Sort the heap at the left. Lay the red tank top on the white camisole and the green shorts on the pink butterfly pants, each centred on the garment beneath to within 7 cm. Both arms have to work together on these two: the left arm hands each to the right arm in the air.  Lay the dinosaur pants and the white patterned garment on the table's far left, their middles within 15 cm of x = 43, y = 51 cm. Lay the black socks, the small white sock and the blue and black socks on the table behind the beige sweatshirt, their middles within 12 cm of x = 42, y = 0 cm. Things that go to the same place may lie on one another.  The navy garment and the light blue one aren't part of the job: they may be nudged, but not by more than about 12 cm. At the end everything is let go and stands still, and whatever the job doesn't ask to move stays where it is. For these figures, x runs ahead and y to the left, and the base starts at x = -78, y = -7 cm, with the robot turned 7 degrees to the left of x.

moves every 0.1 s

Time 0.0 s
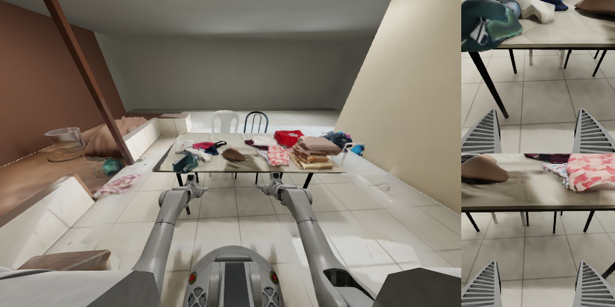C531 R563664411499565576600502500119e554604265 L448668408499567574600500501119e439604263 E500530

L503496504501502500500e497499503 B500500498 E501499
L513485515502506500500e490496511
L526470529504513501500e481490523
L533458537506519502500e471483533
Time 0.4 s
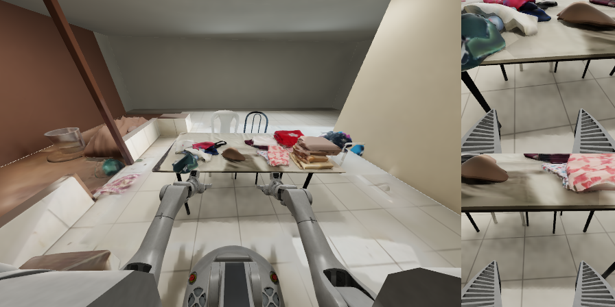C531 R563664411499564576600502500119e554604265 L457661415509564576599500488119e434601269 E500530

L534451538506522503500e463474539
L529449533505525505500e457465544
L517451526503525508500e453455545
L498458516500524510500e452445542
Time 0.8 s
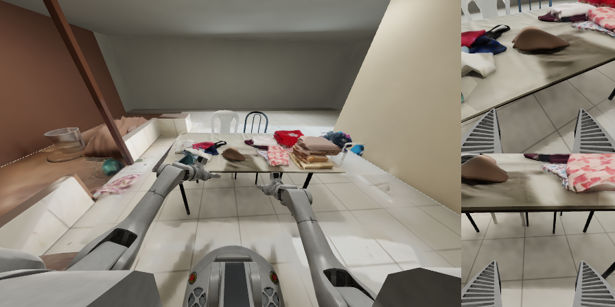C531 R563664411499564576600502500119e554604265 L471644424533563570588507453119e418586284 E500530

L476463507496521511500e452436536
L452467499493516511500e453430528
L432467492491511511500e456428517
L417466485490506510500e460429506
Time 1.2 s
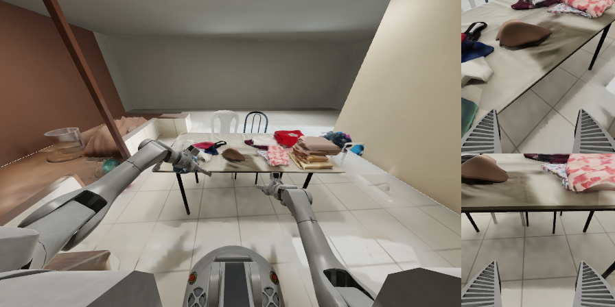C531 R563664411499564576600502500119e554604265 L460636420539574555574510434119e403564294 E500530

L411464480490502507500e465433497
L412462477490498504500e471439489
L420461476492496502500e477448486
L433464477494495501500e482458484
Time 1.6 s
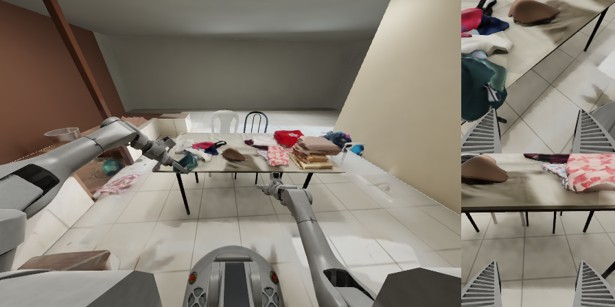C531 R563664411499564576600502500119e554604265 L426623407535584541573503432119e390540291 E500530

L450472481495496500500e488469486
L470481489497497499500e493482492
L487489498e497492496
L497497500
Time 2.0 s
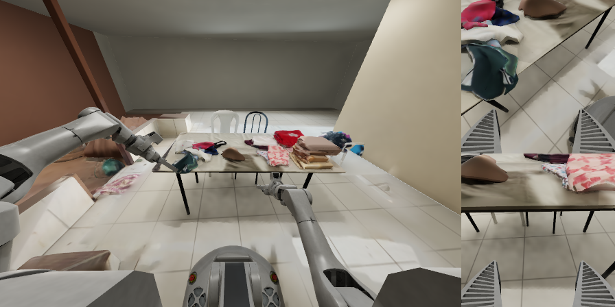C531 R563664411499564576600502500119e554604265 L415617403534585539576500435119e388533287 E500530

hold
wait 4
R499497503501499500500e503500502
R498487510503496501500e510501504
R493471519506491502500e521501508
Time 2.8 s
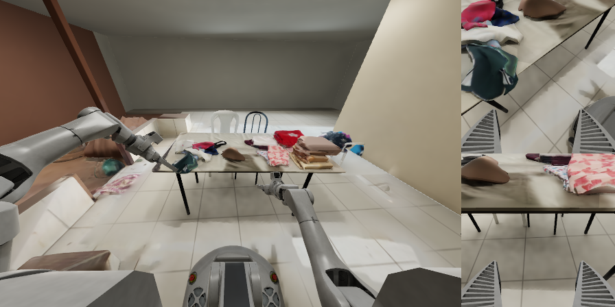C531 R563662413495563577600502504119e558604265 L415616403534585539576499435119e388532287 E500530

R489452526508487503500e532500513
R486438528510483502500e542497516
R483429525511480501500e550493518
R480423517511477500500e557488519
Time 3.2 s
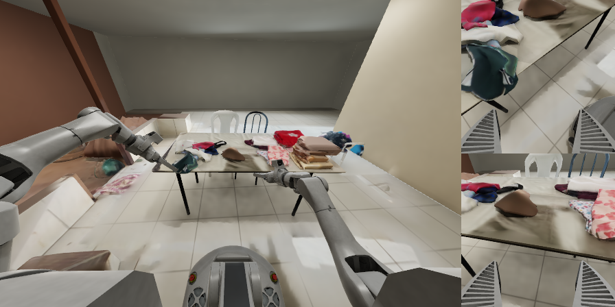C531 R555639421473553581595504530119e574602271 L415616403534585539576499435119e388532287 E500530

R477419505510474500500e561482519
R476420491509472498500e563475519
R476425477507471497500e563468516
R478432464504472496500e561461514
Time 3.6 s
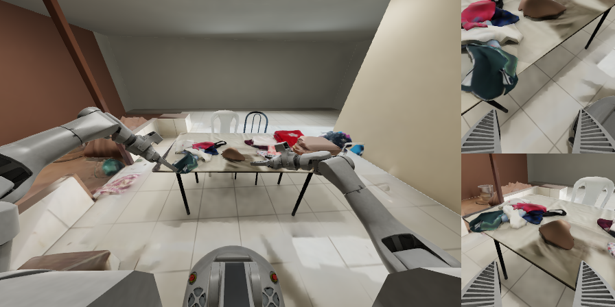C531 R545613416446546571579500561119e595594277 L415616403534585539576499435119e388532287 E500530

R483441454502473494500e558456511
R488449446500474494500e552454507
R494457442498476494500e546453503
R498465442496479494500e539454500
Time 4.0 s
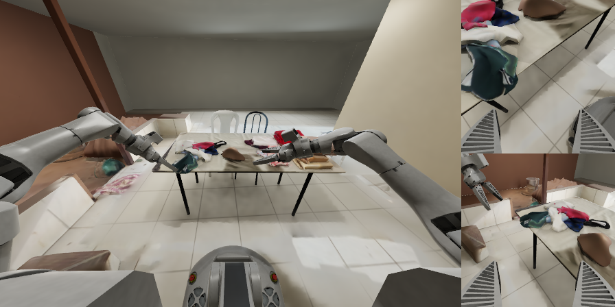C531 R538592391426552543548497587119e617575279 L415616403534585539576499435119e388532287 E500530

R501472446496483494500e531458497
R503477455496487495500e524465496
R502483465497490497500e517473496
R502488479498494499500e510484497
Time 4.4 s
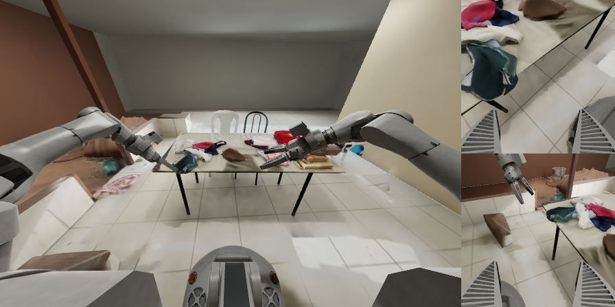C531 R539585375423558527533499594119e625563278 L415616403534585539576499435119e388532287 E500530

R500494491e504493499
R498496497
R497497498
R497497498
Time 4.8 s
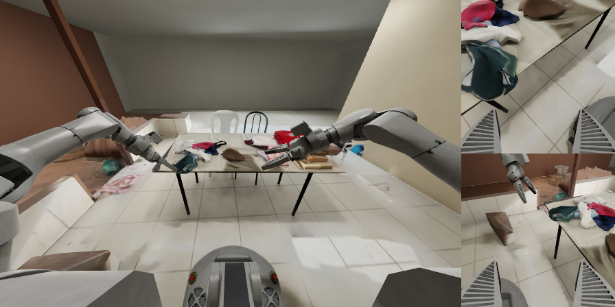C531 R540584374423559526532500595119e626562278 L415616403534585539576499435119e388532287 E500530

R497497498
R498498499
R498499500
hold
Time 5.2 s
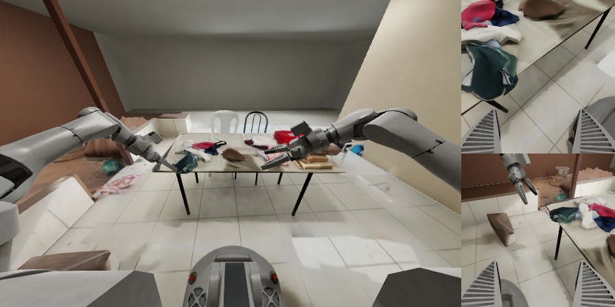C531 R539584373423558526532500595119e626562278 L415616403534585539576499435119e388532288 E500530

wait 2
B505501500
B510502500
B514503500
B518503500
B521504500
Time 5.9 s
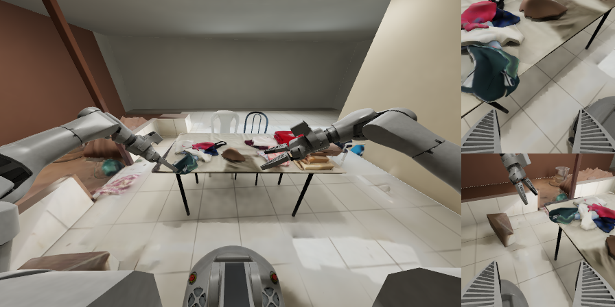C531 R539583374423558526531500595119e626562278 L415616404534585539576499435119e388532288 E500530

B522505500
B522505500
B522505500
B522505500
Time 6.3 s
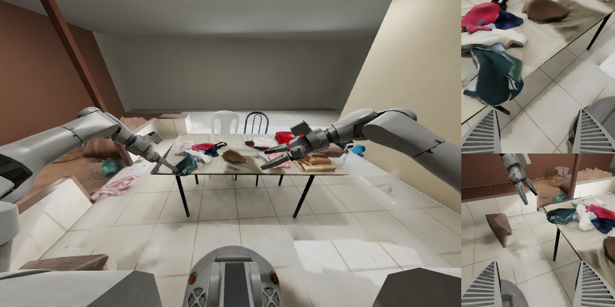C531 R538582373423558526532500595119e625560277 L415615403535585539575499434119e386531287 E500530

B522505500
B522505500
B522506500
B521506500
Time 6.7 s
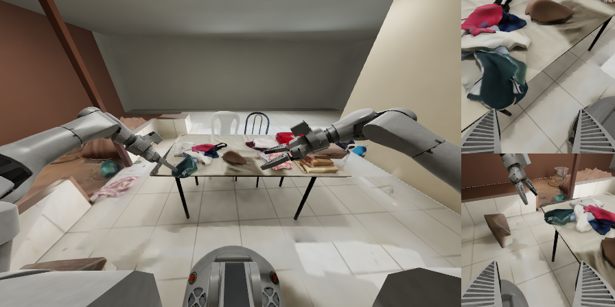C531 R536583373423558527533500595119e622562276 L413616404535585539575499434119e383532289 E500530

B521506500
B521505500
B522505500
B522505500
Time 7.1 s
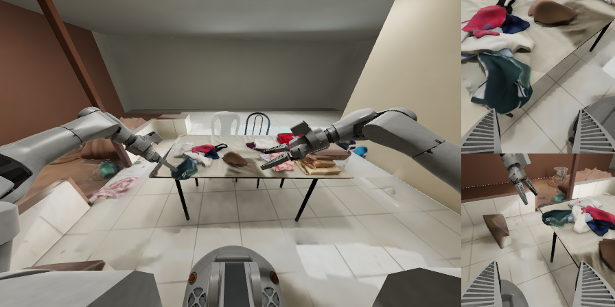C532 R536584372423558525531500595119e624562277 L413617401534585539576499435119e386533285 E500530

B522505500
B522505500
B522505500
B522505500
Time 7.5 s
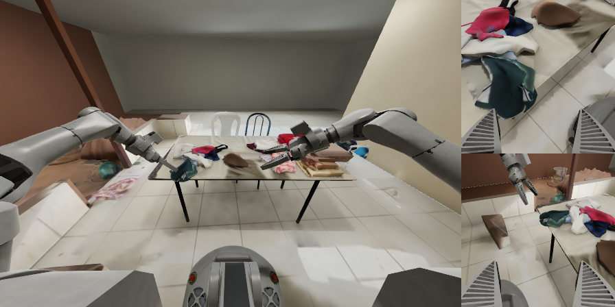C531 R535581377423558525531500595119e623559282 L412614407534585539576499435119e384530291 E500530

B522505500
B521505500
B521506500
B521506500
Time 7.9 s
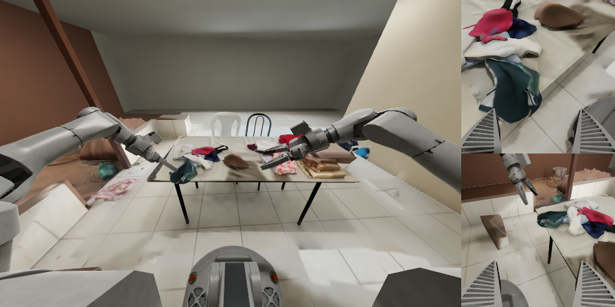C531 R535582379422558525531500595119e623560284 L412615408534585539576499435119e385531292 E500530

B521506500
B522505500
B522505500
B522505500
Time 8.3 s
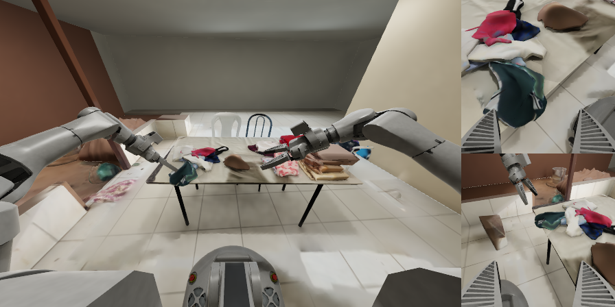C531 R536584372423558526532500595119e623562276 L413617403535585539575499434119e385533287 E500530

B522505500
B522505500
B522505500
B522505500
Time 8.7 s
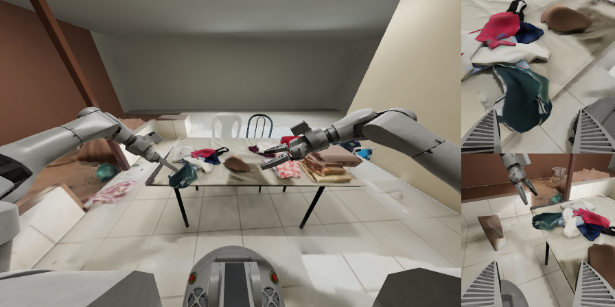C532 R537583370423558525531500595119e625562275 L414616400534585539576499435119e386532284 E500530

B522505500
B522506500
B521506500
B521506500
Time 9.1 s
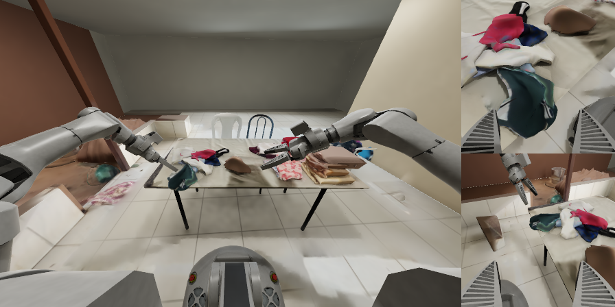C532 R538583371423558526533500595119e625562274 L415616402535585539575499434119e386532287 E500530

B521505500
B522505500
B522505500
B522505500
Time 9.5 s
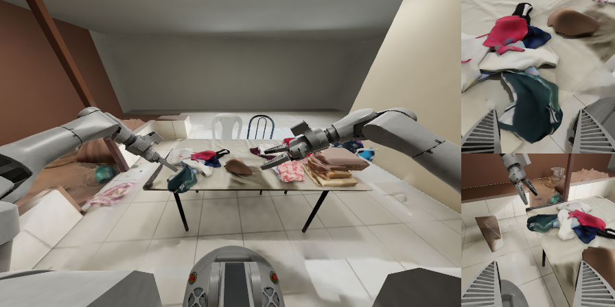C532 R538584372423558525531500595119e626562277 L415617401534585539576499435119e388533285 E500530

B522505500
B522505500
B522505500
B522505500
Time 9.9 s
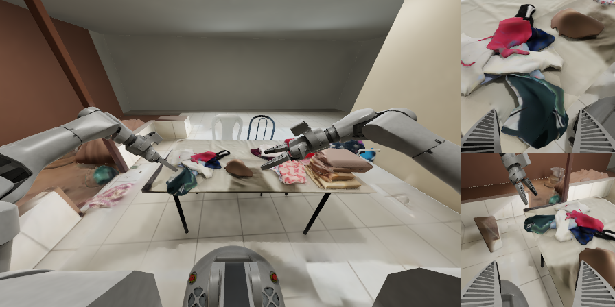C532 R537583371423558526532500595119e623561275 L414616402535585539575499434119e385532286 E500530

B522506500
B521506500
B521506500
B521505500
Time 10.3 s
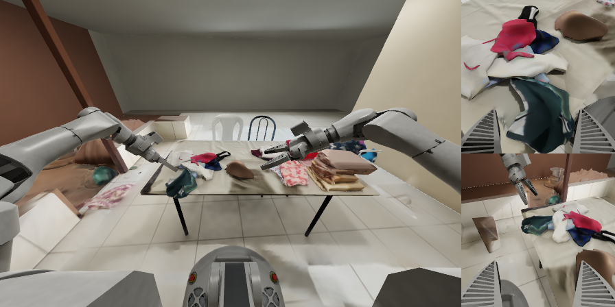C531 R535588375423558526532500595119e622566279 L412620406535585539575499434119e383536291 E500530

B522505500
B522505500
B522505500
B522505500
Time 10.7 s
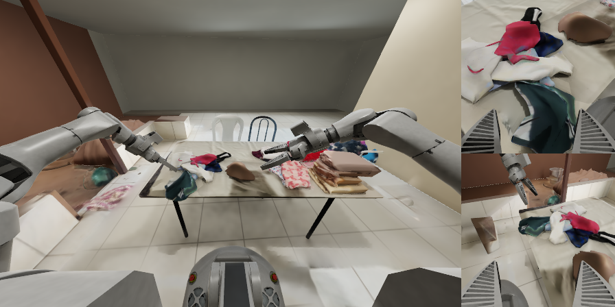C531 R538582371423558526532500595119e625561276 L414615401535585539576499434119e386531286 E500530

B522505500
B522505500
B522505500
B521506500
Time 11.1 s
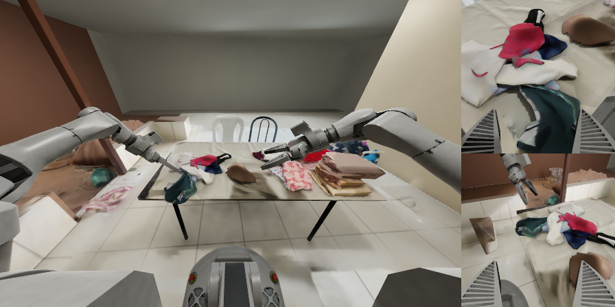C531 R537582372423558525531500595119e625560277 L414615402534585539576499435119e386531286 E500530

B521506500
B521506500
B522505500
B522505500
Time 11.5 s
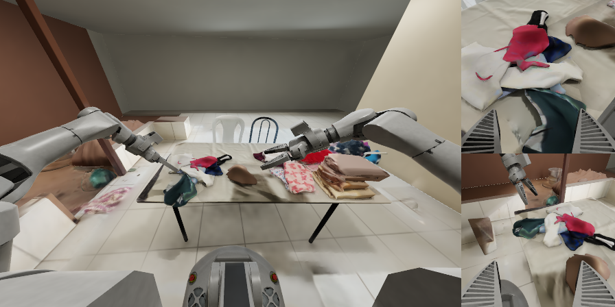C532 R535580372423558526532500595119e622559277 L412613403535585539575499434119e383529287 E500530

B522505500
B522505500
B522505500
B522505500
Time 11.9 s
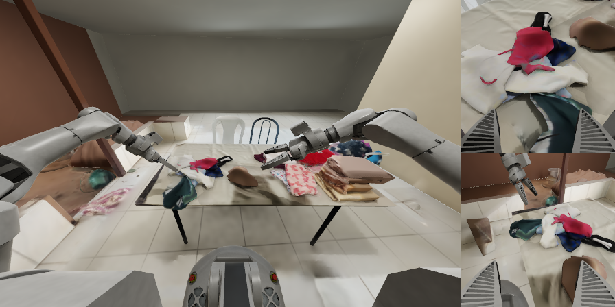C531 R539582371423558526532500595119e626560275 L416615402535585539575499434119e387531286 E500530

B522505500
B522505500
B521505500
B521506500
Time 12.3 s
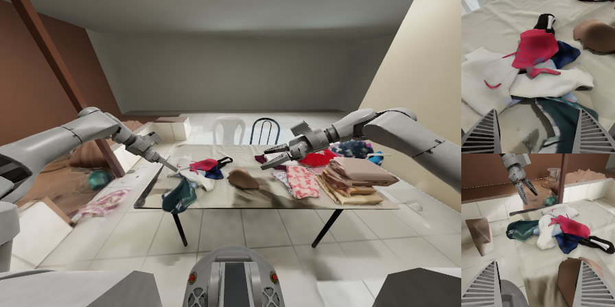C531 R536579371423558525531500595119e624557276 L413612401534585539576499435119e386528285 E500530

B521506500
B521506500
B522505500
B522505500
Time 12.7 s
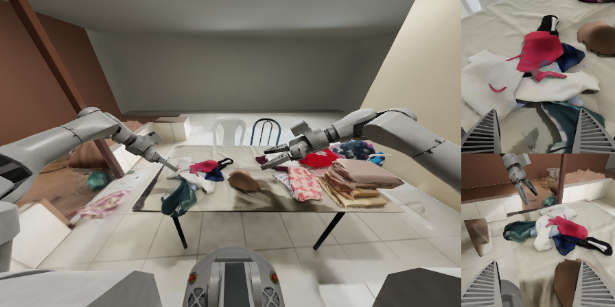C532 R536584374423558526531500595119e624562278 L413617403534585539576499435119e385533288 E500530

B522505500
B522505500
B522505500
B522505500
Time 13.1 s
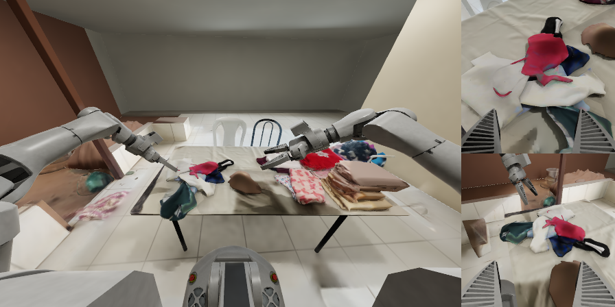C531 R535584371423558525531500595119e623562276 L412617400534585539576499435119e385533284 E500530

B522505500
B517504500
B512504500
B507503500
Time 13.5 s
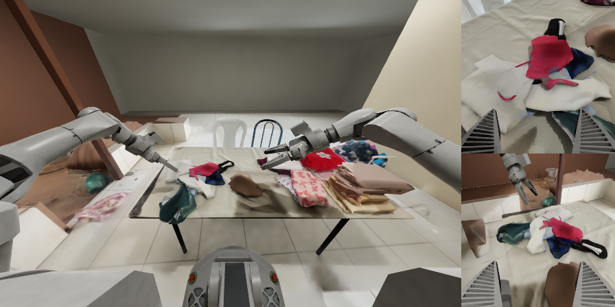C532 R538584370423558526532500595119e625563274 L414617400535585539575499434119e386533284 E500530

hold
hold
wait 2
L501500501501501501500e500500500
L505501505502504503500e501499503
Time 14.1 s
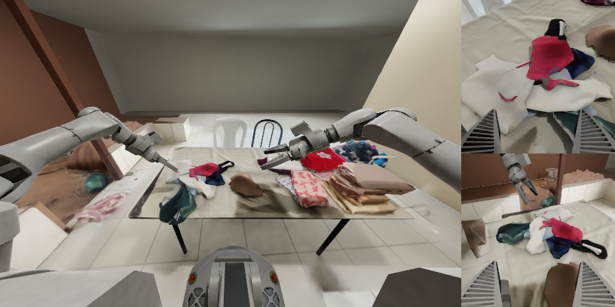C531 R538583371423558526532500595119e625561275 L415616402534585539575500433119e386531286 E500530

L511502509504509505500e503497507
L518498515506513507500e505495510
L524496519508518509500e506493513
L531495519509522511500e508492515
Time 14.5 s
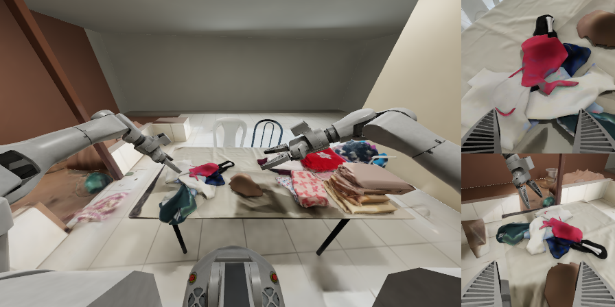C531 R538583371423558526532500595119e625561275 L421618406532587538559513420119e388530290 E500530

L536495517510526512500e509489516
L541496513510529513500e510487517
L542497507510532514500e510484517
L542499500508534514500e511483516
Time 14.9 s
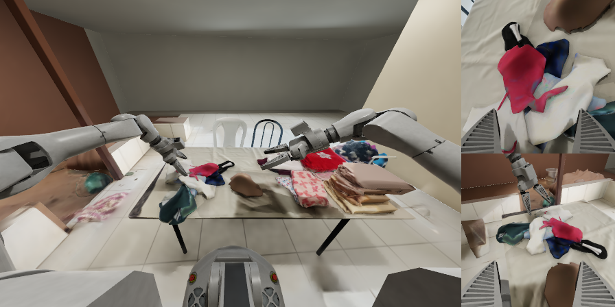C531 R538583371423558526532500595119e625561275 L436622407530589534518530406119e392525296 E500530

L537501492507536515500e512481516
L531506483505537515500e511479514
L522508475503536515500e511478512
L511509469501535515500e510478509
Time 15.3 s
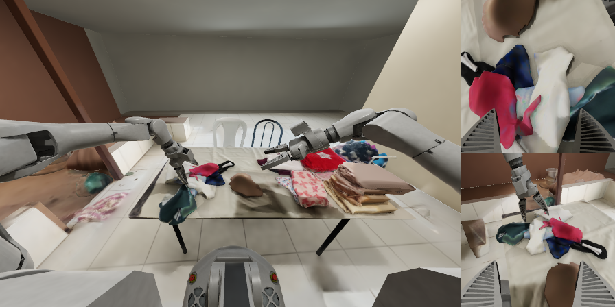C531 R538583371423558526532500595119e625561275 L445629397525594523464531412119e397518302 E500530

L501511463499534515500e509478507
L491511460497532515500e508479506
L482509460496529514500e507480504
L476507462495525513500e506481502
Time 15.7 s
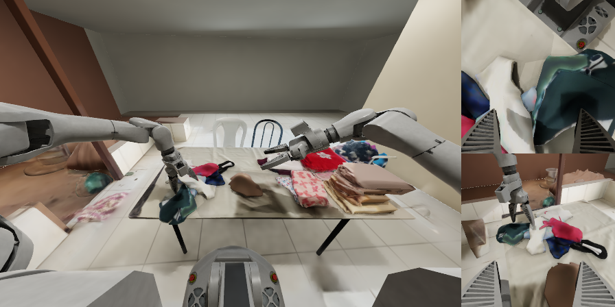C531 R538583371423558526532500595119e625561275 L438636379511599508426513434119e400511304 E500530

L474504466495521511500e505483501
L476501472495516509500e504486500
L481499480496512506500e503490500
L489498489498508504500e502493500
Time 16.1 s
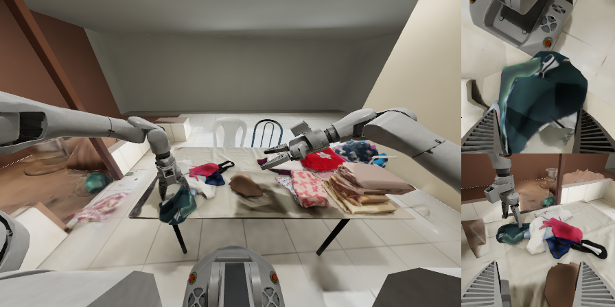C531 R538583371423558526532500595119e625561275 L429638367500600500413500450119e401506304 E500530

L496498497500503502500e501496500
hold
hold
hold
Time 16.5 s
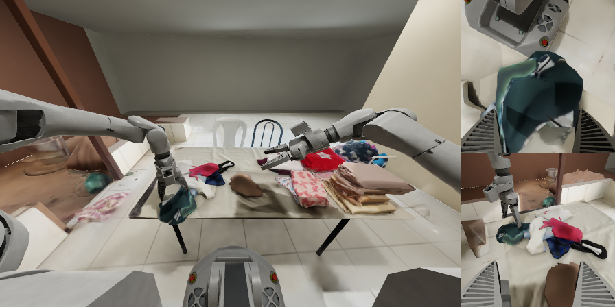C531 R538583371423558526532500595119e625561275 L429638367499600500412499452119e401506304 E500530

hold
L498513498500502500500
L497523497500503500500
L497526493499503500500
L499516494
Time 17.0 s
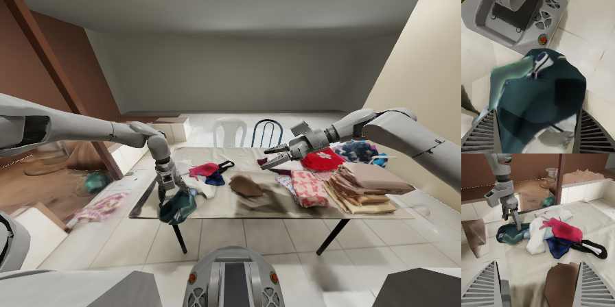C531 R538583371423558526532500595119e625561275 L428644366499600501411500455119e402508305 E500530

L498513495499502499500
L498514496
L498514495
L499512496499501500500
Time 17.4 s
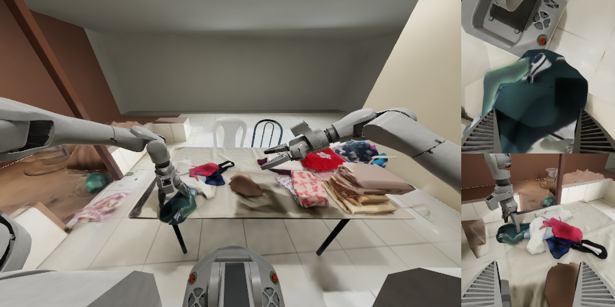C531 R538583371423558526532500595119e625561275 L427648365500600500410500456119e402510306 E500530

L499510497
L499509497499502500500
L499508497
L499508496
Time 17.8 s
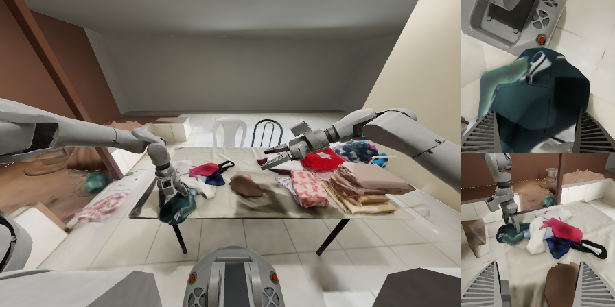C531 R538583371423558526532500595119e625561275 L427651365500600500409500458119e402512307 E500530

L499508496
L498508496
L498507496
L498505496
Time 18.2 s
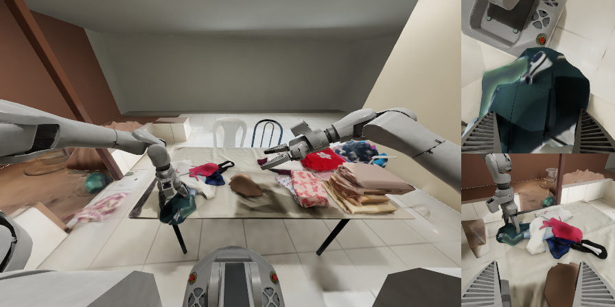C531 R538583371423558526532500595119e625561275 L427652365500600500409501458120e403512307 E500530

L498504496
L498504497
L498504497
L498504496
L498504496
L498504497
L498503497
L498503497
L498503497
L498503497
L498503497
L498503496
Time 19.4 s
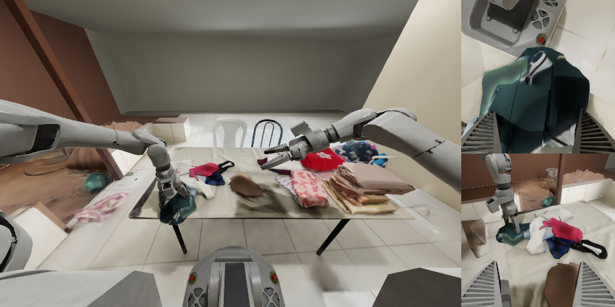C531 R538583371423558526532500595119e625561275 L427652365500600500409501458120e403512307 E500530

L498503496500501501460
L498502497500501501460
L500501497499500500460
L501504493498500500460e499501500
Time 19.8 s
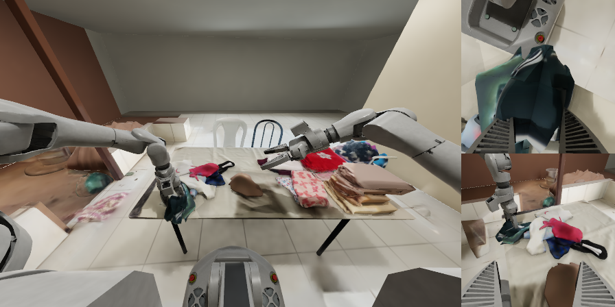C532 R538584370423558526532500595119e625563274 L426652364499600501409500458066e402513304 E500530

L500498494499500500460
L500493493499500499460
L500482493499500499460
L499471496499500500460
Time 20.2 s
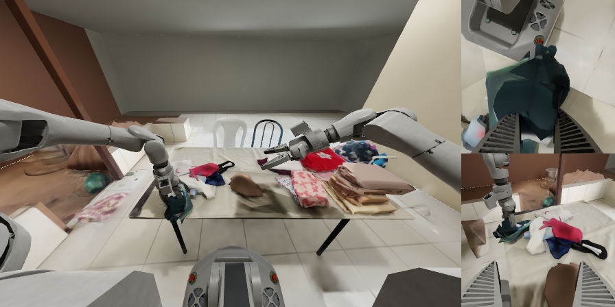C531 R538582371423558526532500595119e625561275 L426645364500600500409500459053e400509304 E500530

L501479501500500500460
L501492501
hold
hold
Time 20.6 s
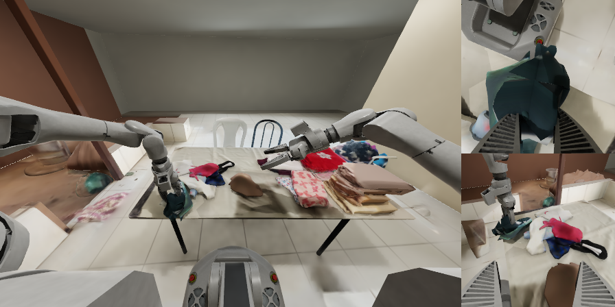C531 R538582371423558526532500595119e625561275 L426642364500600501409500459053e400507303 E500530

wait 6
L504495501500499499490e502496502
L512482503499497498490e506485502
L522464506499494498490e512472502
L524449507500492499490e516458498
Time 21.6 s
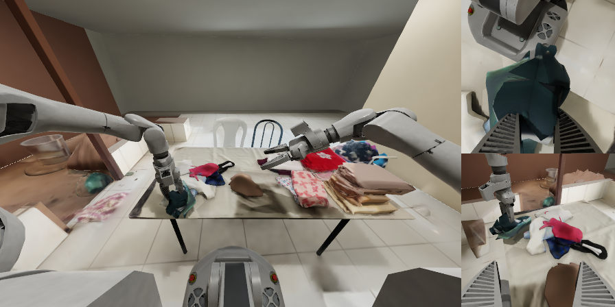C531 R538582371423558526532500595119e625561275 L432633362503600497412501452053e402500302 E500530

L520439504500489500490e518450492
L513435502500487501490e518447486
L506440500501487501490e517451483
L500451499501488501490e514460482
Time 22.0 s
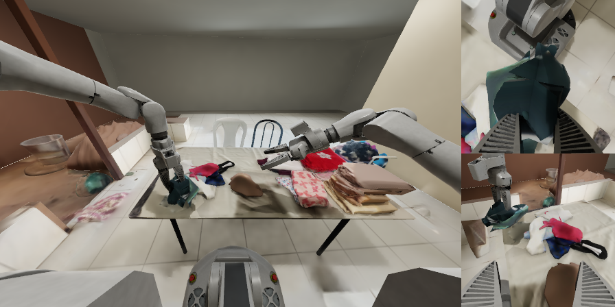C531 R538582371423558526532500595119e625561275 L437612359504600495423500437053e408483298 E500530

L498466502501492502490e510474487
L498484503501497502490e505488495
L499497502
hold
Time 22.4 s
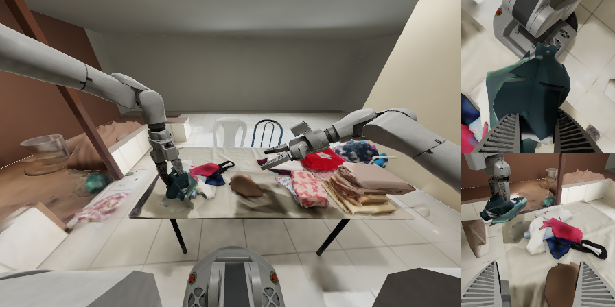C531 R538582371423558526532500595119e625561275 L437605360503600496426499433052e410477295 E500530

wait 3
L506500504500497498490e499501501
L524497512501491493490e498504503
L544493520501482487490e497508505
L558489526498474483490e497511508
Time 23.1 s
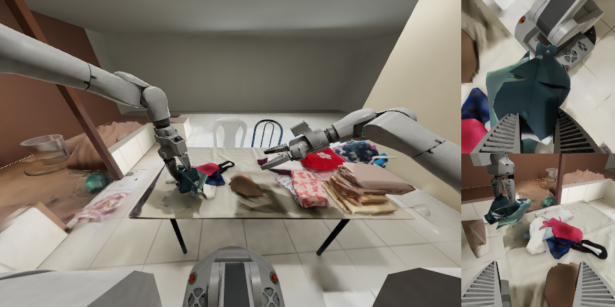C531 R538582371423558526532500595119e625561275 L450602366517599499439509421052e410478296 E500530

L561486527495469481490e497514510
L557486521491467480490e496516510
L550485515488469481490e495516509
L540486510486473484490e496515508
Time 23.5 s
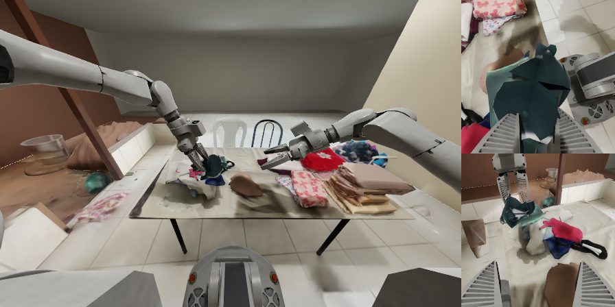C531 R538582371423558526532500595119e625561275 L475593374544590500481509402052e409483299 E500530

L528490504487479488490e496512506
L515496501491487493490e497508504
L505501501496495497490e498504502
L500502501
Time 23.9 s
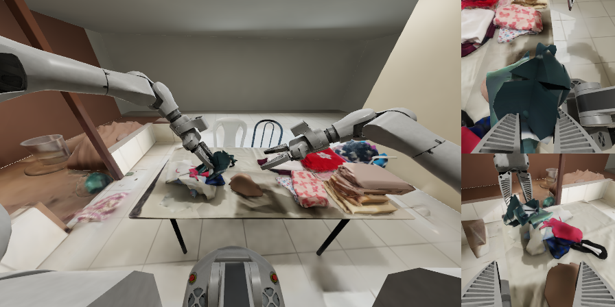C531 R538582371423558526532500595119e625561275 L481591374552585498497500400052e408486301 E500530

hold
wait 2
R486497501500496500500
R471493502500492499500
R473489507502493499500
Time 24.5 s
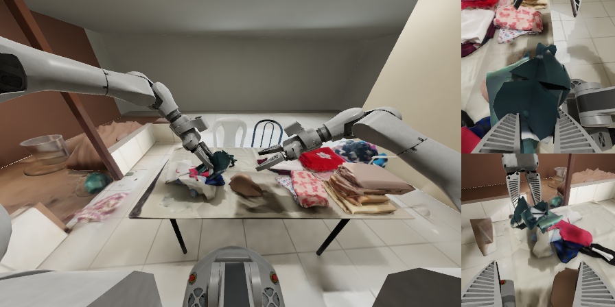C531 R530582370421558519524501597119e622561282 L480591374552585498497500400052e408486301 E500530

R472486510502493500500
R469492508501492499500e485493530
R466489509501492500500e484490532
R480486509503495500500
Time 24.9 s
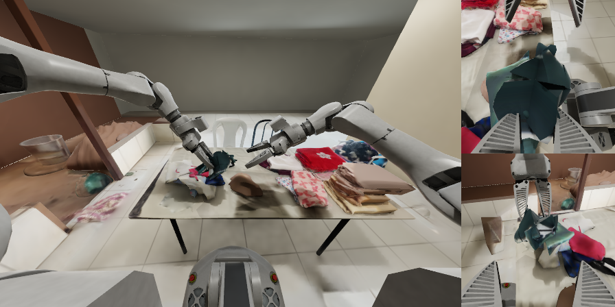C531 R518580372419558511514501599119e615560293 L480591374552585498497500400052e408486301 E500530

R477491507502495500500
R471501506501494499500
R464501506501494500500e482495523
R477499505502496500500e492492513
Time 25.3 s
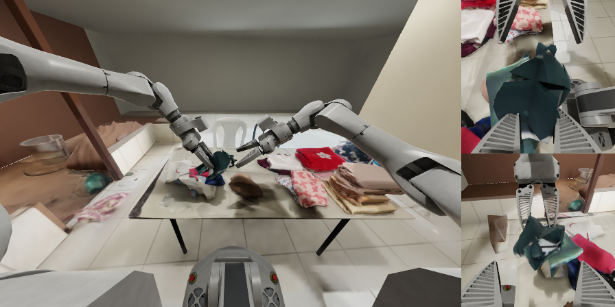C531 R508581373420559505507501600119e610559299 L480591374552585498497500400052e408486301 E500530

R478499504502497501500
R471506502
R468510501500497501500
R478509502
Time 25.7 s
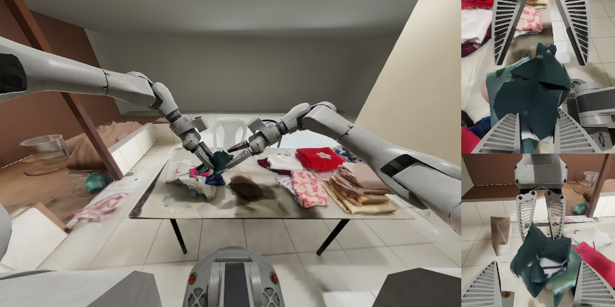C531 R496583373418558502503500600119e605560304 L480591374552585498497500400052e408486301 E500530

R484510504e494497507
R487511504e497496505
R488504501
R489503500
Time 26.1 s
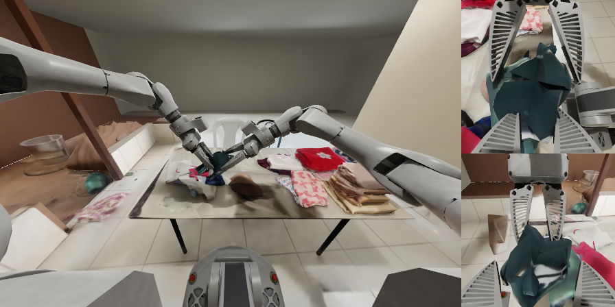C531 R492587375419559504503498600119e603560305 L480591374552585498497499400052e408486301 E500530

R490504499
R492504498
R493504498
R493505498
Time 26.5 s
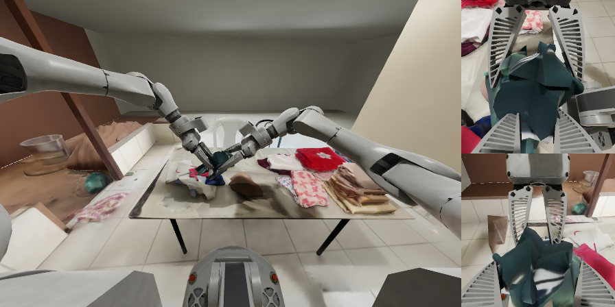C531 R489587375419558504503499600119e601561306 L480591374552585498497499400052e408486301 E500530

R493506498
R494506498 L502499501
R494506498e499498502 L503498501
R496506498e500497502 L504498500
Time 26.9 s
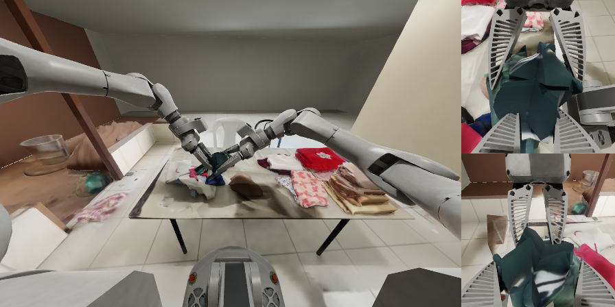C531 R488589375419559504504498600120e601561306 L479592374551586498498499400052e408487301 E500530

R498501497 L506496500
R498500497 L506495500
R498500497 L506496500
R498500496 L506496500
R497500496 L506496500
R497500496 L506496500
R497500496 L506496500
R497500496 L506496500
R497500496 L506496500
R497500496 L506496500
R497500496 L506496500
R497500496 L506496500
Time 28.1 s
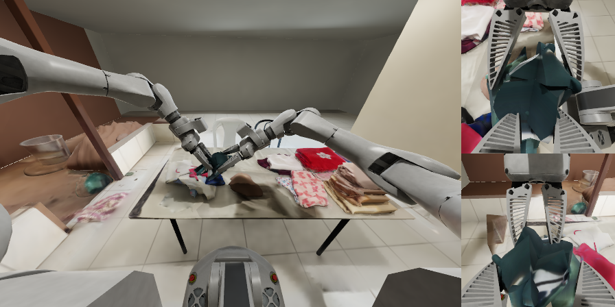C531 R488589375419559504504498600120e601560306 L479592374551586498498499400052e408487301 E500530

R497500496498499501460 L505496500
R497500496498499501460 L505496500
R497500498499499500460 L507495498
R498498499499500501460 L507496496500501499460
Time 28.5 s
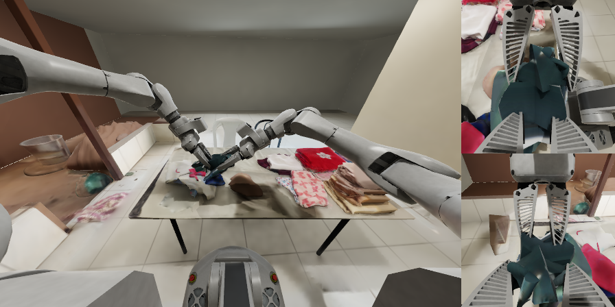C531 R488589374419559502502499600078e601560306 L478592375551586499499500400041e408487301 E500530

R500500499500500501460 L507496496500501499460
R501501499500501500460 L508495497500501498460
R500502501499501500460 L507495498500501498460
R500502501499501500460 L507495498
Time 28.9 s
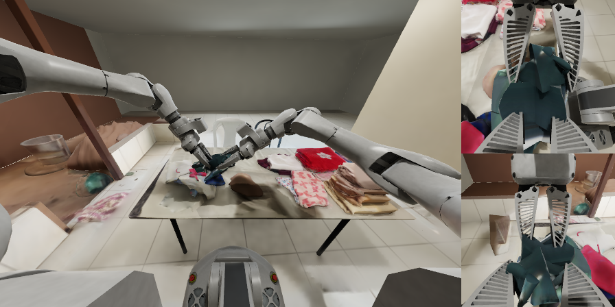C531 R487588373419559502502499600075e601560306 L478593375551586499499500400041e408487300 E500530

R501502501 L507495497
R501502501 L507495497
R501502501 L507495498
R501502501 L507495498
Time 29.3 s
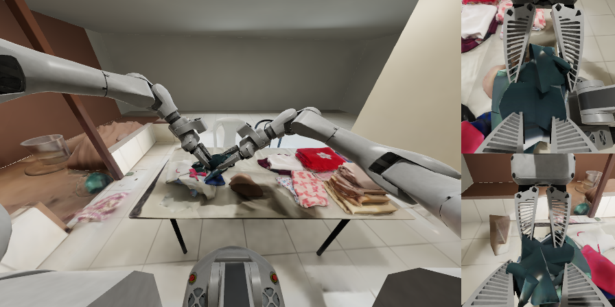C531 R487588373419559502502499600075e601560306 L478593375551586499499500400041e407487300 E500530

R501502501 L507495498
R501502501 L507495498
R501502501 L507495498
R501502501 L507495498
R501502501 L507495498
R501502501 L507495498
R501502501 L507495498
R501502501 L507495498
R501502501 L507495498
R501502501 L507495498
R501502501 L507495498
R501502501 L507495498
R501502501 L507495498
R501502501 L507495498
R501503501 L507495498
R501503501 L507495498
R501502501 L507495498
R501502501 L507495498
R501502501 L507495498
R501503501 L507495498
R500503501 L507495498
R500502501 L507495498
R501502501 L507495498
R501503501 L507495498
R501503501 L507495498
R500502501 L507495498
R500502501 L507495498
R501503501 L507495498
R501503501 L507495498
R501502501 L507495498
R501502501 L507495498
R500503501 L507495498
R500503501 L507495498
R501502501 L507495498
R501502501 L507495498
R501503501 L507495498
R501503501 L507495498
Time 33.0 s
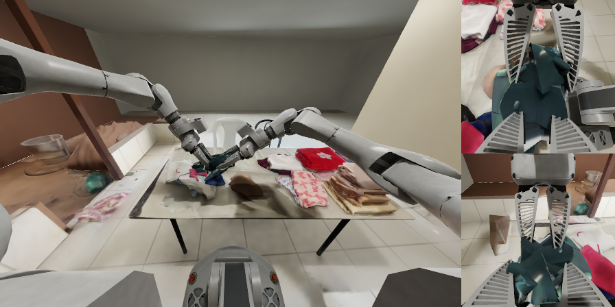C531 R488588373419559502502499600074e601560306 L479593375551586499499500400039e407487300 E500530

R500502501 L507495498
R500503501 L507495498
R501503501 L507495498
R501503501 L507495498
R501503501 L507495498
R501502501 L507495498
R500503501 L507495498
R500503501 L507495498
R501503501 L507495498
R501503501 L507495498
R501503501 L507495498
R500503501 L506494498500502499518
R500503501 L506494498500502499518
R501503501 L505492498500501499516
R501502500 L503491499500501499506
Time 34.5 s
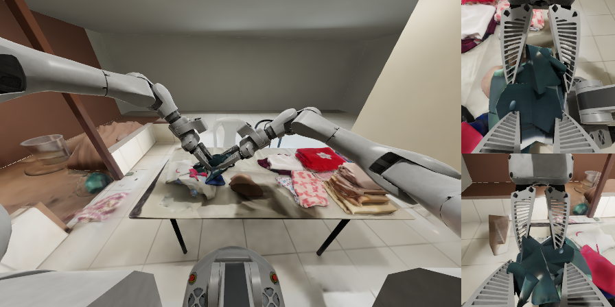C531 R488588374419559503502498600073e601560306 L479592374551586499498499400051e408486300 E500530

R500503499 L493474500
R500503499 L483459501
R501503500 L487470503
R501503499 L494489505
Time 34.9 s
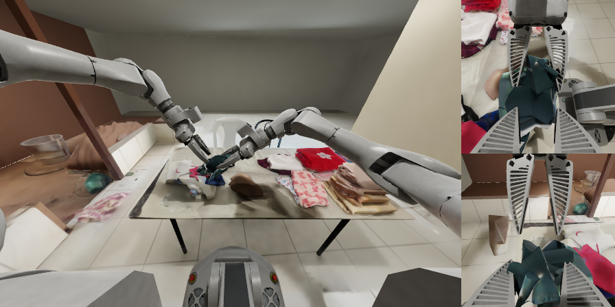C531 R488588374419559503503499600072e601560306 L475582374552585498497499400055e406483297 E500530

R500502499 L498499502
L498499502
L498499502
hold
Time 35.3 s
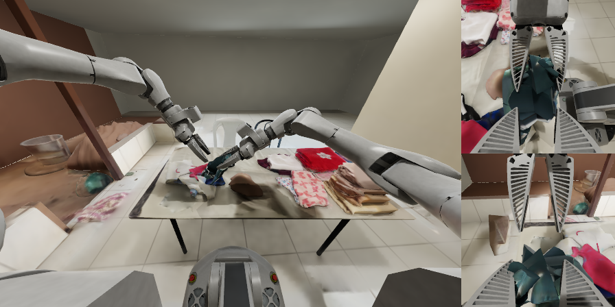C531 R488589374419559503503499600070e601560306 L475581374552585498497500400055e406483297 E500530

hold
hold
hold
hold
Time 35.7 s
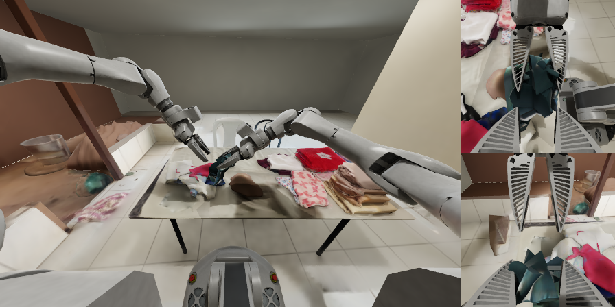C531 R488589374419559503503499600069e601560306 L475581374552586498497500400055e406483297 E500530

hold
hold
hold
hold
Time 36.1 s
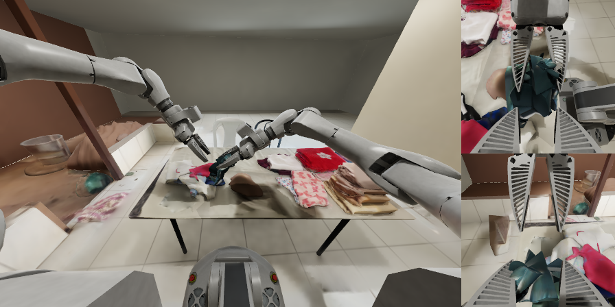C531 R488589374419559503503499600068e601560306 L475581374552586498497500400055e406483297 E500530

hold
R501500502e500501500
R501498505500502502490e501505497
R503496511500506505490e502510493
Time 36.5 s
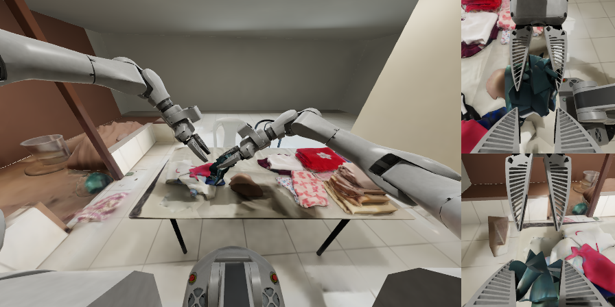C531 R488588375418557505505499600068e602562305 L475581374552586498497500400055e406483297 E500530

R506494516499509508490e504515488
R512496520499511509490e505519484
R519497525499514509490e506522479
R527499527498516510490e507524474
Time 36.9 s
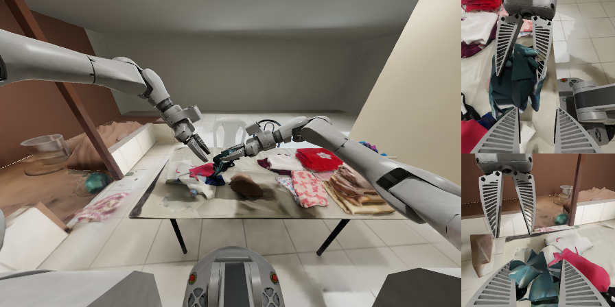C531 R494585385413546520523502597067e604569298 L475581374552586498497500400055e406483297 E500530

R538504529498519510490e509525469
R550509531497522509490e511525464
R561514530497523508490e512523461
R573519527496524506490e513520458
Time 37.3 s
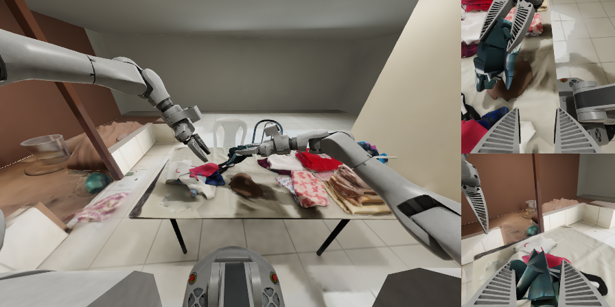C531 R512584398417536542548508587066e607577286 L475581374552586498497500400055e406483297 E500530

R583522523496525504490e514516455
R591525516496526503490e515513453
R597528508496526501490e515509451
R600528500496525499490e515504452
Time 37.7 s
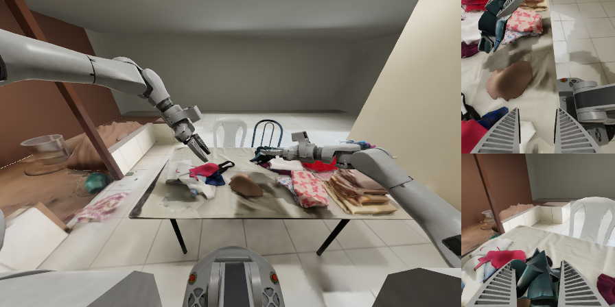C531 R555591407440535572579513560065e614581267 L475581374552586498497500400055e406483297 E500530

R600525494496524497490e515499454
R597521488496523495490e514495457
R591516483496521494490e514491460
R583513479496518494490e513489463
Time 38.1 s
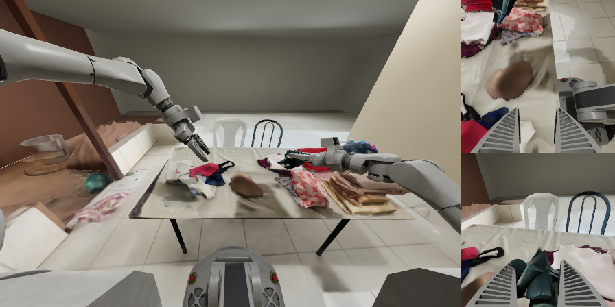C531 R595595403468540586595510531064e620579250 L475581374552586498497500400055e406483297 E500530

R575509478497516494490e511487467
R565505478498514494490e510487471
R553501480498511494490e508488476
R541497484499508495490e506489483
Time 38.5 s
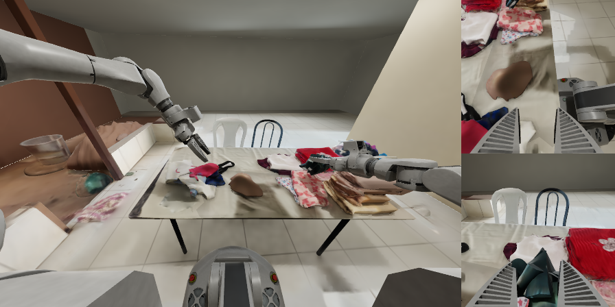C531 R618596396487544589599503513063e623575240 L475581374552586498497500400055e406483297 E500530

R529497489499506496490e505491488
R516499493499504498490e503494493
R506497498e501497497
R502497500
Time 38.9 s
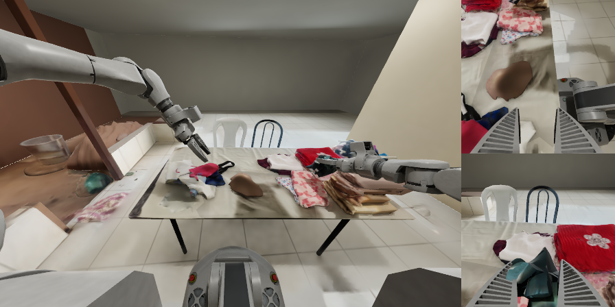C531 R626596393493546588600500508063e624572237 L475581374552586498497500400055e406483297 E500530

R501496501
R502496501
R502496501
R501498501
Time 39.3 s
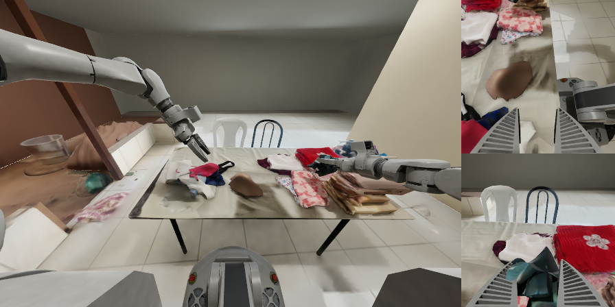C531 R626595393493546589600500507062e624572237 L475581374552586498497500400055e406483297 E500530

hold
hold
hold
hold
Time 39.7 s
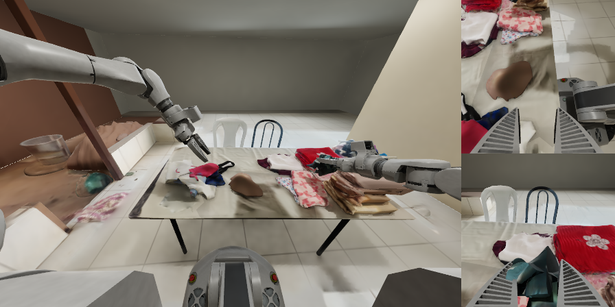C531 R626595393493546589600500507062e624572237 L475581374552586498497500400055e406483297 E500530

hold
hold
hold
hold
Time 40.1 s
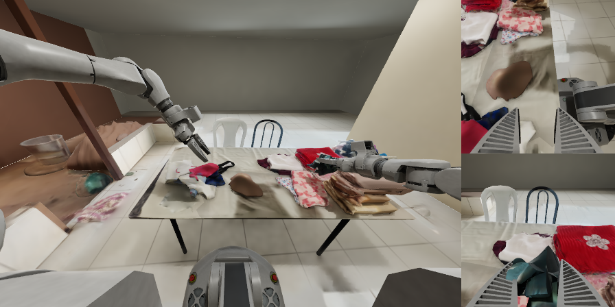C531 R626595393493546589600500507062e624572237 L475581374552586498497500400055e406483297 E500530

hold
hold
hold
R501507502e499502499
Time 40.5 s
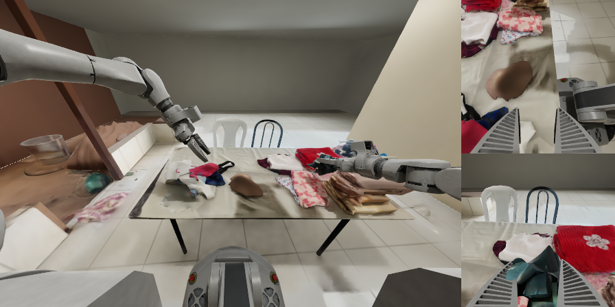C531 R626595393493546589600500507062e624572237 L475581374552586498497500400055e406483297 E500530

R504528504e495507497
R505554504500501500490e491512493
R506566502e489514491
R503562498e490513492
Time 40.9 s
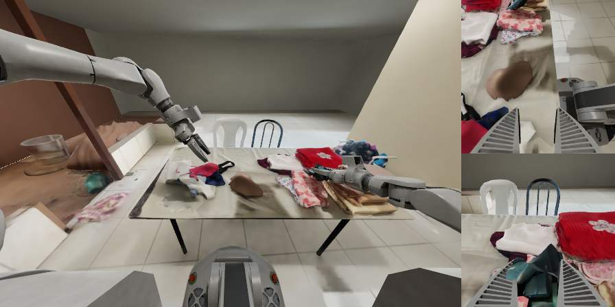C531 R625616394493545589600501507062e622576235 L475581374552586498497500400055e406483297 E500530

R502544496500500498490e492509494
R502520497e496504498
R502507499
R501506499
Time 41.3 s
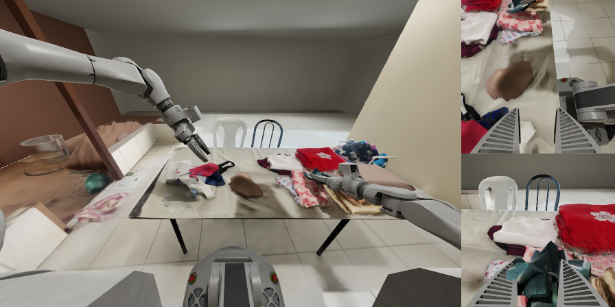C531 R626622393493545589600501507062e620578234 L475581374552586498497500400055e406483297 E500530

R501506499
R501506498
R501506498
R501505499
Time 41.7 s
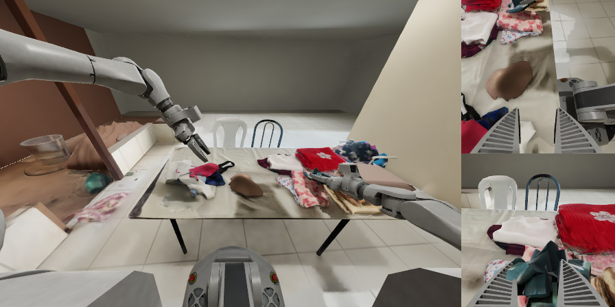C531 R626623393493545589600500507062e620578234 L475581374552586498497500400055e406483297 E500530

R500504499
hold
hold
hold
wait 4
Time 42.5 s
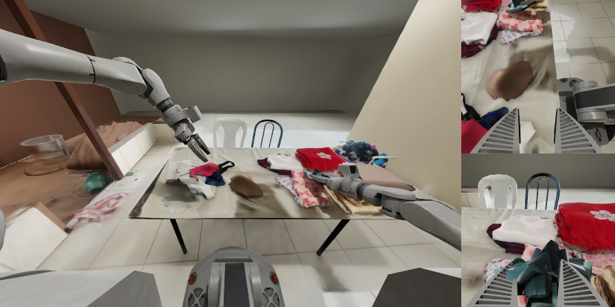C531 R626623393493545589600500507062e620578233 L475581374552586498497500400055e406483297 E500530

hold
hold
R500500500500500500540 L500501500500500500505
R500499500500500500540 L500501500500500500505
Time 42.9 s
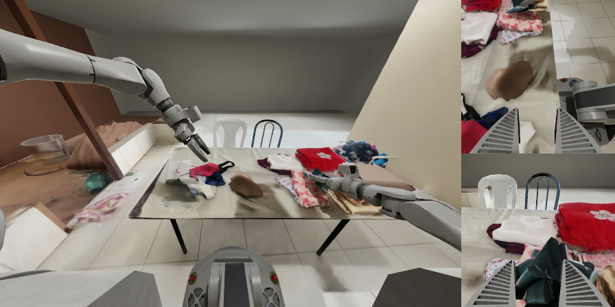C531 R626624393493545589600500507081e620578233 L475581374552586498497500400058e406483297 E500530

R500497499500500500540
R501494498500500500526
R502486496500500500517
R501482495500500501508
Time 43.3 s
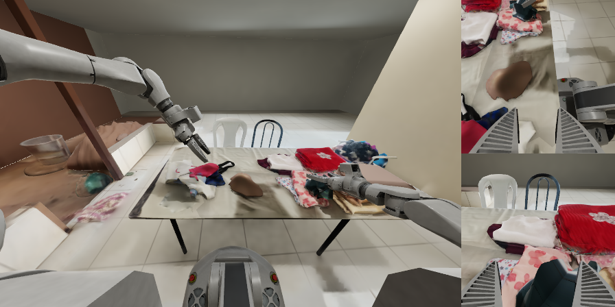C531 R626621392494546589600499508117e620577233 L475581374552586498497500400059e406483297 E500530

R499483494
R498486495 Le504495500
R498488496 Le505494500
R498490497 L502496502
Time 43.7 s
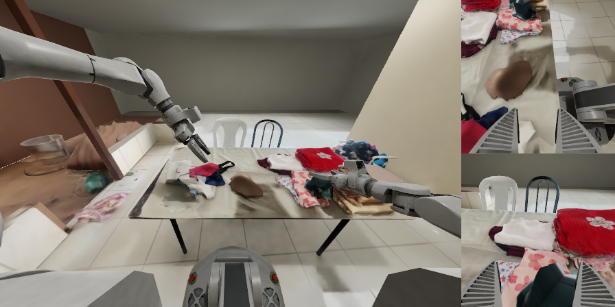C531 R627616390494546589600498508118e621575231 L475582374552586498497500400059e407482297 E500530

R497491498
R498492498
R498493498
R498493499
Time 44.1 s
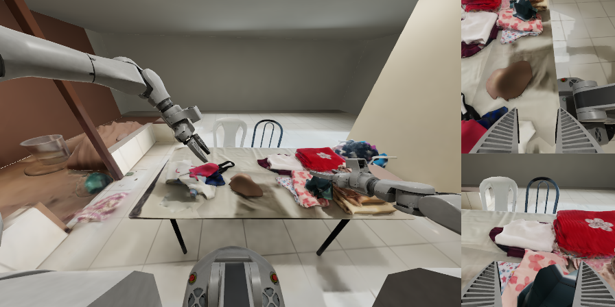C531 R627614389494546589600498508118e622575230 L474581374552586498497500400059e408482297 E500530

R497493499
R498493499
R498495499 Le504495500
R497496500 Le504495500
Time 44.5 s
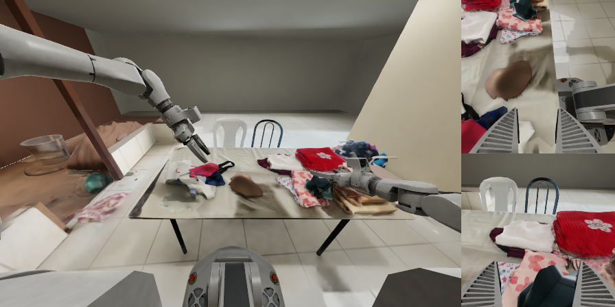C531 R627612388494546589600498508118e622574230 L474582374552586498497499400059e408481297 E500530

R497496501 L501498501
R498496501
R498496501 L499502500
R498496501 L499502500
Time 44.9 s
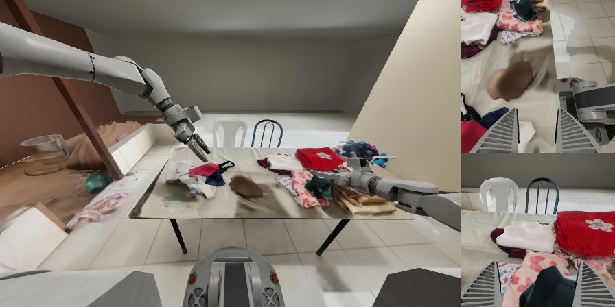C531 R627612388493546589600499508118e622574230 L475581374552586498497500400059e409481297 E500530

R499498501
hold
hold
hold
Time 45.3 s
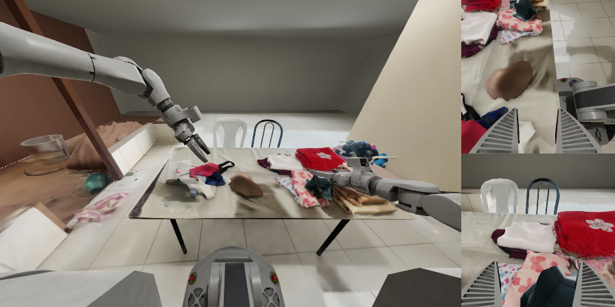C531 R626612388493546589600500508118e622575229 L475581374552586498497500400059e409481297 E500530

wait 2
R491498499500499501500e499501498
R467494493500494505500e496504495
R434490482499488509500e493507491
R406483469498483513500e489510487
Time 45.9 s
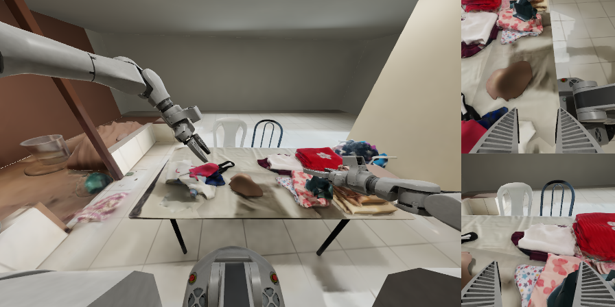C531 R614608386483545588599506516118e621576228 L475581374552586498497500400059e409481297 E500530

R387475455497479515500e486512484
R379469441497476515500e484513483
R380465428497475513500e483512481
R389466419497475511500e482511481
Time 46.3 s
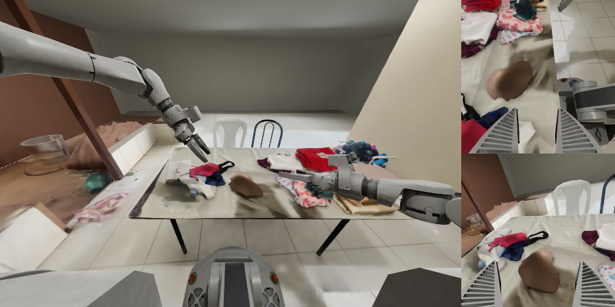C531 R561593360443540572583528549118e615580221 L475581374552586498497500400059e409481297 E500530

R402471416497476509500e483510482
R421477422497479506500e484508484
R443485436498484504500e487506488
R466493460498491502500e491504491
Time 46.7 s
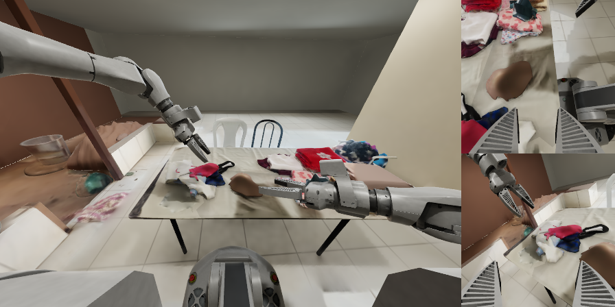C531 R533584332424536554564536568118e610583216 L475581374552586498497500400059e409481297 E500530

R487498484499497500500e496502496
R497501496
hold
hold
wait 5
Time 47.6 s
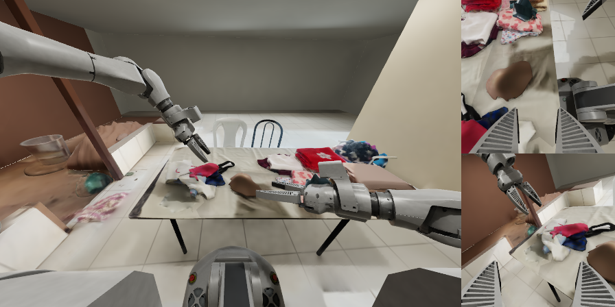C531 R530583329423536552563536569118e609584215 L475581374552586498497500400059e409481297 E500530

hold
hold
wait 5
L502501502500499499500e500501501
L509504507501497498500e501502503
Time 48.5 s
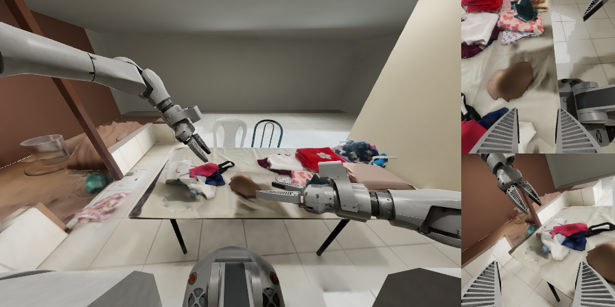C531 R531584329423536552563536569118e609584215 L475581376553585500499500400059e409481298 E500530

L516509514501494497500e503504507
L523515518500491497500e506507511
L526521522500489496500e508509514
L527528523500487496500e509511515
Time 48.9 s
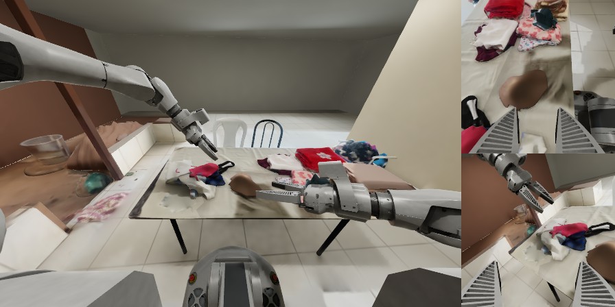C531 R531584329423536552563536569118e609584215 L485586385557581510513503401059e411483301 E500530

L526533523499485498500e510513517
L524538521498484499500e512514518
L518545517497483500500e513516519
L513549511496483502500e513518518
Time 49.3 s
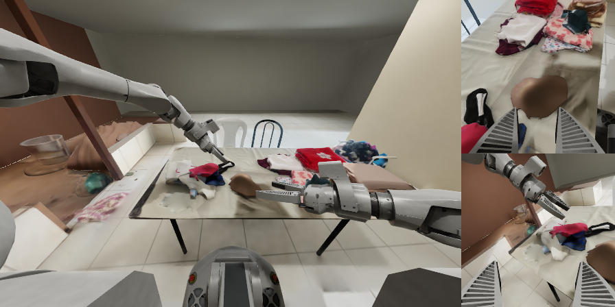C531 R531584329423536552563536569118e609584215 L493599396555580523537502407059e416488307 E500530

L509552504495484504500e513519518
L505554497494485505500e513519517
L501553491494487506500e512519515
L498549486494489507500e511518513
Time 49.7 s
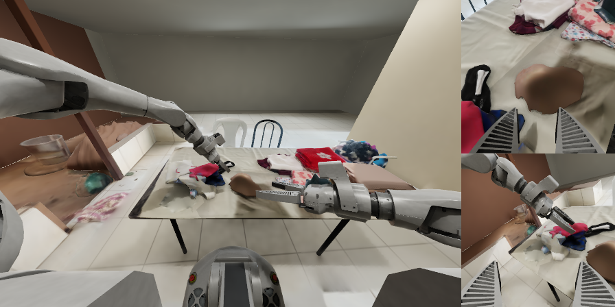C531 R531584329423536552563536569118e609584215 L494617397543585530556500417059e420495313 E500530

L497544483494491507500e510516511
L497537482495494506500e508514509
L497529484496496505500e506511507
L498518488497498503500e504507504
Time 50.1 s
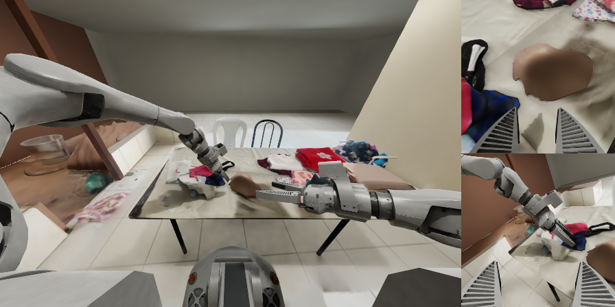C531 R531584329423536552563536569118e609584215 L493629392534589529564500423059e423499316 E500530

L500509493e502503502
L501504496
L500503497
L499503497
L499503497
L500503497
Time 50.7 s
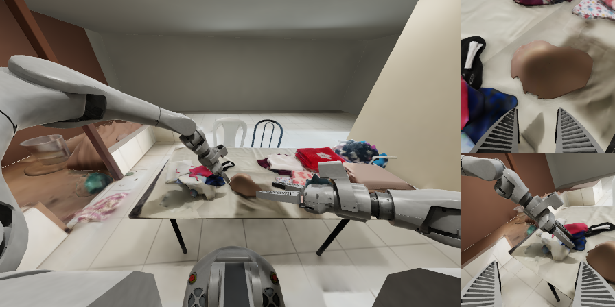C531 R531584329423536552563536569118e609584215 L493630391534590528564500423059e424499316 E500530

L500503498
L500502498
hold
hold
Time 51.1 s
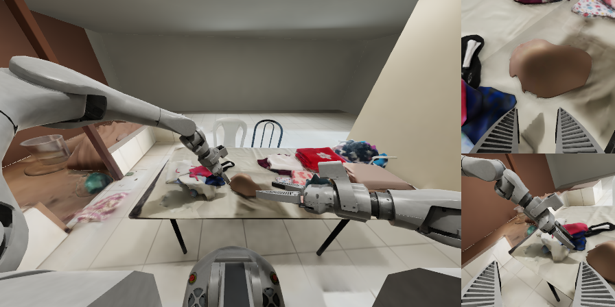C531 R531584329423536552563536569118e609584215 L493631391534590528563500423059e424500317 E500530

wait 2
B506501500
B511501500
B516501500
B520501500
B521501499
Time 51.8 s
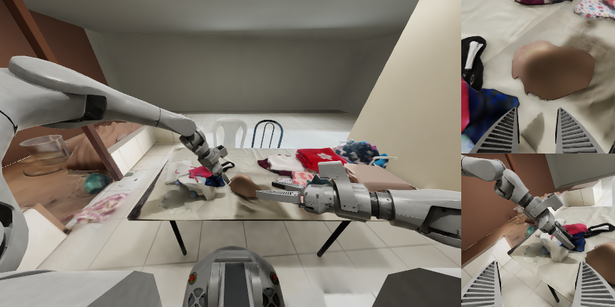C531 R531584330423536552563536569118e609584215 L493631391534590528564500423059e424500317 E500530

B522501499
B522500500
B522500500
B522500499
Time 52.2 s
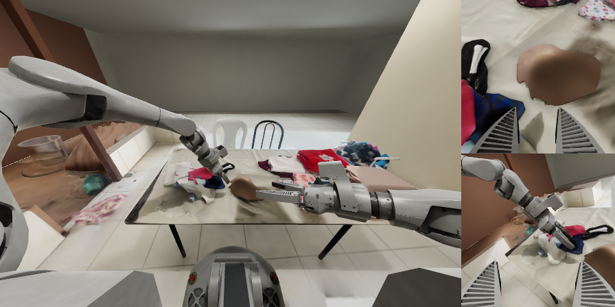C531 R531583329423536553564536568118e609583214 L494631390534590527563500422059e424499316 E500530

B522500499
B522500500
B522500500
B522500499
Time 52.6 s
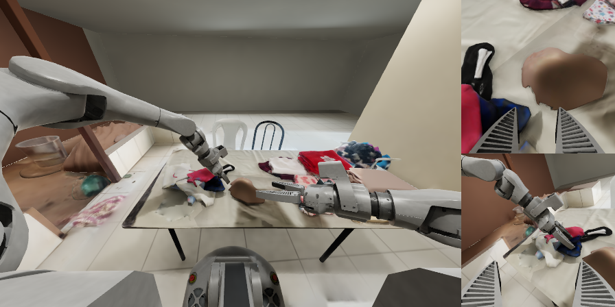C531 R529586330422536552563536569118e608586216 L491634391533590528564500423059e422502316 E500530

B522500499
B522500500
B522500500
B522500499
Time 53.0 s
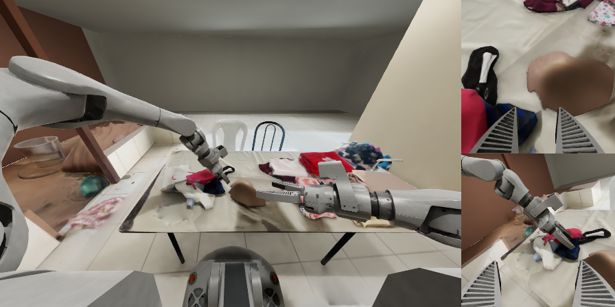C531 R529586332423536552563536569118e608586218 L491633393533590528564500423059e422502318 E500530

B522500500
B521500500
B521499499
B521499499
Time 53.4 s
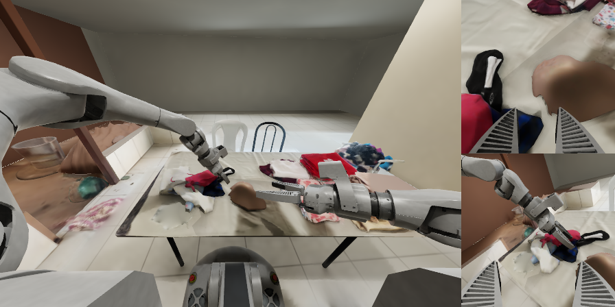C532 R531584328423536553564536568118e608584213 L494631390534590527563500422059e424500317 E500530

B522499500
B522499500
B522499499
B522499499
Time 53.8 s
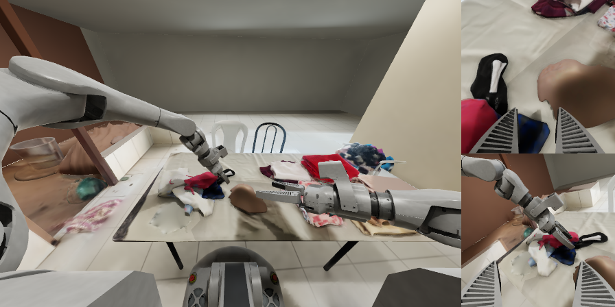C531 R529580331423536553564536568118e606580217 L491628393534590527563500423059e421496319 E500530

B522499499
B522499500
B522499500
B522499499
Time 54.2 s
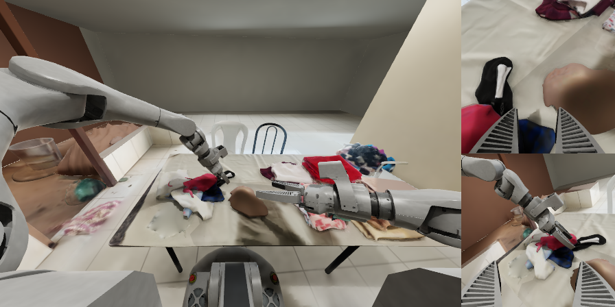C531 R529585332423536552563536569118e608585218 L492633394534590528564500423059e422501319 E500530

B522499499
B522499500
B522498500
B522498499
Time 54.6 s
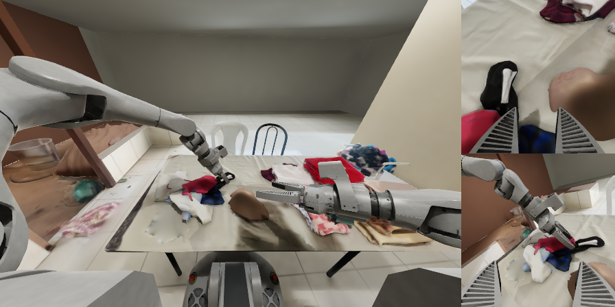C532 R528583329422536552563536569118e607583216 L490630391533590528564500423059e421499316 E500530

B522498499
B522498499
B522498500
B521499500
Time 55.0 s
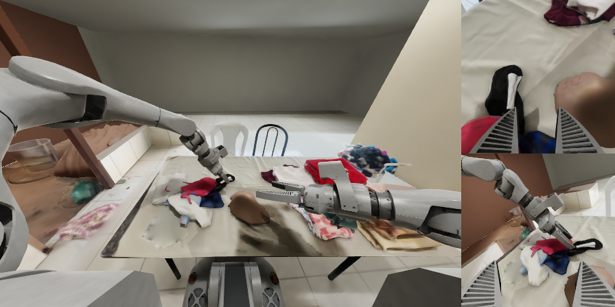C532 R531586329423536552563536569118e609586214 L493634390534590528564500423059e424502316 E500530

B521499499
B521499499
B522498500
B522498500
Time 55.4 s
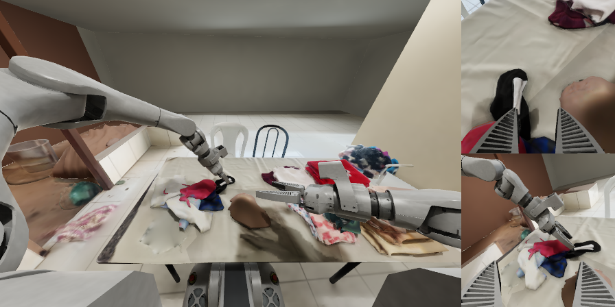C532 R530585330423536552563536569118e608585216 L492633391534590528564500423059e423501316 E500530

B522498499
B522498499
B522498500
B522498500
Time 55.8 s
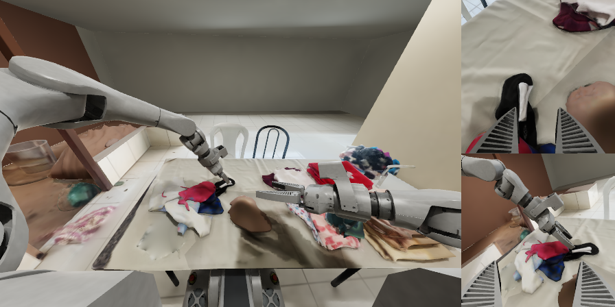C531 R530584331422536551563536569118e609584218 L491631392533590528564500424059e423500317 E500530

B522499500
B522499499
B522499499
B522498500
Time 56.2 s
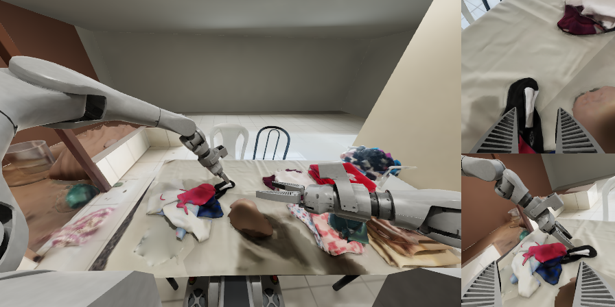C531 R528585330422536551563536569118e607584216 L490632391533590528564500423059e421500316 E500530

B522498500
B522498499
B517498499
B512499500
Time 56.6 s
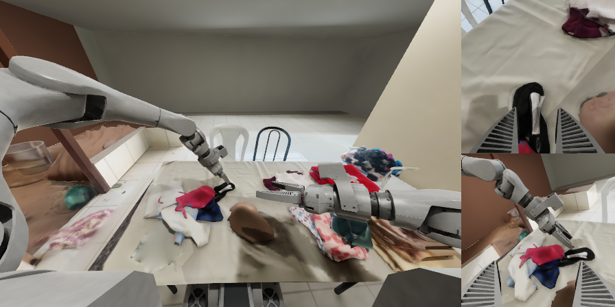C532 R530584331422536551563536569118e610584217 L492632392533590528564500423059e423500317 E500530

B507499500
hold
hold
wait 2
L500522503e505514506
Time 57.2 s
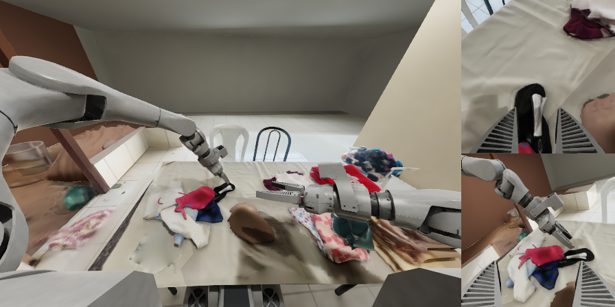C531 R530585330423536552563536569118e608585215 L492634391534590528564500423059e423503317 E500530

L501563503e513540516
L502576499e516549517
L503547493e509530509
L502514497
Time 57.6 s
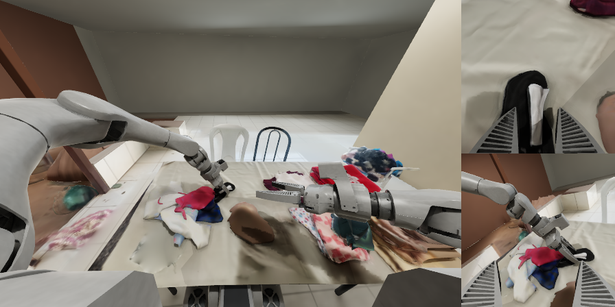C531 R530585330423536552563536569118e608585215 L492654390533590527564499423059e427514321 E500530

L501501502
L501500503
L501499503
L501499503
L500499502
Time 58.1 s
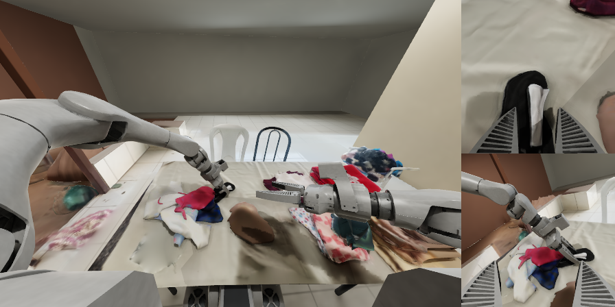C531 R530585330423536552563536569118e608585215 L492654391533590527564500423059e427515321 E500530

hold
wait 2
L500500501500499500460
L500500501500499500460
L501500499499500500460
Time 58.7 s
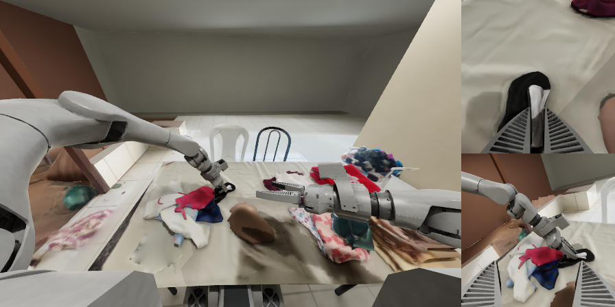C531 R530585330423536552563536569118e608585215 L492654391533590528564500423017e427515321 E500530

L500501499499500500482
L500501499500500500485
L500501499500500500486
L500500500500500500486
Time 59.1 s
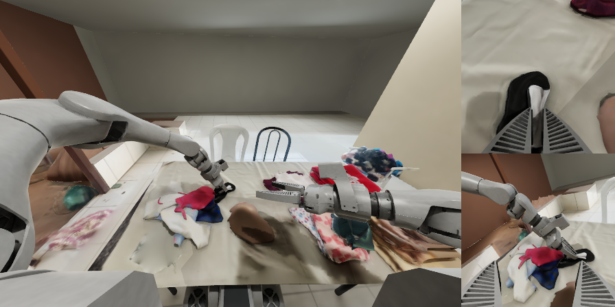C531 R530585330423536552563536569118e608585215 L492654391533590528564500423014e427514321 E500530

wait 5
L508490505501500499490e501496500
L524471513503500496490e504488500
L529465515503500496490e506486500
L518478509e504491500
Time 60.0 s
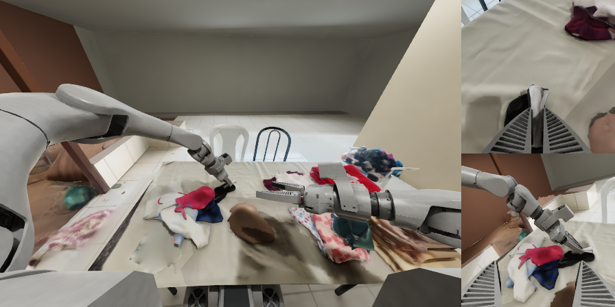C531 R530585330423536552563536569118e608585215 L500644395537588530564499424014e428511321 E500530

L503494503
L499500501
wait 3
L508503507502500499490e504506503
L532510523506498496490e517521508
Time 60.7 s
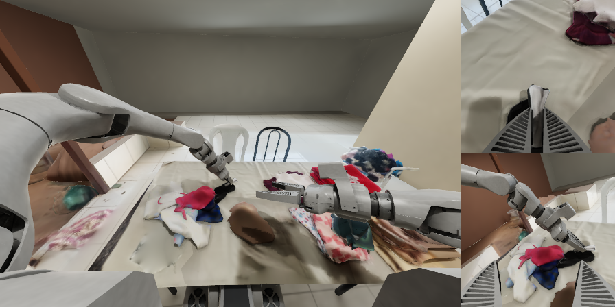C531 R530585330423536552563536569118e608585215 L503644399538587533565501424014e431513322 E500530

L563519536511496492490e533541512
L584527535512494489490e544556511
L587529525510492487490e547562506
L574526513507491488490e542556499
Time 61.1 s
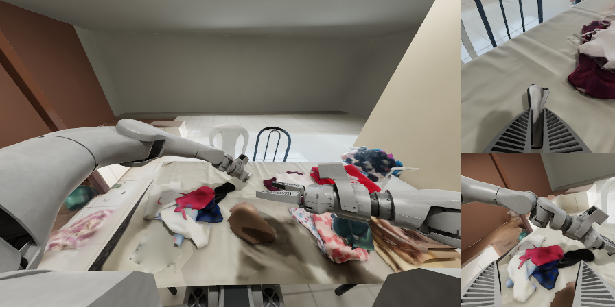C531 R530585330423536552563536569118e608585215 L533649414545573551573502432014e445530325 E500530

L548520502503494492490e528538497
L522513496501498496490e513519498
L506506498
L501502499
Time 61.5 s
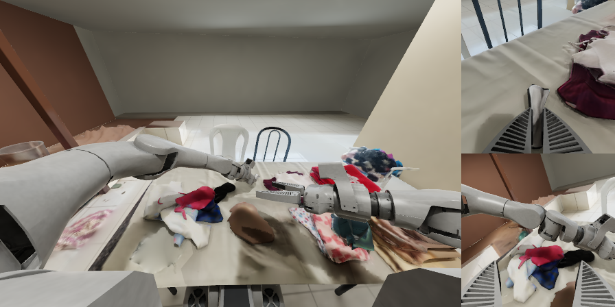C531 R530585330423536552563536569118e608585215 L541653414547570554576500435014e451539324 E500530

hold
hold
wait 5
L500500500500500501540
L500499500500500500540
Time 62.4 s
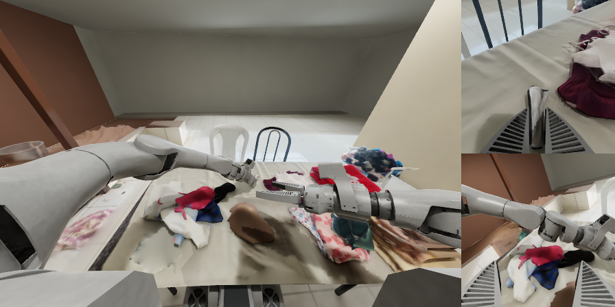C531 R530585330423536552563536569118e608585215 L541654414547570554576500435034e451538324 E500530

L500497499499500500540
L499495500500500500540
L494477494500500500540
L489460489500500500532
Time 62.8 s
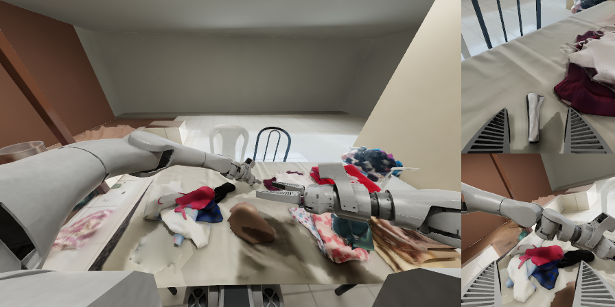C531 R530585330423536552563536569118e608585215 L540649411547570554575500434094e448536325 E500530

L491468495500500500516
L495486502500499500506
L498497502
hold
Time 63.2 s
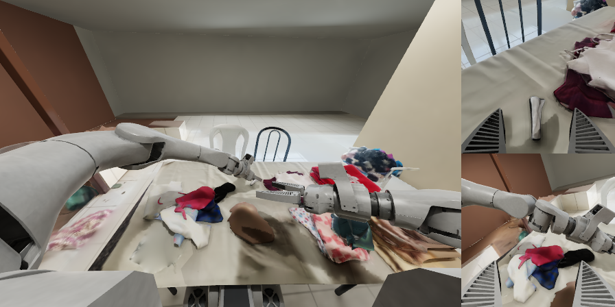C531 R530585330423536552563536569118e608585215 L539643411547570554576500435104e443531325 E500530

hold
hold
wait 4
L491501499500502502500e495496500
L465504494497507507500e482484499
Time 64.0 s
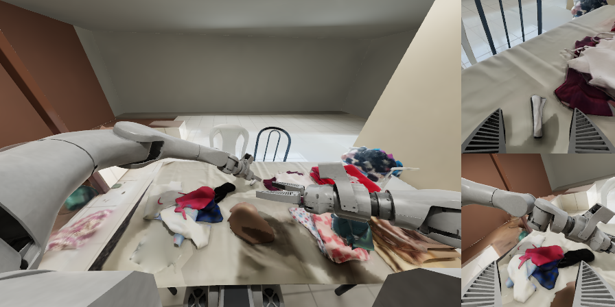C531 R530585330423536552563536569118e608585215 L538643410547570554575500434104e442530325 E500530

L430506485493511512500e467471496
L401502478489511515500e456461491
L392496471487509515500e454460486
L403491470487505512500e460465483
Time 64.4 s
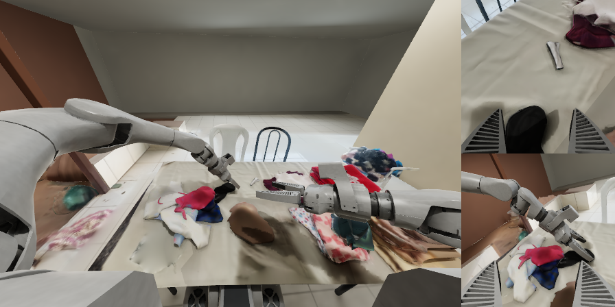C531 R530585330423536552563536569118e608585215 L500646397538587532563501422104e426517321 E500530

L435491478491501507500e473477487
L471494492497500503500e488490494
L493498498
hold
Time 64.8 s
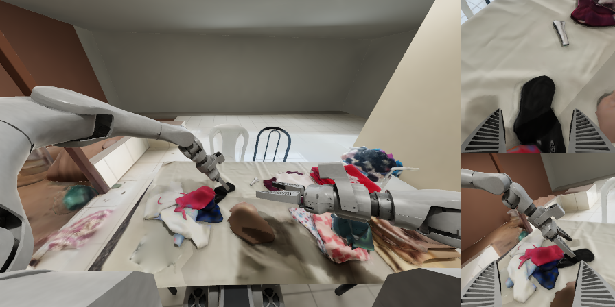C531 R530585329423536552563536569118e608585215 L488644393534590527563500422104e421511318 E500530

hold
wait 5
L500515502e505510504
L502543504e514528510
L503553501e517535511
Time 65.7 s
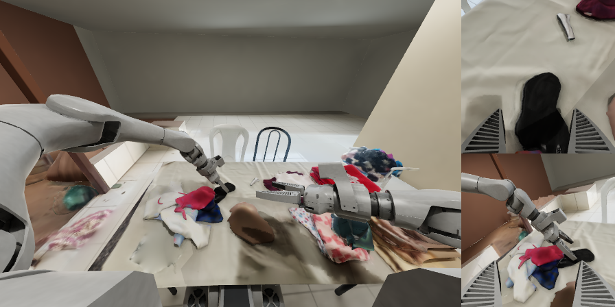C531 R530585329423536552563536569118e608585215 L488653395534590528563501422104e423516320 E500530

L504533496e510522506
L504511498
L503502500
L502501500
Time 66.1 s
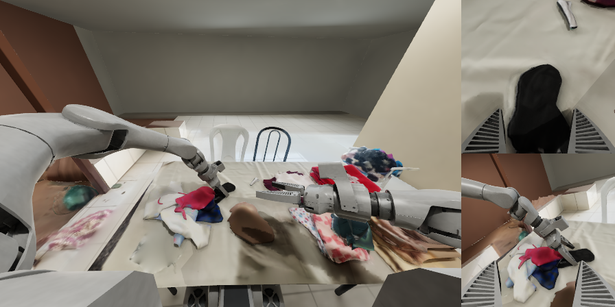C531 R530585329423536552563536569118e608585215 L488658394534590527563500422104e425521321 E500530

L502501500
L502501500
hold
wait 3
L500500501500500500460
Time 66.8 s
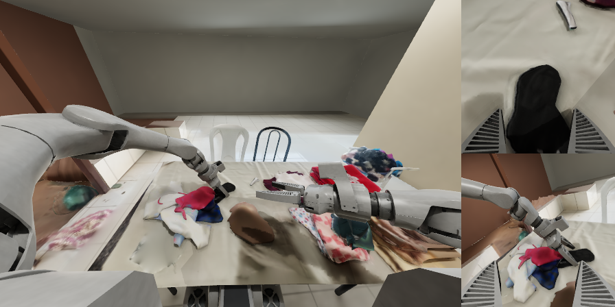C531 R530585329423536552563536569118e608585215 L488658394534590527563500422094e425521321 E500530

L500500501500500500460
L500500500500500500460
L499502498499500500460
L499501499499500500460
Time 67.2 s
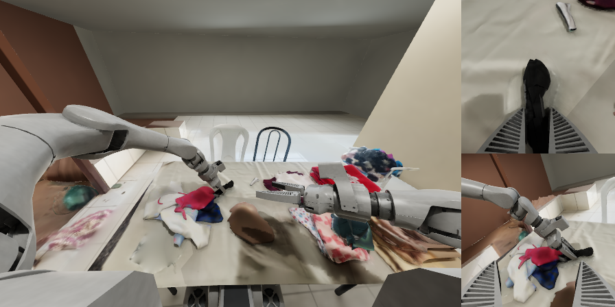C531 R530585329423536552563536569118e608585215 L489658394534590527562500422032e425521321 E500530

L499501500499500500466
L499501499500500500471
L498502499500500501472
L497502500500500501472
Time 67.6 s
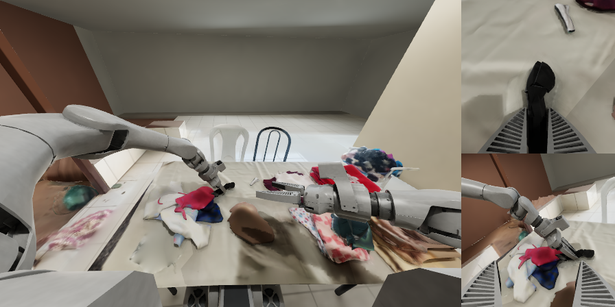C531 R530585330423536552563536569118e608585215 L490658394535590527562499422029e425521321 E500530

L497502500
L496502500
L496502500
L496502500
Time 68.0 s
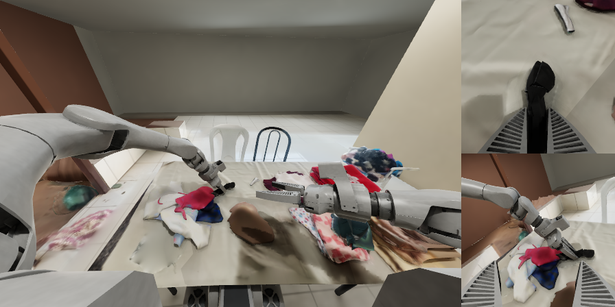C531 R530585330423536552563536569118e608585215 L490657394535590527562500422028e425521321 E500530

L496502500
L496502500
L496502500
L496502500
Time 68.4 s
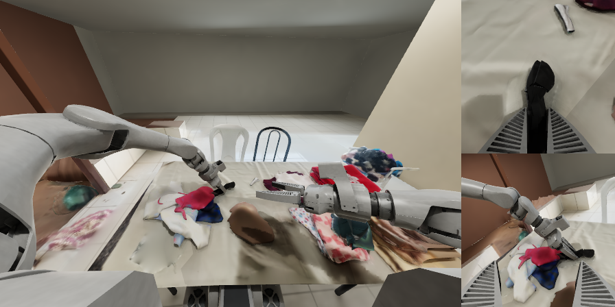C531 R530585330423536552563536569118e608585215 L490657394535590527562500422028e425521321 E500530

L496502500
L496502500
L496502500
L496502500
L496502500
L496502500
L496502500
L496502500
L496502500
L496502500
L496502500
L496502500
L496502500
L496502500499499501507
L496501500
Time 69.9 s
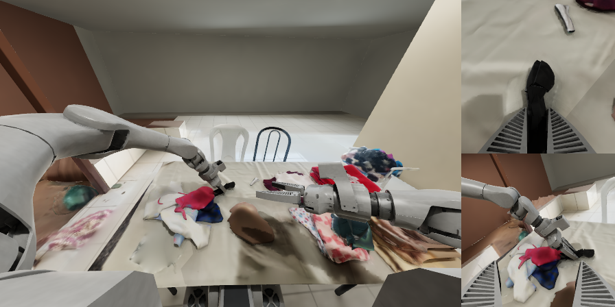C531 R530585330423536552563536569118e608585215 L490657394535590527562499422028e425520321 E500530

L499489502
L502476505
L509458510
L514446514
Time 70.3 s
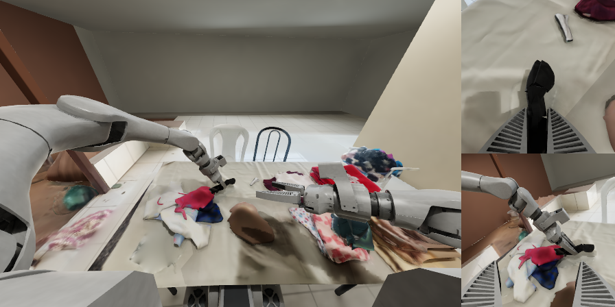C531 R530585330423536552563536569118e608585215 L491647396533591526563499422028e426515321 E500530

L510463510
L504484505
L501497501
L502498501
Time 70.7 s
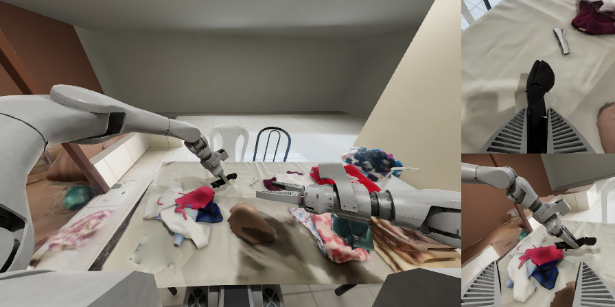C531 R530585330423536552563536569118e608585215 L493641397534590527563500422028e426511320 E500530

L501498501
L501498501
L501498501
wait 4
L507502506502500499500e501505502
L525508519506500496500e507517505
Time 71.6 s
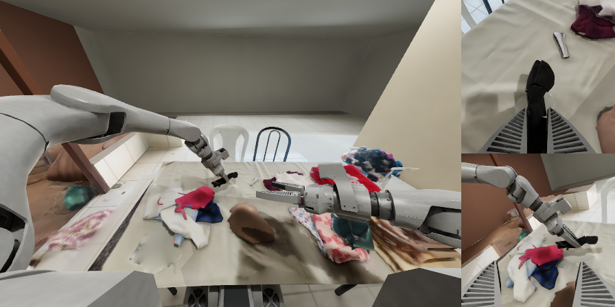C531 R530585330423536552563536569118e608585215 L495640400535589529563500422028e427513321 E500530

L547517533511499492500e515534509
L564523538513497488500e522549510
L571526536513494485500e526558508
L567527529512492485500e527562503
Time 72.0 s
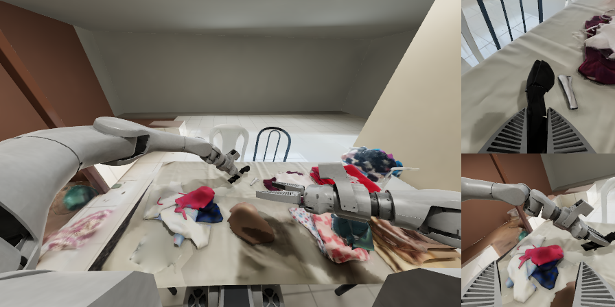C531 R530585330423536552563536569118e608585215 L516644416546577545567504426028e434527324 E500530

L556526520510491486500e525559498
L540524510506491488500e520549495
L523518503503494492500e513532495
L509511498501498497500e506515498
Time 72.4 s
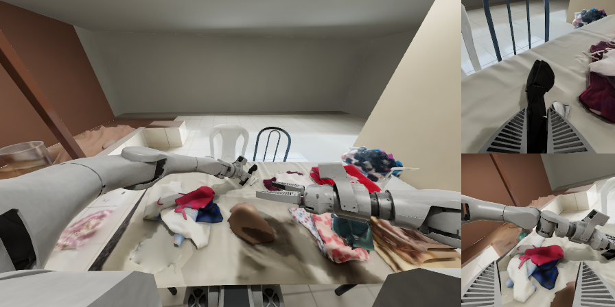C531 R530585330423536552563536569118e608585215 L533651423551563558575499434028e442545323 E500530

L502505499
hold
hold
hold
hold
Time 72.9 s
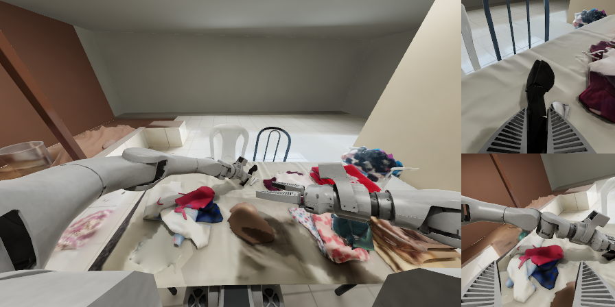C531 R530585330423536552563536569118e608585215 L534651423551563559576499434028e442546322 E500530

hold
hold
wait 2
L500500500500500500540
L499499499500500500540
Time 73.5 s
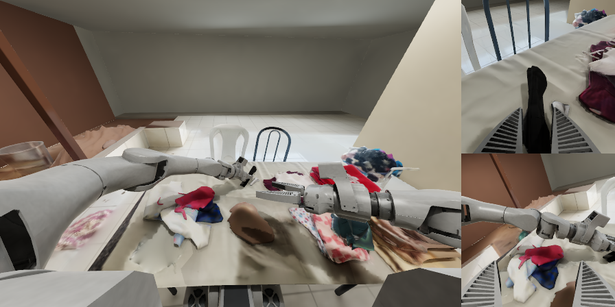C531 R530585330423536552563536569118e608585215 L534651423551562559576500434044e442546322 E500530

L499498499500500500540
L498496499500500500540
L493478494500500500540
L487462488500499500528
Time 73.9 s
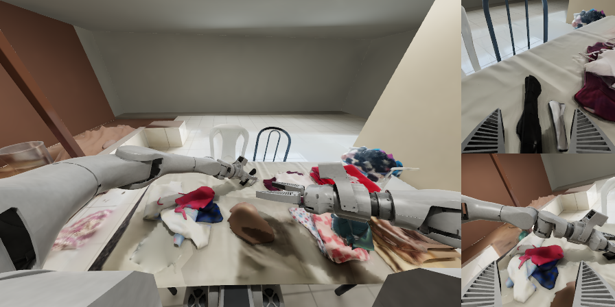C531 R530585330423536552563536569118e608585215 L533649421551563559575500434107e439544322 E500530

L489470493500499500513
L494488500
L498498501
hold
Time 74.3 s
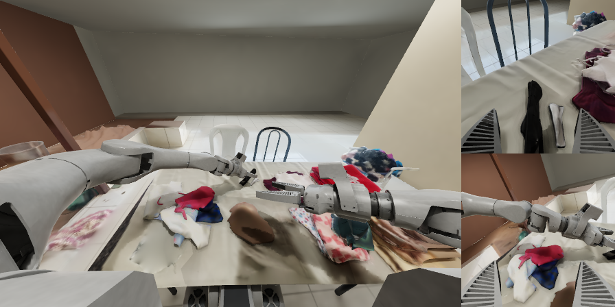C531 R530585330423536552563536569118e608585215 L531642419551562559576500435119e433540322 E500530

hold
hold
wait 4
L489501500499500502500e495496500
L459502499496498506500e484482499
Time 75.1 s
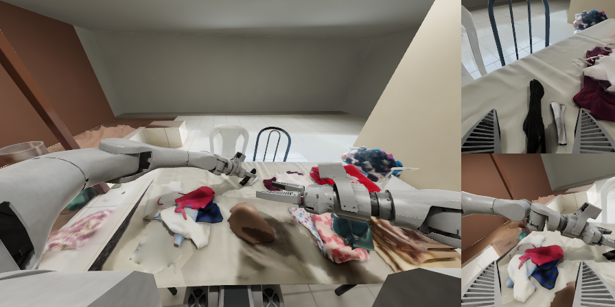C531 R530585330423536552563536569118e608585215 L527642418549565558576500435119e430537322 E500530

L422502494491495511500e470465495
L394494486487492515500e459451489
L381485472485490516500e453445481
L386479455483491513500e452446473
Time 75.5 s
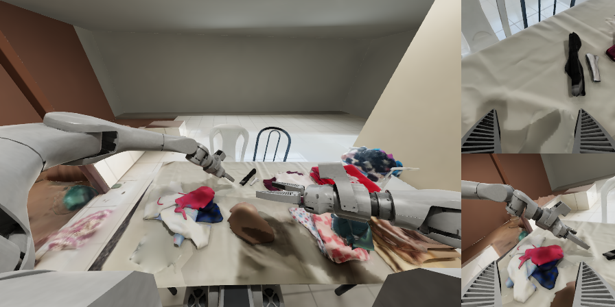C531 R530585330423537552563536569118e608585215 L487642406529584546582502443119e416521317 E500530

L405476446484492509500e457453468
L432476450487493506500e466465470
L461482467492496503500e479479479
L484491487497499501500e491491490
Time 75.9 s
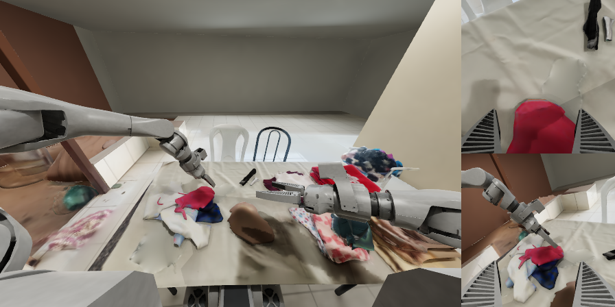C531 R530585329423537552563536569118e608585215 L463635389520592534586500449119e404508307 E500530

L496497497
hold
hold
hold
L500525502e505513507
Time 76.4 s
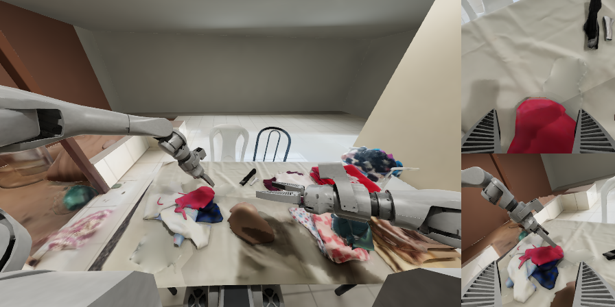C531 R530585329423537552563536569118e608585215 L463636389520592534586500449119e404509307 E500530

L499570504e513537518
L498586499e516546520
L501554492e510529511
L502518495
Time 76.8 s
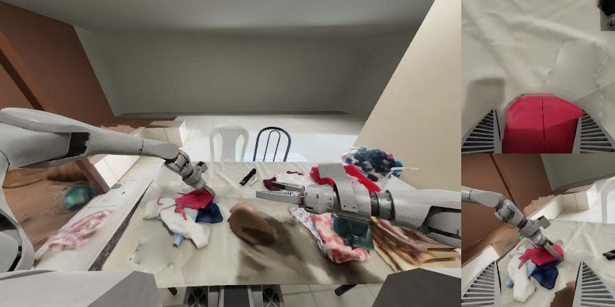C531 R530585329423537552563536569118e608585215 L463657390520592534586499450119e408520312 E500530

L498506497
L498504499
L498504499
L498504499
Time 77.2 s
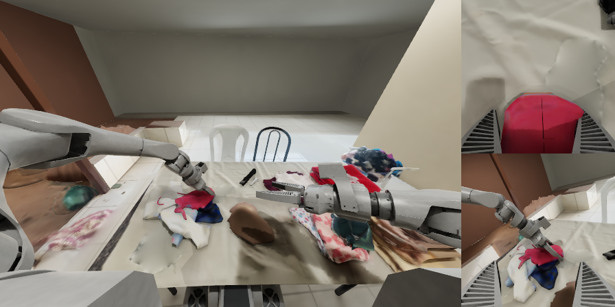C531 R530585329423537552563536569118e608585215 L463658389520592534586499449120e408520312 E500530

L499503499
L499502499
L499502499
L498502499
L498502499
L499502499
L499502499
L499502499
L499501499
hold
L499501499
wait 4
L499501499500500500460
L499501499500500500460
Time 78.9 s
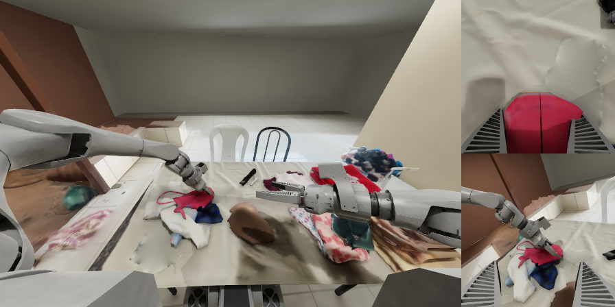C531 R530585329423537552563536569118e608585215 L462658389520592534586500449091e408520312 E500530

L498501500500500500460
L501501499500500500460
L501500500500500500460
L501500500499500500460
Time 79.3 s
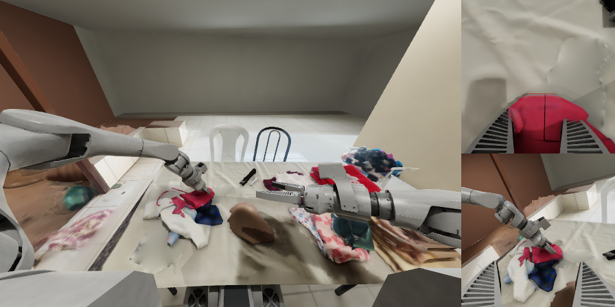C531 R530585329423537552563536569118e608585215 L462658389520592534586500449076e408520312 E500530

L501501499499500499460
L501500499500500499460
L501500499500500500460
hold
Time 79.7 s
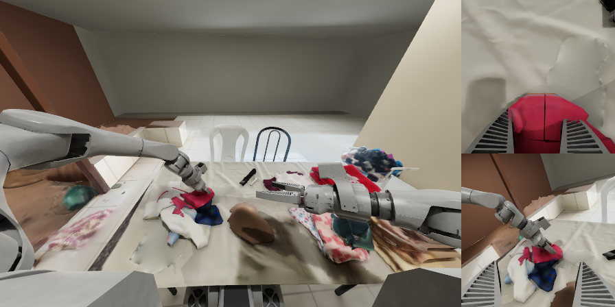C531 R530585329423537552563536569118e608585215 L462658389520592534586500449076e408520312 E500530

hold
hold
hold
L506483502500499498490e495494496
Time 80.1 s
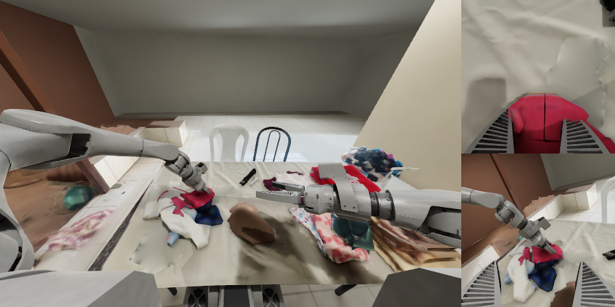C531 R530585329423537552563536569118e608585215 L462658389520592533586500449075e407519311 E500530

L516438507502497495490e483478485
L523385511506498493490e471461470
L521355505509501494460e465455458
L510362495511504497460e468462455
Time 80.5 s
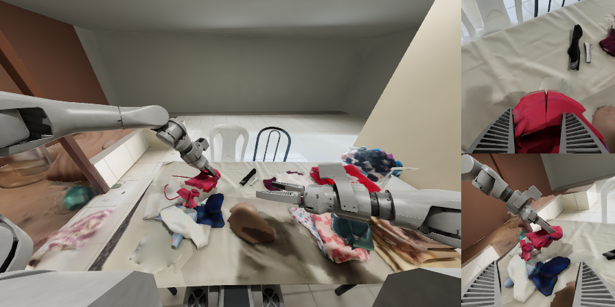C531 R530585329423537552563536569118e608585215 L471621390527589538587495450073e399508302 E500530

L501406491509504500460e478476466
L496458496505502501460e490489484
L497488501502500500460
L499495503501500500460
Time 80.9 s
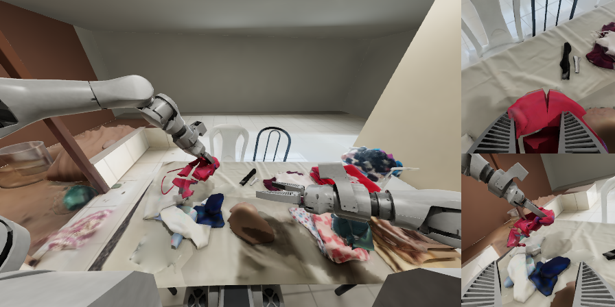C531 R530585329423537552563536569118e608585215 L471599386528586543585499447069e393502294 E500530

L500496503501500500460
L500496504
L500496504
L500496503
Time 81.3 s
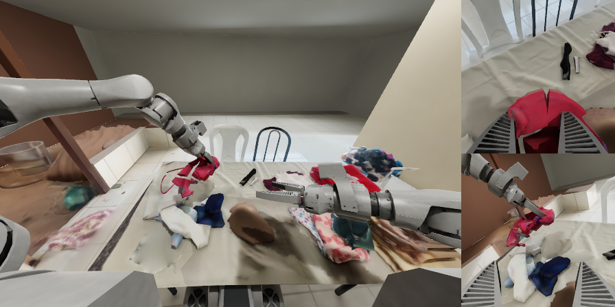C531 R530585329423537552563536569118e608585215 L471598387528586543585500447068e393502294 E500530

L501497502
L501499502
hold
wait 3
R498499502500500501500e499501502
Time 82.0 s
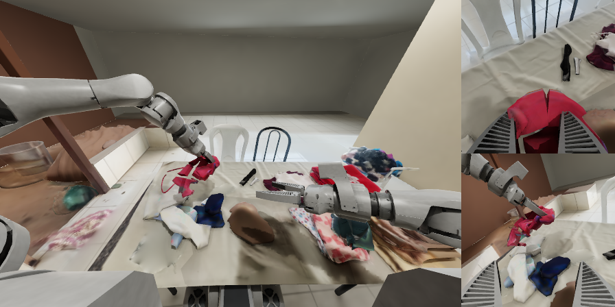C531 R530585329423536552563536569118e608585216 L471598387528585544585500447068e394502294 E500530

R494497508500501504500e497505505
R488495516500502508500e493510510
R482491524499503511500e490514515
R477490529499503513500e489517520
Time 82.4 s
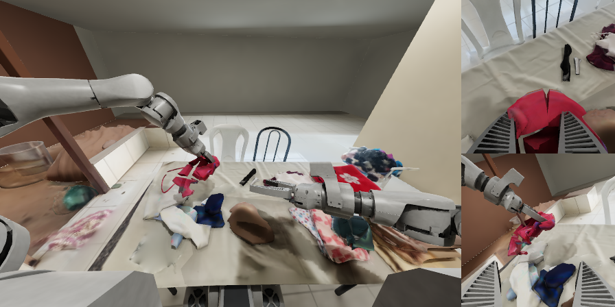C531 R524585336421530553561544566118e605589219 L471597387528585544585500447068e394502294 E500530

R472490532498503514500e486518523
R468492533496504515500e484519525
R464495532495503514500e483518526
R461500530494502513500e483516526
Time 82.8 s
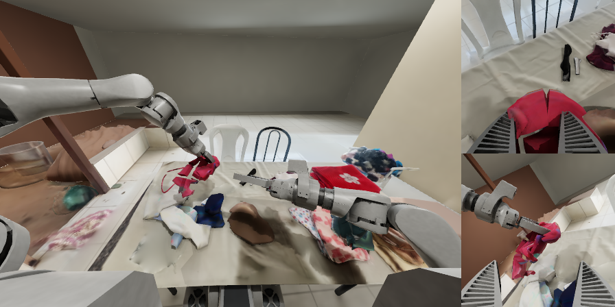C531 R511586346419520555555558561118e600596227 L471597387528585544585500447068e394502294 E500530

R460504526492502511500e484514526
R460506521491502509500e486512524
R462508515492501507500e487509521
R468508511493500506500e490507518
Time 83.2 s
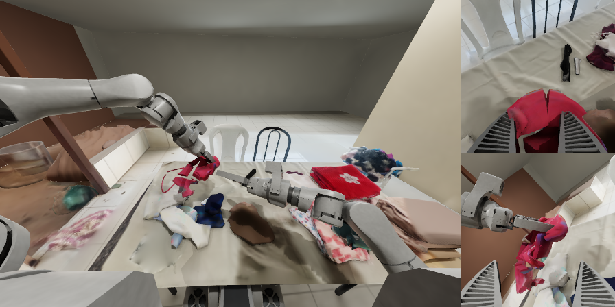C531 R493592353417518553548572550118e593600236 L471598387528585544585500447068e394502294 E500530

R475506507495499504500e492505514
R485503505497500502500e495503510
R494498503e498501505
R498496501
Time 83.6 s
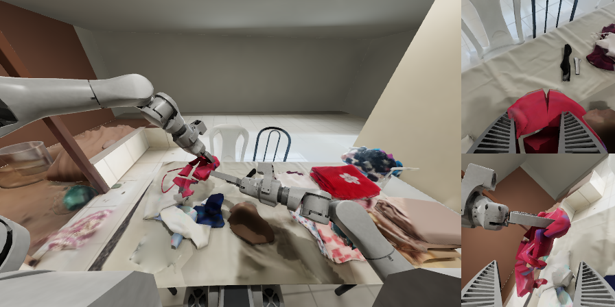C531 R488594354417518553547574548118e591602239 L471598387528585544585500447068e394502294 E500530

R498496500
R498496500
R498496500
R499498500
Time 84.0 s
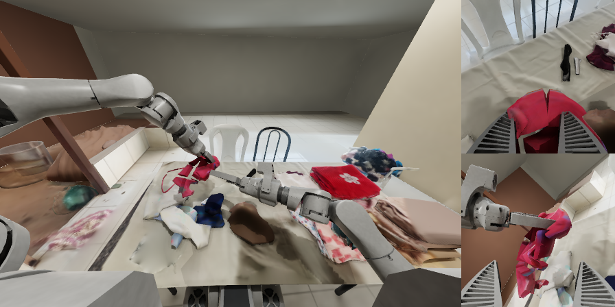C531 R488594354417518553546575548118e591602239 L471598387528585544585500447068e394502294 E500530

hold
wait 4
R496501506499500502500e496502505
R484503522497502504500e485507518
R468505538495503505500e473510533
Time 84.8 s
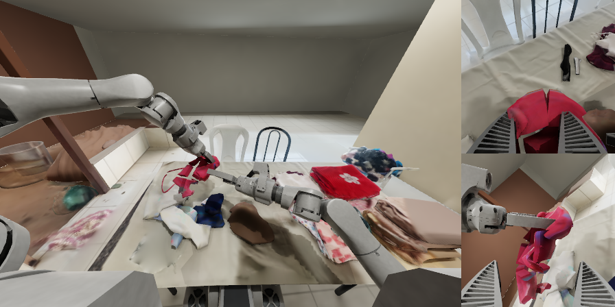C531 R482595358417517552543579544118e587603243 L471598387528585544585500447068e394502294 E500530

R453505546495503505500e464510544
R444503543496502503500e462506547
R447502535497501500500e466501543
R466499525e478499530
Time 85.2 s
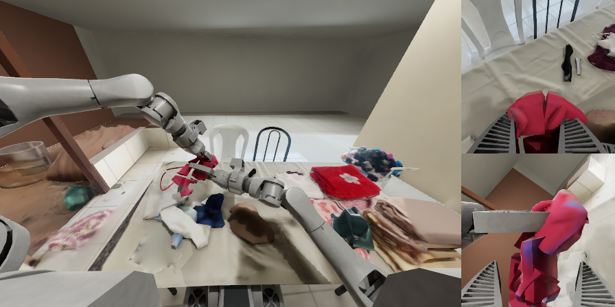C531 R460599370416518551540584537119e575605258 L470597389527585545585501447068e394502294 E500530

R487496515e490499514 L502500498
R499496508 L506501493
R501497506 L508502491498501498490
R501497505 L508502491498501498490
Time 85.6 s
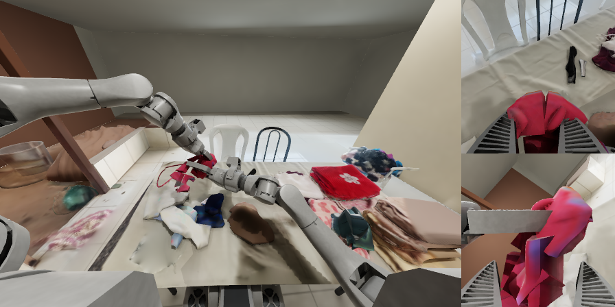C531 R458599372416518552541584537120e573605261 L469597390526585546585502448068e393502294 E500530

R501497504 L508502491498501498490
R501497504 L508503491497502498490
R501497504 L508503491497502498490
R501497504 L508503491498501499490
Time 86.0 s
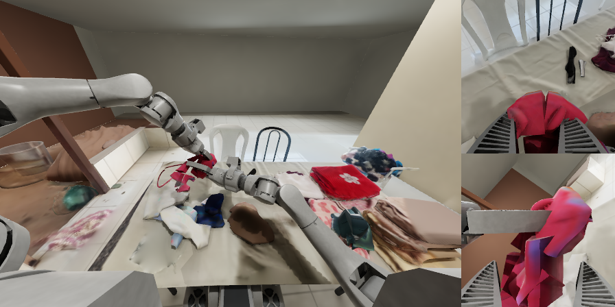C531 R458599372416518552541584537120e573605261 L469597390526585546585502448068e393502293 E500530

R501497504 L508503490
R501497504 L508503490498502499490
R502498504 L508503490497502498490
R502498504 L508504490497502498490
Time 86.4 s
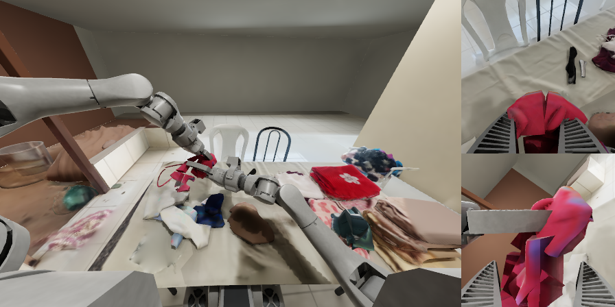C531 R458598372416518552541584537120e572605261 L469596390526585547585502448068e393502293 E500530

R501497504 L507503490497501498490
R501497504 L507503490497501498490
R502498504 L508503490497501499490
R502498504 L508503490497502499490
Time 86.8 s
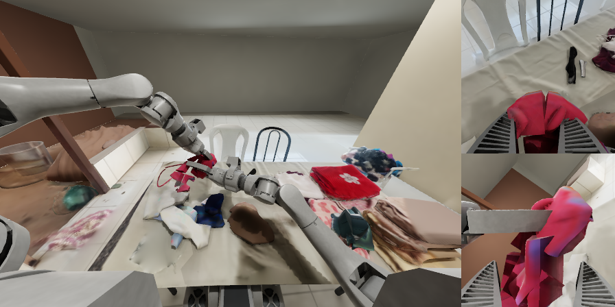C531 R458598372416518552541584537120e572605261 L469596390526585547586502448068e393502293 E500530

R502498504 L508503490498502498490
R501497504 L507503490498502498490
R502498504 L507504491497501499490
R502498504 L508504491497501499490
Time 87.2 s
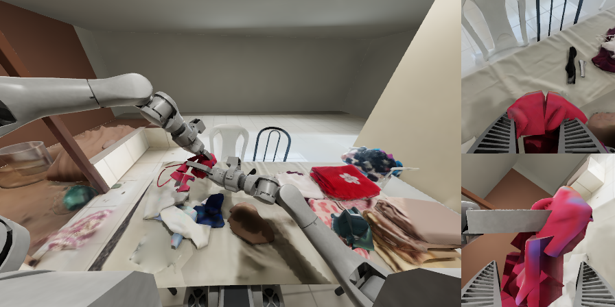C531 R458598372416518552541584537120e572605261 L469596390526585546585502448068e393502293 E500530

R502498504 L508504491497502499490
R502498504 L507504490498502498490
R502498504502500499460 L507503490498501498490
R502498504502500499460 L507504490497501499490
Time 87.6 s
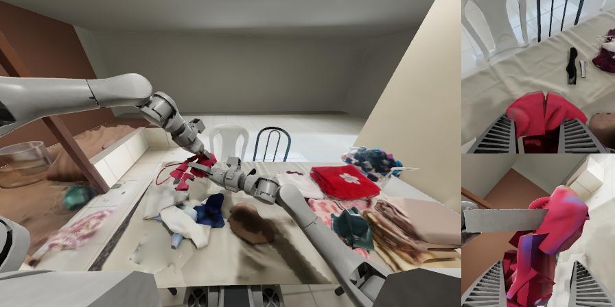C531 R458599372416518552541584536102e573605261 L469596391526584547586503448068e393502293 E500530

R501496503502500500460 L509505489497502499490
R501493501503500500460 L510505488497502498490
R501493501503500501460 L509504489497502498490
R500492500503500501460 L509504489497502498490
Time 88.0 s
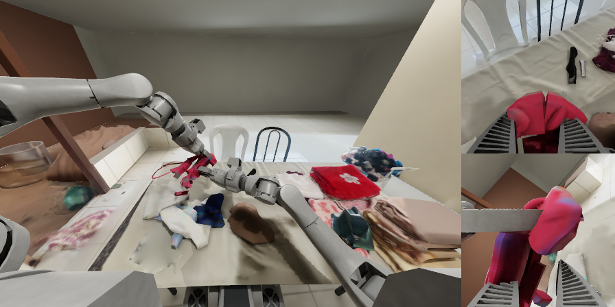C531 R459600373417519552542583536058e573605261 L469596390526585547585503448068e393502293 E500530

R499492500502500501460 L509504490497502498490
R499492501502500501460 L508504490497501498490
R499492501502500501460 L508504490497501498490
R499492501 L508504490497501498490
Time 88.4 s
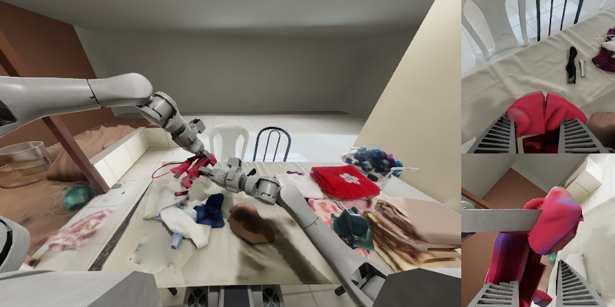C531 R459600372417519552542583536058e573605261 L469596390526585547585502448068e393502293 E500530

R499492501 L508504490498501498490
R499492501 L508504490498502498490
R499492501 L508504490497502499490
R499492500 L508504490497501499490
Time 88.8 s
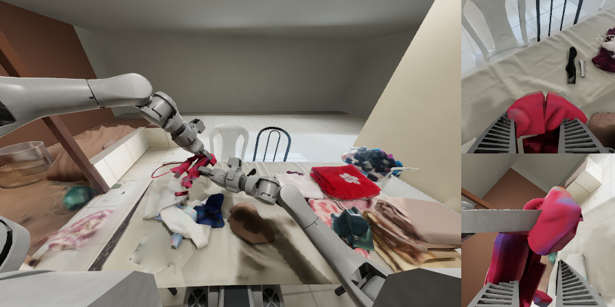C531 R459600373417519552542583536057e573605261 L469596390526585547585502448068e393502293 E500530

R499492500 L508504490497501498490
R499492501 L508504490497502498490
R499492501 L508504490497502498490
R499492501 L508504490498501499490
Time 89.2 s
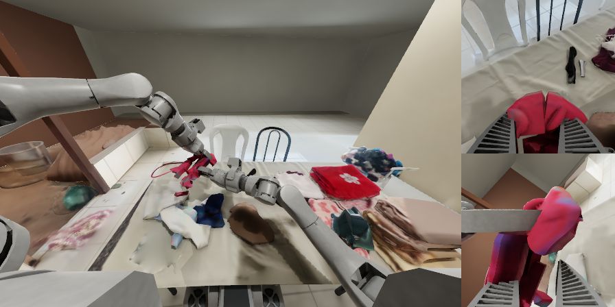C531 R459600372417519552542583536057e573605261 L469596390526585547585502448068e393502293 E500530

R499492501 L508504490
R499492501 L509504490497501498490
R499492501 L508504490497502498490
R499492501 L508504490497502498490
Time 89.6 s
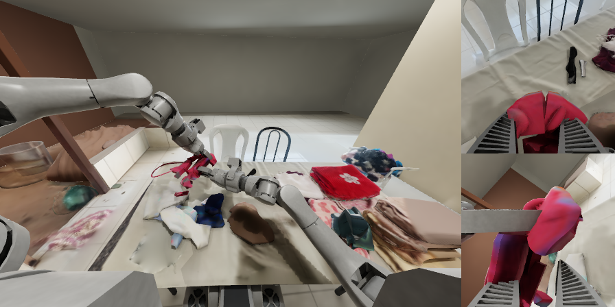C531 R459601373417519552542583536057e573605261 L469596390526585547585503448068e393502293 E500530

R499492500 L508504490497501498490
R499492500 L508504490497501498490
R499492501 L508504490497501498490
R499492501 L508504491497501498490
R499492501 L508504491497501498490
R499492500 L508504490497502498490
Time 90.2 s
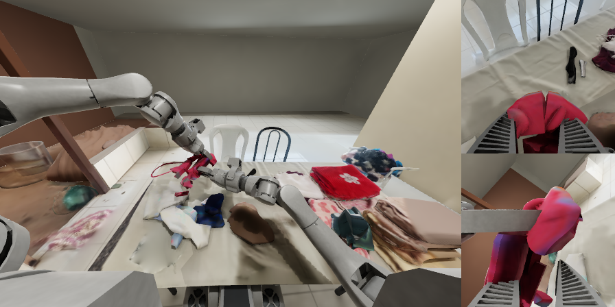C531 R459601373417519552542583536056e573605261 L469596390526585547586502448068e393502293 E500530

R499492500 L508504490498502499490
R499492500 L508504490498501499490
R499492501 L508503490497501498540
R499492501 L508502490497501498540
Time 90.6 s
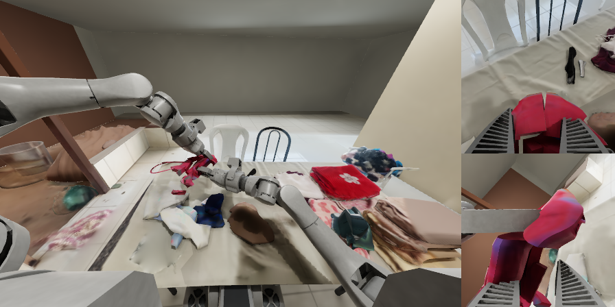C531 R459600372417518552541584537053e573605261 L470596389527585546585501448087e393502293 E500530

R499492501502500500460 L506501491498501499540
R501495502502500500460 L501498494499501500520
R501498502501500500460 L498478491499501500510
R502500503501501499460 L497459487
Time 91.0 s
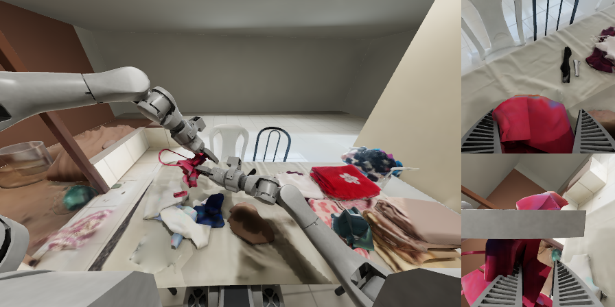C531 R458598372416517551540584538046e573605261 L471593387528585545585500447120e393501292 E500530

R503502503501501499460 L497469492
R502502503500501499460 L497488499
R501503501 L497499500
R501502501 L498499500
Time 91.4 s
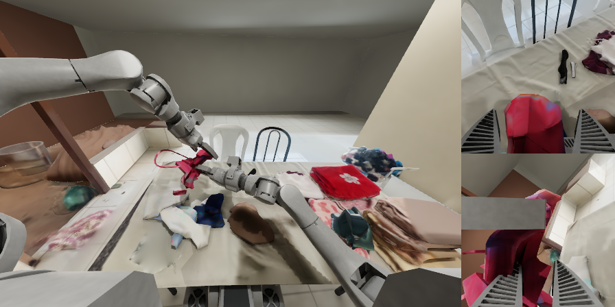C531 R459598373417517552541583538045e573605261 L470586385528585544585500447120e393498290 E500530

hold
hold
hold
hold
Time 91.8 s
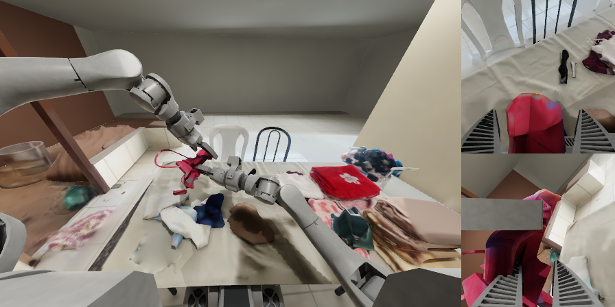C531 R459598373417517553541583538045e573605261 L470586385528585544585500447120e393498290 E500530

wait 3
L496482497e501491496
L492446489e502474485
L491432489e503470482
L495456497e502482489
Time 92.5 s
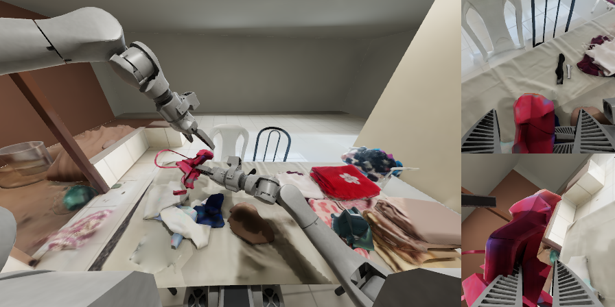C531 R459598373417518552541583538045e573605261 L468569381528585544585499447120e393490285 E500530

L498486501
hold
hold
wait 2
R506501505500501500490e502500499
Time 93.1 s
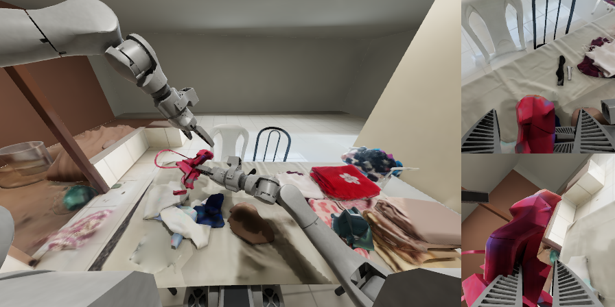C531 R459598373417517553541583538045e573605261 L467567381528585544585500447120e393489284 E500530

R525503519497506501490e504500498
R551507536494512502490e507500495
R577513549491518503490e511500492
R601518556489523504490e514499489
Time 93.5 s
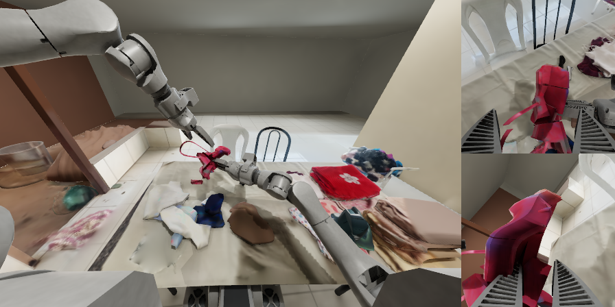C531 R484599390428520566545587522045e576605260 L468567381528585544585500447120e393489284 E500530

R622521554487527505490e517499487
R638524546486529506490e519498485
R647525533486529507490e520497484
R650525519487528507490e521496484
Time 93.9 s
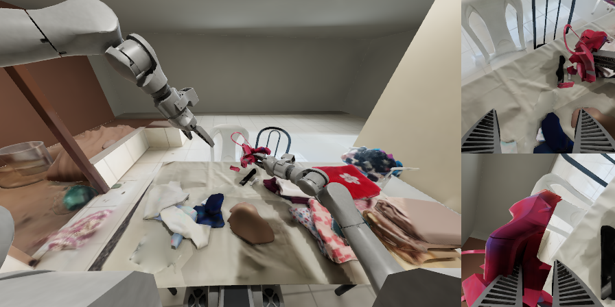C531 R541606408457529586539591489045e583604255 L468567381528585544585500447120e393489284 E500530

R646522505488527507490e521495484
R635518493489525507490e520495484
R618514484490522507490e518494485
R597511481492518506490e515495487
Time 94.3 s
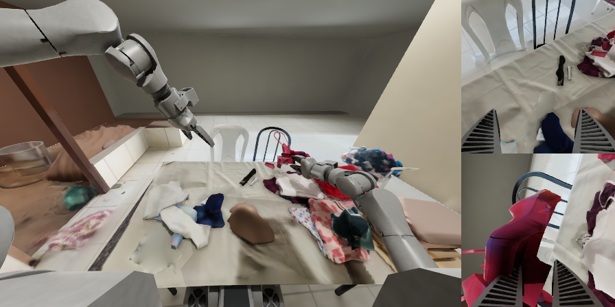C531 R594610406484538591523591466045e591602250 L467567381528585544585500447120e393489284 E500530

R571507482495513505490e511496490
R541505487497508503490e507497493
R516505494498503501490e503499496
R503503498
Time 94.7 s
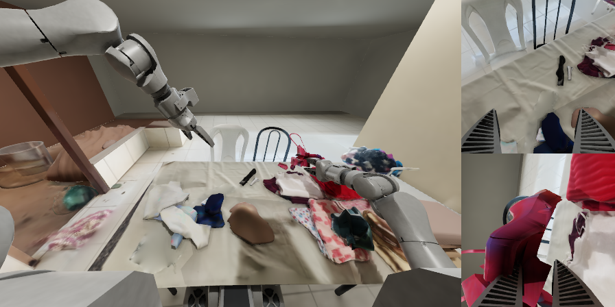C531 R609611403492541591517590461045e593601248 L467567381528585544585500447120e393489284 E500530

hold
hold
hold
R494525502497500501490e502499498
R488571503491500501490e506498496
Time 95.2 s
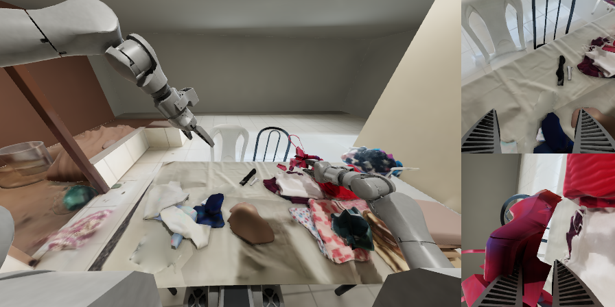C531 R606618403490543590515590458045e594601247 L467567381528585544585500447120e393489284 E500530

R490586499489500499490e507497494
R503550496494501497490e505498496
R508514498499502497490
R505504500
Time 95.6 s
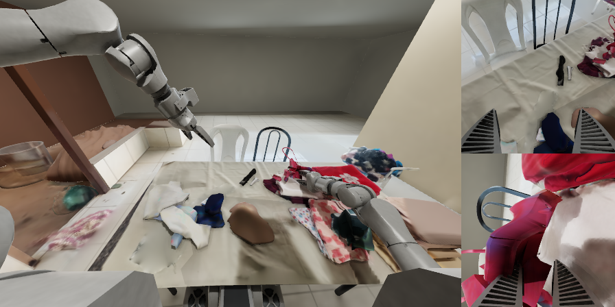C531 R604634403491549586515586452045e595600246 L467567381528585544585500447120e393489284 E500530

R503504500
R502503500
R502503500
R501502500
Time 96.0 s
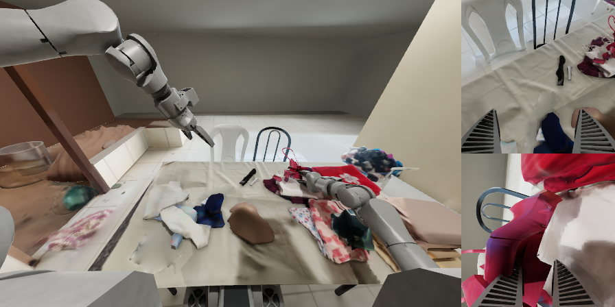C531 R605635403492550586516586452045e595600246 L467567381528585544585500447120e393489284 E500530

R501501500
hold
hold
R500501500500500500525
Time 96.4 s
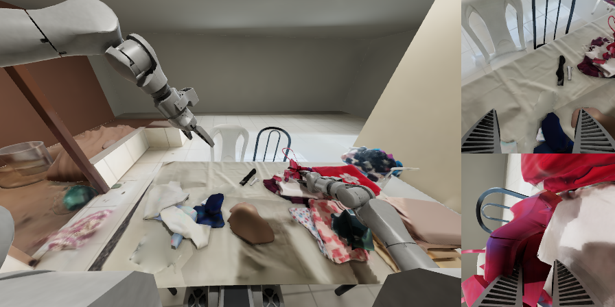C531 R605635403492550586516586452045e595600246 L467567381528585544585500447120e393489284 E500530

R500501500500500500525
R500501500499500500523
R500501499499500500505
hold
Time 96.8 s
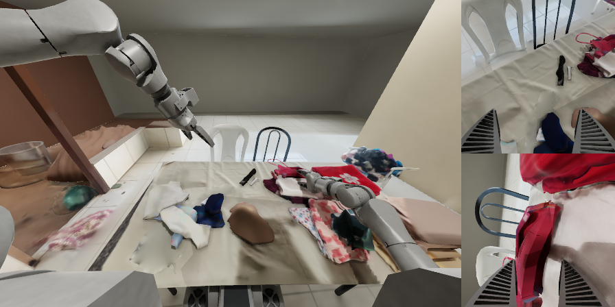C531 R605636403492550586516586451067e595600246 L467567381528585544585500447120e393489284 E500530

hold
hold
hold
hold
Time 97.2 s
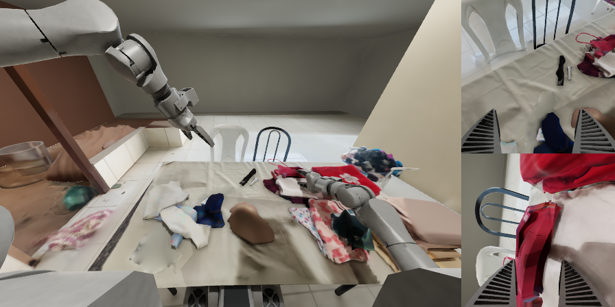C531 R605636403492550586516586451067e595600245 L467567381528585544585500447120e393489284 E500530

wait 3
R501497496e501500496
R504488484501501502500e502499484
R508478467501501503500e503497468
R506472452501501504500e504494455
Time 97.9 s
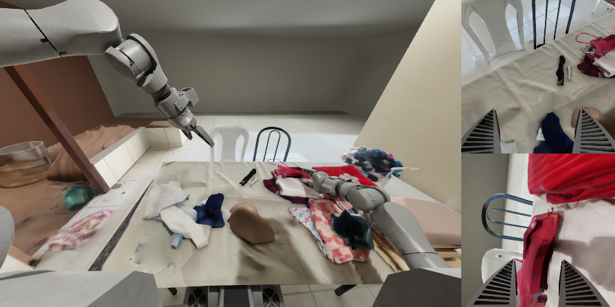C531 R609629397493549587515587453067e596600241 L467567381528585544585500447120e393489284 E500530

R502468442e504490447
R497468439e504486445
R491471443498498499500e504483450
R488478453497497498500e503484459
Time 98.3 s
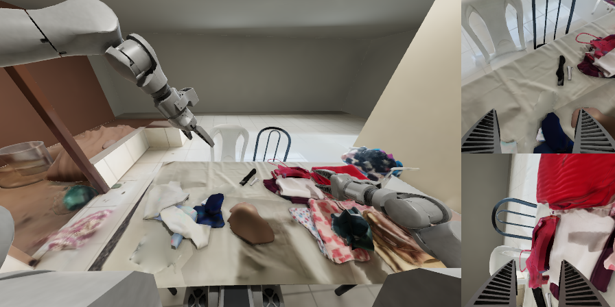C531 R610612373493548587516587453067e598594220 L467567381528585544585500447120e393489284 E500530

R490487469498498500500e502488474
R493497486e500495488
R496502495
R498500499
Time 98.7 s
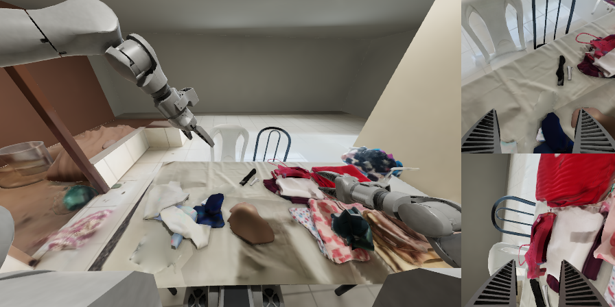C531 R608611368493550587517586452067e598592214 L467567381528585544585500447120e393489284 E500530

R498500499
R498500499
R498500499
hold
hold
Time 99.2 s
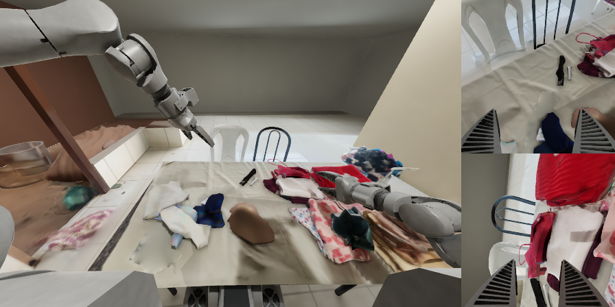C531 R608611368492549587516586452067e599592214 L467567381528585544585500447120e393489284 E500530

hold
R499501509498496495462
R498502518497492490462
R498502527496490486480
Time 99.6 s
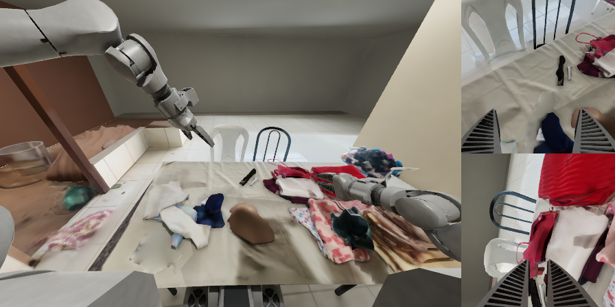C531 R607611372490553585525584451026e604590219 L467567381528585544585500447120e393489284 E500530

R499503529495489484500e538481533
R503501530496489483500e539475535
R503501530496489483500
R503501530496489483500
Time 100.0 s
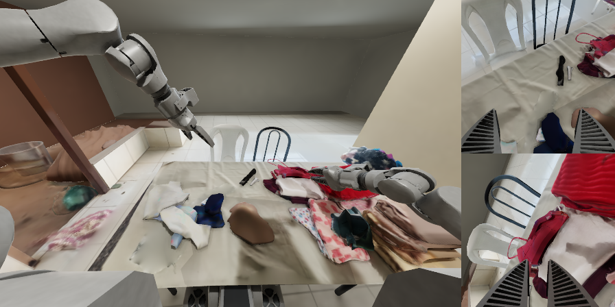C531 R606613381488559580545575451028e616583231 L468567381528585544585500447120e393489284 E500530

R505500531497490482500
R507499532497490482500
R506497532497489482500e524463540
R508495533497489482500e521462542
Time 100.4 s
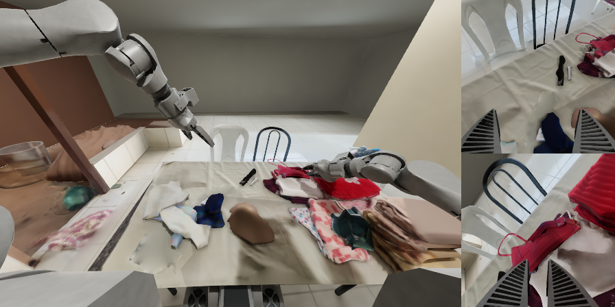C531 R605617393490567573569558456028e625571248 L468567381528585544585500447120e393489284 E500530

R508495532497490482500
R508489535498490483500
R510484538499490483500e495494548
R513477541501490482500e486506551
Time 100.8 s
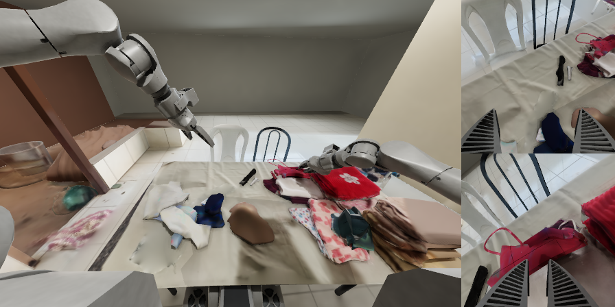C531 R606619402494574567585539464028e627564265 L468567381528585544585500447120e393489284 E500530

R504483540500489484500
R503487538499489485500
R504487537499490485500
R504490536499490484500
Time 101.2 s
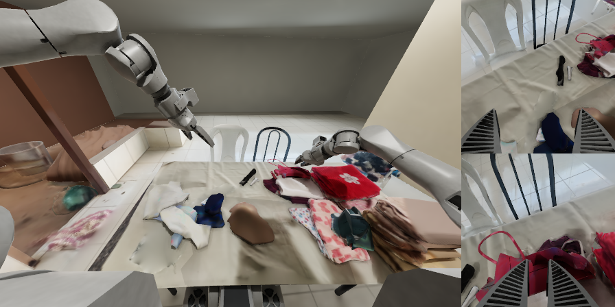C531 R606619413498577563595522476028e620566282 L468567381528585544585500447120e393489284 E500530

R503493536498490484500
R503499537498492487500
R503504539499494490500
R504506533499495492500
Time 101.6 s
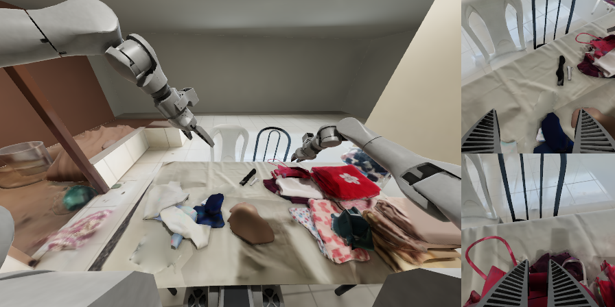C531 R606622427504580560599503488028e609563299 L468567381528585544585500447120e393489284 E500530

R504513526500498495500
R506519521
R507522518
R508515515
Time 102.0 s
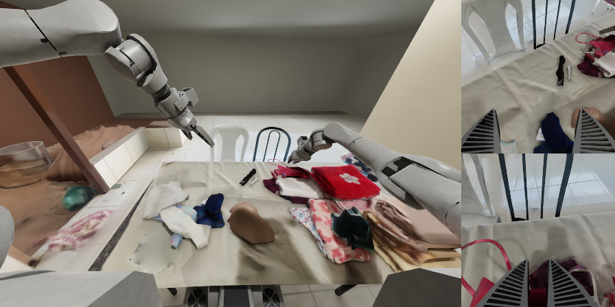C531 R605631434505580560599502490028e603562304 L468567381528585544585500447120e393489284 E500530

R507512509
R507511505
R508513503
R509513501
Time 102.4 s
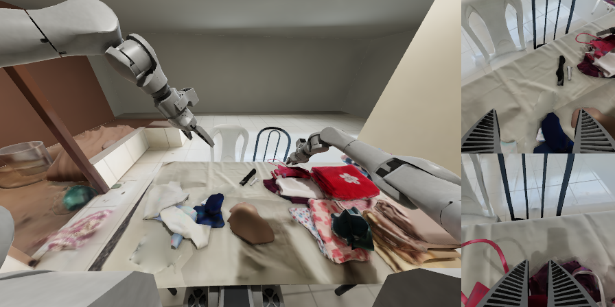C531 R605635435504580560599502489028e601563305 L468567381528585544585500447120e393489284 E500530

R508510501
R508508501
R508507501
R509507501
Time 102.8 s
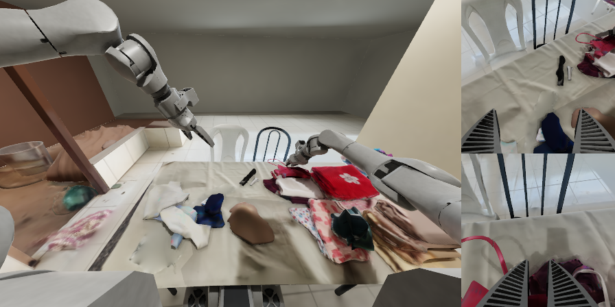C531 R605638435504580560599503489028e600565305 L468567381528585544585500447120e393489284 E500530

R509507501
R508507501
R508505501
R508503501
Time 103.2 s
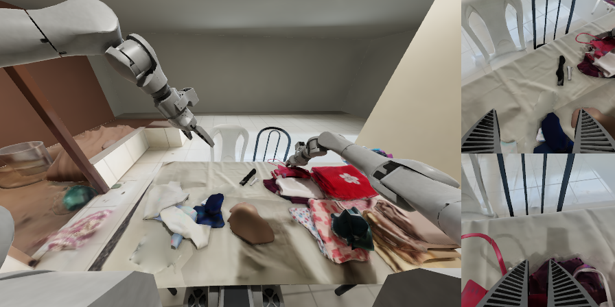C531 R605640435504580560599503489028e600565305 L468567381528585544585500447120e393489284 E500530

R509502502
R508501502
R508500502
R505499502
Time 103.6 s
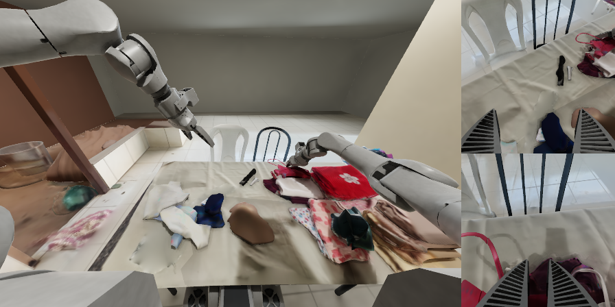C531 R606641435506580560599501489028e600565305 L468567381528585544585500447120e393489284 E500530

R504499501
R503499501
hold
hold
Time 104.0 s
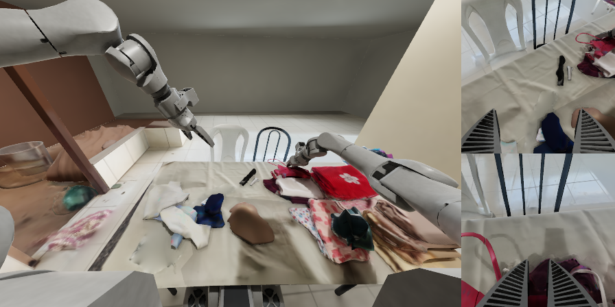C531 R607640436507579561599500489028e600566304 L468567381528585544585500447120e393489284 E500530

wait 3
R499500488
R498500477
R494504478
R495507478
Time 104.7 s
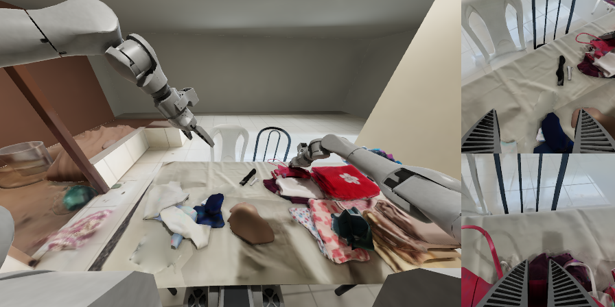C531 R608639431509578562599498489028e605568299 L468567381528585544585500447120e393489284 E500530

R494504479
R495504478
R495504482
R495504486
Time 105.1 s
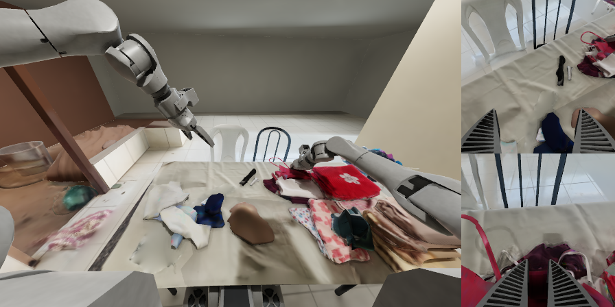C531 R608639425508579561599498489028e609569293 L468567381528585544585500447120e393489284 E500530

R494503488
R494502489
R494501491
R494501492
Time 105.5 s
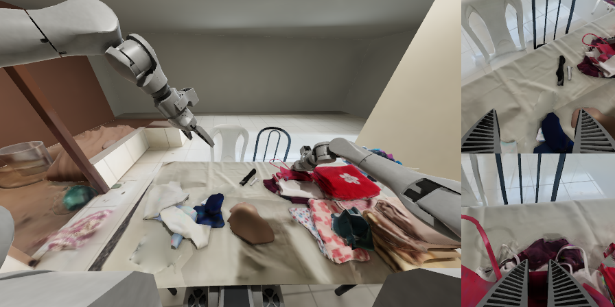C531 R608639422508579561599498489028e611569291 L468567381528585544585500447120e393489284 E500530

R494501492
R494501492
R494501493
R494501495
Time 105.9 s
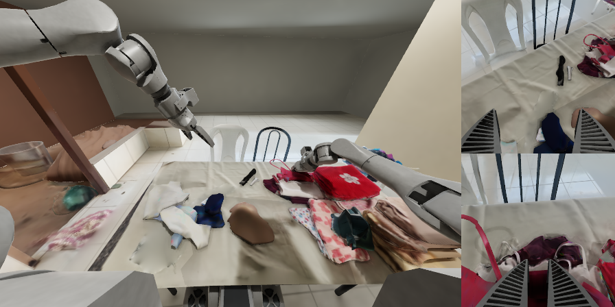C531 R608639420509579561599498489028e613570289 L468567381528585544585500447120e393489284 E500530

R494501497
R494501498
R493501498
R496501498
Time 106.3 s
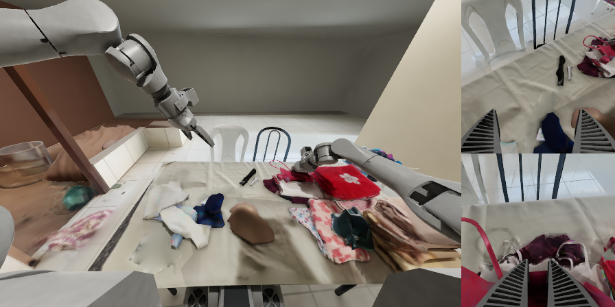C531 R607639419507579561599499489028e613570289 L468567381528585544585500447120e393489284 E500530

R497501499
hold
hold
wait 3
R500481502
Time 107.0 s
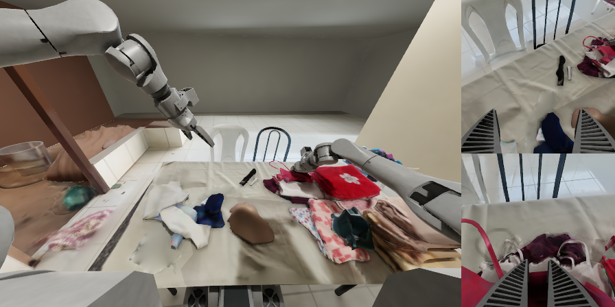C531 R607639419507579561599500489028e613570289 L468567381528585544585500447120e393489284 E500530

R501462503
R506448496502499499500
R509445488503498499500
R515456471504497498500
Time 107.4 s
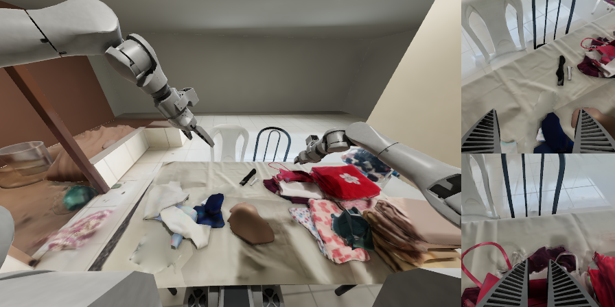C531 R608618417505577564600502491028e619562286 L467567381528585544585500447120e393489284 E500530

R519467458506497498500
R522475451506497498500
R523480448505497497500e530461427
R525482447505497496500e505514439
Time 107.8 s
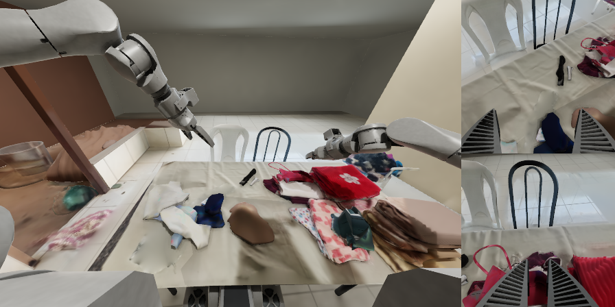C531 R613601405502568573600502494028e631552265 L468567381528585544585500447120e393489284 E500530

R519490437504496498500e491550441
R529492427504496497500e487558435
R537500436502500497500e489545443
R545500433502502497500e489536440
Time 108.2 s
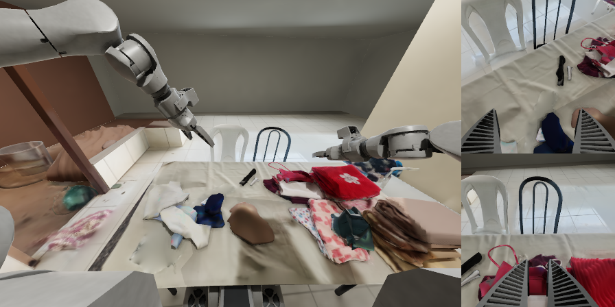C531 R616590391498561579600502500028e629563253 L467567381528585544585500447120e393489284 E500530

R531511452499502497500e493522459
R510523477496501498500
R505511496
R506506499
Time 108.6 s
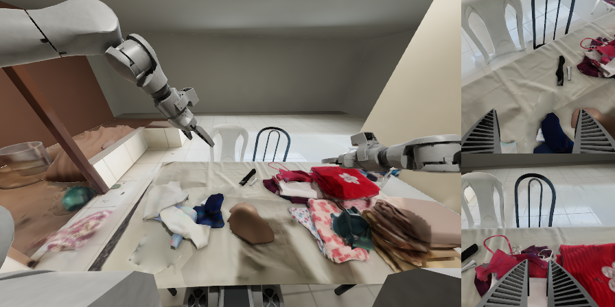C531 R620593382499562578600502500028e628567244 L467567381528585544585500447120e393489284 E500530

R506505499
R506505499
R505504499
R503503500
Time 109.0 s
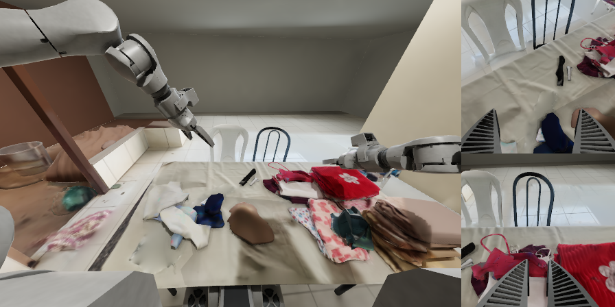C531 R621594382501562578600500499028e628567244 L467567381528585544585500447120e393489284 E500530

hold
hold
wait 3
L497508507498497499500e502502505
L486530526496490496500e503509513
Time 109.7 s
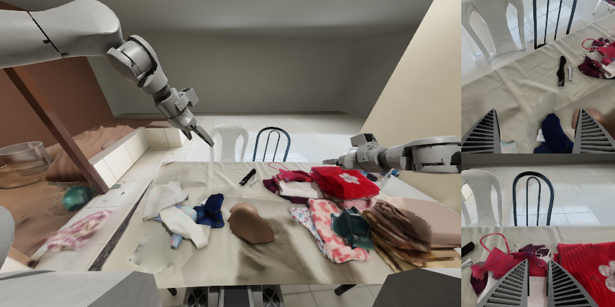C531 R621594382501563578600500499028e628567244 L466569384528585544586498450120e394490286 E500530

L467563547494482494500e505519523
L443593559493476494500e506530529
L420614557494473498500e507538532
L402623544496474503500e507542529
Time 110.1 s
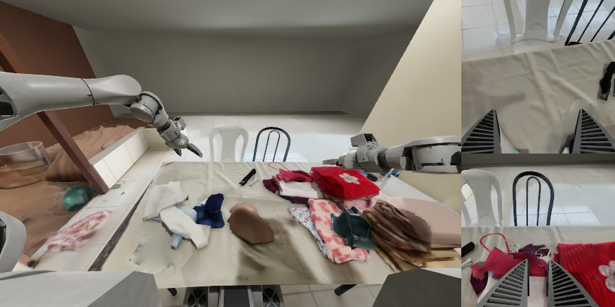C531 R621594382501563578600500499028e628567244 L439606406516587546598492481120e396501296 E500530

L399616525498479506500e507541524
L412592510499486507500e505535517
L443556503500492505500e504524510
L477525499499497502500e502511505
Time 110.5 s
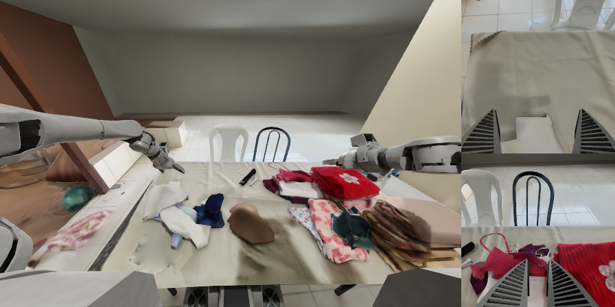C531 R621594382501563578600500499028e628567244 L410636410501589546600499499120e398512302 E500530

L496507500
L501502500
L500503499
L500502499
L500502499
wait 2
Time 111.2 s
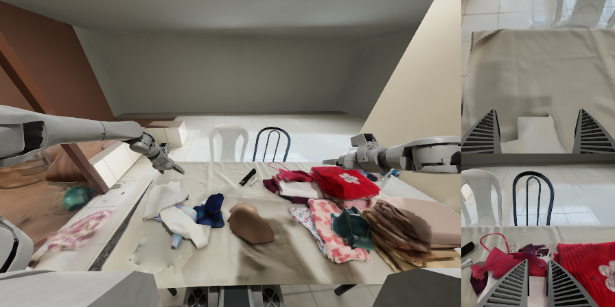C531 R621594382501563578600500499028e628567244 L409637410501589546600499499120e399514303 E500530

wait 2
L499522502500499500500e504511507
L496562503500497500500e515533518
L496575499500497501500e518541520
L498548494e511525511
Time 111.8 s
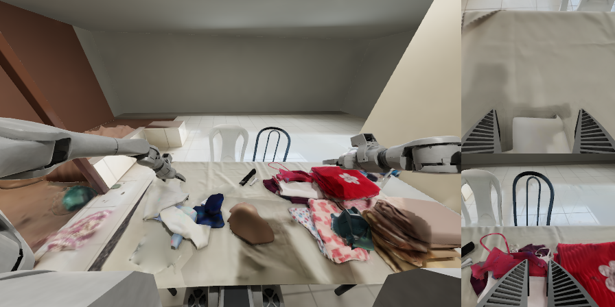C531 R621594382501563578600500499028e628567244 L408656410499589546600500502120e402523308 E500530

L501516497
L500501502
hold
hold
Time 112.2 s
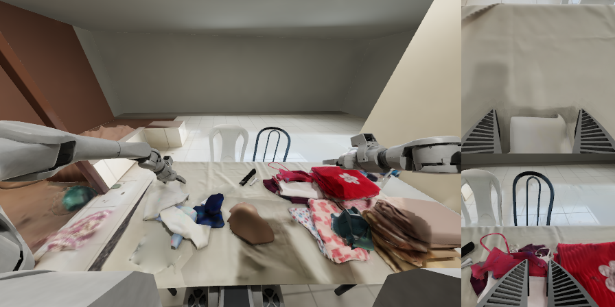C531 R621594382501563578600500499028e628567244 L408658410499589546600500502120e403525309 E500530

hold
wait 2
L500500500500500499460
L500500500500500499460
L499500500500499500460
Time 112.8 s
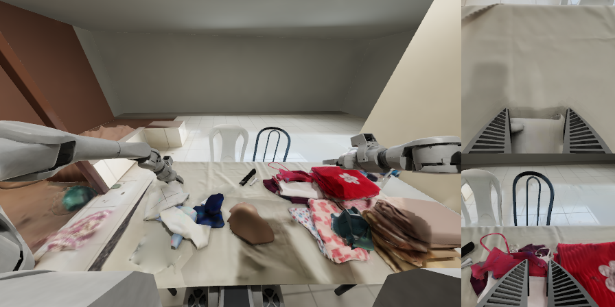C531 R621594382501563578600500499028e628567244 L408658410500589546600499502083e403525309 E500530

L499500500500500500460
L500500500500500500460
L500500500500500500460
L500501500500500500460
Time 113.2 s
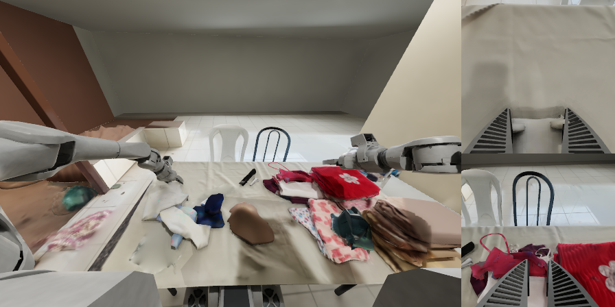C531 R621594382501563578600500499028e628567244 L408658410500589546600499502080e403524309 E500530

hold
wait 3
L503478519504500500490e500493501
L509434553512499501490e500480500
L511418563515499501490e500476499
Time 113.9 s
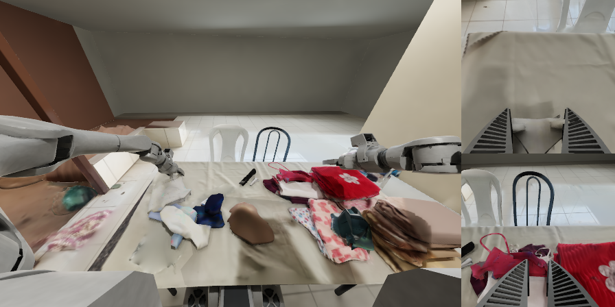C531 R621594382501563578600500499028e628567244 L410644422499584554600500503080e403521308 E500530

L508451536509500500490e500485499
L502486510
L501497502
L501498502
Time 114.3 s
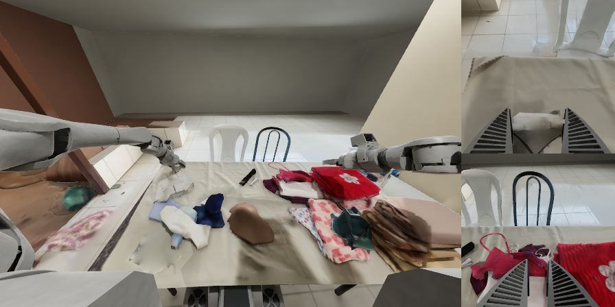C531 R621594382501563578600500499028e628567244 L411636428499581558600499503080e403518308 E500530

L501498501
hold
hold
hold
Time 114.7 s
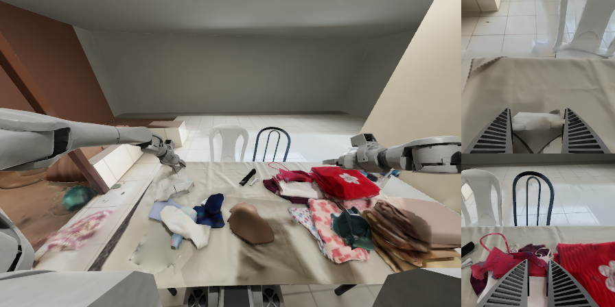C531 R621594382501563578600500499028e628567244 L411636428499581559600499503080e403518308 E500530

hold
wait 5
L500503508502500500490e502505502
L499508526508499501490e507519507
L502518542514499501490e513537512
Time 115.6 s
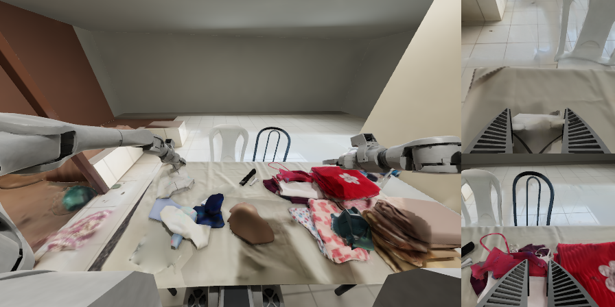C531 R621594382501563578600500499028e628567244 L410635436497575566600500504080e405523310 E500530

L505530543516500500490e517551512
L505538532516500500490e518556508
L504540516513500500490e516552503
L505531504507501500490e511536500
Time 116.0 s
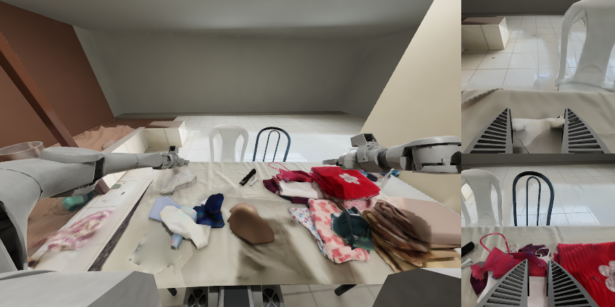C531 R621594382501563578600500499028e628567244 L411642450496560580600500504080e410539312 E500530

L504519498e505518500
L503510498
L502505499
L502503499
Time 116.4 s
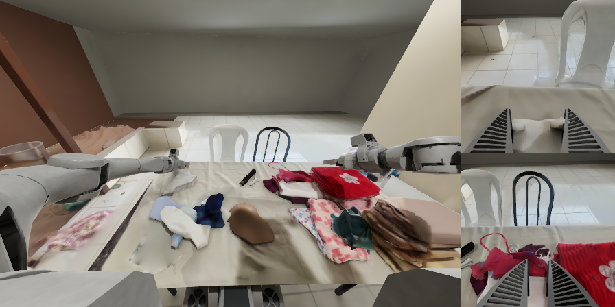C531 R621594382501563578600500499028e628567244 L411647450497558581600500504080e411544312 E500530

L502503499
L502503499
L502503499
hold
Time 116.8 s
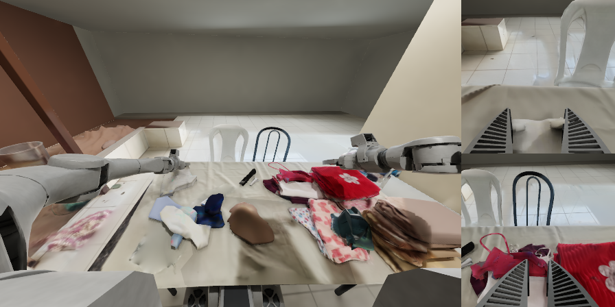C531 R621594382501563578600500499028e628567244 L412647449497558581600500504080e411544312 E500530

hold
hold
hold
R500500500500500500540 L500500500500500500540
R500500500500500500540 L500499500500500500540
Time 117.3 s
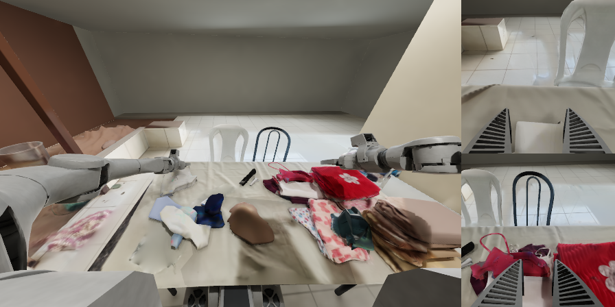C531 R621594382501563578600500499055e628567244 L412647449497558581600500503098e411544312 E500530

R500500500500500500540 L500497500500500500535
R500500500500500500540 L499495500500499500509
R500500500500500500540e503493494 L498486501
R500500500500500500528e504491494 L498481501
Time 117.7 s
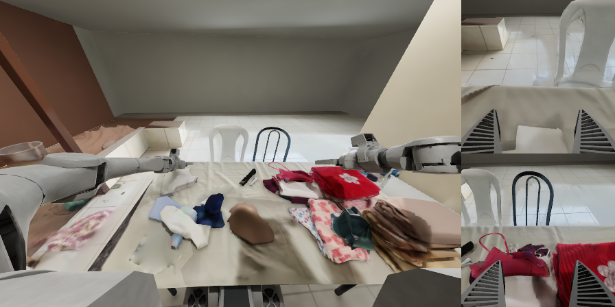C531 R622594382501563578600499499106e628566244 L413646449497559581600500504119e410543312 E500530

R499501500500499501514 L497480502
R497500500500499502505 L497484502
L498486501
L498489501
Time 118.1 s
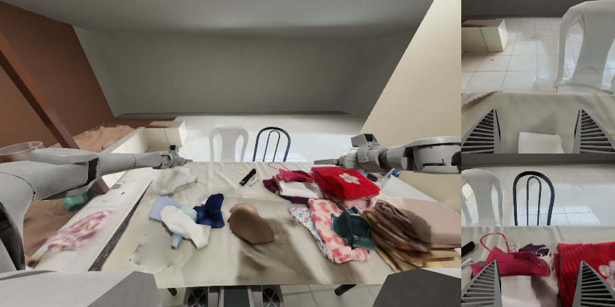C531 R621594382500563578600500499118e629565243 L412639449497558581600500504119e407539310 E500530

L498491501
L498492501
L498492501
Re502495497 L498493501
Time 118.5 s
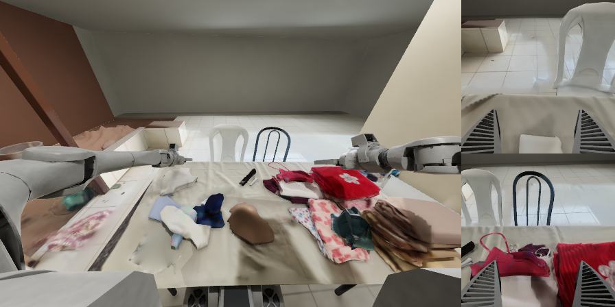C531 R622594382501562578600500499118e629565243 L412637449497558581600500504119e406537310 E500530

Re502495497 L498493501
R498502500 L498494500
L498496501
L498498501
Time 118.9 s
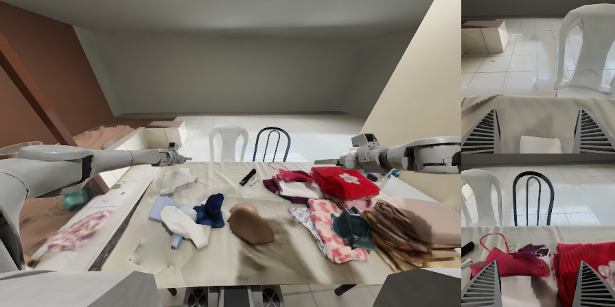C531 R622594382500563578600500499118e629564242 L412636449497558581600500504119e405536310 E500530

L498498501
L499498501
hold
hold
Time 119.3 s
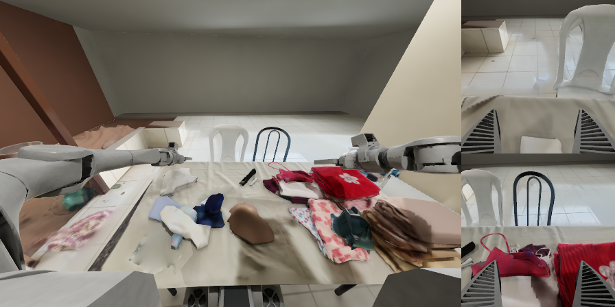C531 R621594382500563578600500500118e629564242 L412635449497558581600500504119e405536310 E500530

hold
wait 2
L504499500500502500500e499499500
L516493501501507502500e498495500
L532487501502514504500e497490500
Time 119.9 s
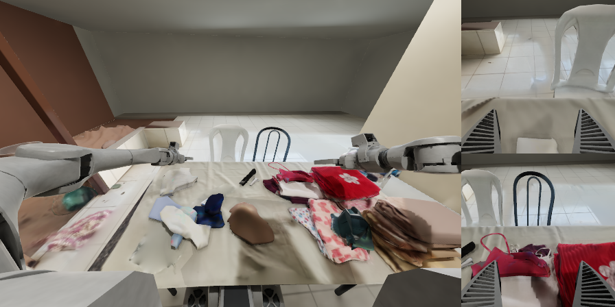C531 R621594382500563578600500500118e629564242 L416634449501558581600502497119e405535309 E500530

L548480499502520506500e496485499
L559475493502526508500e495480498
L567478481501530509500e494476497
L569481468500533511500e493473496
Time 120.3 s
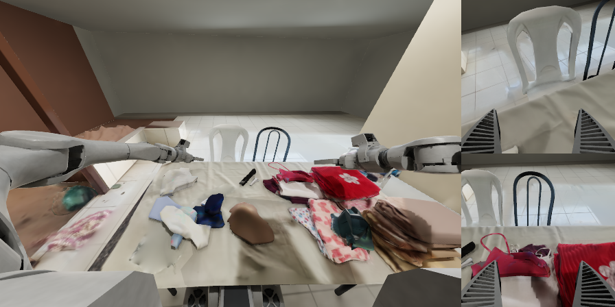C531 R621594382500563578600500500118e629564242 L441628443525559577591514460119e403527309 E500530

L568485454499536513500e492471494
L561492439497537514500e492470491
L548500425495537515500e491469489
L534505415493536517500e491470487
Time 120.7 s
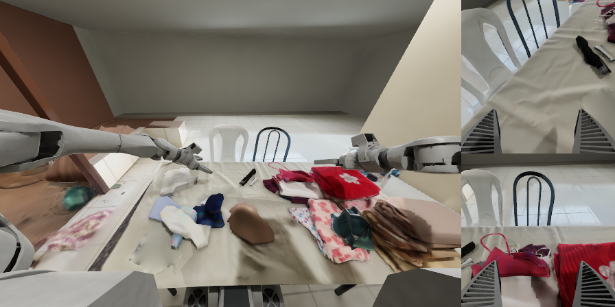C531 R621594382500563578600500500118e629564242 L464629415546572552553525419119e400516305 E500530

L518508409492535518500e490471485
L503510406491533518500e490473483
L488510408491530518500e490475482
L478507413491527518500e491477481
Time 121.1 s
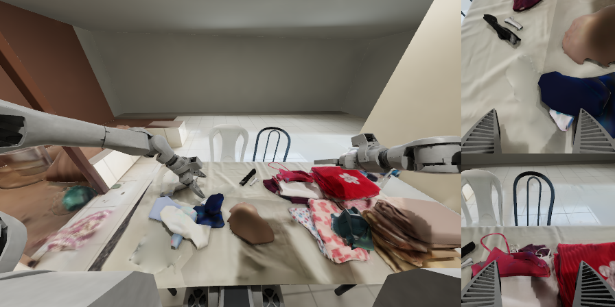C531 R621594382500563578600500500118e629564242 L463636375541589519505519402119e396506299 E500530

L472504421492525517500e491480481
L469500431493522516500e492483482
L468498442494518514500e493485483
L470496453495515512500e494488485
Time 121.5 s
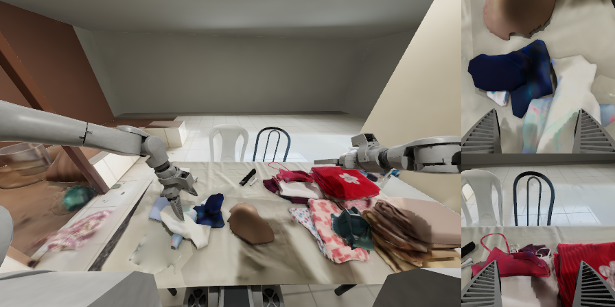C531 R621594382500563578600500500118e629564242 L452638349525597501476507403119e393500292 E500530

L475495464497512510500e495491488
L482495475498509508500e496494491
L489496487499505505500e497497495
L495499495e499499498
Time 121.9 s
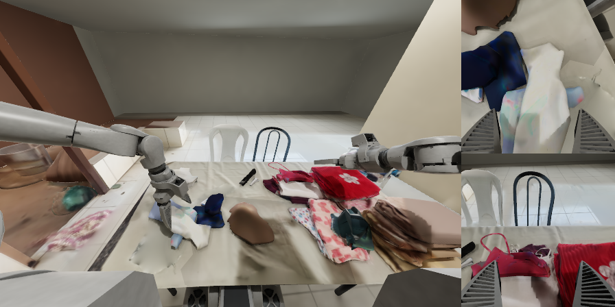C531 R621594382500563578600500500118e629564242 L444636338514599495463500407119e392498289 E500530

L497501498
L498501498
L498501499
L498501499
L498501499
L498501499
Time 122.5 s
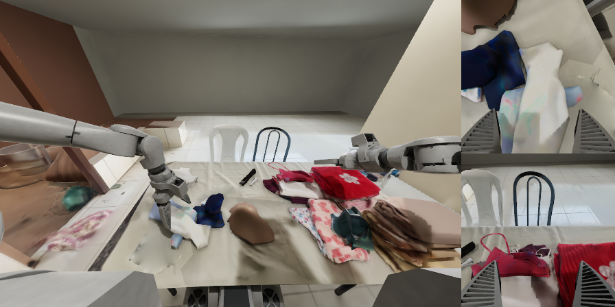C531 R621594382500563578600500500118e629564242 L444637337513599495463500407119e392498289 E500530

hold
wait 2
L497515500e501507506
L490543498e503519515
L489553494e504524518
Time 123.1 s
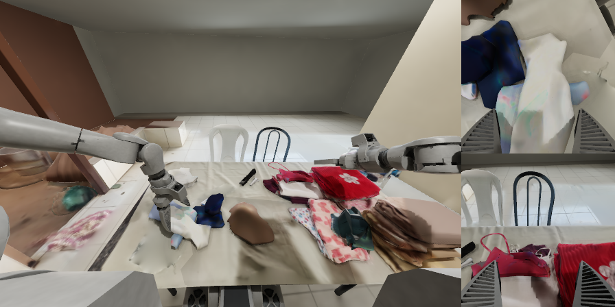C531 R621594382500563578600500500118e629564242 L441646338513599496463501407119e392501291 E500530

L493533491e503515511
L499511495
L501502500
hold
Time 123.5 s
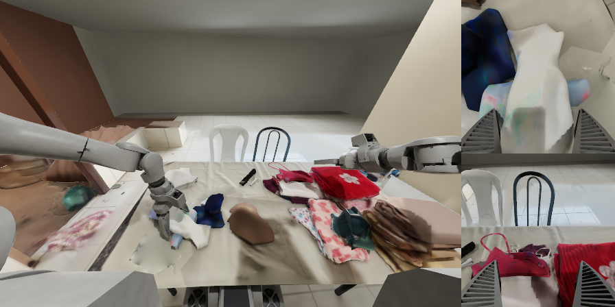C531 R621594382500563578600500500118e629564242 L440651336513599494463500407119e393504293 E500530

hold
hold
hold
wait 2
L501500500500500500460
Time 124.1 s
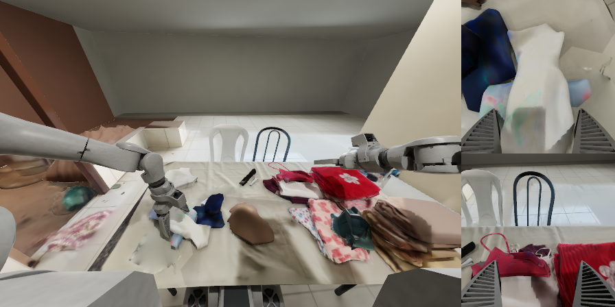C531 R621594382500563578600500500118e629564242 L440651336513599494462500407119e393504293 E500530

L500500500500500500460
L500500500500500500460
L500500499500500500460
L500500499500500500460
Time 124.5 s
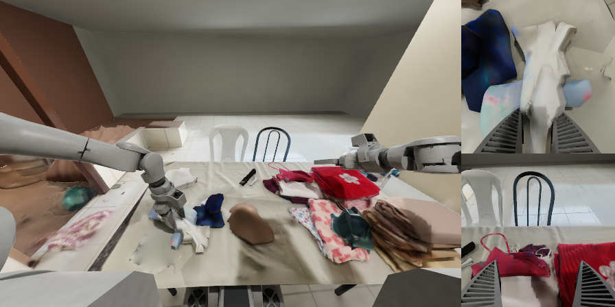C531 R621594382500563578600500500118e629564242 L440651337513599495462500407039e393504293 E500530

L500500499499500500460
L499501499499500500467
L499501499499500500470
L499501498500500500470
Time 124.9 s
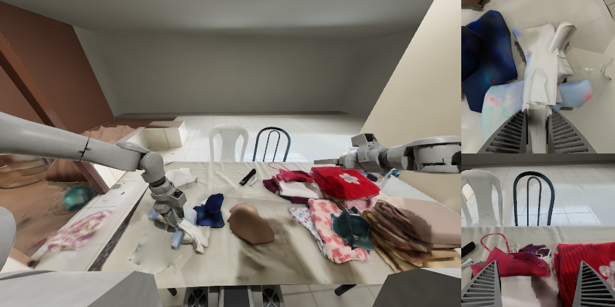C531 R621594382500563578600500500118e629564242 L441651337514599494462500407030e393504293 E500530

L499501498500500500471
L499501498
L499501498
L499501499
L499501499
L499501498
L499501498
L499501499
L499501499
L499501498
L499501498
L499501499
L499501499
L499501498
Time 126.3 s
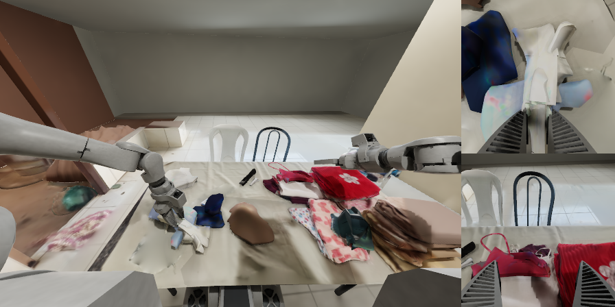C531 R621594382500563578600500500118e629564242 L441651337514599495462500407030e393504293 E500530

L496491506499497501490e500495498
L489465522500490501490e500483492
L485434538501483500490e499470482
L489412544501480498490e498464476
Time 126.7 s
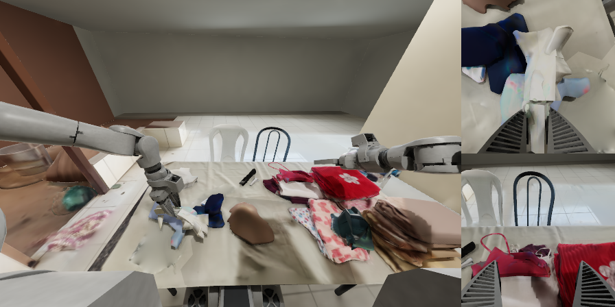C531 R621594382500563578600500500118e629564242 L438639342514599494474498403029e393498290 E500530

L497411537501482496490e498468475
L500436524501488496490e499478481
L499470511501495498490e499490490
L499491504
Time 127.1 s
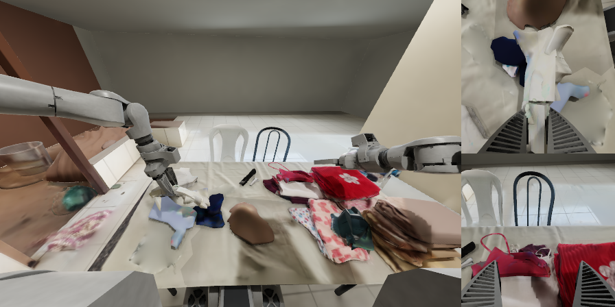C531 R621594382500563578600500500118e629564242 L437614352520598498491499400029e392490283 E500530

L499498501
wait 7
L499501507502499500490e500501502
L494505527505497501490e504503509
L488511555509494502490e509507520
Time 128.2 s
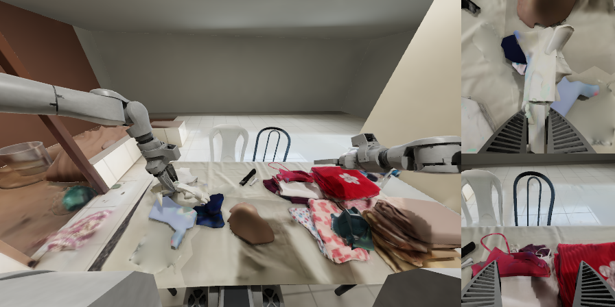C531 R621594382500563578600500500118e629564242 L436614357519598502493503400029e393490284 E500530

L484519575512491502490e513513530
L482525588515490502490e517519536
L482528596517490502490e520526540
L485531596518490501490e522534541
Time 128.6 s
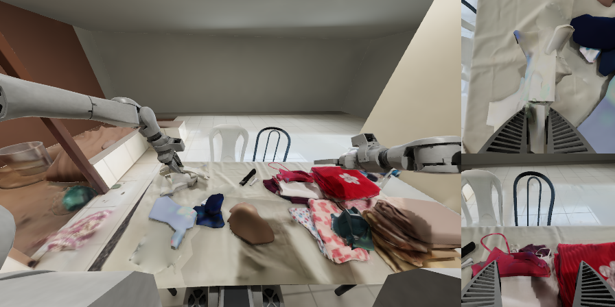C531 R621594382500563578600500500118e629564242 L428619400515594531509530405029e400498298 E500530

L487534590517490500490e522541539
L489536578516490499490e522545535
L489539563514490499490e521546529
L490537547511491499490e518542522
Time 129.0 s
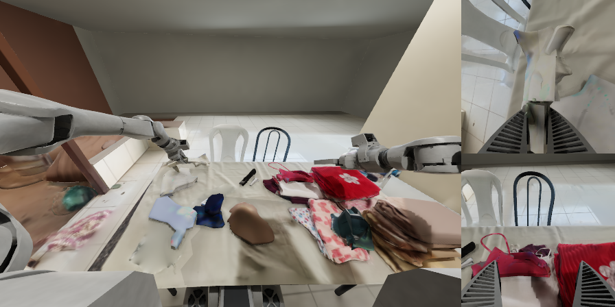C531 R621594382500563578600500500118e629564242 L423627432509583555523552418029e407512310 E500530

L492532531507492499490e514535515
L496524515504495499490e509523509
L499516503e504511504
L501507499
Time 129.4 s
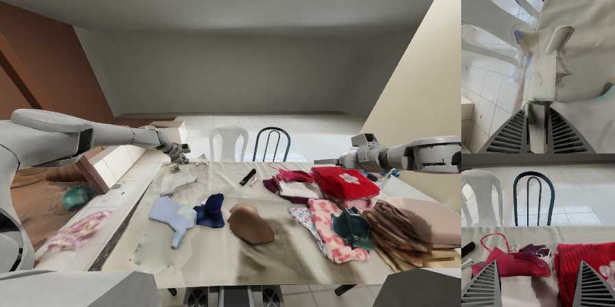C531 R621594382500563578600500500118e629564242 L420634439506580560529556422029e410520314 E500530

L502503500
L502502500
L502502500
L502502500
L502502500
L501502500
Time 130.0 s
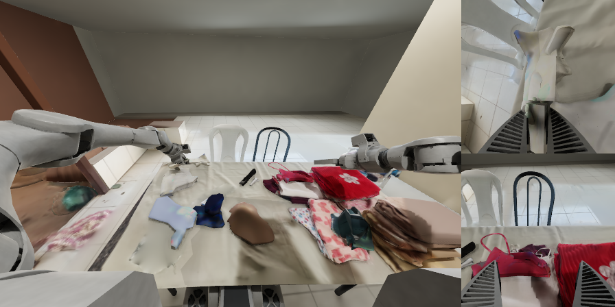C531 R621594382500563578600500500118e629564242 L421634439507580560528556422029e411521314 E500530

hold
hold
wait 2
L497502502501504504490e502502502
L494507505503513511490e504505503
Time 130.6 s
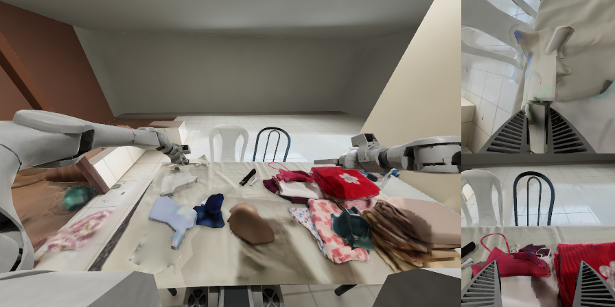C531 R621594382500563578600500500118e629564242 L420635439506580560526557422029e411521314 E500530

L493512505505521516490e505509504
L497513501503518513490e504508503
L501507499501508505490e502504502
L500503499
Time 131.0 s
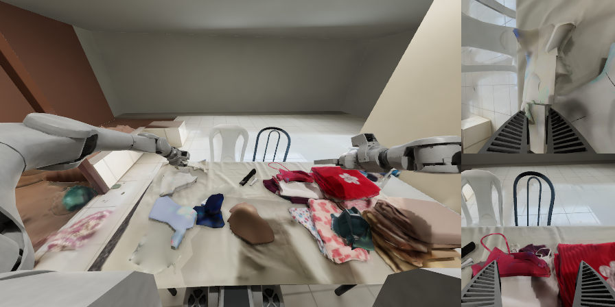C531 R621594382500563578600500500118e629564242 L419639440507578563499563422028e412523315 E500530

hold
hold
hold
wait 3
L500499499499500500540
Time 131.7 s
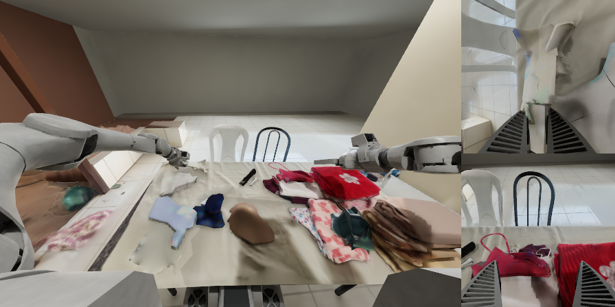C531 R621594382500563578600500500118e629564242 L419639440507578563499563422031e412523315 E500530

L500498499499500500540
L500492498500500500540
L500488496500500500540
L498478494500500500540
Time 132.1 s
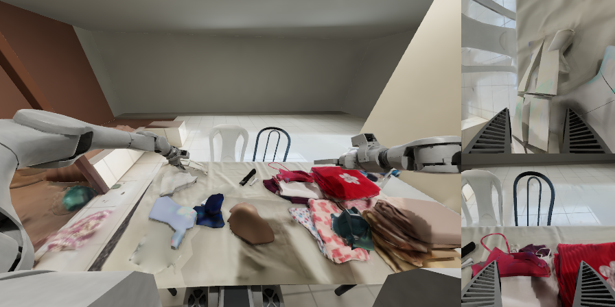C531 R621594382500563578600500500118e629564242 L419636438507578562499562421093e410520313 E500530

L497471493500500500535
L497468493501500500518
L498469494501500501508
L498480497
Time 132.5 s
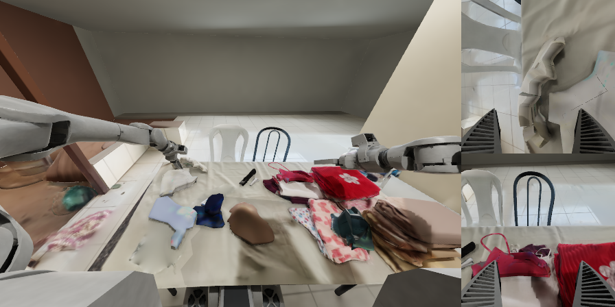C531 R621594382500563578600500500118e629564242 L419626435507579562499562421119e405513309 E500530

L499490501
L499498501
hold
hold
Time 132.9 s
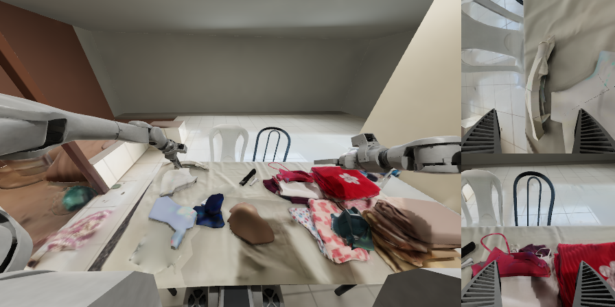C531 R621594382500563578600500500118e629564242 L418625435506578562498562422119e405512308 E500530

hold
hold
hold
hold
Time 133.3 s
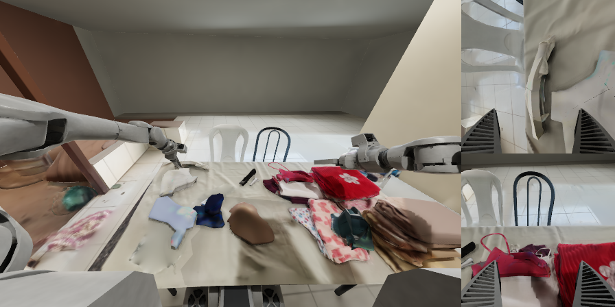C531 R621594382500563578600500500118e629564242 L418625435506578562498562422119e405512308 E500530

hold
hold
L509502496499500499500e500499500
L533508481494501497500e504493502
L563516458487503495500e509486504
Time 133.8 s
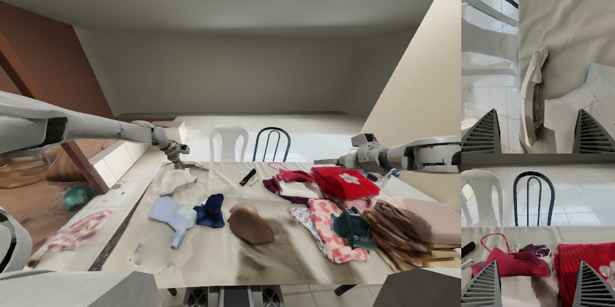C531 R621594382500563578600500500118e629564242 L427627429509582557500557418119e406510309 E500530

L583521433481505496500e514479505
L585523406477506498500e517474505
L572523383474506502500e518471503
L550517372473505505500e518471501
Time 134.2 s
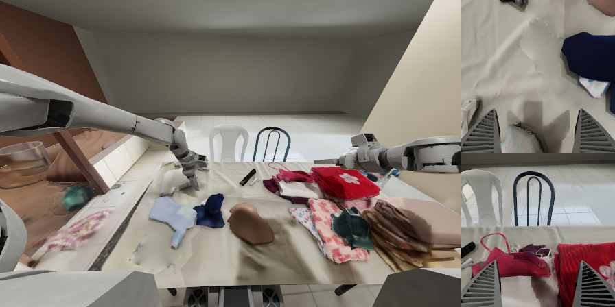C531 R621594382500563578600500500118e629564242 L457638388513596525495526403119e412501310 E500530

L527511376474505508500e517473500
L509505397479504508500e514479499
L501501435487502506500e509486499
L499499474495501503500e504494500
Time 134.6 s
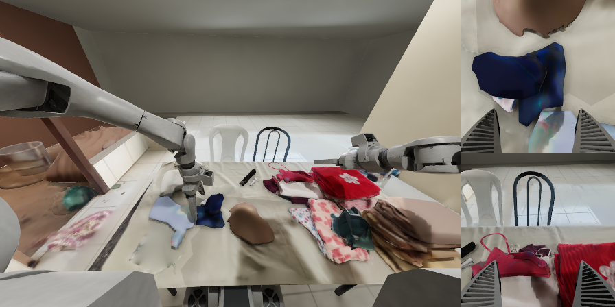C531 R621594382500563578600500500118e629564242 L462640353505600500489500401119e416494310 E500530

L499500494
hold
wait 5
L502512502500494499500e499510504
L503538504501483498500e498531512
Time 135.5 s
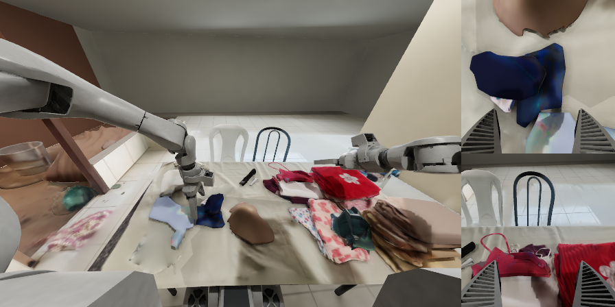C531 R621594382500563578600500500118e629564242 L463643353506600501496501400119e416496311 E500530

L496560498500475499500e498549517
L489557487497479502500e498546514
L491531488497490502500e499526507
L496512493498497501500
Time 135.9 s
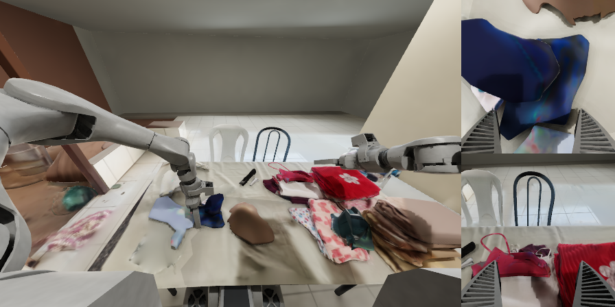C531 R621594382500563578600500500118e629564242 L460659351505600500517500402119e416509315 E500530

L499503499
hold
hold
hold
L501501501500500500460
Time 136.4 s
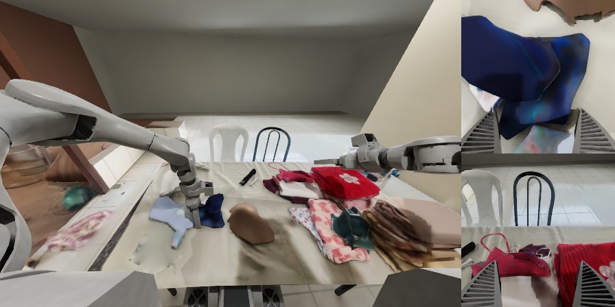C531 R621594382500563578600500500118e629564242 L460659351505600500518499402110e416509315 E500530

L501500500500500500460
L500500500500500500460
L500500500500500500460
L500500500500500500460
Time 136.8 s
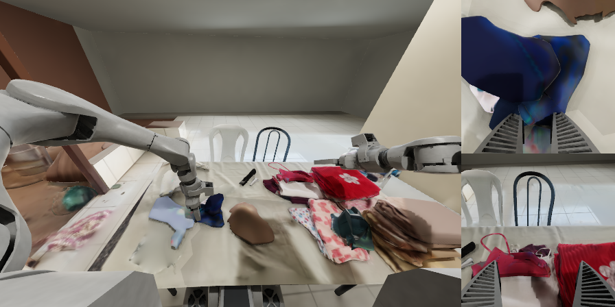C531 R621594382500563578600500500118e629564242 L460659351504600500518499402035e416509315 E500530

L500500500500500500460
L500500500500500500472
L500500500500500500475
L500500500500500500475
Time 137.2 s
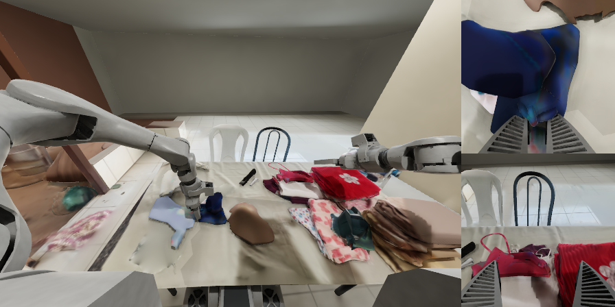C531 R621594382500563578600500500118e629564242 L460659351504600500518499402026e416509315 E500530

L500500500500500500475
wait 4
L500500500500500500506
L500499500
L501493495
L501487491
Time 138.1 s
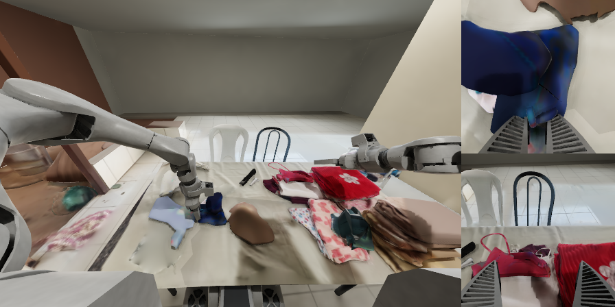C531 R621594382500563578600500500118e629564242 L460658349504600500518499402026e415508314 E500530

L501483483
L500482477
L498477475
L497472477
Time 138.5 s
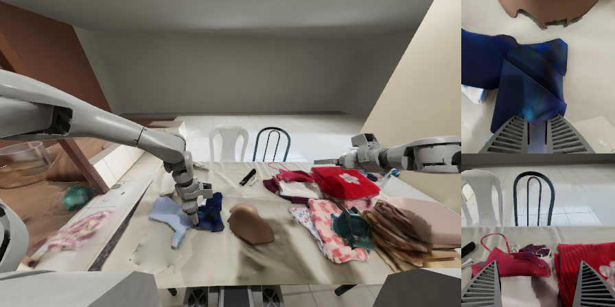C531 R621594382500563578600500500118e629564242 L460650340505600500518499402026e410503310 E500530

L495464484
L493458491
L495472498
L497490501
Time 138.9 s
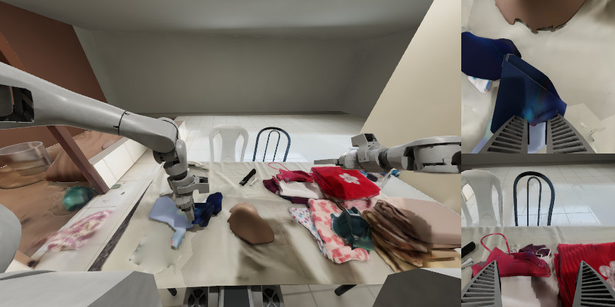C531 R621594382500563578600500500118e629564242 L459638336505600501518500402026e405496303 E500530

L499499500
hold
hold
hold
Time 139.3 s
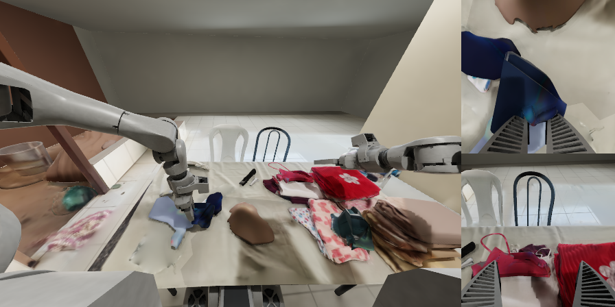C531 R621594382500563578600500500118e629564242 L459638336505600500518499402026e405496303 E500530

hold
hold
hold
hold
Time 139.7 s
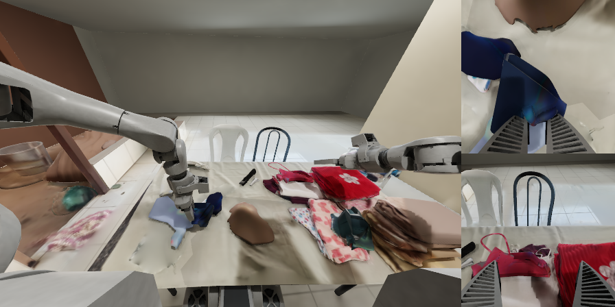C531 R621594382500563578600500500118e629564242 L459638336505600500518499402026e405496303 E500530

hold
hold
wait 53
L502482504
L504464508500499499500
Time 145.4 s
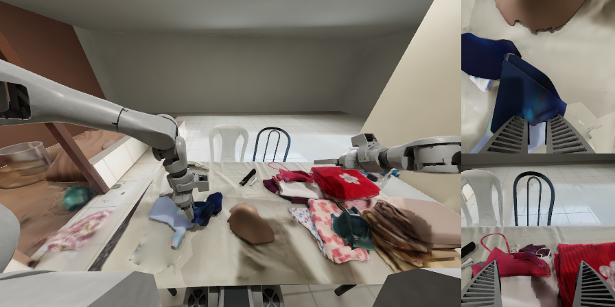C531 R621594382500563578600500500118e629564242 L459634337505600500518499402026e405494302 E500530

L515459522502497497500
L523463532504495495500
L525480532504494495500
L523494529503494495500e515496510
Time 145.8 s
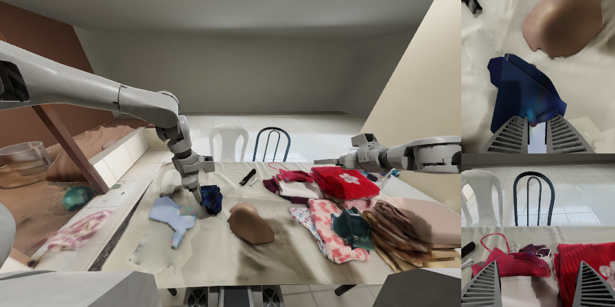C531 R621594382500563578600500500118e629564242 L467622347510599505524502403026e407489301 E500530

L524502527502494495500e516500512
L516500518502497497500
L516501517501497497500
L521502522502495495500
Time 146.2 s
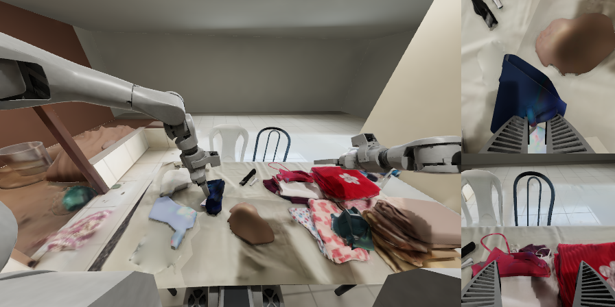C531 R621594382500563578600500500118e629564242 L475622357516598509531504405026e412489305 E500530

L525503528503494494500
L516504514501496497500
L516504515501496497500
L521503522502495495500
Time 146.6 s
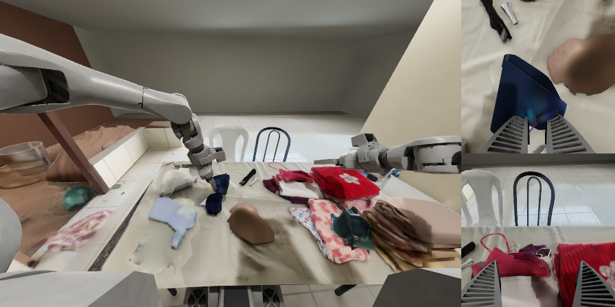C531 R621594382500563578600500500118e629564242 L482622366521597513537505407026e415492308 E500530

L525503527503494494500
L516504515501496497500
L516504515501497497500
L522503522502495495500
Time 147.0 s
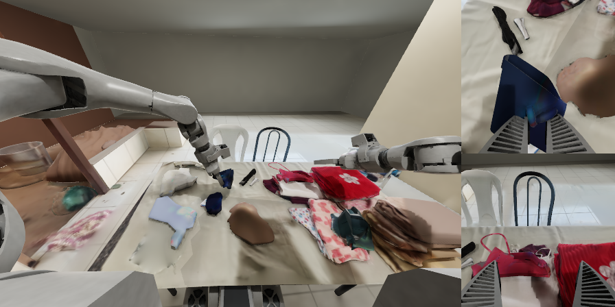C531 R621594382500563578600500500118e629564242 L489622373525595517542505410026e418494311 E500530

L526503527503494494500
L516504515501497497500
L516504515501497497500
L522503522502495495500
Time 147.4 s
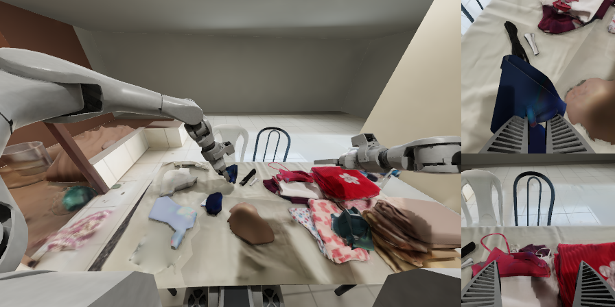C531 R621594382500563578600500500118e629564242 L496623382529593522548506412026e422497314 E500530

L526503527502494494500
L516504515501496496500
L516504515501496497500
L522503522502495495500
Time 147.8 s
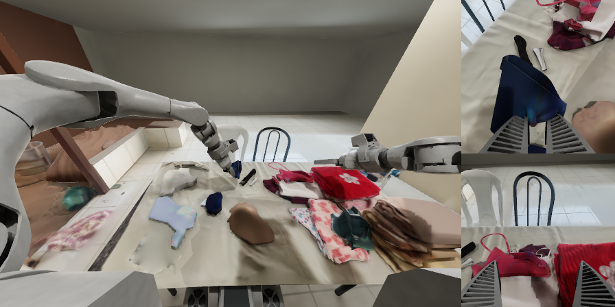C531 R621594382500563578600500500118e629564242 L503623391533591527554505416026e426501317 E500530

L526503527503494494500
L516504515501496497500
L517504515501496497500
L522503522502495495500
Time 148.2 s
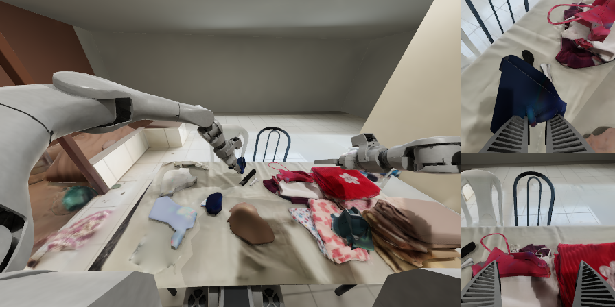C531 R621594382500563578600500500118e629564242 L512623402537587533561505421026e432505320 E500530

L526504526503494494500
L516504515501496496500
L517504515501497496500
L522503522502495495500
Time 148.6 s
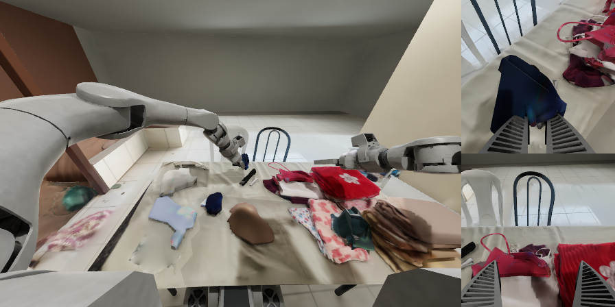C531 R621594382500563578600500500118e629564242 L519623411540583539566504425025e437509323 E500530

L527504525502494494500
L517505514501496497500
L516510514501496497500
L520513521502495495500
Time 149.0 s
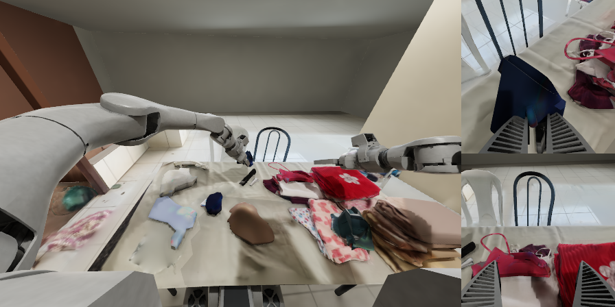C531 R621594382500563578600500500118e629564242 L527624419542580544571502429025e444515324 E500530

L522516522503494494500
L511526507502496496500
L499534495500498498500
L493535491
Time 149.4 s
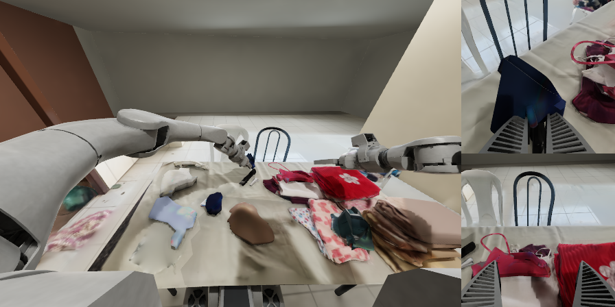C531 R621594382500563578600500500118e629564242 L530634422543577548574500433025e447523325 E500530

L493526494
L494520493
L494517493
L494516494
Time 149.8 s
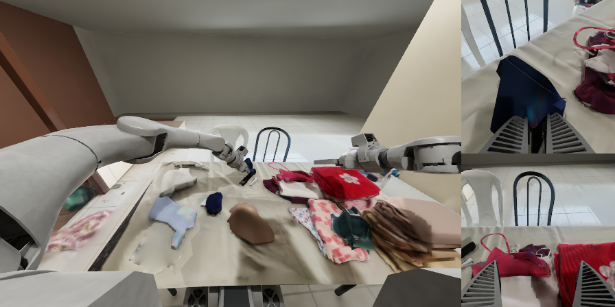C531 R621594382500563578600500500118e629564242 L528640420543577547574500433025e445526325 E500530

L495514495
L496512496
L496510496
L496508497
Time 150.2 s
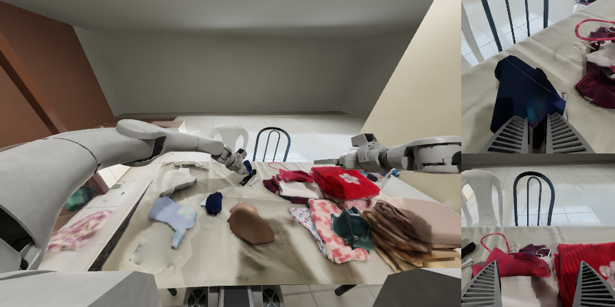C531 R621594382500563578600500500118e629564242 L527644419543577548574500433025e444529325 E500530

L497508497
L497508497
L497508496
L497507497
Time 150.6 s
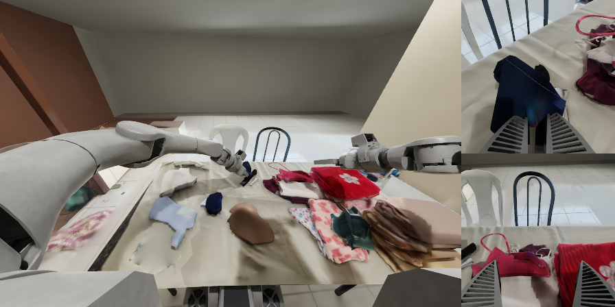C531 R621594382500563578600500500118e629564242 L526646418543577547574500433025e444529325 E500530

L498505498
L499504499
L499503499
L499503499
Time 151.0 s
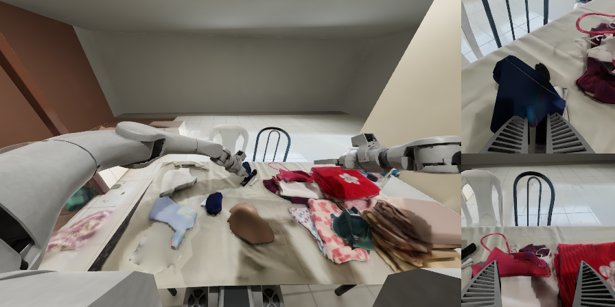C531 R621594382500563578600500500118e629564242 L526646418543577547574500433025e443530325 E500530

L499502499
hold
hold
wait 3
L507500494e499501500
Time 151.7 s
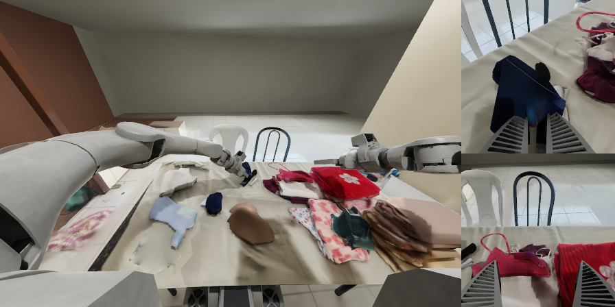C531 R621594382500563578600500500118e629564242 L526647417543577548574500433025e443530325 E500530

L521500483e502502500
L526500479e504501500
L517501485e503501500
L507500495
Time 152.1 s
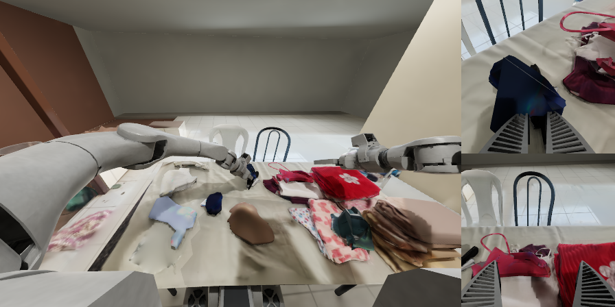C531 R621594382500563578600500500118e629564242 L532647412543577548574500433025e444531325 E500530

L503499499
L502499500
L502499500
L502499499
hold
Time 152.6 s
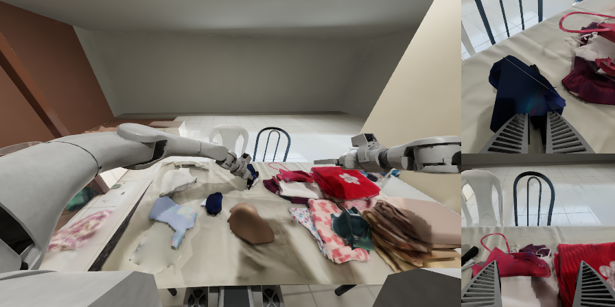C531 R621594382500563578600500500118e629564242 L533647412543577548574500433025e444531325 E500530

hold
hold
hold
L500499500500499500540
L500499500500499500540
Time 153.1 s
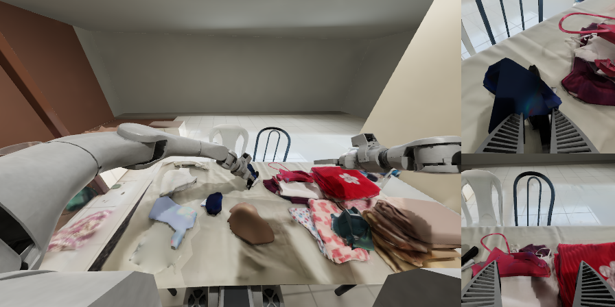C531 R621594382500563578600500500118e629564242 L533647411543577548574500433050e444530325 E500530

L499498500500500500540
L498496500500500500540
L496485497500500500540
L494476495500500500532
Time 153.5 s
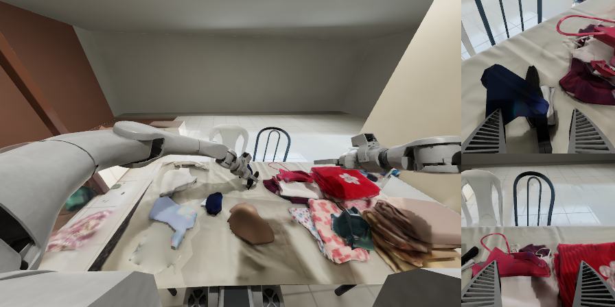C531 R621594382500563578600500500118e629564242 L533645410543577547574499433103e442529325 E500530

L492470496501500500517
L492470496501500500506
L494481499
L496492501
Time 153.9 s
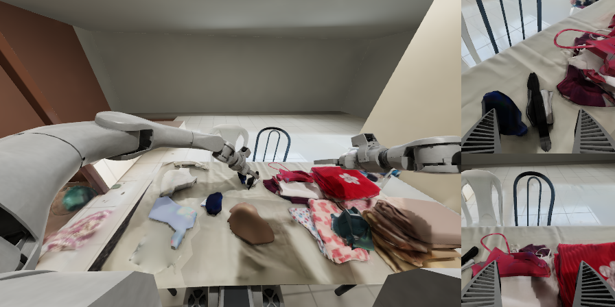C531 R621594382500563578600500500118e629564242 L531635408544576548574499433119e436523324 E500530

L498499501
hold
hold
hold
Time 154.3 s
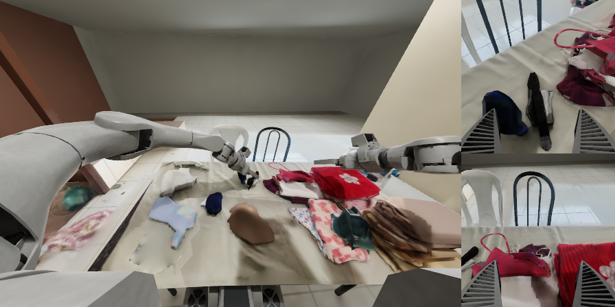C531 R621594382500563578600500500118e629564242 L530635408544576548574499433119e436523324 E500530

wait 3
L497498499e498498500
L488492496499499501500e489493498
L477484491e476487494
L469475486e464481489
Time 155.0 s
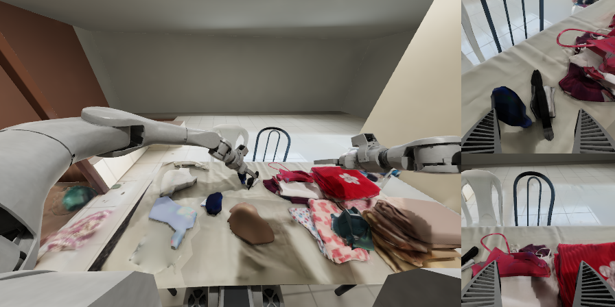C531 R621594382500563578600500500118e629564242 L525630405543577547575500433119e429519322 E500530

L462468480499499500500e456477483
L460464474e452476477
L461460470e451476472
L465460467e453479468
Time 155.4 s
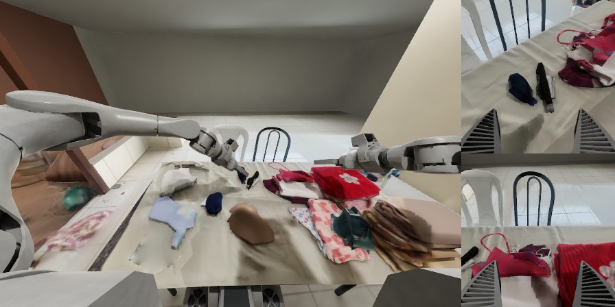C531 R621594382500563578600500500118e629564242 L512619395542578547575499434119e414511315 E500530

L470462467501501500500e458482467
L477468468e465487469
L483475475502501499500e474491474
L490485484e484495483
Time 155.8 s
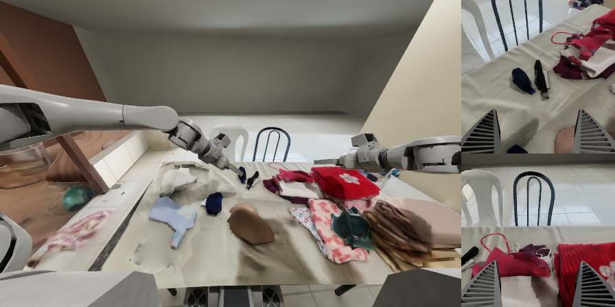C531 R621594382500563578600500500118e629564242 L503606382543577547574499433119e400506303 E500530

L496493495e493498493
L499498500
L500499500
hold
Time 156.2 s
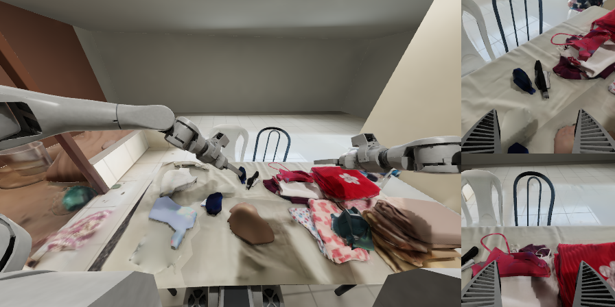C531 R621594382500563578600500500118e629564242 L501605381543577547574500433119e398505301 E500530

hold
hold
hold
hold
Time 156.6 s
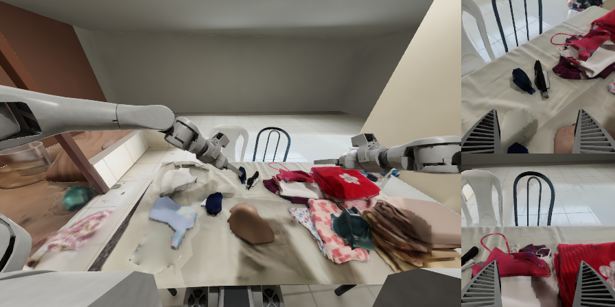C531 R621594382500563578600500500118e629564242 L502605381543577547574500433119e398505301 E500530

hold
hold
hold
hold
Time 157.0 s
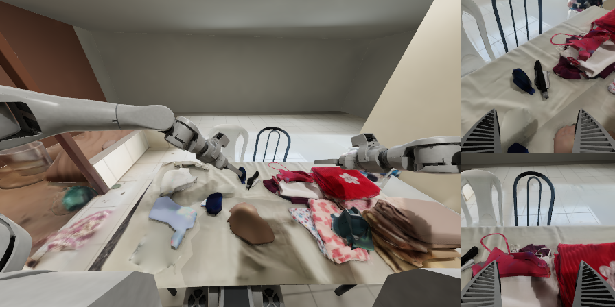C531 R621594382500563578600500500118e629564242 L502605381543577547574500433119e398505301 E500530

hold
hold
hold
hold
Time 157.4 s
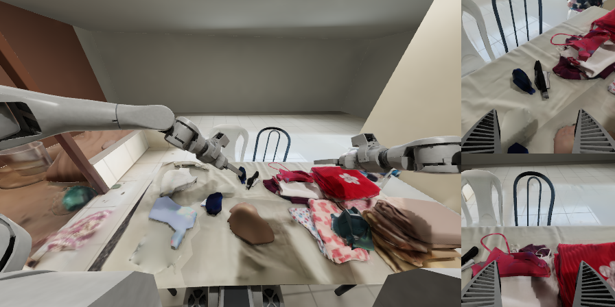C531 R621594382500563578600500500118e629564242 L502605381543577547574500433119e398505301 E500530

done
